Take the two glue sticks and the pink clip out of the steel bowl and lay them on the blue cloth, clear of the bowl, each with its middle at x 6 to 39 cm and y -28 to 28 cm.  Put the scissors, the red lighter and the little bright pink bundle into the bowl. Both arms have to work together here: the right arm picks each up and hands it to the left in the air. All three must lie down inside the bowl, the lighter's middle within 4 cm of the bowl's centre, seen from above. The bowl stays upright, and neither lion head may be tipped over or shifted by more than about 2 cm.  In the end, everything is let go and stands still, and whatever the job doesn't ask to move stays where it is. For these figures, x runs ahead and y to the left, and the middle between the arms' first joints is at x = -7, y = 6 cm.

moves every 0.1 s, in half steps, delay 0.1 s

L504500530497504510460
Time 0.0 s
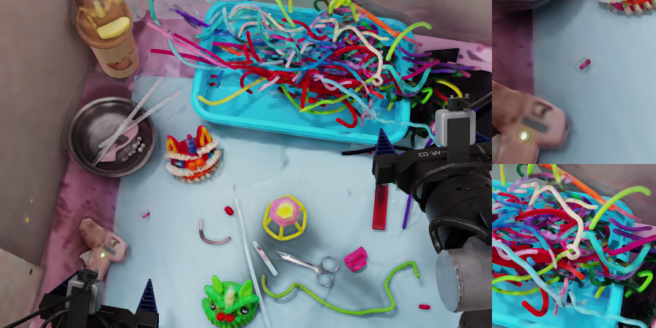C574 R559721327489556582599502512104e565719222 L449757280515561578598500481104e430692165

L509498559496508520460
L513488559499508516460
L513492555497508514460e483552562
L513496565495508516466e475558580
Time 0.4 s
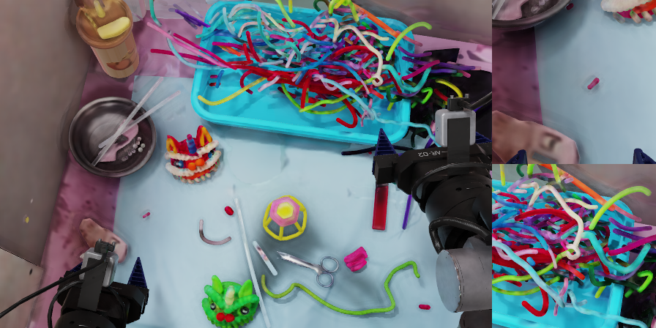C574 R559721327489556582599502512104e565719222 L450757289511565575597510477050e432701174

L516492571497510516482
L514496569495508516495
L512498571496508518500
L516496571495508514500e475534608
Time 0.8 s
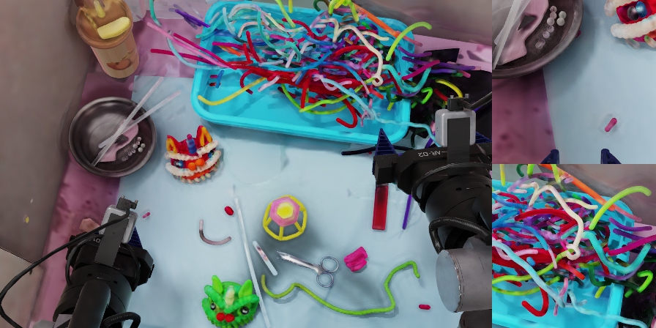C574 R559721327489556582599502512104e565719222 L452756304506570571592523470024e429713194

L514496569493508515500e469524613
L510496573494510519500
L512498569493508515500
L512498569493506513500
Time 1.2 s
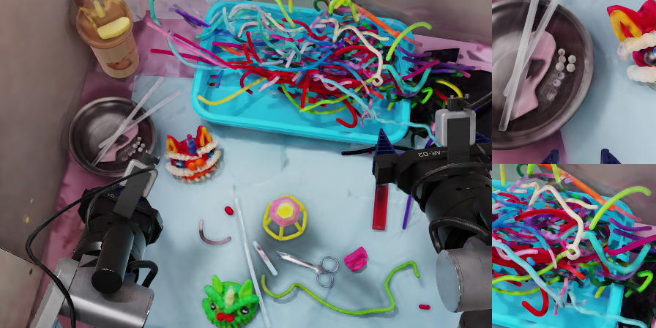C574 R559721327489556582599502512104e565719222 L454756317502574568588530464024e426717213

L510498571493506515500e497494607
L510498569493506513500e494488601
L510500567491508513500
L510502567489508513500
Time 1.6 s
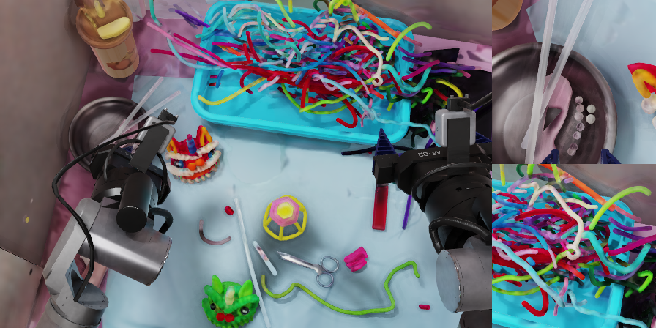C574 R559721327489556582599502512104e565719222 L456756332498578563582537457024e428716235

L507500564491506513500
L505500540495502506500
L504504530494502504500
L502506530495504506500e500478544
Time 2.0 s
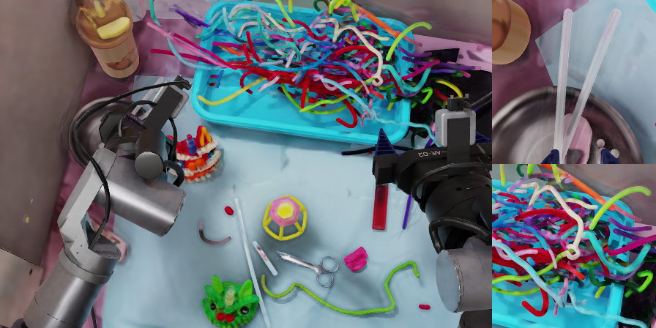C574 R559721327489556582599502512104e565719222 L457757342495581559578540452024e430713248

L503502532495504506500e498478544
L502502526497504506500
L504502520496502504500
L503504516
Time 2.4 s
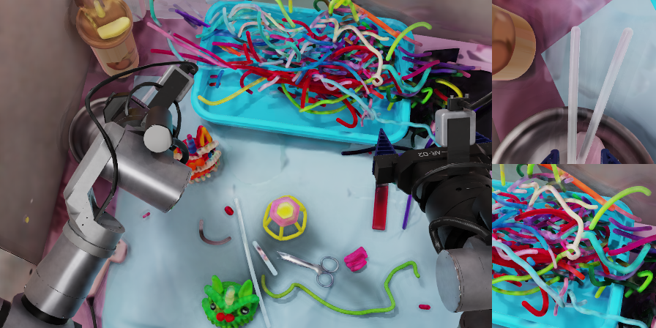C574 R559721327489556582599502512104e565719222 L457757347492582557576542450024e431710254

L503502512498502502500
L503502510
L505502510498502500500
L505502512496502500500e498486520
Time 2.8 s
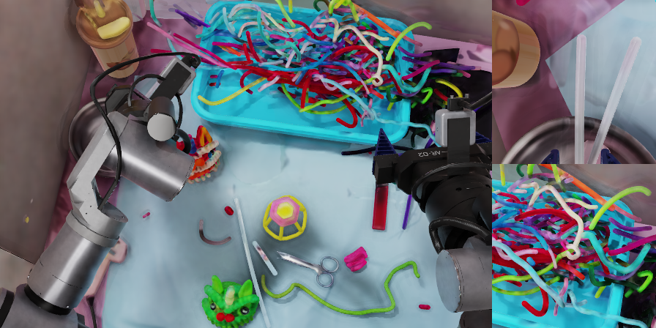C574 R559721327489556582599502512104e565719222 L458757349492583556575542448024e432708257

L503500512e498486520
L501498508
hold
hold
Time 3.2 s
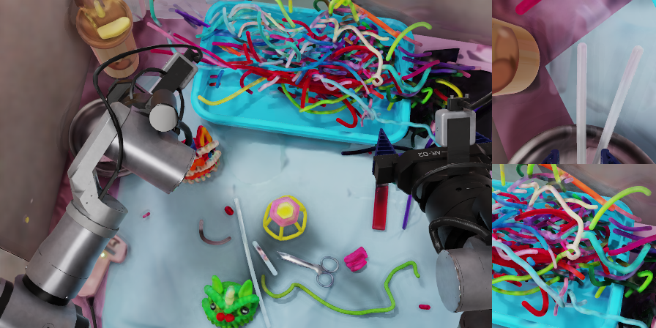C574 R559721327489556582599502512104e565719222 L458757351492583555574542448024e432707259

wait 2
L501526518500502502500
L501550536
L498540524
L496536522498502502500
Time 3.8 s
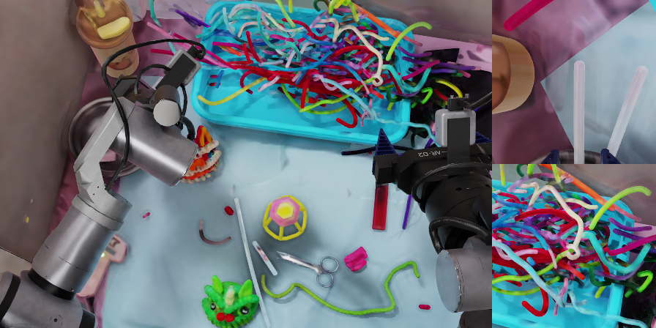C574 R559721327489556582599502512104e565719222 L458764355492583555574542447024e435705261

L499546532
L496546526498502502500
L496536518
L497518510
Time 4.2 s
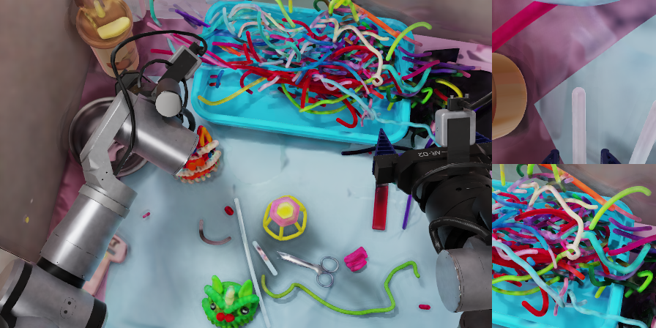C574 R559721327489556582599502512104e565719222 L458771360492583555573543446024e438704264

L500506502e493492509
L502500500500500500476e491494507
L498498502500502502476
L500500500500500502489
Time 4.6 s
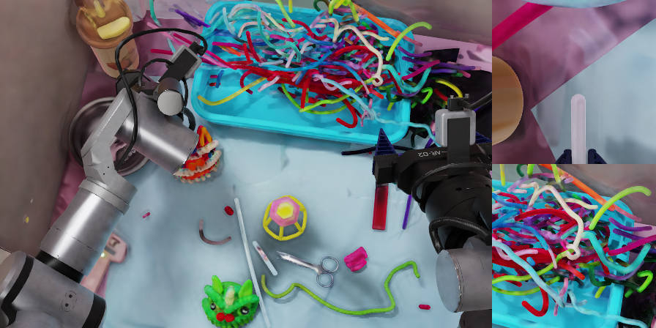C574 R559721327489556582599502512104e565719222 L458773361492584554572542446009e438702266

L498500500500500500495
L500500500500500500495
L498500500500500500495
L500472500
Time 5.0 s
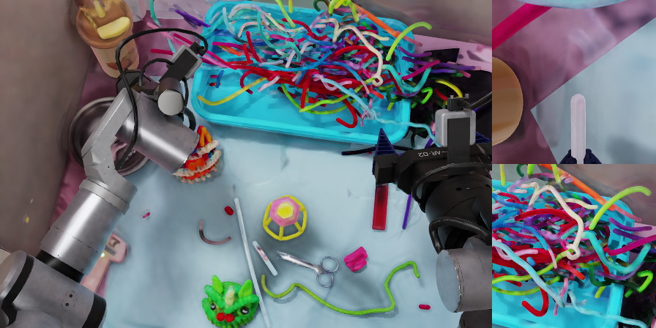C574 R559721327489556582599502512104e565719222 L458773361492584554572543445006e438702266

L500446500
L502430504
L502428504
L502454504
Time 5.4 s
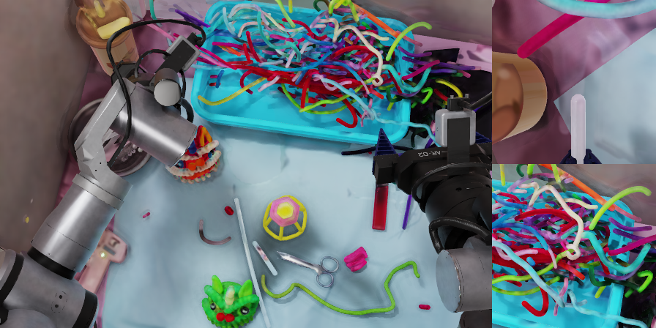C574 R559721327489556582599502512104e565719222 L457763361491584554572543445006e435701266

L502484502
hold
hold
L505498469498496500495
L513494441496492500495
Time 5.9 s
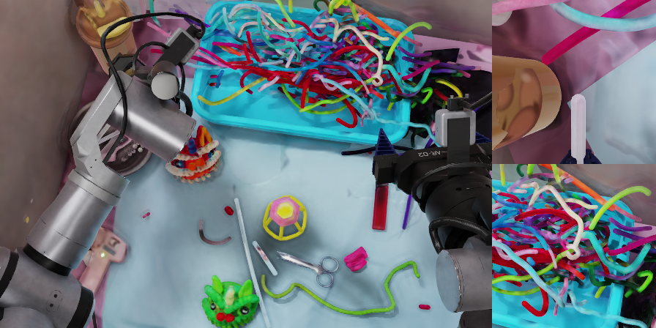C574 R559721327489556582599502512104e565719222 L458758359491584554573542447006e434701266

L514496449498494500495
L518498448500496498495
L515500435498492498495
L518504430496494498495
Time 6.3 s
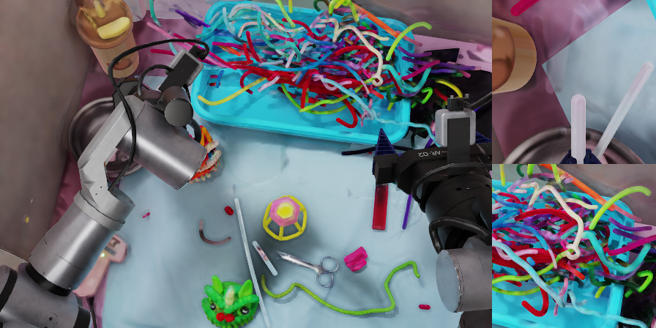C574 R559721327489556582599502512104e565719222 L460758347488585552576541450006e433706260

L521502434498494496495
L520504430500492494495
L520504430498494494495
L518506432498494494495
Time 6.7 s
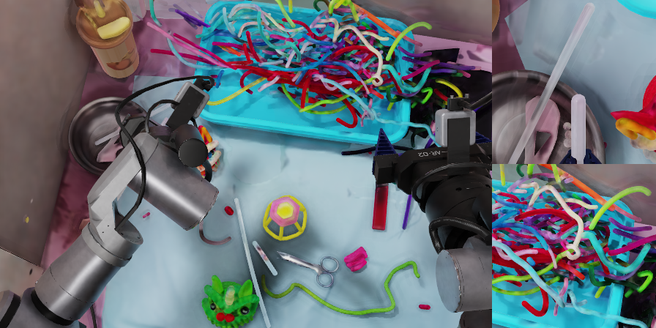C574 R559721327489556582599502512104e565719222 L463758335488586550580538454006e432710253

L518506432499492492495
L518510430497492490495e487514463
L518512432497492486495e483512459
L518514432499492484495
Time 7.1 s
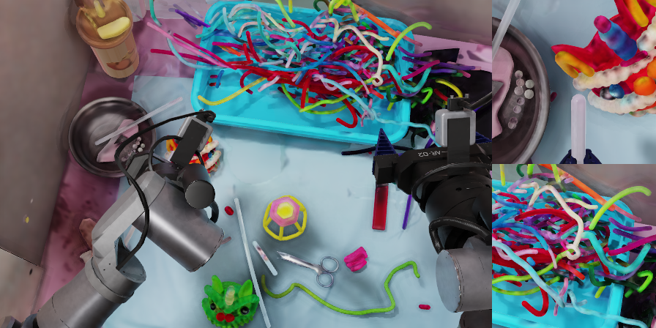C574 R559721327489556582599502512104e565719222 L466760321490587548585532458006e430714245

L516516432499490484495
L517528440498488478495
L519540444500488472495
L511530461498492480495
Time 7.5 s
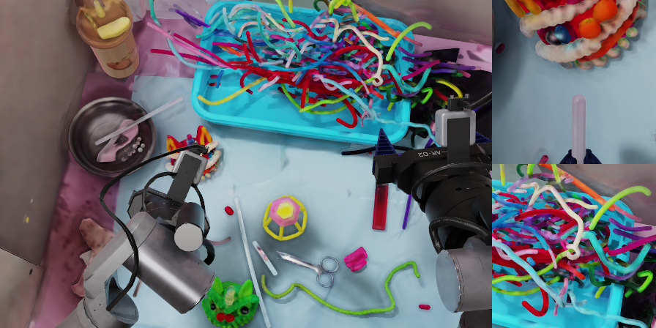C574 R559721327489556582599502512104e565719222 L470765308499588547592519465006e428717233

L504540478499492484495
L505556490500490482495
L497562486497492488495e486498471
L496548494498494494495e489498487
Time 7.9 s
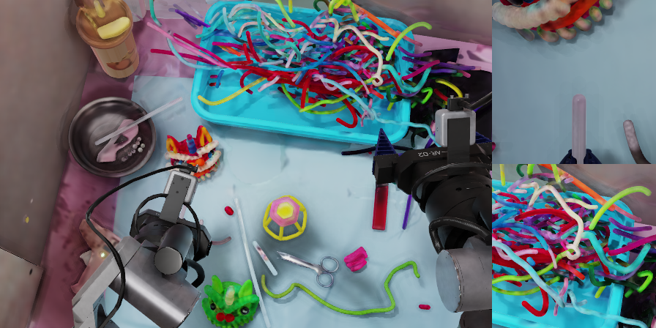C574 R559721327489556582599502512104e565719222 L471775304508588547596506472006e426718223

L500524498500498498514
L500510494500500498513
L502502498500500500509
hold
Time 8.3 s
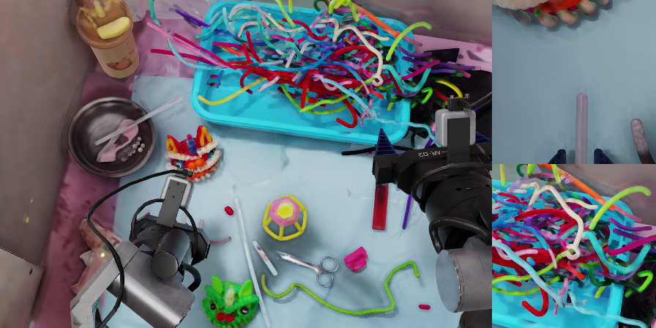C574 R559721327489556582599502512104e565719222 L471778303509588547596505473017e425717222

L499466508505506512500
L493436513508514521500
L497428534512518527500
L492442547513516531500
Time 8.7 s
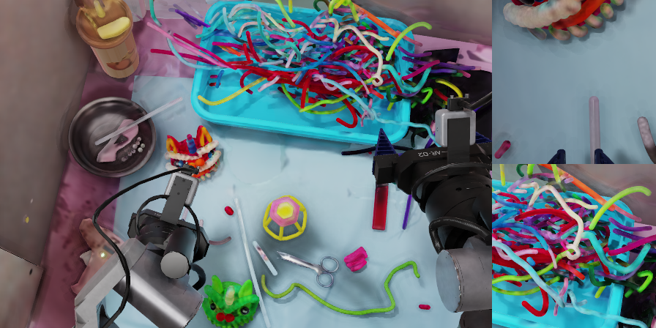C574 R559721327489556582599502512104e565719222 L469771305502587550593516468018e425717226

L493454557511516531506
L493462561507516532506
L495476539504510520500
L496482543501512518500
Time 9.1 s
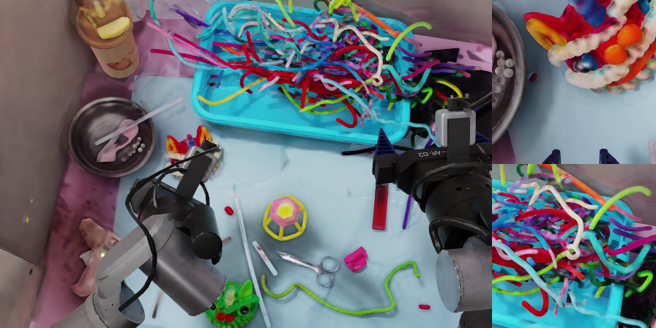C574 R559721327489556582599502512104e565719222 L468761317489582556583538459023e428715240

L491482555498516522500
L492480553498512518500
L491484555493514517500
L491486563487520517500
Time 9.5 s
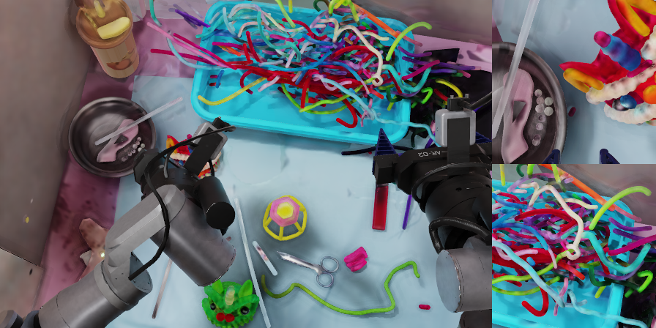C574 R559721327489556582599502512104e565719222 L467758327485582554571547448023e430711250

L491482557491514513500
L492486551487514507500
L494494549480518506500
L492488549484514505500
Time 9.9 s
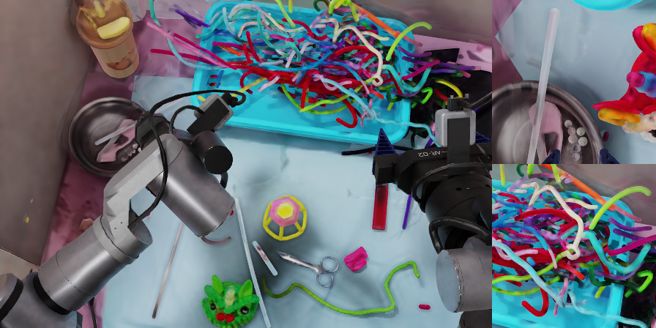C574 R559721327489556582599502512104e565719222 L465756338486587547560546434023e432705261

L497494536484512503500
L499496530484512499500
L498496526488510499500
L496498522490508499500
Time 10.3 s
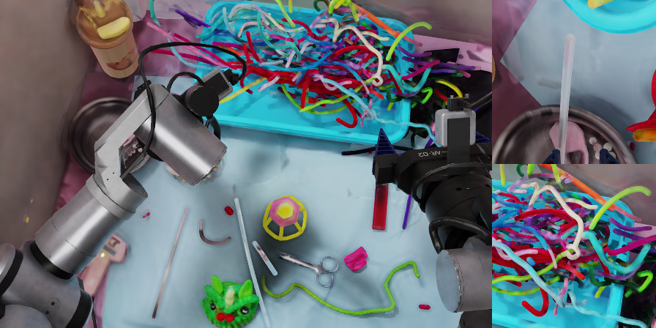C574 R559721327489556582599502512104e565719222 L465755343488591539553539425023e434700268

L497500514492504501500
L497500512494504499500
L503502510492510497500
L501500512492510497500e496478518
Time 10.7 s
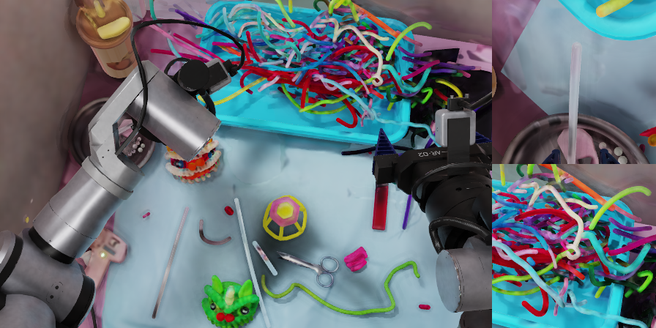C574 R559721327489556582599502512104e565719222 L465756346492594533548533419023e435695272

L499500512494508499500e496476518
L497502512494508499500
L499504508492508499500
L497500506
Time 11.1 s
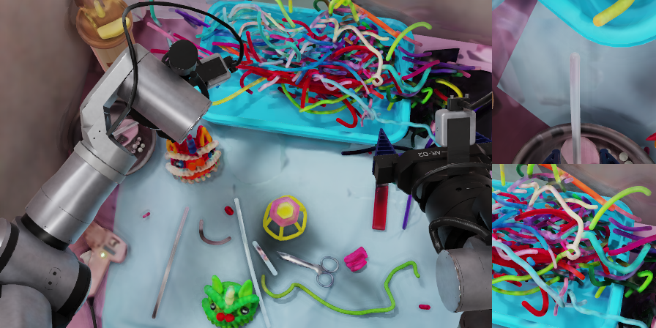C574 R559721327489556582599502512104e565719222 L465756348495596529544528415023e435692274

hold
hold
hold
L503528510
L501556518
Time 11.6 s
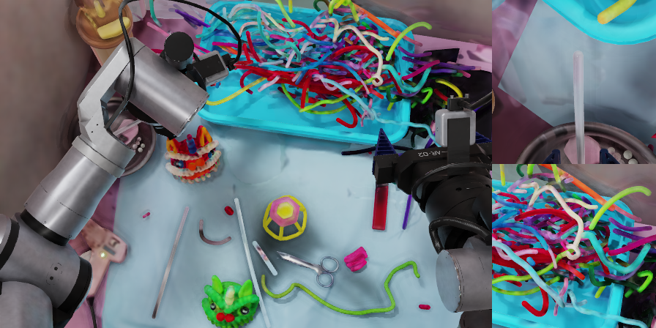C574 R559721327489556582599502512104e565719222 L465758350496596529544527414023e437691275

L495546508
L493542509
L495552516
L495552510
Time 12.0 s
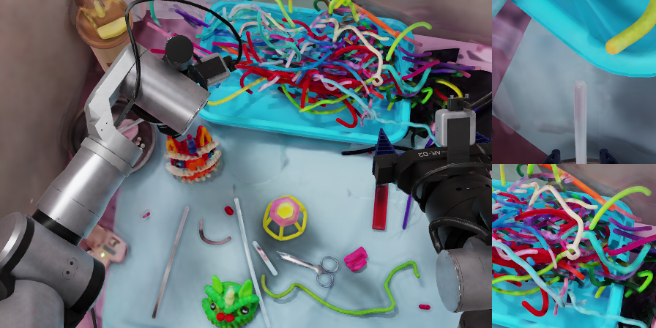C574 R559721327489556582599502512104e565719222 L465768352496596529544527414023e441692276

L493540509
L494520504
L496506500
L498500500500500502477
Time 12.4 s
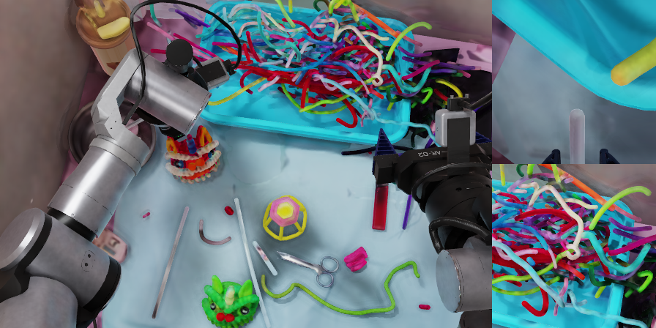C574 R559721327489556582599502512104e565719222 L465773353496596528544527414023e444691276

L498500500500500502477
L498500500500500502490
hold
hold
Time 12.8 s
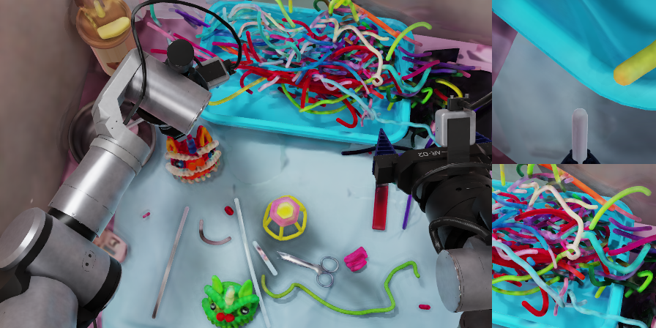C574 R559721327489556582599502512104e565719222 L464773354495596528544528414005e444691276

hold
L500474498
L500448500
L500432504
L502428504
L504456504
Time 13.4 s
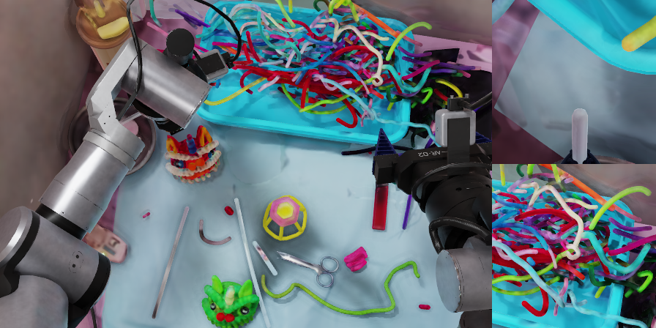C574 R559721327489556582599502512104e565719222 L464761353494596528544527414005e441690277

L504484504
hold
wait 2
L515490491512492495496
L531478483526482494496
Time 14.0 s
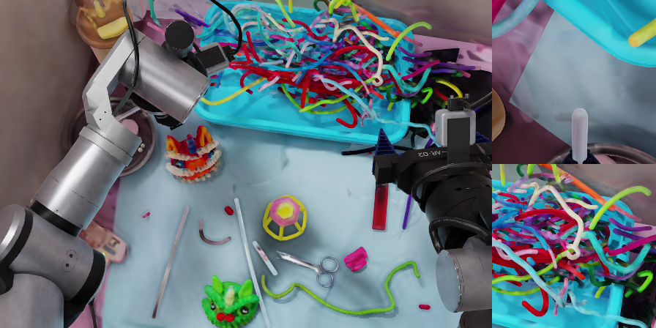C574 R559721327489556582599502512104e565719222 L465758353495595531547530417005e439691275

L540480469532482493496
L543482458531484491496
L533486443527482492496
L529486433523480492496
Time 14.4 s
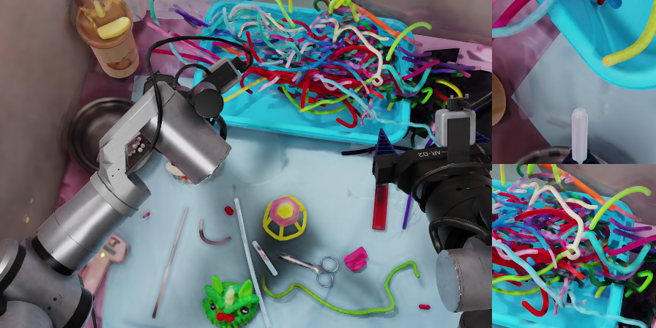C574 R559721327489556582599502512104e565719222 L471755347493587549559543432005e434700267

L523494444516488495496
L511500443508490495496
L499500436506484496496
L498504426504482496496
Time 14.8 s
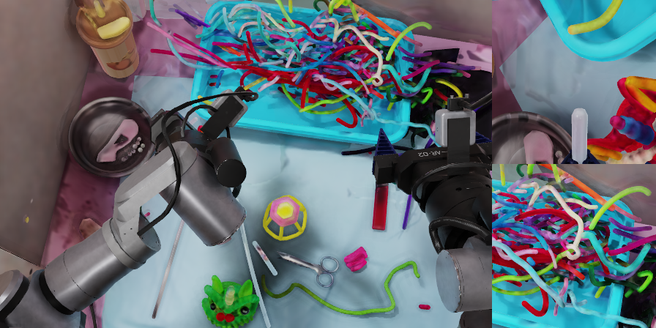C574 R559721327489556582599502512104e565719222 L473753335489582557569547445005e433707259

L502502452502490498496
L494510456498492498496
L483516445496488498496
L480524431494486499496
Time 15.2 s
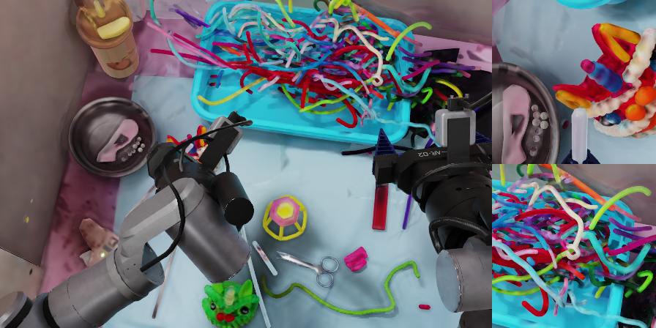C574 R559721327489556582599502512104e565719222 L472755324485582555574546452005e432711252

L488514457498490498496
L487526463494492500496
L480538457490490501496
L476548448488490501496
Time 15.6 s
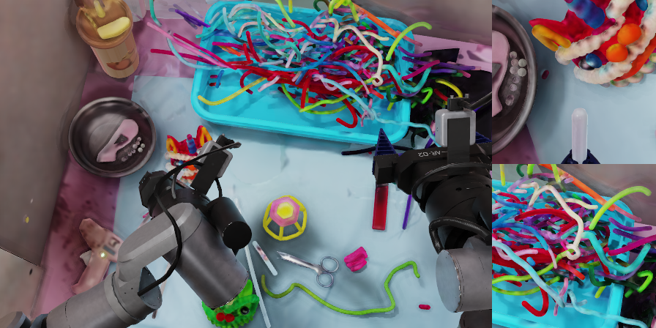C574 R559721327489556582599502512104e565719222 L468760314482584551578544456005e431713246

L483530467494494502496
L486538479496494502496
L486556481494492502496
L488552479492496503496
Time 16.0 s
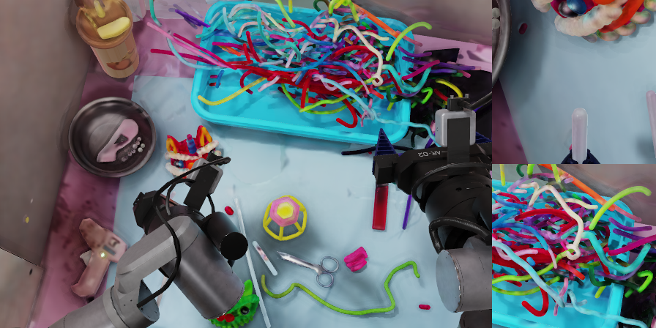C574 R559721327489556582599502512104e565719222 L464770307477587544581542459005e430715241

L495542488496498502496
L498544496498498502496
L500530494498498502514
L500510496498500502514
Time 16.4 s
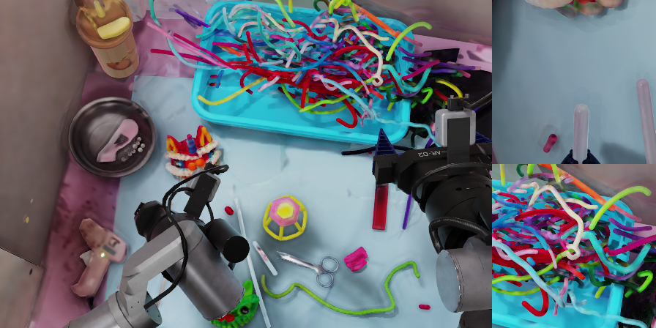C574 R559721327489556582599502512104e565719222 L463777305475587542581543459007e430716239

L502500500500500500511
hold
L493466511505502508500
L482432522511504513500
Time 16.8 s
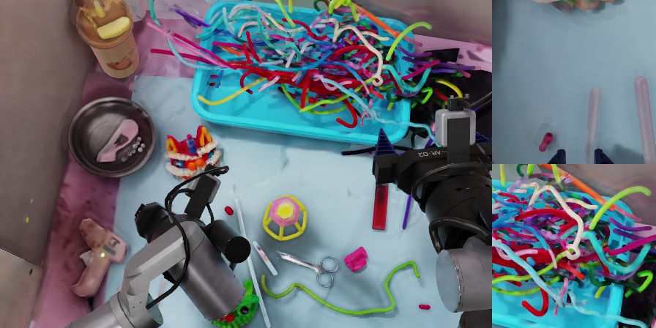C574 R559721327489556582599502512104e565719222 L462775305473586543580545459018e430715241

L466426553515506517500
L452438570514506521500
L450456572509504515520e496488528
L455472564503502510520e500490522
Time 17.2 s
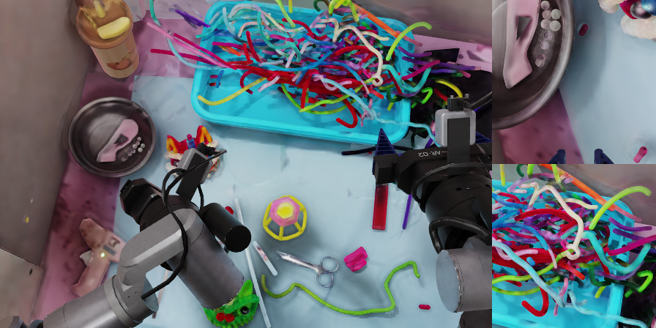C574 R559721327489556582599502512104e565719222 L454762317465578551571558460026e429713246

L459480560499500506511
L477486538
L479490536492500499500
L481496540484500495500
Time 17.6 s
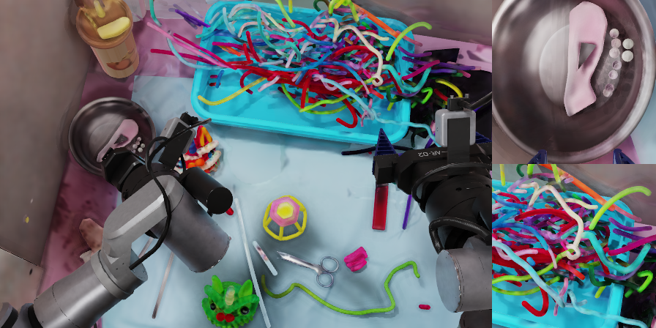C574 R559721327489556582599502512104e565719222 L449760325464580548570557457037e428710251

L474488548488498497500e509482535
L481492536490500497500e510486525
L490498527485498491500
L496500524481496488500
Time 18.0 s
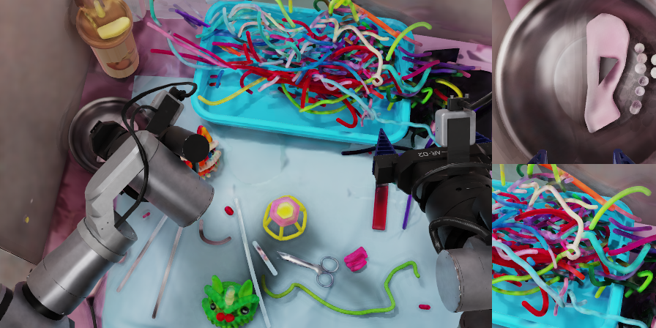C574 R559721327489556582599502512104e565719222 L445759333467586539572550452037e430707258

L496498522483496487500
L495498514489498493500
L499502510485498491500
L503504508481498488500
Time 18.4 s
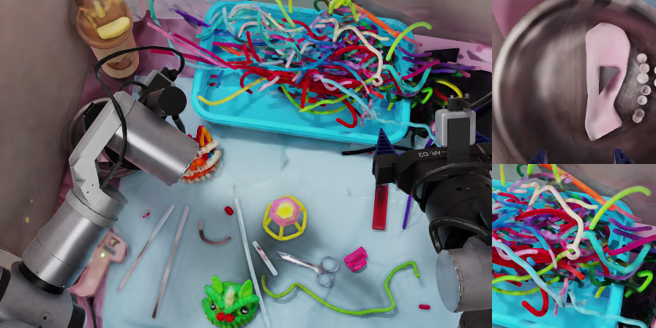C574 R559721327489556582599502512104e565719222 L445760336473592528576538447037e432702264

L501500512481496488500
L502506506481496488500e503466534
L504508504481496486500e501466532
L498508504483496485500
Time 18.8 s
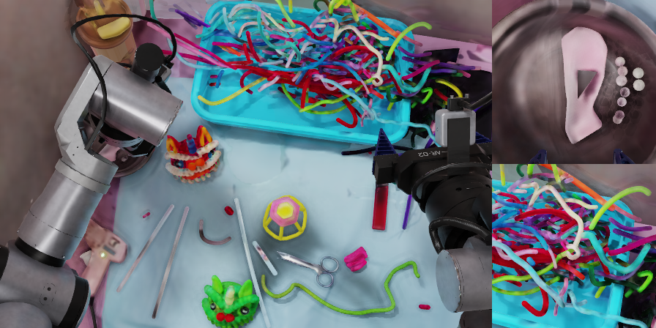C574 R559721327489556582599502512104e565719222 L446760337481597516580525445037e433698269

L500502504489498491500
hold
hold
hold
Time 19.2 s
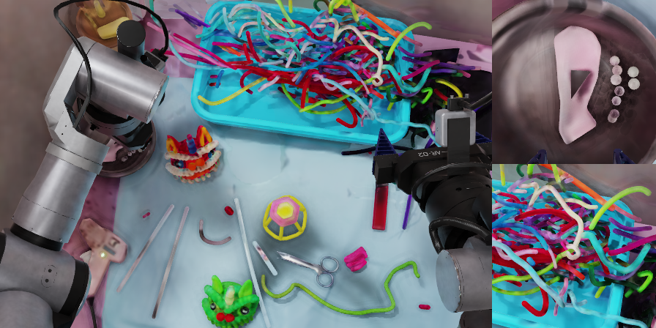C574 R559721327489556582599502512104e565719222 L445761337486598510581517444037e434694273

hold
L494530504
L489560507
L486554499500498502500
L488548499
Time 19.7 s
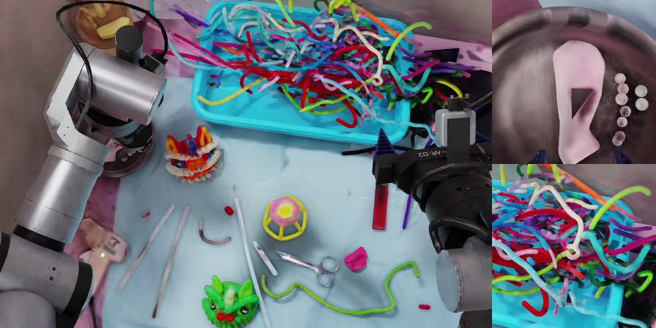C574 R559721327489556582599502512104e565719222 L445768338486599510581517444037e435695272

L490552505
L490542501
L494524500
L496516502
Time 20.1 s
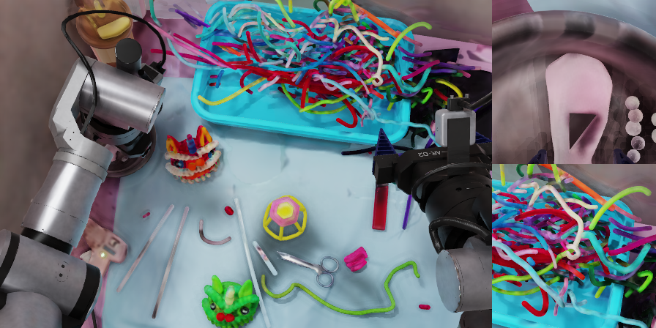C574 R559721327489556582599502512104e565719222 L443777339486598510582517445037e437695272

L496516500
L496510500
L498504500
L500500502500500500463
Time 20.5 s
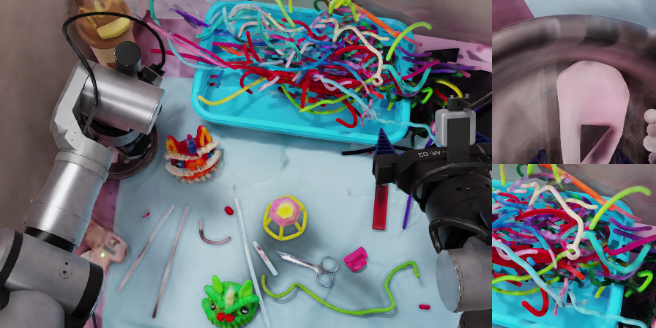C574 R559721327489556582599502512104e565719222 L442779339486599510582517445037e438695273

L500500500500500500463
L500500502500500500474
L500500500500500500474
L500500500500500500474
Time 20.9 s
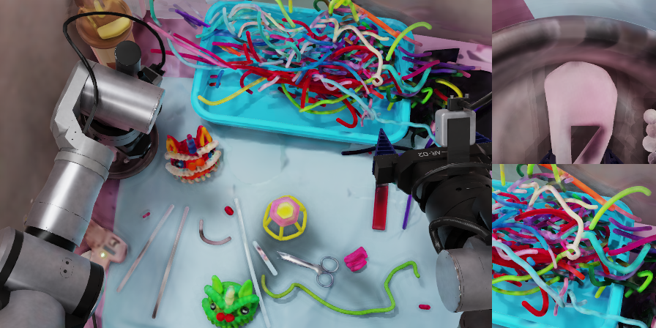C574 R559721327489556582599502512104e565719222 L442779339486599510582517445027e438695273

L500474500
L500446500
L498432504
L500432502
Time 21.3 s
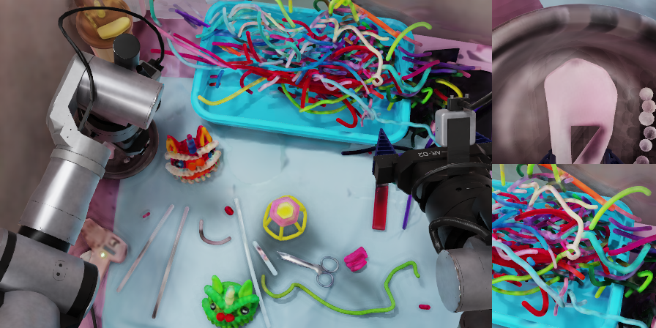C574 R559721327489556582599502512104e565719222 L443772339486599509582517445027e436695273

L500458502
L500484504e490490505
hold
L496498502
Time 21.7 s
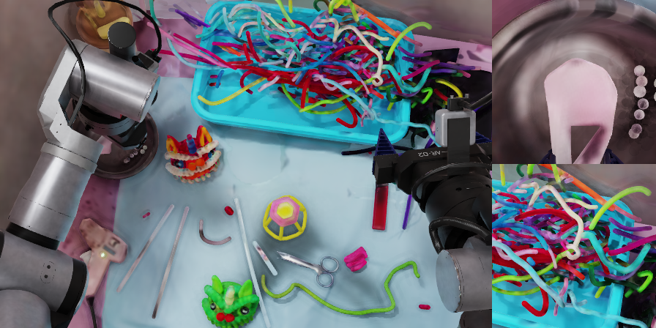C574 R559721327489556582599502512104e565719222 L443765339486599509582517445027e434694273

hold
hold
R497524482494504499460 L523486492490498503490
R495548462488508499460 L547472484482496505490
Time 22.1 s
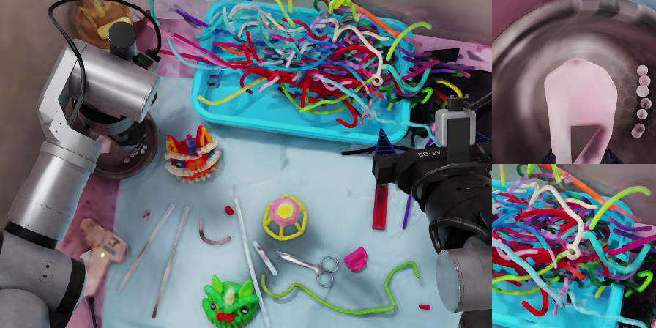C574 R559723326490557581599501511090e566719221 L444765338485599507582516445027e436692275

R491548463488506499460e521500462 L549472488484498503490
R491546465488506499466e535496465 L547480484488498501490
R493552460488506497479 L556482477490500499490
R490558457486508499492 L568480478490502497490
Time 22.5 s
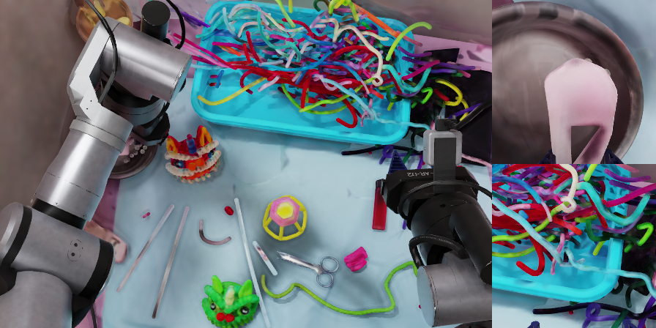C574 R558732320495564577600501506041e568719215 L453760335484599498583513445027e443687279

R492538473490506501500e525494482 L541486487494502499490e517478513
R492538475488506501500e539492491 L543490488496502496490e509484509
R495550468486506499500 L549492486496502496490
R491562461482508500500 L571490482495504492490
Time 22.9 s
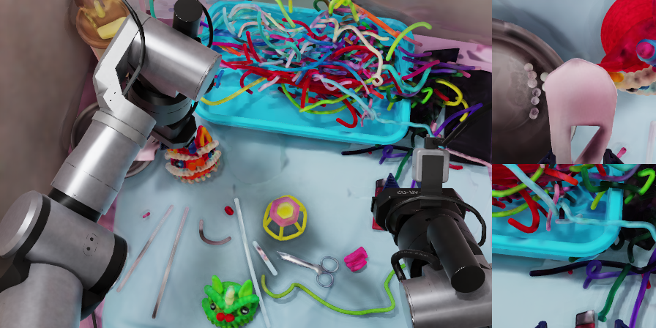C574 R556741313499570571600502500037e571718211 L464757332487599494582508444027e448685280

R494542474488506499500e524494494 L543494486498502494490
R492542477488506501500e534492501 L543498488499502492490
R496552472484508499500 L559500483499504490490e504494502
R493562464480510502500 L575502480499506486490e508492503
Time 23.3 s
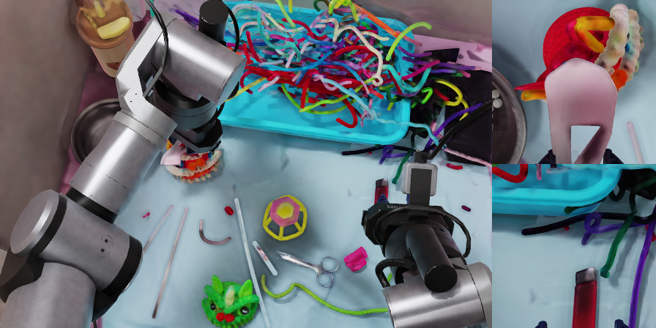C574 R555752307503578563600501493037e574718210 L478756328495600492581500442027e452684280

R494540476486506501500e516496505 L538500495501506494490
R499540482486508501500e525496516 L542508493501504492490
R499550484484508499500 L559516489503506486490
R496562478478510500500 L573522484502506482490
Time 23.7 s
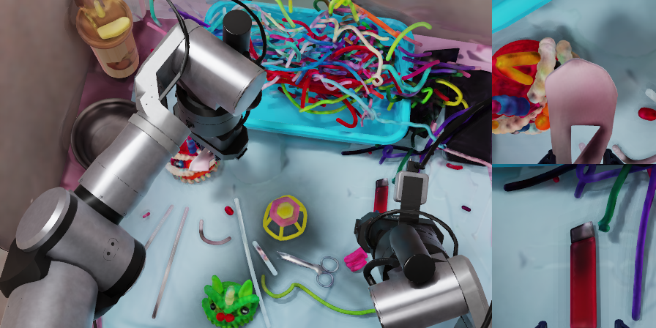C574 R555760303505584555599502488037e575717211 L487757327500600494579496439027e453684280

R497538486486506501500 L543514490503504488490e492502501
R498510498e523494514 L539522491503504486490e486506499
Re533492513 L540538497507506485490
L555548487506506481490
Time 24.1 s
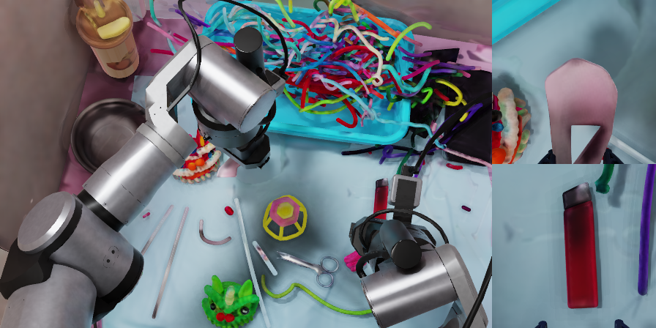C574 R554767300507588547599501484037e575717213 L498762326511599497576489436027e452687279

L533530491505504488490
L520538494503502490490
L524556500505502488490
Re521494510 L518550495501502490490
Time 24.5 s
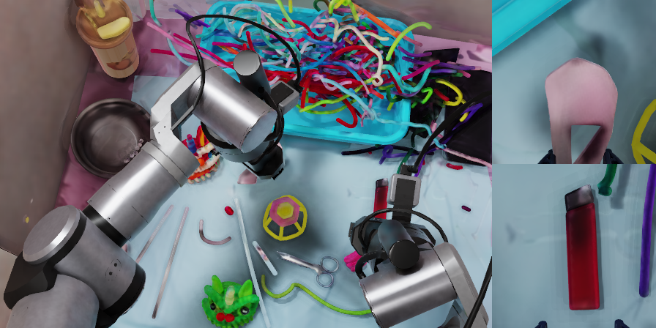C574 R554767300507588548599501484037e577717214 L506770325522598501573484433027e452691276

Re523492510 L506540496e498502498
L504540498500500496490e500500500
L494528500502500500514
L498510496500498500512
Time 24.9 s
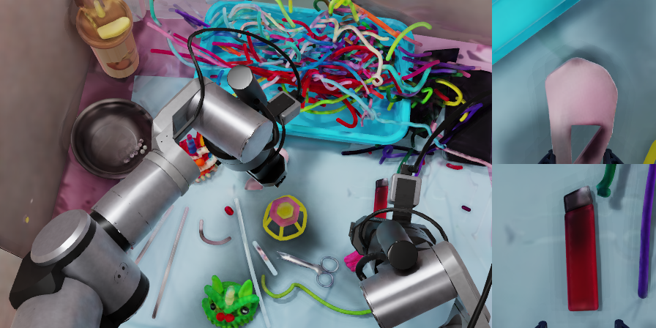C574 R554767300507588548599501484037e579716215 L507778324526597501571482433027e454693275

L500500498500500500510
hold
L494472500
L494448499
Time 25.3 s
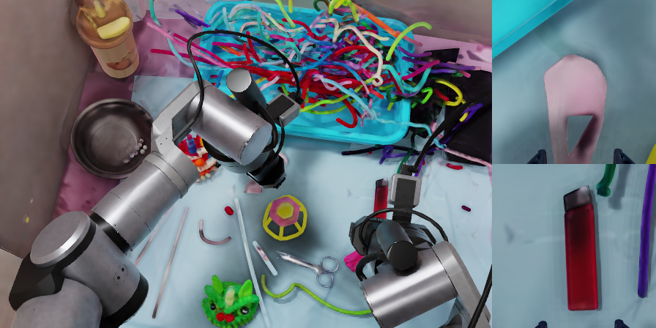C574 R554767300507588548599501484037e580716215 L507777324526597501572482433037e452692275

Re513496507 L498444500e467482515
Re513496507 L500454500e473480514
L496464502
L500472498
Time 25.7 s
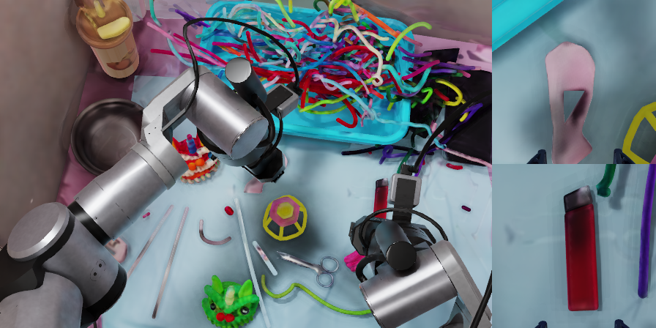C574 R554767300507588548599501484037e581716216 L506767324526597502572482433037e447690277

L500476498
L498480500
L500482500
L500486500
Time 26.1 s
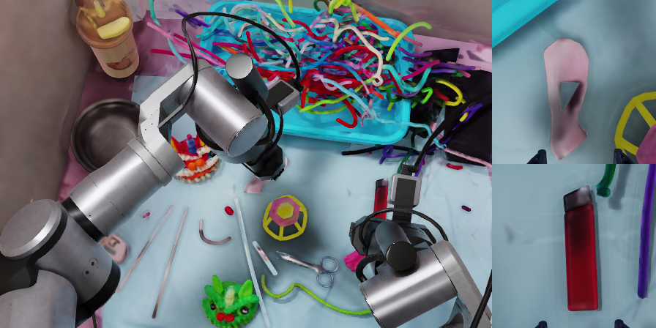C574 R554767300507588548599501484037e581716216 L506764324526597502572482433037e446689278

L500486500
L498488500
L500488500
L500488500
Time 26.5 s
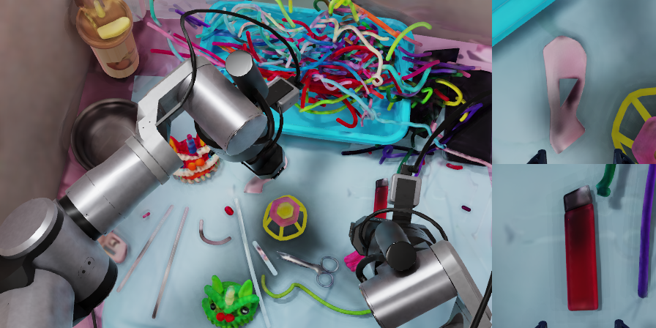C574 R554767300507588548599501484037e581716216 L506762324526597502572482433037e445689278

L500492500
hold
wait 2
R503524512499506492500
R506548522499510486500
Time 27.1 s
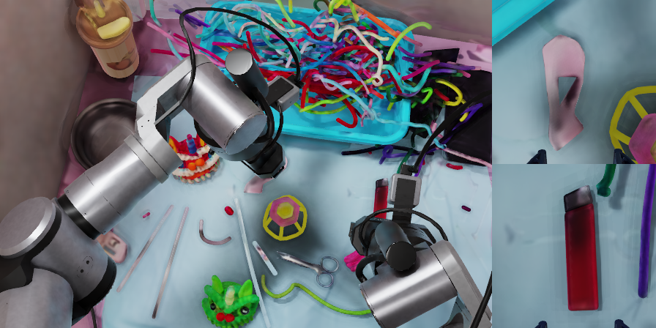C574 R555767301508587548599500483037e580716216 L506761324526597501572482433037e445688278

R499556516497508488500
R501554510497506490500
R500542506498504494500
R502534504e503498514
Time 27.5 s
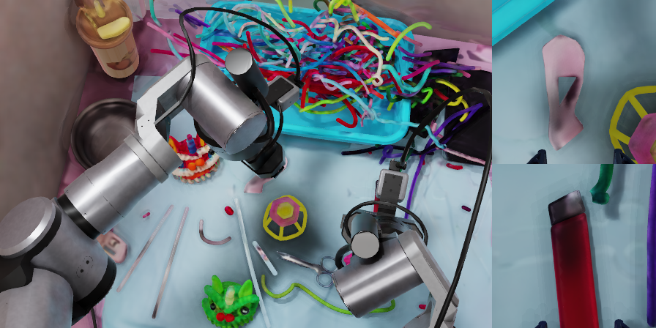C574 R555778304518587546597492478037e576717220 L506761324526597501572482433037e445688278

R502518504e511496513
R502506500
R498500500500500498464
R500500500500500498464
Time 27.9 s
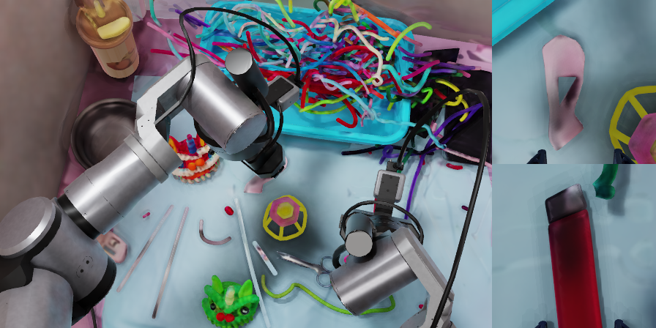C574 R556781305519587546597491477023e577717222 L506761324526597501572482433037e445688278

R500500500500500500479
R500500498500502500479
R500500498500500500479
R500480498
R500462500502500502490
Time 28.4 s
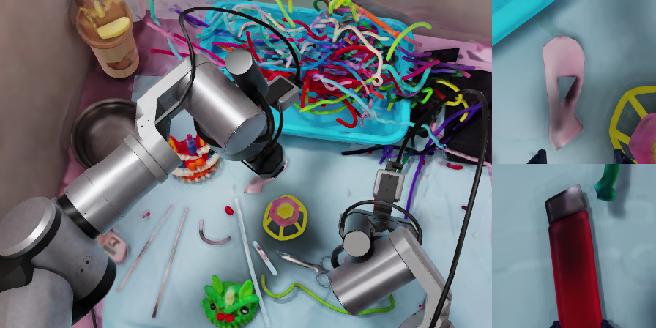C574 R556780305519587546597491477022e577717222 L506761324526597501572482433037e445688278

R500444506506500503490
R500440506506500503490
R502462502
R500488502
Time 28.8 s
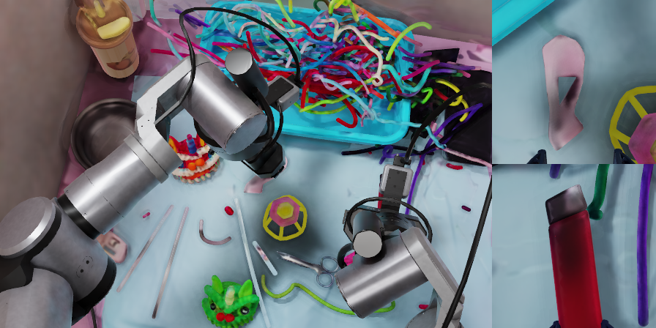C574 R555770305517586548597493477022e578716222 L506761324526597501572482433037e445688278

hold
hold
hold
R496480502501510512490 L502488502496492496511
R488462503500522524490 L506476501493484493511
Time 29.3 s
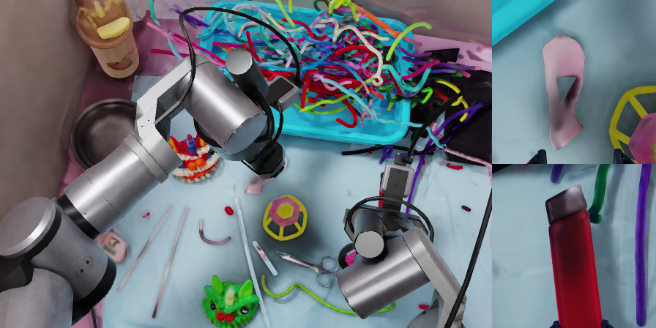C574 R555769305516586548597495476022e578716222 L506760324527596501572481434040e444688278

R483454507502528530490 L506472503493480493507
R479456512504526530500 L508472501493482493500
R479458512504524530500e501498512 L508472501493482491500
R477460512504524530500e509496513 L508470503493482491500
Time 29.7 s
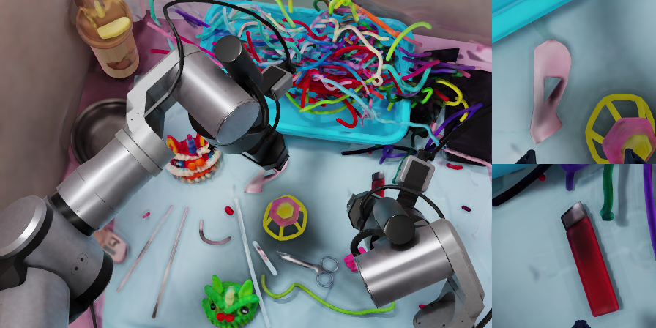C574 R551761306507588547590515459000e575717222 L508754324532595500579473445049e443687279

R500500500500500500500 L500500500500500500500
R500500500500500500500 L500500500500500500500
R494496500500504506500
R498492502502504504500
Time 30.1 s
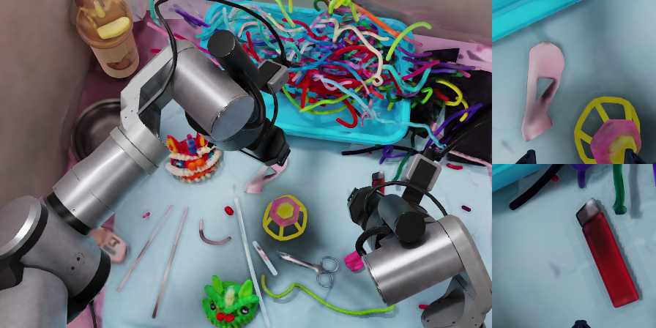C574 R550758307503588547586522454000e577716224 L508752325534594500581471449049e443687279

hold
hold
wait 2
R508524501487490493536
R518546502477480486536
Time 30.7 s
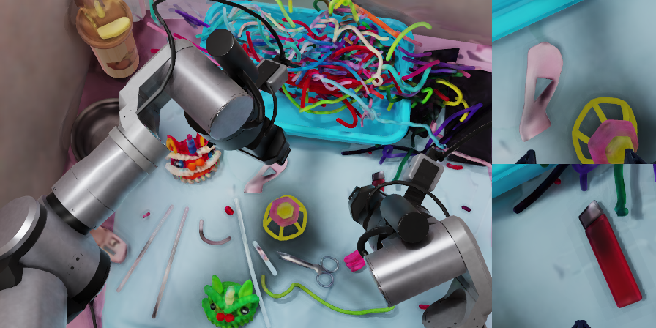C574 R550760307503590545587520455010e577716226 L508752325534594500581470450049e442687279

R523554506474478482526
R516556503475478484506e517480557
R512560503475476484500e513478559
R514562505476476482500
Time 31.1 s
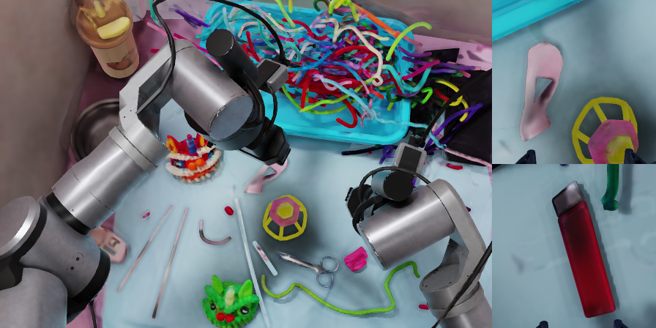C574 R553770307507595530594504467036e579713234 L508752325534594500581470450049e442687279

R508556503481484486500
R504548504485488491500
R502524504494494497500
R502506502
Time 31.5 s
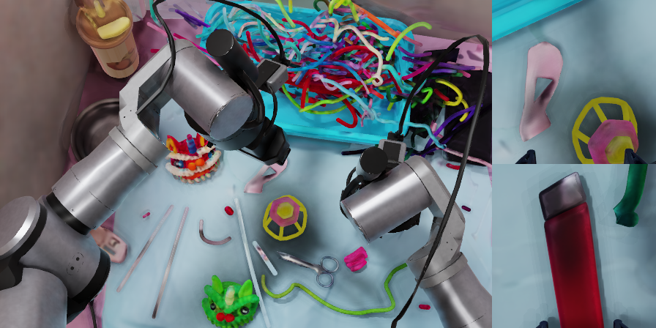C574 R554781307512597519597492478036e577711242 L508752325534594500581470450049e442687279

R500500502500500500465e511492507
R500500502500500500465e511492507
R504500502500498498479
R500500502500500500479
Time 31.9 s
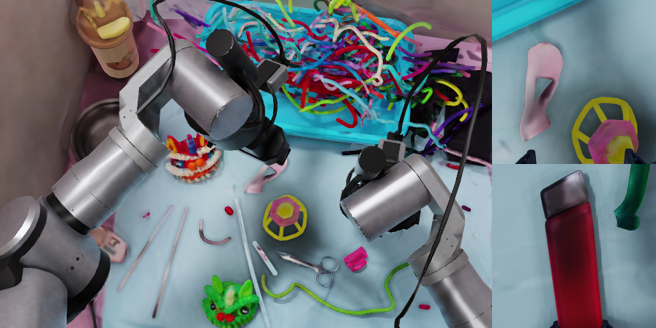C574 R555781307512597519597492478022e578710243 L508752325534594500581470450049e442687279

R498500500500500500479
R498480502
R498460502
R497442512502500502490
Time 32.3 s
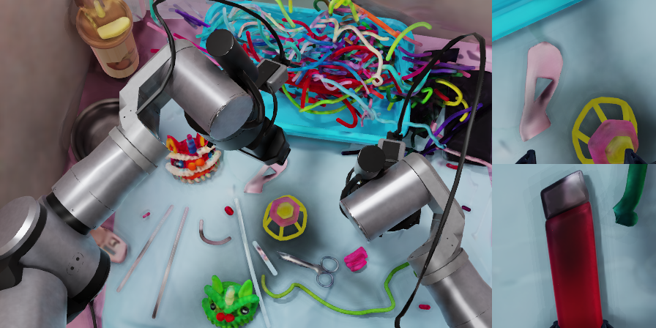C574 R554779307512598518597492478022e578710243 L508752325534594500581470450049e442687279

R495438514
R497462512
R499488506e515490509
Re514492503
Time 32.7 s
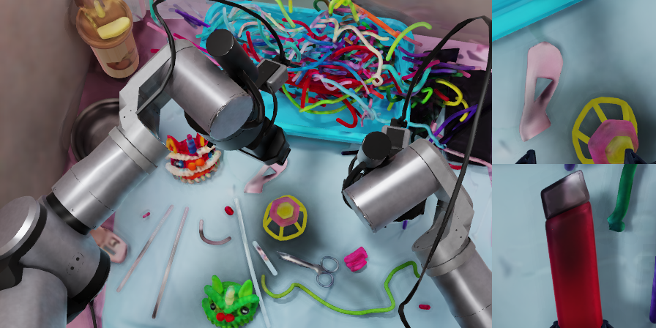C574 R554770309511598519597493478022e579708246 L508752325534594500581470450049e442687279

hold
hold
hold
R486482505497512512490 L502492506500492496500
R473466510492524523490 L505484512500482494500
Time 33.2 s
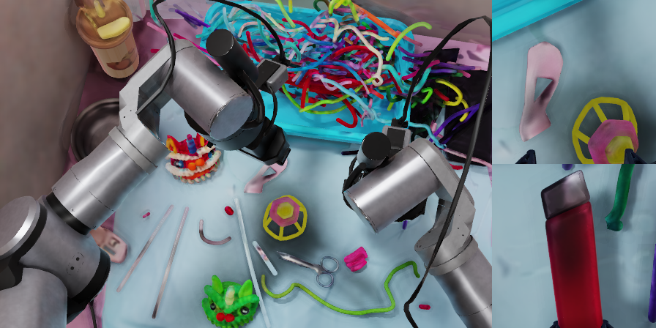C574 R552769309509598518597496475022e580707248 L509752325535594500582469452049e442687279

R464460521492530525490 L503480518499478492500
R456466524492530525490e495480535 L504478520499478492500
R450470524494530527490e503478532 L504478524497478492500
R454470530496528526490 L506478526497480492500
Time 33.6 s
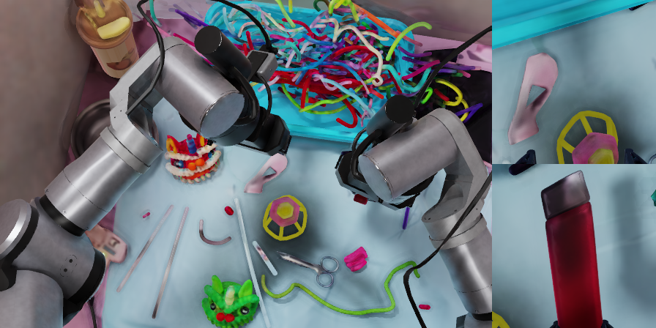C574 R544763313495599512590510457022e577705252 L509748328539592504587465464049e441688278

R450472528496528528490 L504478526498478494500
R450470528496528528490 L504476522498478494500
R452470526497526530490e509488511 L502474524498478494500
R452470528497526530490e517486511 L500474526496480494500
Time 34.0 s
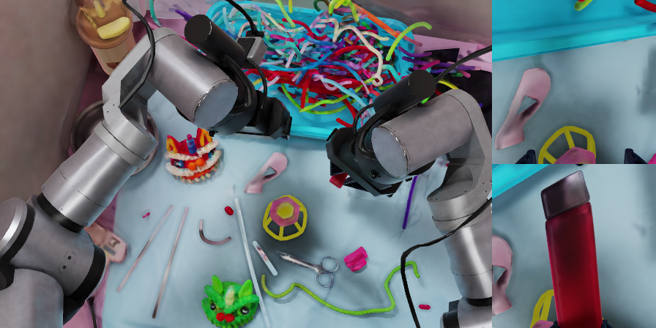C574 R532756319473596512573528438022e575703256 L510743332542590509590460482049e441687279

R462472525496524528490 L498472524496480494500
R458470524497522532490 L496472520494478495500
R460470523497524532490 L494472521492480495500
R464472521495524533490e505504492 L494470521492480495500
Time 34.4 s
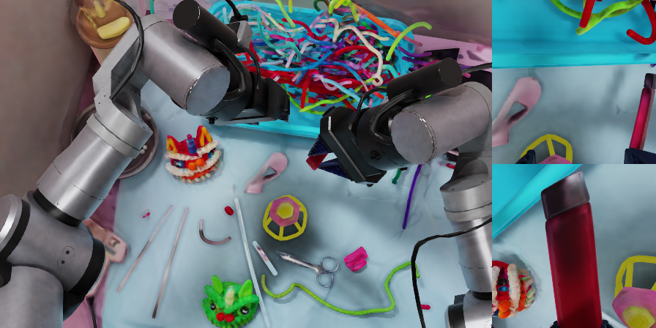C574 R524750324458589516557539428022e576703257 L509739336544589511590457495049e441685280

R466470521495522535490e509504491 L492470519492478495500
R474472520497520532490 L491470517492480495500
R471470518497520534490 L489468515490480495500
R471468516495520537490 L489466515488480495500
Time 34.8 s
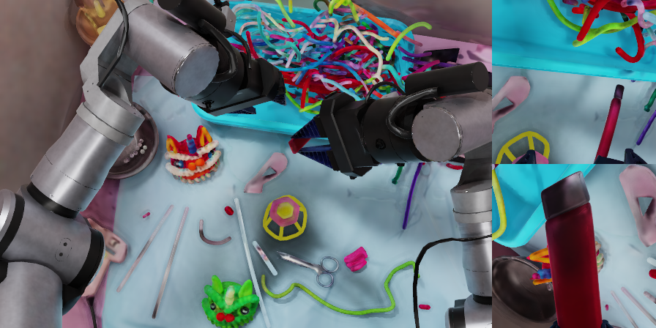C574 R517743328440577521534549420022e576704255 L508733339545588511588454511049e441682281

R475468516495520537490 L487466513488482495500
R477468518497518534490 L485468513490482495500
R481468516497518534490e502512480 L485468511488482495500
R481466516497518536490e504512478 L485466509488482495500
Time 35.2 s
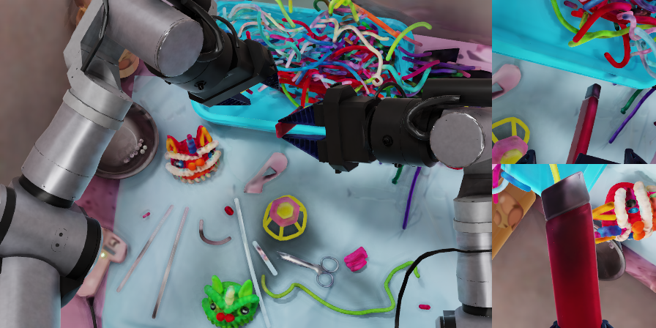C574 R510734333423557530506553416022e573708250 L505726342547588509583452529049e440678283

R487472513495516537490 L485466507488482495500
R487470513495516537490 L482468505486482495500
R491470513497516536490 L484468505486482497500
R489468513499516536490 L484468505486482497500
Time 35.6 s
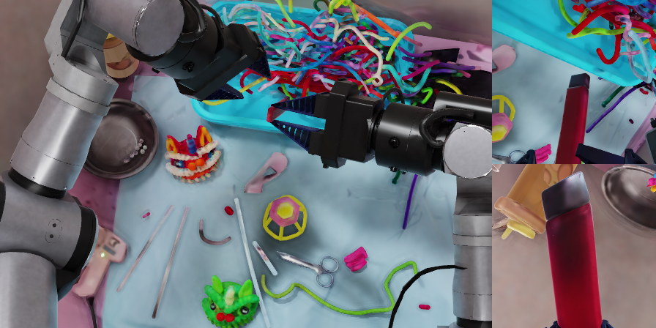C574 R507727336415536538483550415022e571711246 L502719342548587506577454545049e440674284

R493470513497516536490e498512474 L484470503486484495500
R493470511497516538490e504510476 L482474503486484495500e485472507
R497484506499512530490 L488480501488486497500e484474505
R496488504498508524490 L488490503490488499500
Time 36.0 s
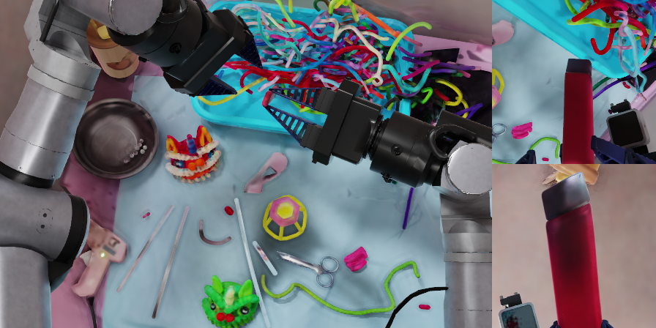C574 R505721338413513547462542418022e569713242 L499714343550586503570457558049e438670286

R500488506498508520490 L494492500492490499500
R500492504499508514490e511504487 L494492502494492499500
R498494504499508514490e515502487 L498492502494494499500
R496498500499506514490 L498494500494492499500
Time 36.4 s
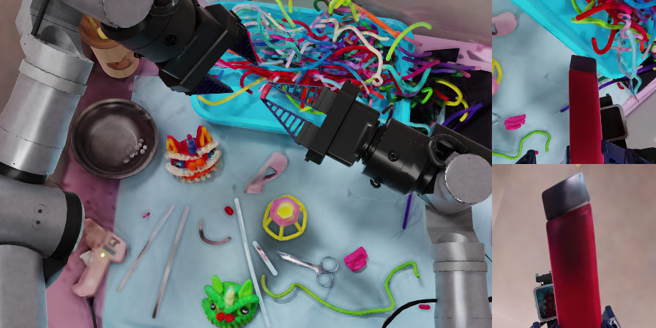C574 R505717340415502552452537420022e566715239 L498713343551586501566460564049e437668286

R494496502498506518490 L498494498494492499500e488488501
R498494504498508518490 L498494498494492499500e488486501
R500498504499506512490e511502493 L494498504496494500500
Re522498496
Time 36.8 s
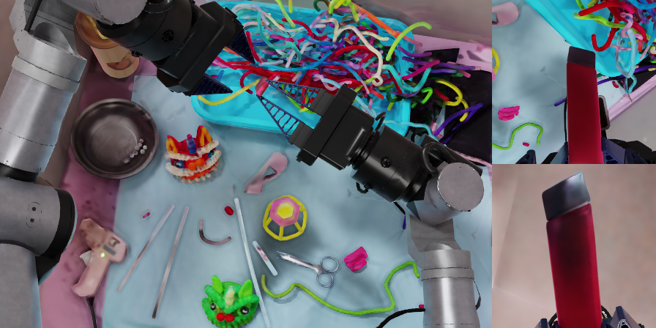C574 R504716340417493556445531422022e565716238 L498712342552586500562462568049e436667286

R500510496
hold
hold
hold
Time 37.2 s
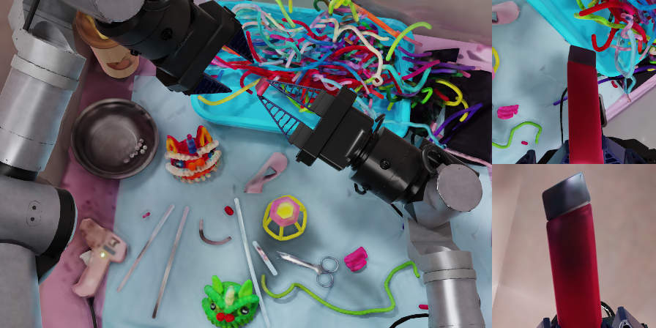C574 R504717340417493556445531422022e567715238 L497712342552586500562462569049e436667286

hold
hold
hold
hold
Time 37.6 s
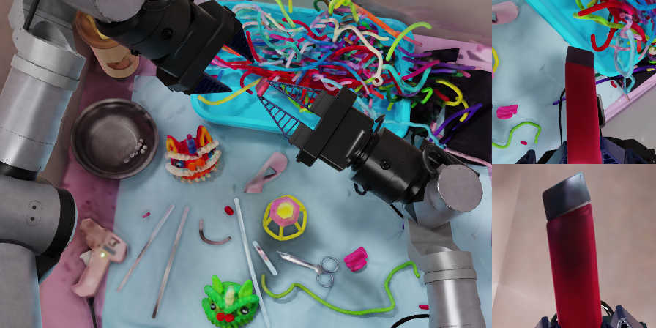C574 R504716340417493556445530422022e567715237 L497712343552585500562462569049e437667286

L514520501
L524536502
L516532501
L510524501
L512524503500500502500
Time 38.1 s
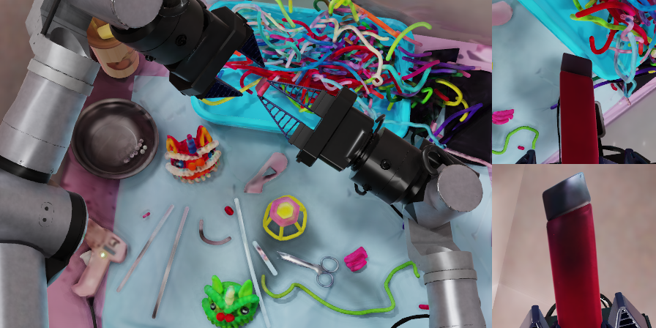C574 R504717340417493556445530422022e567715237 L501717343552585500562462569049e439668286

L512526501
L508520501
L504510502
L502510500
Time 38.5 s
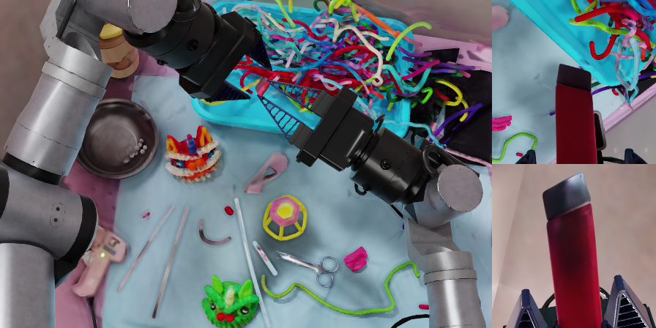C574 R504717340417493556445530422022e567715237 L504721343552586500562462569049e441669286

L502512502
L504512500
L502512500
L502512500
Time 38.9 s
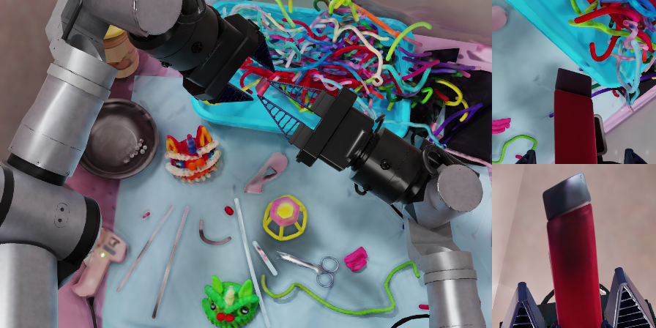C574 R504717340417493556445530422022e567715237 L505722343552586500562462569049e442670286

L502512500
L502510500
L500506500500498502460
L498504500500498502460
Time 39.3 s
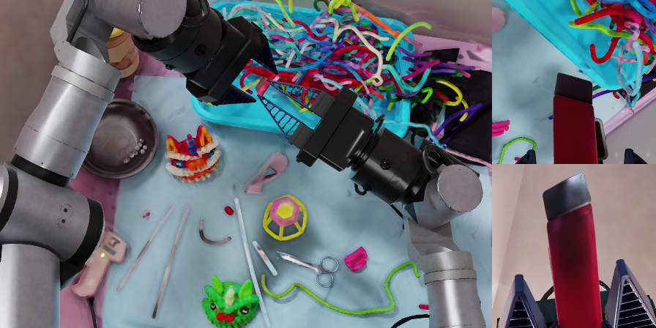C574 R504717340417493556445530422022e567715237 L506724343552586500562462569042e443670286

L498502502500500502465e498492502
L498500502500500500479e498490502
L496500502500500500479
L496500502500500500479
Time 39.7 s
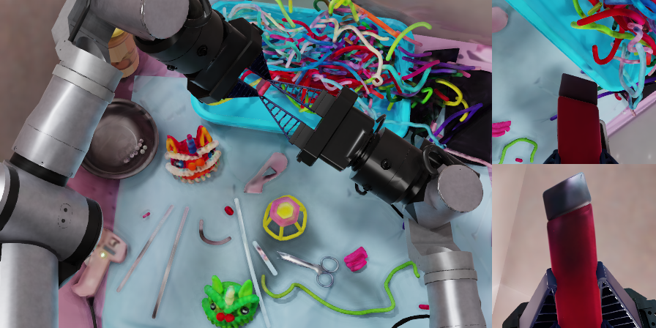C574 R504717340418493556445530423022e567715237 L506724343551586500562463569022e443670286

hold
hold
hold
hold
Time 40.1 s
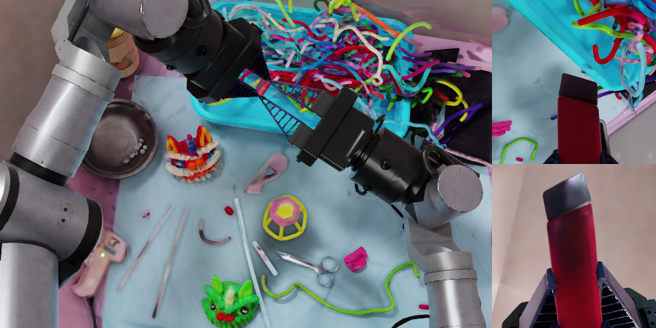C574 R504717340418493556445530423022e567715237 L506724343551586499562463569022e443670286

hold
hold
R498500500500500500519
R498500500500500500519
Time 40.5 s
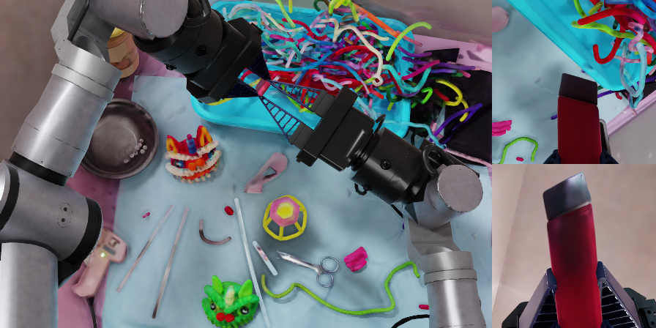C574 R504717340417493556445530422024e567715237 L506724343551586500562463569022e443670286

R500500500500500500515
L505500494
L505500494
L504500496
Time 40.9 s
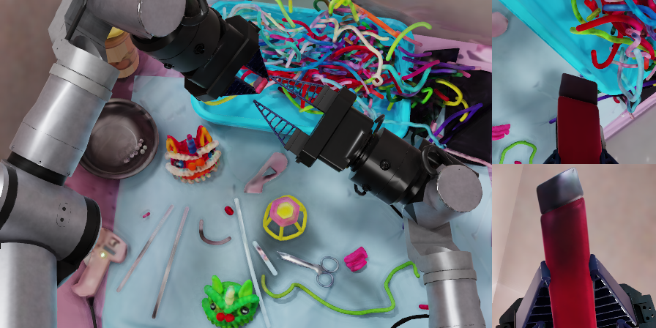C574 R503717340417493556445530422039e567715237 L505724344551586501562463569022e442669286

L504500498
R516508479497512488500 L483494493499496516490
R532518453494524476500 L463490491499492532490
R523526434498526478500 L457498494501494536490
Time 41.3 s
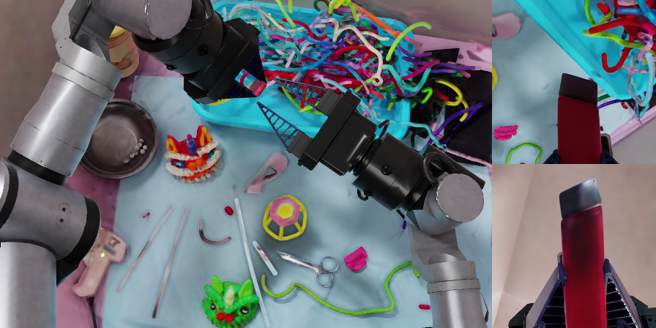C574 R507719336423502563441533427039e570717229 L502724342541591500564471572022e443668287

R504526431500524482500e529502391 L459512491501496534490
R498522450499518488500e532494427 L469514493500498524490
R494528448499512486481 L471514494502498522490
R495538444497516482481 L463522493502496526490
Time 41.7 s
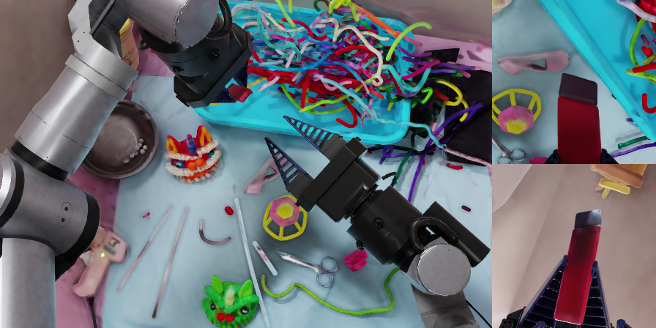C574 R508724327433509573435540435035e574717211 L495726341524597501566483573022e443666287

R495542440497516482490 L463524493502496526490
R497540444495512482500 L461526493502496524490
R501546446489512483500e478488434 L461528493502498526490e498490502
R503544446489512483500e466486433 L459530491502498526490e500490502
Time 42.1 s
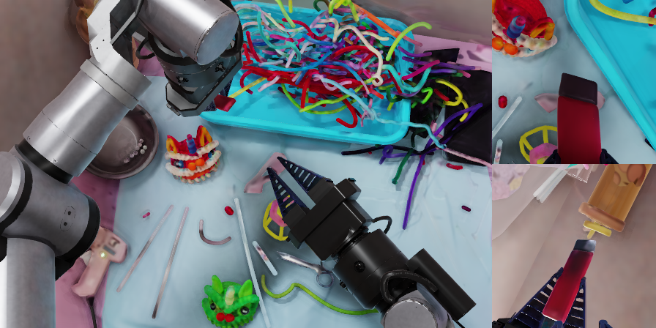C574 R509735315444523580435547441021e571715196 L487732338504600502566496575022e444666287

R506546447486508481500 L450532498504496528490
R510552449482506479500 L444540497506496530490
R513542461485506483500 L453538494504498526490
R513538465485504485500e488488473 L453540494506498524490
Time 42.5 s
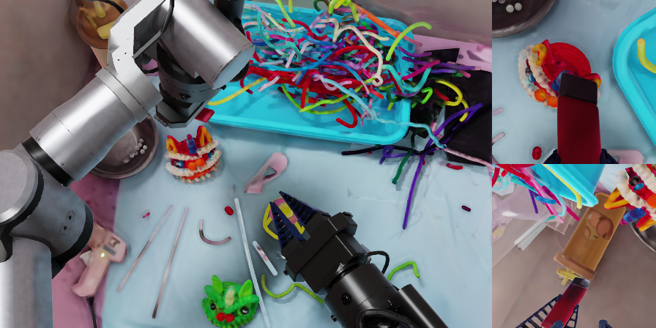C574 R510743306452537579439550439021e563713185 L478738338486599506564504577022e444666287

R517540466483502483500e499490482 L448544496508498525490
R513538465482500481500 L443546495506498526490e492508497
R514534471481500484500 L446546499508498521490e490506497
R516532475481500486500e504500500 L444544503512500521490
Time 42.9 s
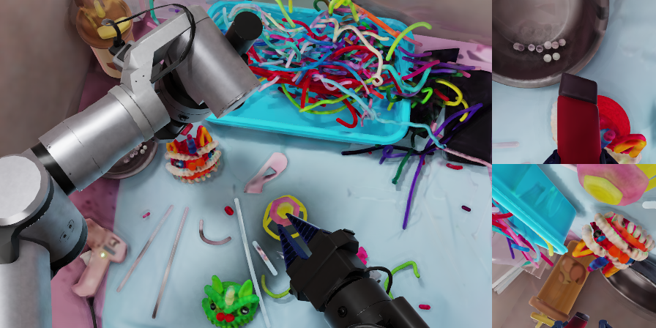C574 R513752299459553574444550433021e560711181 L467747337469595510561511579022e443669286

R520532478483500485500e518502504 L444548501512500521490
R509518485489498489500 L464534499507502513490
R509516487489500489500 L466536501507502513490
R513524483485500487500e519506514 L456546506511500515490
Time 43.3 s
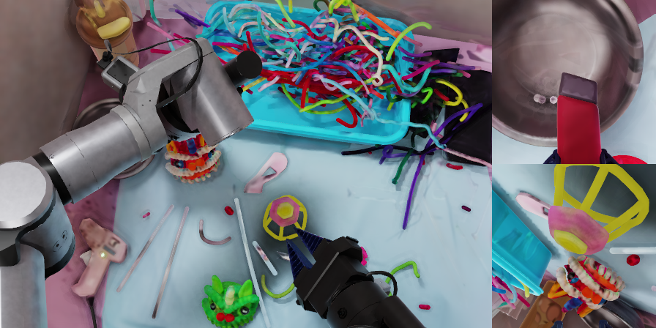C574 R517758294466566567449547428021e561711182 L457755338457588518559513579022e440674285

R514528481481498486500e532510521 L450558500511500517490
R507516489489496489500 L466536501509500511490
R509514491487500489500 L472540500507500509490
R519528482478500482500e517514533 L468552507511502511490
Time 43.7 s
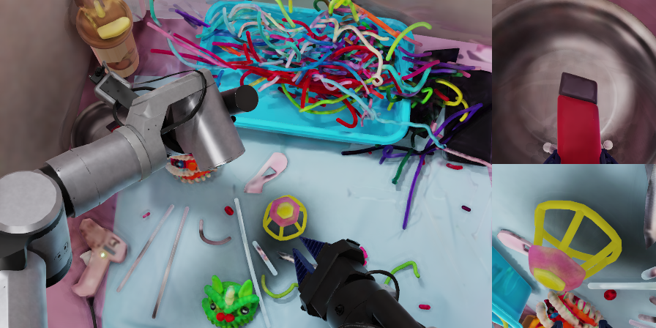C574 R520764290472577558454542422021e563713186 L450764339449582524558512580022e441679283

R515520489485500485500e533512537 L470550500509500511490
R513520491484500481500 L482540501507500509490
R515528485478502474500 L488540503507500507490
R503514494487502485500e509512541 L490528499502500506514
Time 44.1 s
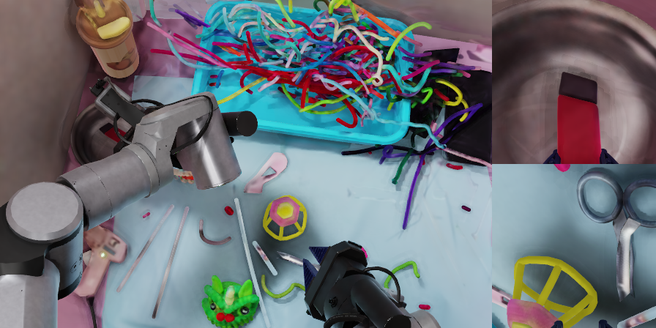C574 R524769288484586548458538418021e565715192 L446773339444578529558512581022e443683281

R496502500e539504529 L492508501500498502511
L498498504502500500509
hold
Re531498515
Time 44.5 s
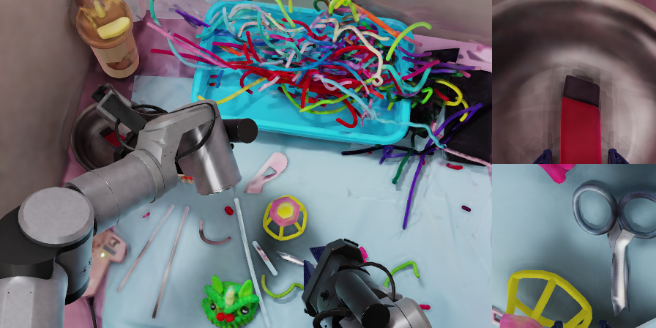C574 R524769288487588545458536417021e568717197 L445775338443577529557512581032e445685280

Re540498521
L504472500
L508450497
L514448499
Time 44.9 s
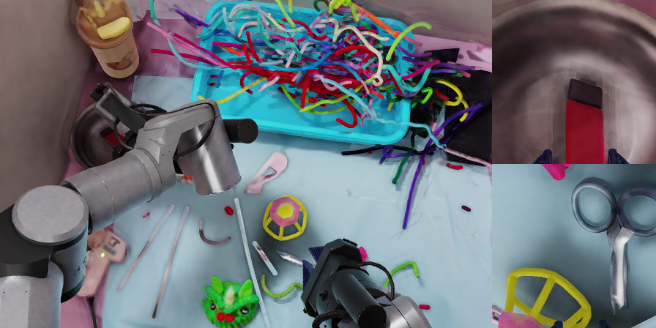C574 R524769288487588545459536416021e571717199 L445771338442576529557512581032e443684281

R502502498e534496517 L514460497
Re536496519 L510466497
L508472497
L506476498
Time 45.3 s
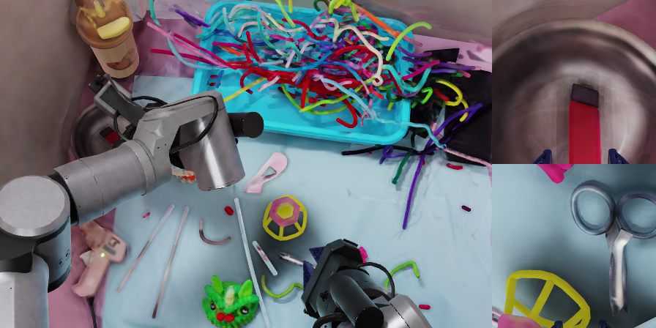C574 R524770288487589545459536416021e574716201 L446763338442576530558512581032e440679283

L506482498
L506484500
Re521496512 L504488498
Re521496512 L502488498
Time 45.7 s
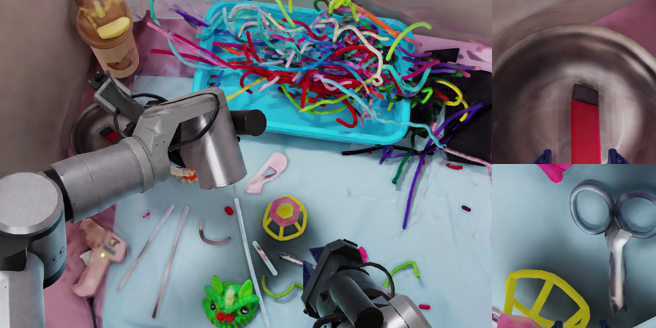C574 R524770287487589545458536417021e575716202 L447760338443576530558512581032e439677283

L504488498e501482508
L504488500e503478508
L502488502
L502496500
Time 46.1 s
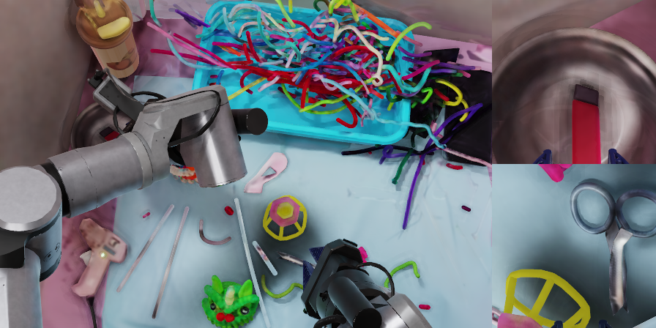C574 R524770288487589545459536416021e577716203 L447758337443576530558512581032e439675284

hold
hold
hold
hold
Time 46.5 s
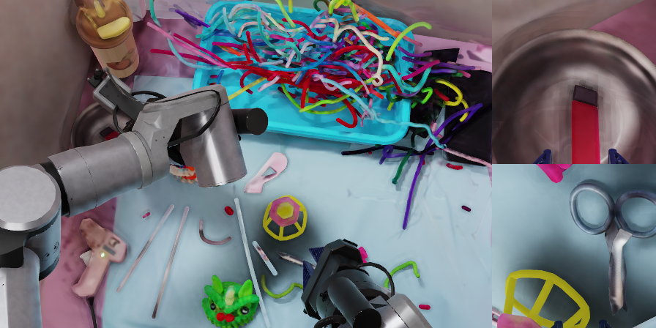C574 R524770287487589545459536416021e577716205 L448758337443576530558512581032e439675284

R505512494484498501500
R511524485468498505500
R516530497466498505500
R512538497464498505500
R508542501472500502500
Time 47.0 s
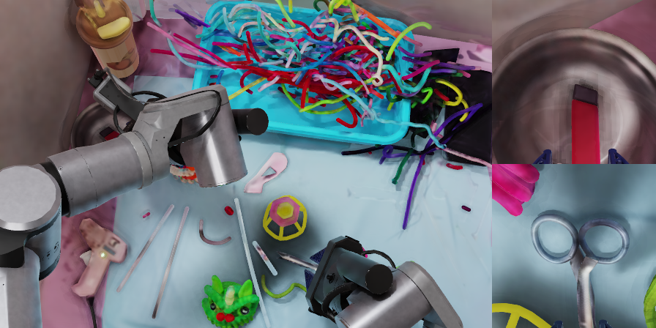C574 R525776284482596520460512409021e577717213 L448758337443576530558512581032e439675284

R506542503482500501500
R502526500492500501500
R502508504
R500502502500500500480e511496509
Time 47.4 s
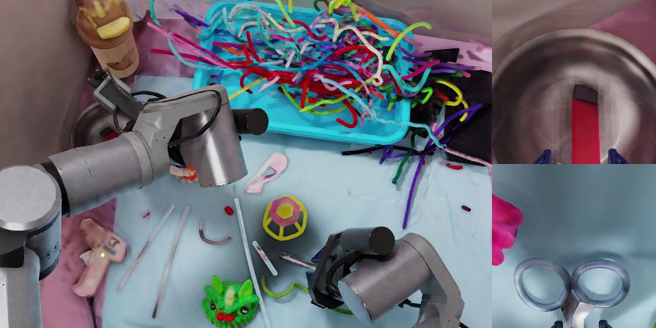C574 R526781284482598513460505409021e577717218 L448758337443576530558512581032e439675284

R500502502500500500480e513496509
R502502502500500498492
R500502500500500500492
R502502500500500500492
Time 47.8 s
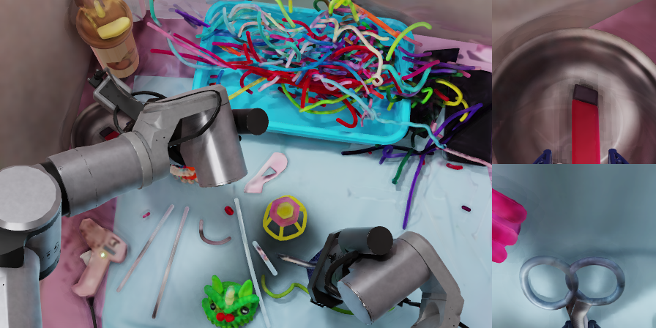C574 R526781285482598513460505409010e578717219 L448758337443576530558512581032e439675284

R502482500
R500462500502500500492
R493442507508500503492
R491436509510500505492
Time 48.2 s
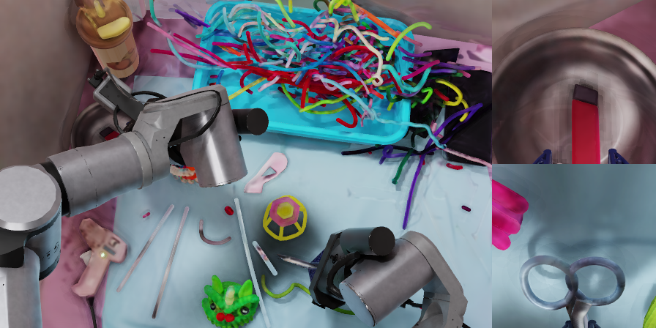C574 R526775284482597515460506409010e578716219 L448758337443576530558512581032e439675284

R494460504504500504492
R498486502e511496507
R500496504
R498498504
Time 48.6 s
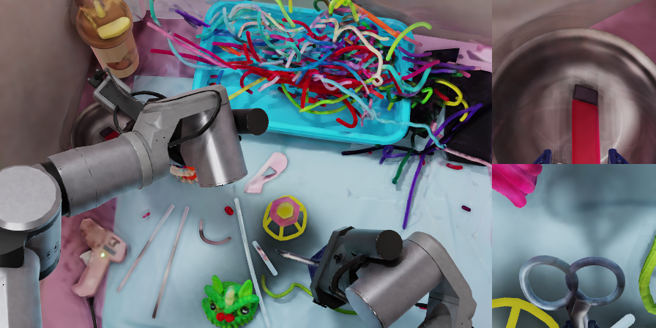C574 R525771285480597516459507409010e580716220 L448758337443576530558512581032e439675284

R496498502
R496496502
R498496502
hold
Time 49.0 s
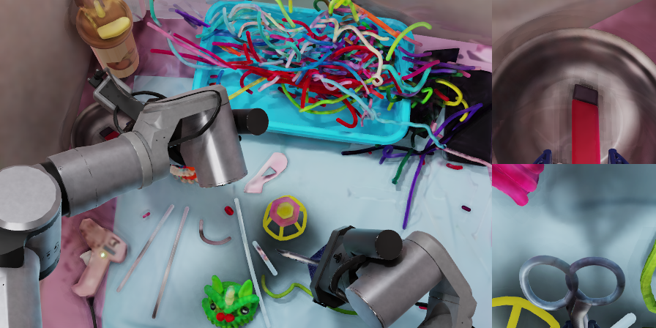C574 R525770285480597516460507409010e580716220 L448758337443576530558512581032e439674284

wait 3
R486474505506506505492 L512484499496504496500
R473446510511514511492 L524470500489508491500
R473446508509514511492 L525468506491508491500
R467442517515514515492 L533462505491510491500
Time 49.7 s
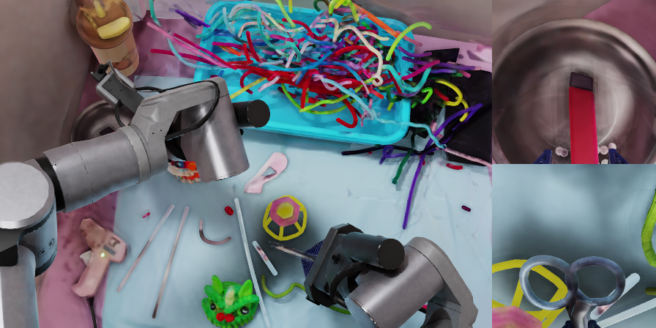C574 R521762287476594523453510412010e579716218 L451753337447580528562514578032e438671285

R454432526522518520492e495502482 L544456500489512489500
R450430528524516526492e498502478 L553446506489512487500
R456438530526512524492 L554446503489512487500e513454511
R466448531526512524492 L552442504491512487500e513452511
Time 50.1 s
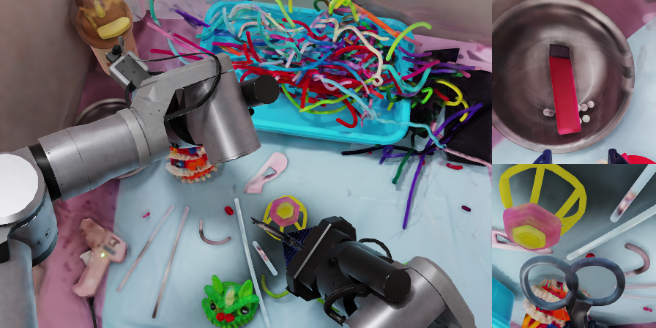C574 R512748294465583543441516421010e577717214 L462744336457587524570515570032e439665287

R468450531526510524492 L549442506491512489500
R478456530526510522492 L552444502489512487500
R479456532528510522492 L554442501491512485500
R483464532528508522492e507492459 L550442500491510485500
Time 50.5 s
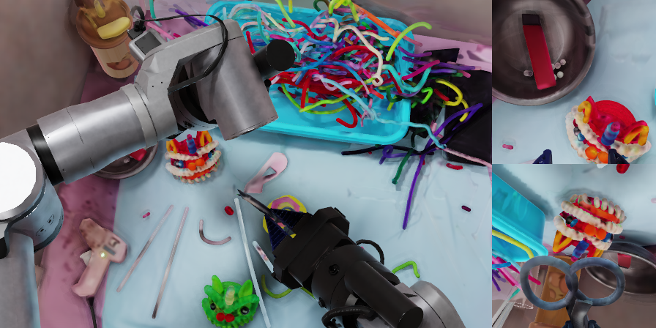C574 R507738301457568560433520428010e575717206 L471734336466592521577514563032e442658288

R486470529526508522492e509492467 L546444498491510485500
R495488516515506511492 L530464500495506490500e506464501
R495488516515504511492 L530462500495508488500e502460500
R494474529524506518492 L532450501493510487500
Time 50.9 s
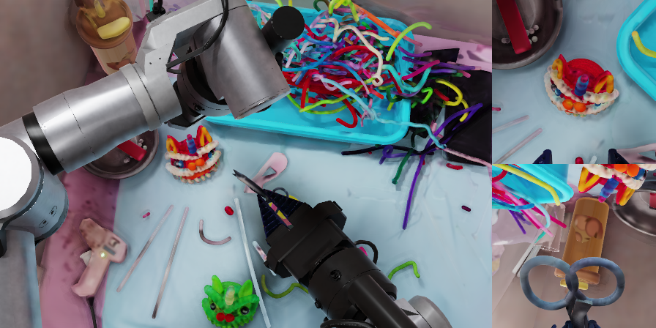C574 R504731306452550572427523436010e576716200 L480725335476596517582511556032e443652289

R500490518515506511492 L524462504497506488500
R501492518517506511492 L526462498495506486500
R498476528526506518492 L534452493493512483500
R501480532528508520492 L538440497492512479500
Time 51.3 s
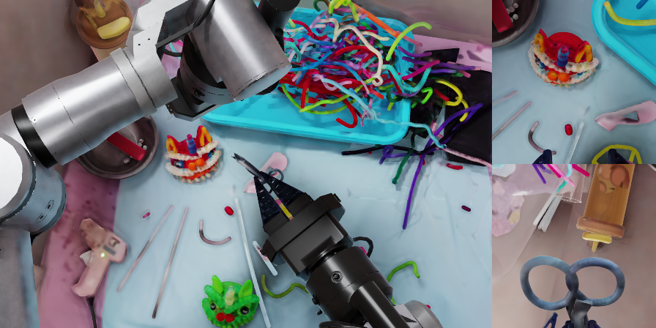C574 R503725313450529582421524444010e574715198 L488715334488599513587504548032e443646288

R501480534530508520492 L534444495492510479500e496466496
R503486534528508518492 L530448496492510479500e494466497
R503484536528508518492 L526450498494510480500
R505482536530508520492 L524454496494510478500
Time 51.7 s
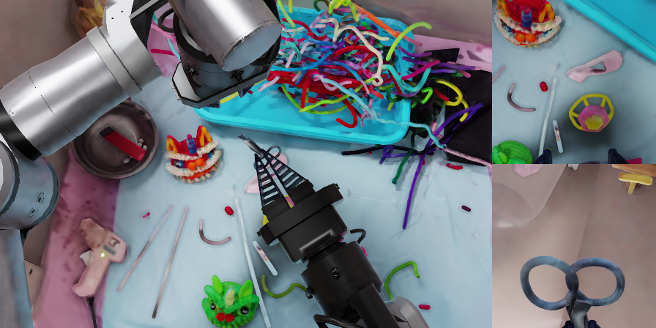C574 R503720319452505588415523452010e571716199 L494706332502600507591495541032e443642288

R507484536530508518492 L522458494494510478500
R506496524517506509492 L510476499495504486500
R506496520513506509492 L506484500495504488500
R506490522517506511492 L508484497495506486500e488490497
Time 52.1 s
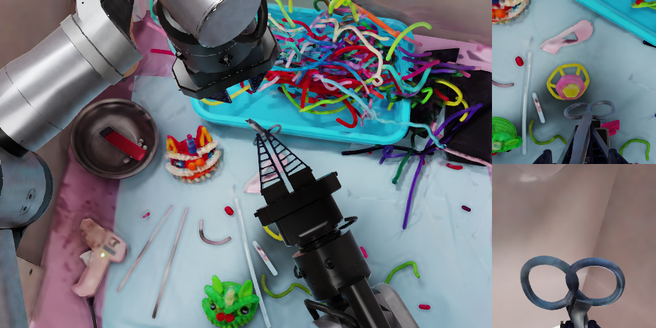C574 R504716324457484589411521460010e567718205 L498699330515599502592485536032e441640287

R506494522517506511492 L508482497497504486500e486486497
R505498516511504507492 L500488504499502492500
R503500512508504505492 L502494500500504494500
R503496512509504507492e499502532 L504494500497502492500
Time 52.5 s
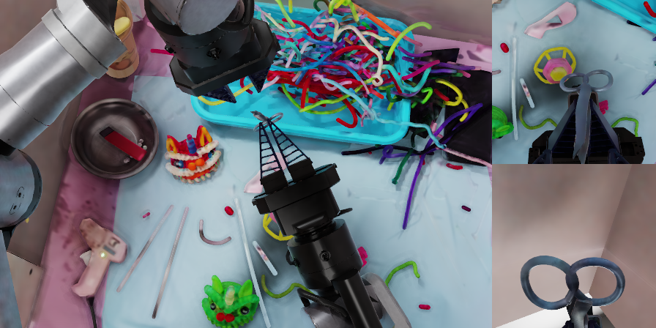C574 R505714328462471588408518466010e563720211 L499696329522597499592479532032e439639287

R501498512508504505492e503500534 L504494502497502492500
R497498510508502503492 L502494502497502492500
R499500510508504505492 L502496500499502492500
R499498510508504505492 L500496502499502492500
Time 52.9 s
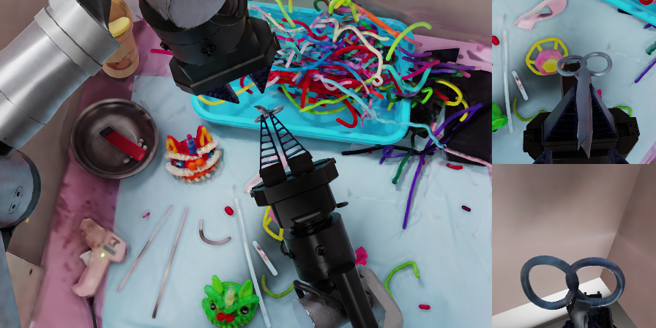C574 R505713330465464587406516469010e562720216 L500695329527596497592475531032e438639287

R501500508504502504492e502498528 L502496502500502494500
R502500506e509498517 L502496502e498490498
R496502500 Le498490498
L497500506
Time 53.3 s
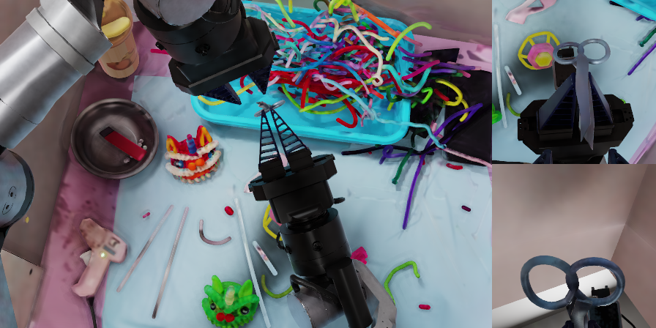C574 R505712331467461586406515471010e562720220 L501695328530595496591473530032e437639287

L498500504
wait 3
L508520501
L514538501
L512534497
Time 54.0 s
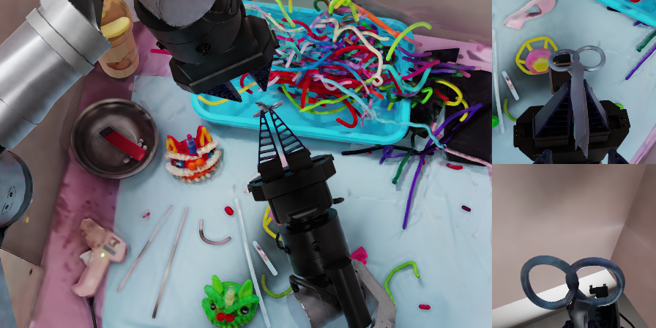C574 R505712331467461586406515471010e561720220 L502698329530595497591472530032e438640287

L510526497498500502500
L510526499
L508530499
L506524500
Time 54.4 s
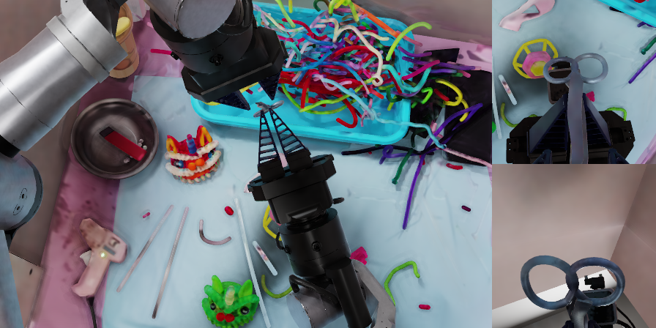C574 R505712331467461586406515471010e561720220 L504703329530595496591473530032e439642288

L504514500
L502510498
L502512500
L502514498
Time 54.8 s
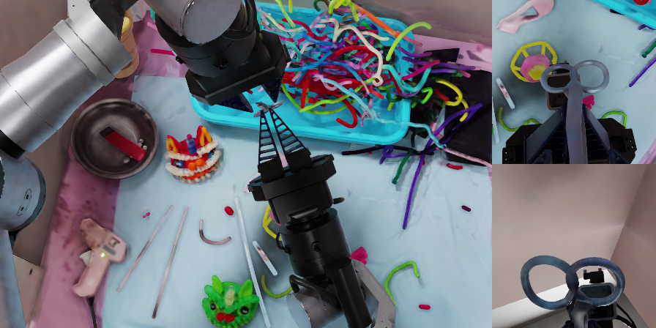C574 R505712331467461586406515471010e561720220 L505705329530595496591473531032e439644288

L504512498
L502512498498500502500
L504514498
L500510500
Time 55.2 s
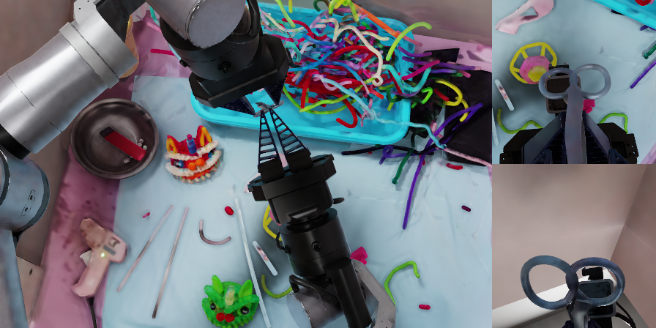C574 R505712331467461586406515471010e561720220 L505708329529595495591473531032e440644288

L498506500500500502468
L498502500500500500468
L500502498500500500482
L502500498500500500490
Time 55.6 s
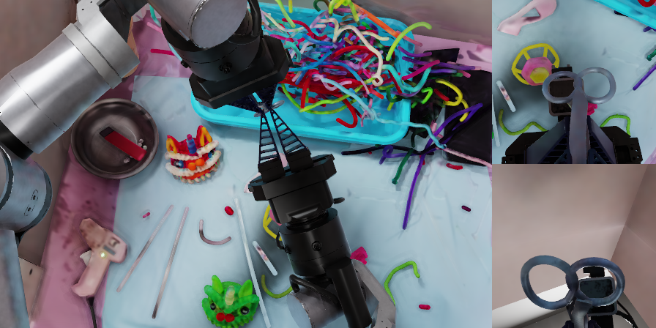C574 R505712331467461586406515471010e561720220 L505708329529596495591474531011e440645288

L502500498500500500490
L502500500500500500490
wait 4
R500500500500500500517
R500500500500500500517
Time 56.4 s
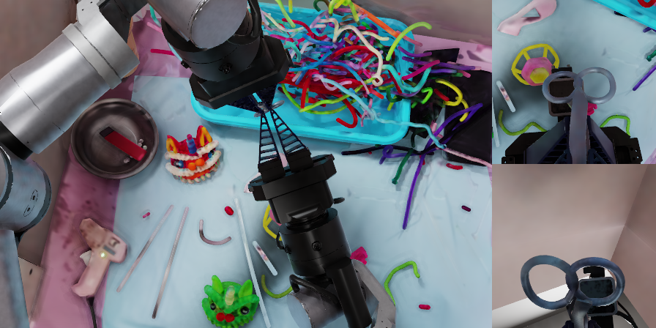C574 R505712331467461586406515471013e561720220 L505708329529596495591474531011e440645288

R500500500500500500512
hold
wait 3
R510516477493502487500 L482496503505494514490
R522534456486504473500 L468494507512488529490
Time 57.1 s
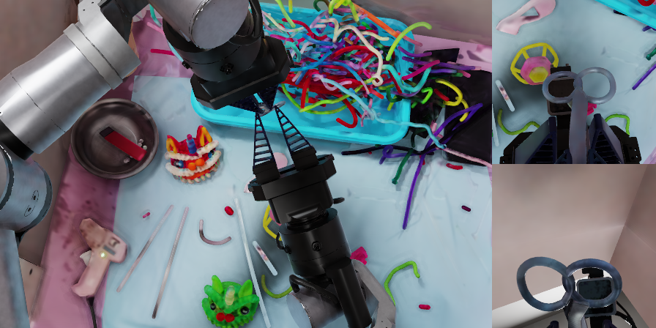C574 R505713330466464587406518471025e563719216 L504708330526597497591477533011e441644288

R530546451481506469500 L456512506515488535490
R529542457483508469500 L450534504513488533490
R529536465485508469519 L444550503513488531490
R528536472486506473519e528486452 L446552504514488529490
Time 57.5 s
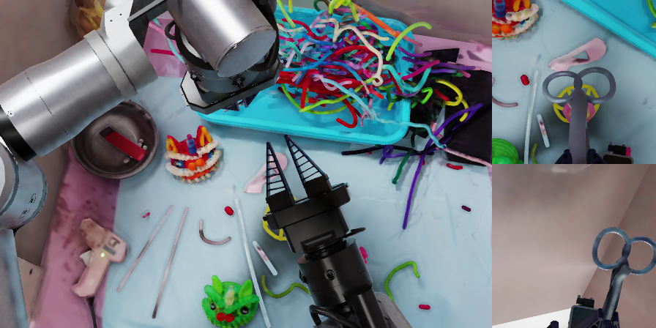C574 R510721322464481591410534472029e568718204 L496712331505600508591492540011e441641288

R520526480490504481511e524488470 L460542501510492521490
R514526481490502481500 L460544501509494517490
R516530481488502479500 L454550504514494519490
R520530480488504479500 L450552502512494521490
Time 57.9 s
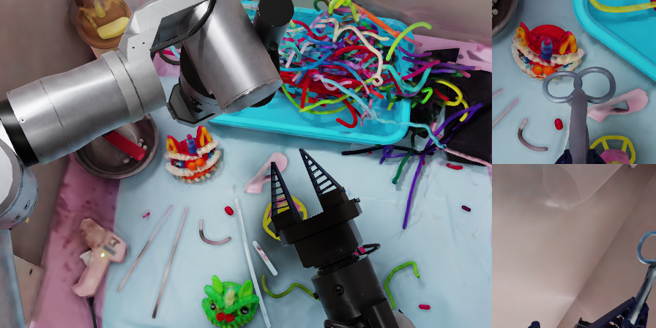C574 R513727318464494593416546471044e572716197 L487721333489598517589502546011e440642288

R521528482488502479500 L452552502514496519490
R521528482488502479500 L452554502516496519490e490532501
R521528482488502477500 L448558498514496519490e490536503
R513518487491502487500 L471536494507498511490
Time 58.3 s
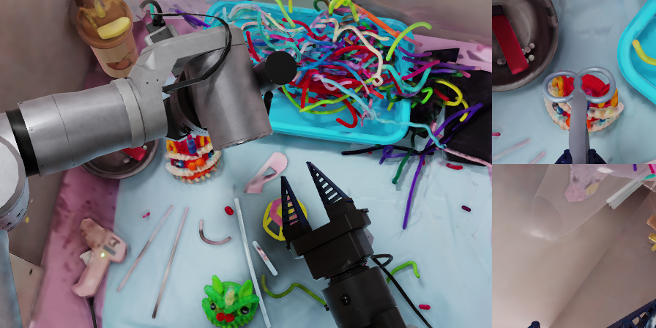C574 R517734314465509593425558467044e572713190 L475732334473592528585509552011e438647288

R513516489493502487500 L472534498509500511490
R517526485490500481500 L460544505515498515490
R521530482488500479500 L450560498516498519490
R513518489493500487500 L470538497509500511490
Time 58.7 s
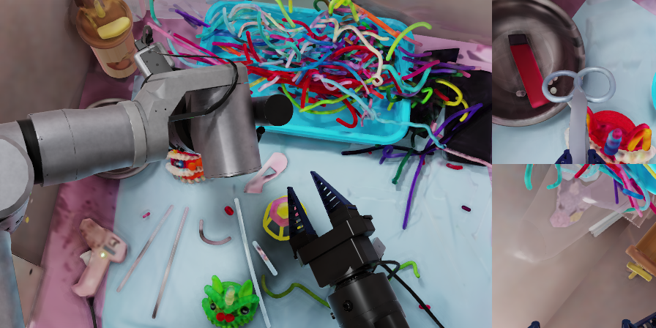C574 R520738311467519592433564463044e571712186 L467740336463585537583512555011e438651288

R513516489491500489500 L472536496509500511490
R517524485488500481500 L460544505517500515490
R518526480486500477500 L450562496515500517490
R511516487491500489500 L469538495509500509490e494540497
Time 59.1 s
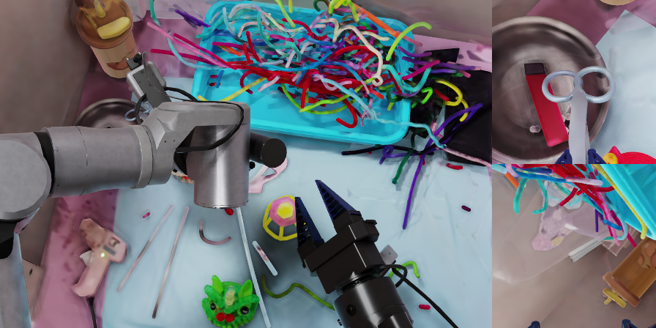C574 R522742308470530590441569457044e570711183 L459749337456577545581514556011e439658288

R513514489493500489500 L474538496509502511490e496548494
R517524485488498481500 L466546503517502515490
R519528482486498479500 L455560496517500517490
R518528480484498477500 L456560498518500519490
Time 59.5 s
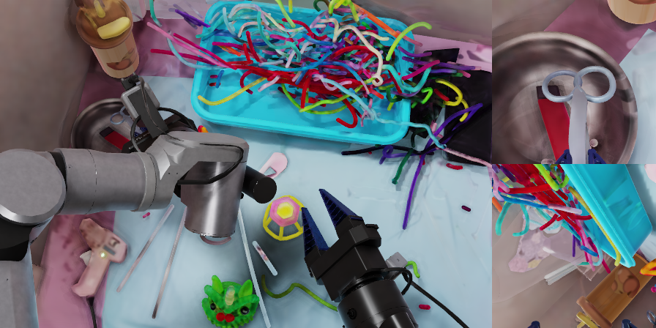C574 R525746306472540588450572452044e569710181 L453758337450568553581515557011e439668286

R520530476482496475500 L462564499518502519490e512586473
R515520483489498483500 L472550498513502515490e502576472
R517524483486496479500 L479544492509498509490
R520534474480494472500 L492538499511500509490
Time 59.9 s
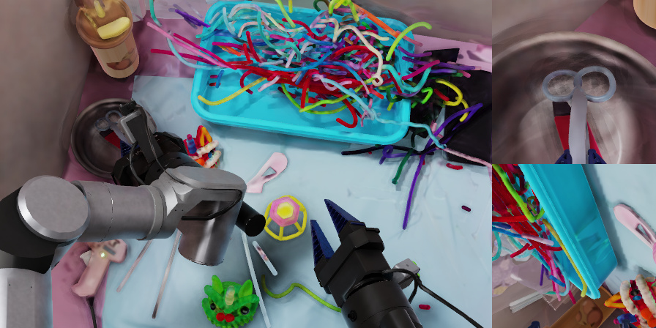C574 R528751302477552582461573443044e568710181 L447767337444557560580517558011e441680282

R520530474480494472500 L494526497505500508514
R518528474478494472500e524510526 L496510498500500504508e495526486
R518528476478492472500e533512537 L498500500500500500505e487518489
R514524479480490472500 L498504494
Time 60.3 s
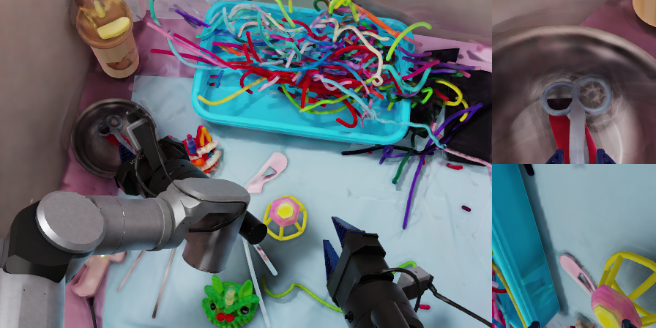C574 R532758297487569571479569430044e569711184 L447771338442553563580518558019e444686280

R514526477478490472500 L500500498
R514526477478490474500
R512522481480492476500e518514553 L505474494
R511520483480494480500e521512554 L509454489
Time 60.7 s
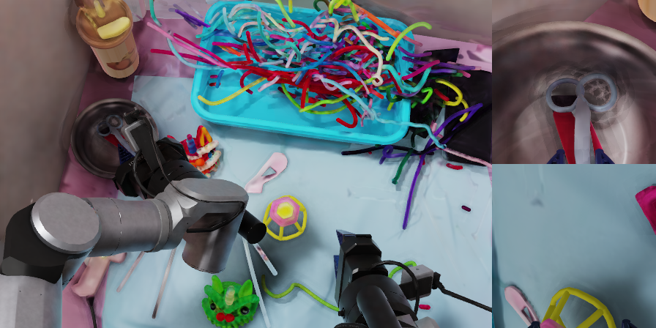C574 R536764291497581559497559419044e571714192 L446770337442553562579518558018e442686279

R507514487485492483500 L513450493e481484508
R505512492489494487500 L511462493e484488503
R503510494491496489500 L507470493
R504508496493496491500e515502531 L506474496
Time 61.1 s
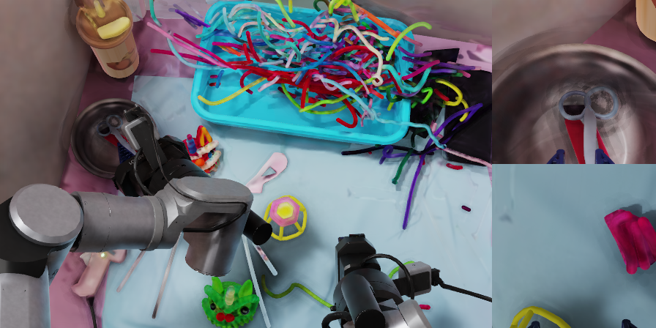C574 R537767289506587549508549413044e573716201 L448761335442553562579519558018e439682281

R502506496495498492500e521500530 L504478498
R504506496495498492500 L504484498
R502506496496498494500 L502486498
R502504498 L502488498
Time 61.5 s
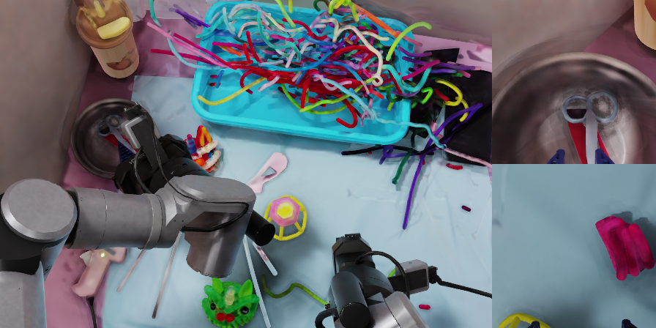C574 R538768288509588547511546412044e574717205 L449758334442553562579518558018e438680282

R502504498498498496500 L502488500e507482509
R502504496496498496500e509500517 L502488500e509480509
R502504498496498496500e512500521 L504486502
R504504500 L502492498
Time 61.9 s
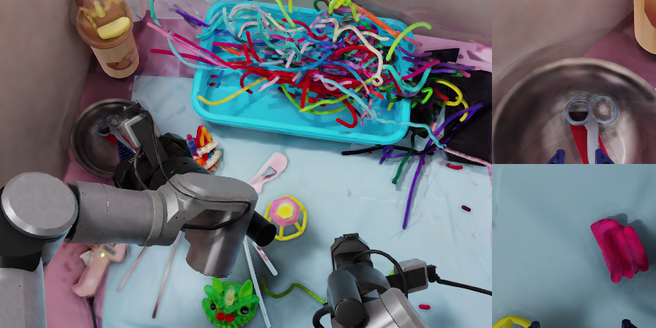C574 R538768288510589545513544411044e575717207 L449755334442553562579518558018e439677283

R502504498
R502502498
R500502498
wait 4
R510510495491488493500
R517518491483476485500
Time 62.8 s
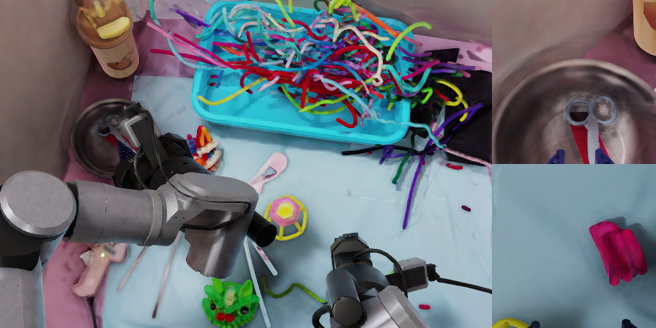C574 R538769287511589544515542410044e576717209 L449754334442553562579518558018e438677283

R520518496481474484500
R516518497481474484500
R514524499481472484500
R512530497481472484500
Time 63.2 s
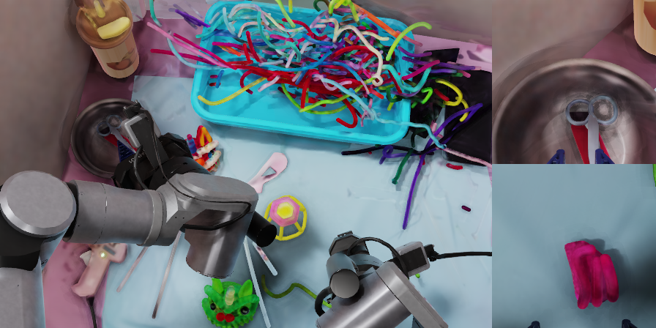C574 R542774285514594531539524411044e578716218 L449755334442553562579518558018e438677283

R510536499483478485500
R506540501487482489500
R502524502494490495500
R500508502
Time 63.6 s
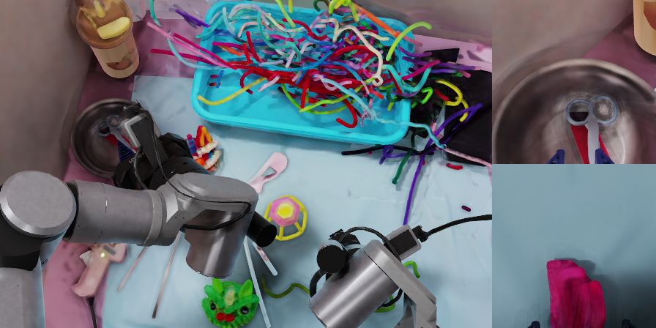C574 R543780285518595525551512415044e578716224 L449755334442553562579518558018e438677283

R498504500500500500460
R498502500500500500460
R498502500500500502470
R498500498500500502475
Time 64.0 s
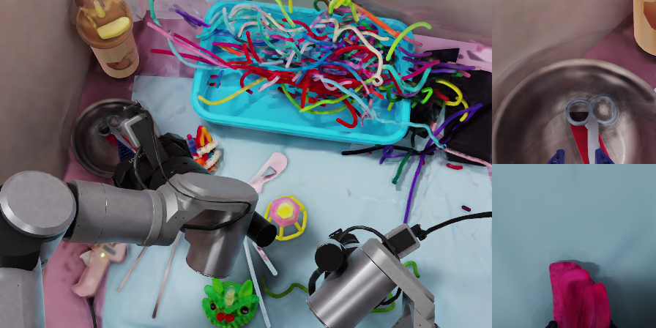C574 R543781286518595525552512415027e578716224 L449755334442553562579518558018e438677283

R500500498500500500475
R500500498500500500475
R500480500
R498460500
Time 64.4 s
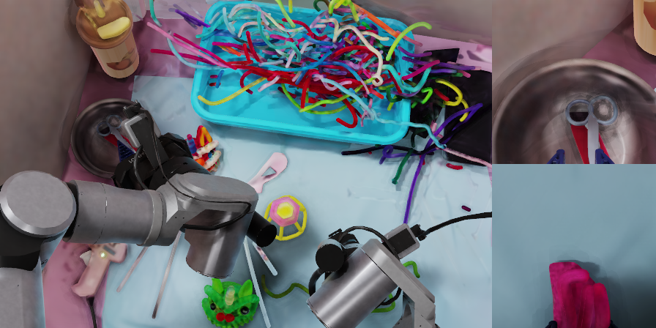C574 R543780285518595524552512415027e578716224 L449755334442553562579518558018e438677283

R495444508504498504490
R493438513506498505490e512492519
R499460510e511494515
R499484508
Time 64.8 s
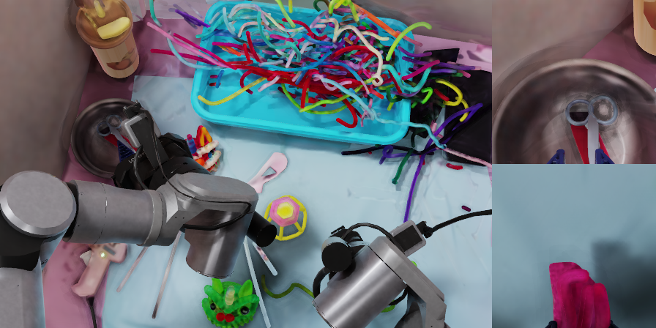C574 R542771286516595526552514416027e579715226 L449755334442553562579518558018e438677283

hold
hold
R487480513501512512490 L512486501494496495536
R474462526500522524490 L522472502487492491536
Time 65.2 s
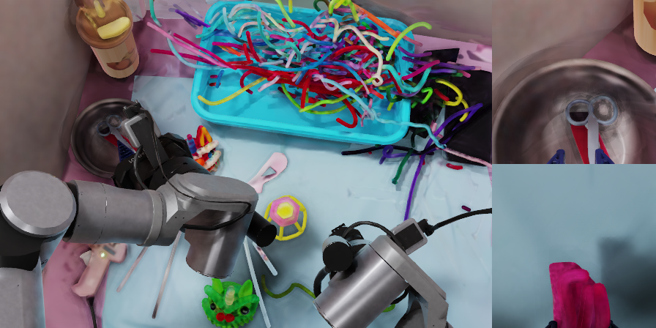C574 R542769286515595526550515415027e579715227 L449754334442554561579519558025e438676284

R463458541504524530490 L531460507487490487522
R458462548506524530490 L530462503487490487500
R473476532506514520490e514490523 L518474504493494493500e511458513
R473478534506512520490e526488522 L522476504493496491500e513454513
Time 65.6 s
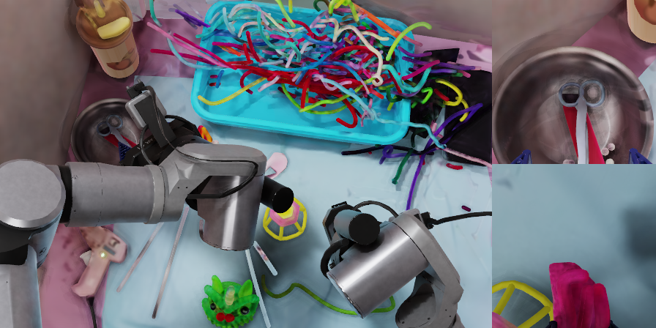C574 R534762293500596527532525409027e575716229 L455748334443564552577518561053e439670286

R463472541508514527490 L528468504489494489500
R473478532508510519490 L523476506493496491500
R478480528506510520490 L524476504493496491500
R465472537506514530490e514494503 L530472500489494487500e513458507
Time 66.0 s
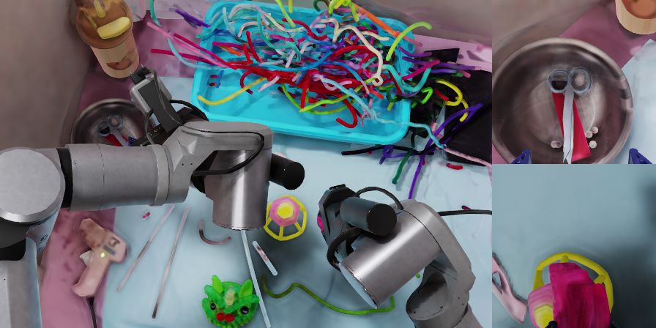C574 R528758300488594532521534408026e577715231 L459743334446571546576517562053e441663287

R463468541509516535490e518494499 L541460505489492483500e515448507
R467468543511514535490 L537460507489492485500
R469470537509514535490 L538462503489494483500
R469468535507512536490 L538462503488494481500
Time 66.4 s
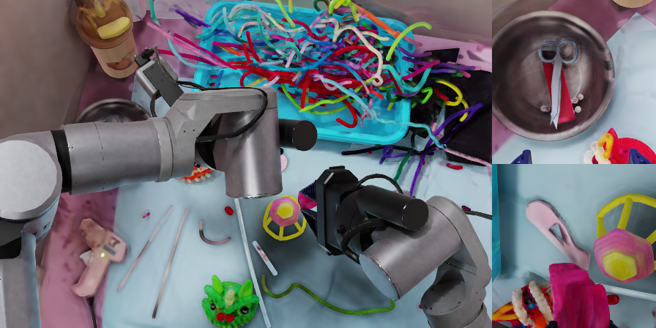C574 R520751308468586540502543410026e578715229 L467736333452580536575516564053e443656288

R472468530507512536490 L538462503490494481500
R476470530509512537490 L538464503490494481500e506462501
R478470526509510537490e508502471 L538464499488494481500e506460500
R482472526507510536490e512500477 L532460503491494483500
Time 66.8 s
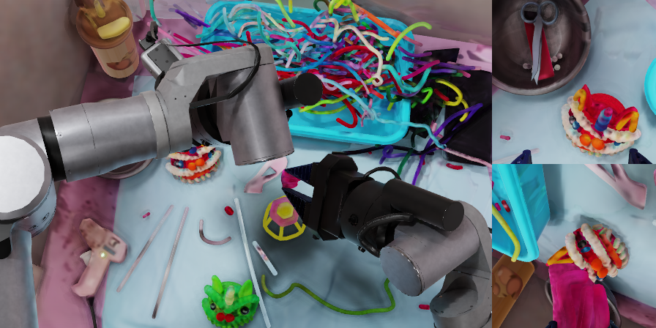C574 R513743314449571548483546413026e576717224 L475729333463589527574511566053e443651289

R486472523507510536490 L534464501490494481500
R486472521507510538490 L536464501490494481500
R490472519507510538490 L534466499490496481500
R492470519507510536490e508498479 L532466497492496479500
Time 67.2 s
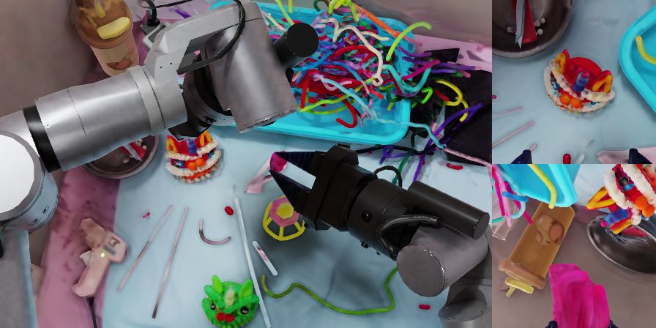C574 R508735320434549556463544418026e576717219 L483721332476595517573506568053e444646288

R493472517507508536490e513496485 L530466498492496479500e494476497
R491474513507506536490 L534466497490496481500e500476498
R493476513505508536490 L530468501492496481500
R495474512507508538490 L530470498492496479500
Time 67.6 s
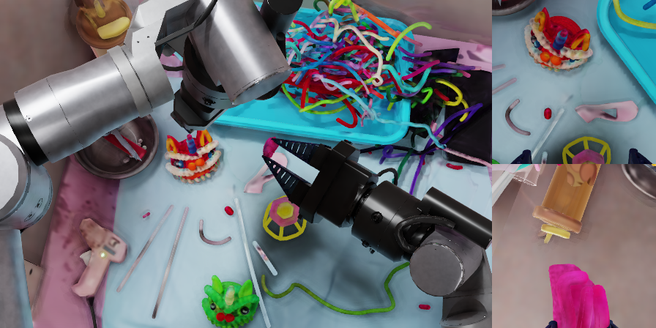C574 R506729322427530561450537422026e576717216 L488716331488599511572501569053e443643288

R499474510507508538490e489502491 L528472498492496479500
R501478510505508538490e488502495 L528474496490498481500
R499478508505506536490 L526476496490498479500
R499478508503506538490 L524476496492496479500
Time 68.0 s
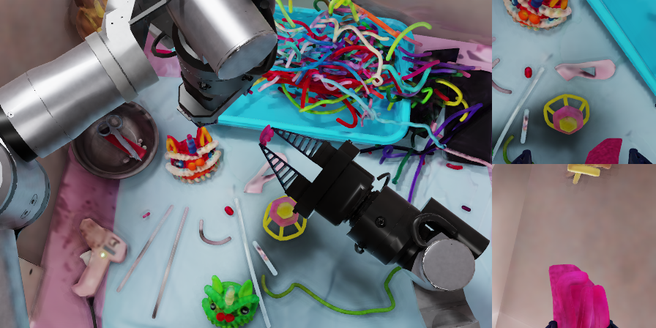C574 R505721325425502566436524427026e570718214 L494709330504600504571494570053e441642288

R500480506505506534490 L520482498493496483500
R502488504502506526490e482502503 L516490499493498485500
R502490504502504520490e502500504 L512494499495498488500
R498496502501500512490 L508496499495498492500e496494498
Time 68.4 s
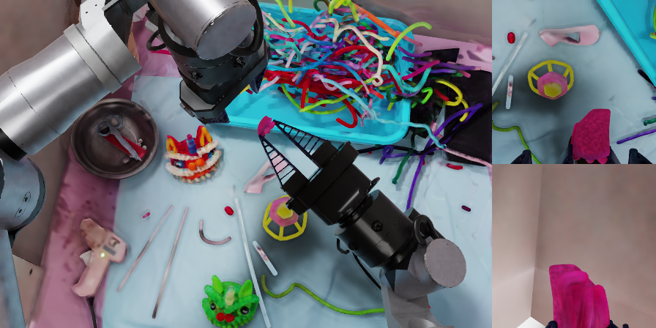C574 R505717326429485569430513430026e563720214 L497707330514599500569491571053e439643288

R494492502501502514490 L510496499495500490500
R498490504503504516490 L504496502497498492500
R498492504501504518490e493500511 L506496500495498490500
R501494508501504518490e501500514 L510496499495500488500
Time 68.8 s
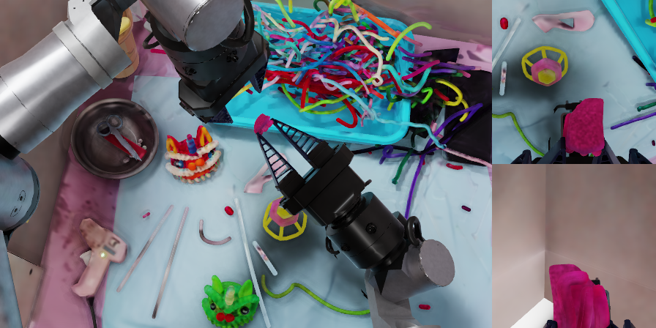C574 R504715326432476570428506431026e560720215 L498706329519598497569489572053e438642288

R492498503501500510490 L506498501497498492500
R494498500
L504498500
L504500500
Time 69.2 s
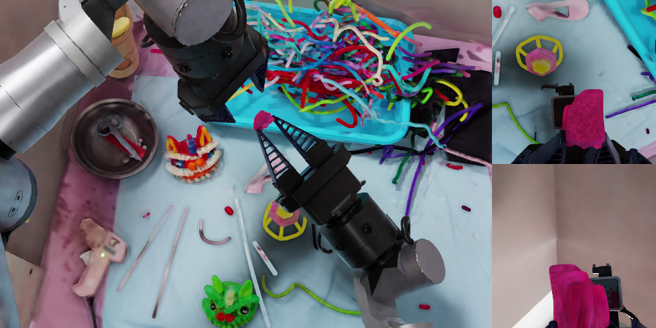C574 R504715327435472570427502432026e560720216 L499706329523597495568487572053e438644288

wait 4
L508520499
L514538499
L508534497
L504528498
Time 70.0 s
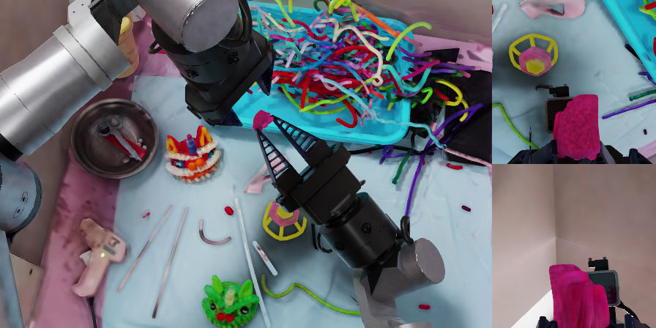C574 R504714327434472570427502432026e560720216 L501711329524597495567487573053e438646288

L506526500
L506528496
L504522498
L500514498
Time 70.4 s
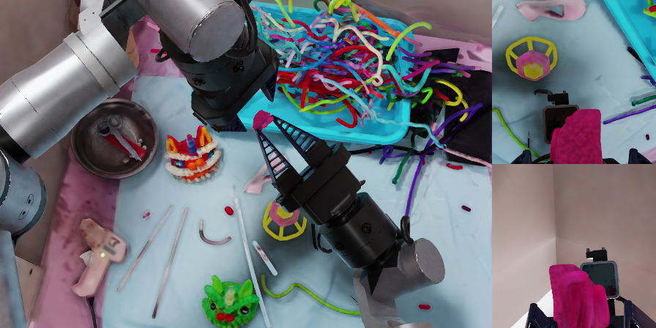C574 R504714327434472570427502432026e560720216 L503715329524597495567487573053e439648288

L500512500
L500512500
L500514500
L500512500
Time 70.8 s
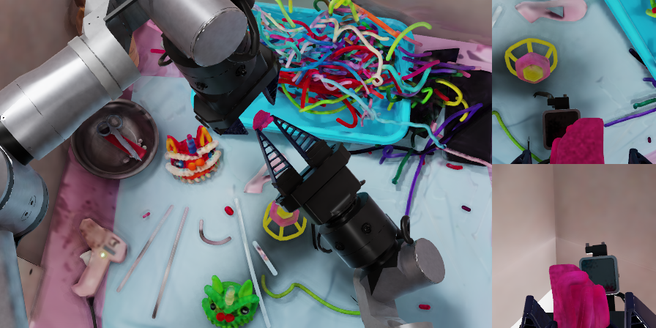C574 R504714327434472570427502432026e560720216 L503717329524597495567487573053e439649288

L502512500
L502514500
L500510500
L498506500498500500460
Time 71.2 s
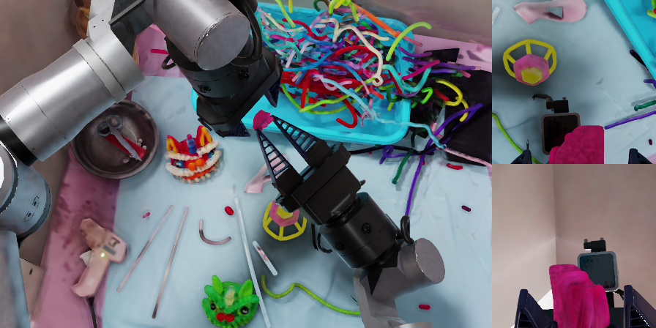C574 R504714327434472570427502432026e560720216 L504719328524597495567487573053e439650288

L498502500498500500460
L498502498500500502460
L498500500500500500474
L500500500500502500474
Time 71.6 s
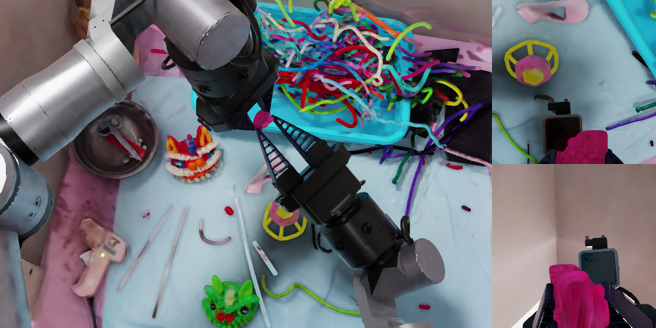C574 R504714327434472570427502432026e560720216 L504719328524597495567487573027e440650288

L500500500500502500474
hold
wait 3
R500500500500500500519
R500500500500500500519
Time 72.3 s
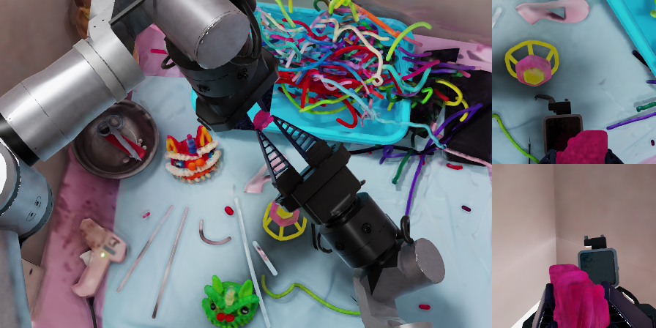C574 R504714327434472570427502432027e560720216 L503719328524597494568487572027e440650288

R500500500500500500516
hold
hold
hold
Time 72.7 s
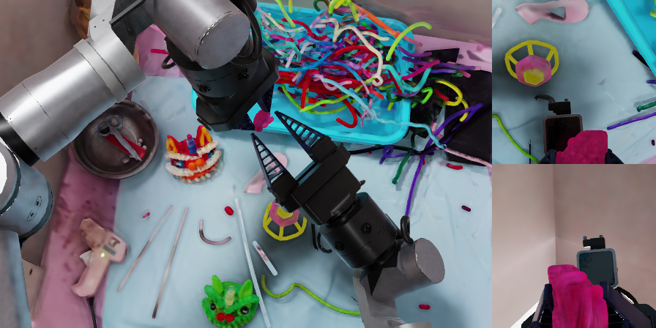C574 R504714327434472570427502432044e560720215 L504719328524597494568487572027e440649288

hold
R515506487 L476496504505496516490
R528512474 L455492510511492531490
R537520465 L445506511513494535490
R539520463e542494470 L439526509511496533490
R530516473e543494480 L452528502506496524490
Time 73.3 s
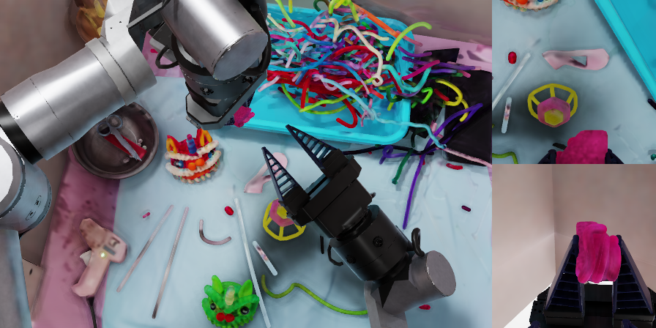C574 R509716321434471570427502432044e562720212 L494720331504600502566496575027e441646288

R509514487 L454528504508496519490
R502504496 L444534507510496523490
L438542505508496525490
R502504500e522496504 L440544503508496523490
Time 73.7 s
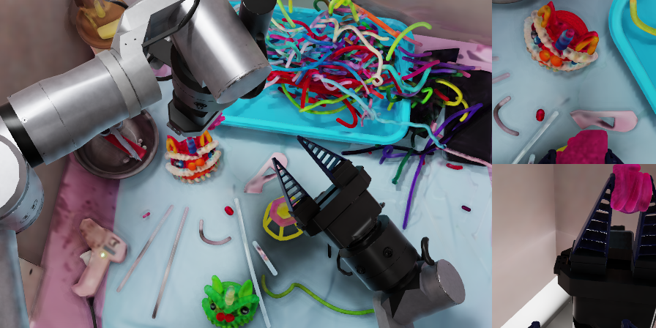C574 R511717319434471570427502432044e567719210 L483726332487599509564502577027e440647288

Re527496506 L440546503508496521490
R498504498 L440546503508498519490e486528499
L458532501505498514490e490522499
L462534497505498512490
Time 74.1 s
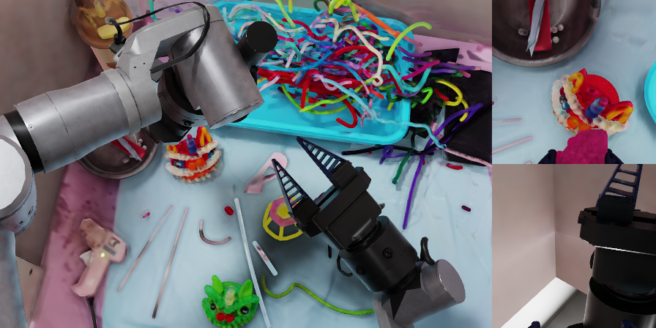C574 R511718319434472570427502432044e570719210 L472735333472595514561506579027e439650288

L450540504509498517490
Re523496506 L440550501510496519490
Re523496508 L462534499505498512490
R496500500 L464536499505500512490
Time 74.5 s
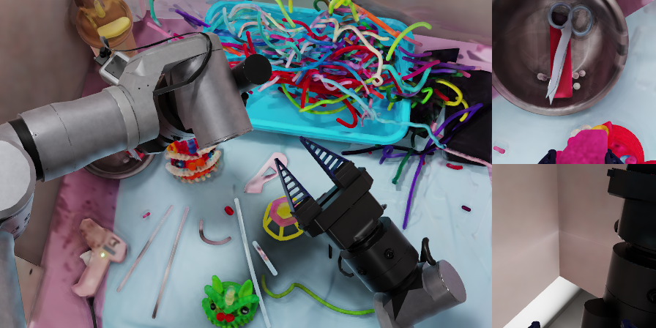C574 R512718319435472570427502432044e572718211 L462742334462590519559508581027e438654288

L454542504509498515490
L444554497509498517490
L462536499507500509490
L466540497505500510490
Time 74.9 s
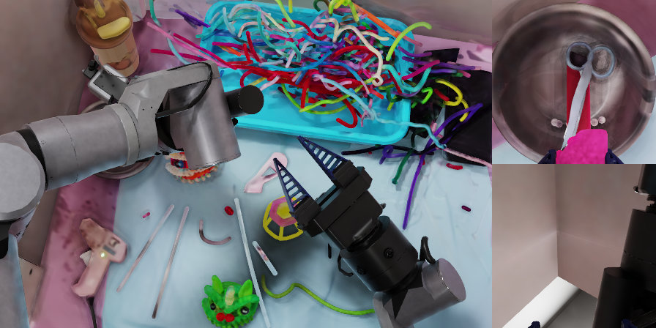C574 R512718319434471570427502432044e573718211 L453750335453585524557508582027e437659288

Re517496507 L458546501509498513490e498544494
Re517496507 L448558496509498515490e499554490
R496502498 L463540495505496510490
L472544498507498509490
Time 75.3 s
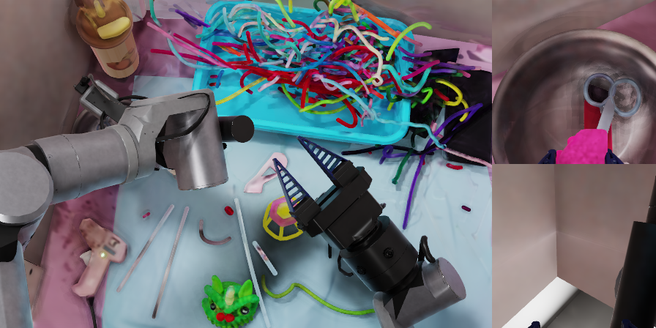C574 R511718319434472570427502432044e575718212 L444759335445578529556509583027e437666286

L468554503511498513490
L467554495505498512490
L480544498505498510490
L486542501507498507490e519554482
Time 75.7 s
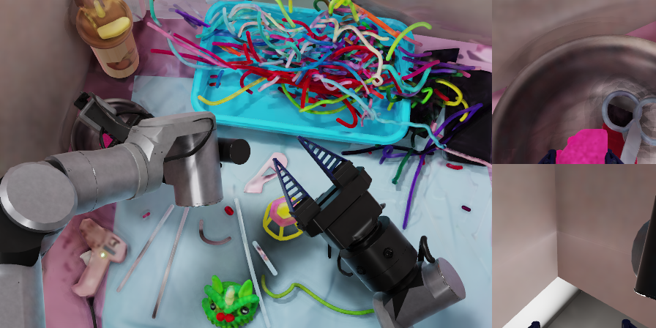C574 R511718319434472570427502432044e575718212 L439768336439572533554508584027e440673285

L494530497502500504514e507540485
L494512495500496502509
L500500502500498500507
hold
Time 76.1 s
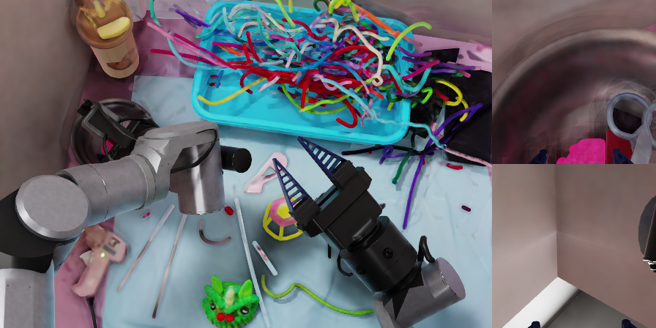C574 R511718319434472570427502432044e575717212 L438772336437570534554508584036e442679283

L498500498
hold
L506474496
L511452493
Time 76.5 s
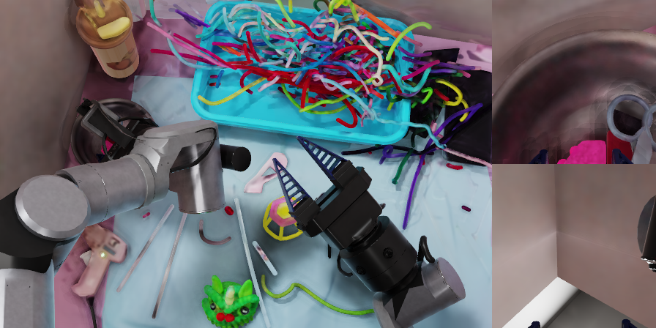C574 R511718319434472570427502432044e575717212 L438771335437570533553508584036e441679283

L514448499
L512460497e482482503
L508466497e484486503
L506474498
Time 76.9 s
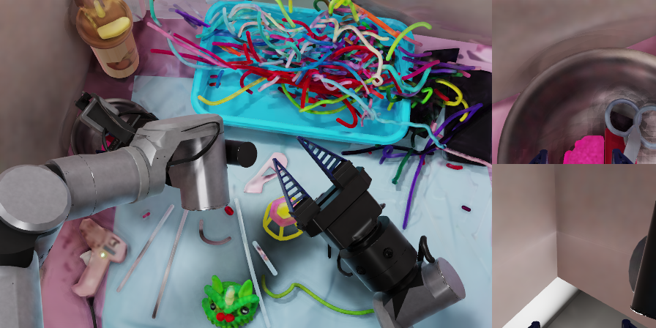C574 R511718319434472570427502432044e575717212 L439762335437570533553508584036e438674285

L504478498
L504482498
L504486500
L504488500
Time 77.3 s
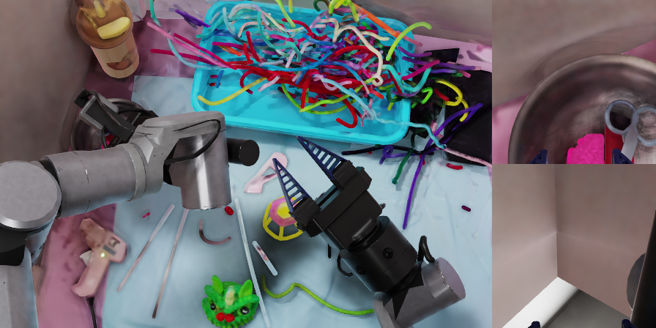C574 R511718319434472570427502432044e575717212 L440758334437570533553508584036e437672285

L502488500
L502488498
L502488500e502478506
L502490500e504478506
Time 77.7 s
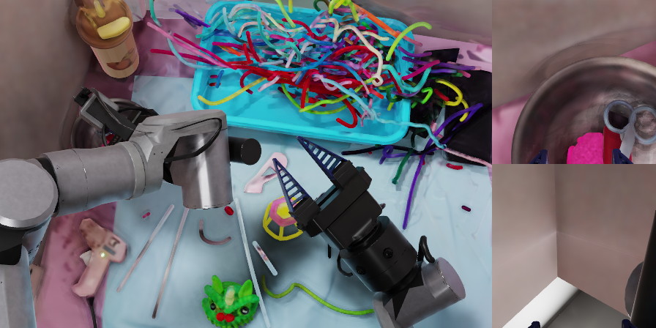C574 R511718319434472570427502432044e575717212 L441756333437570533553508584036e437670286

L498492504
hold
hold
hold
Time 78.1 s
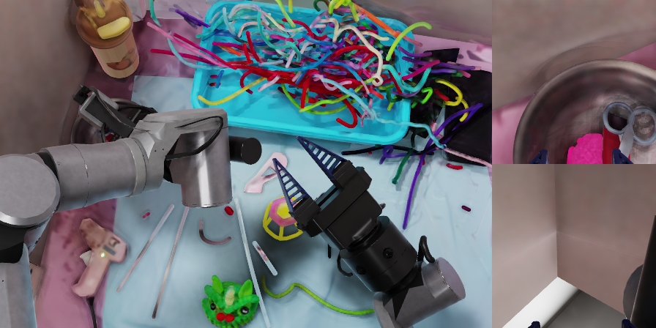C574 R511718319434472570427502432044e575717212 L441755334437570533553508584036e437668286

hold
hold
hold
hold
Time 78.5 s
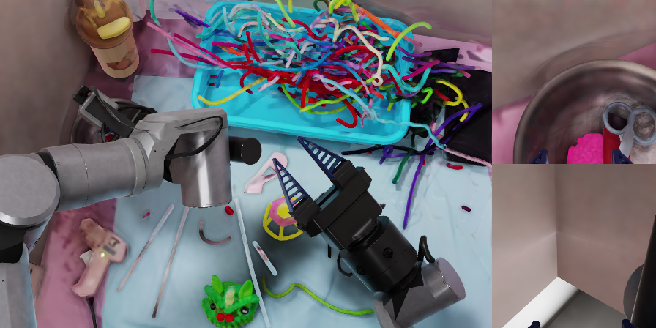C574 R511718319434472570427502432044e575717212 L441755334437570533553508584036e437668286

hold
hold
hold
hold
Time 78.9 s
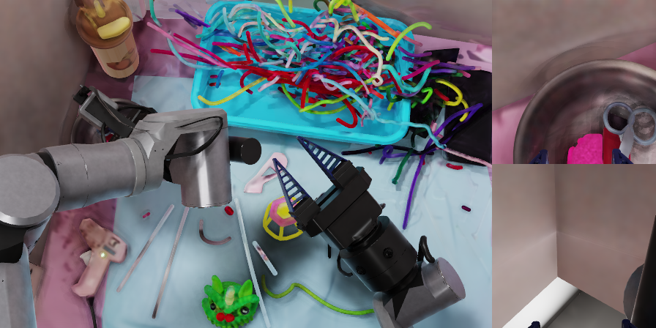C574 R511718319434472570427502432044e575717212 L441755334437570533553508584036e437668286

hold
hold
hold
hold
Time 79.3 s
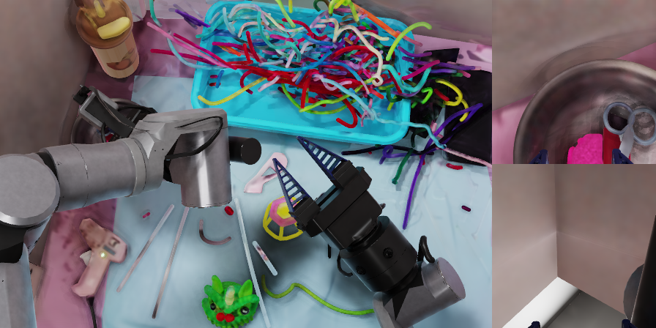C574 R511718319434472570427502432044e575717212 L441755334437570533553508584036e437668286

done
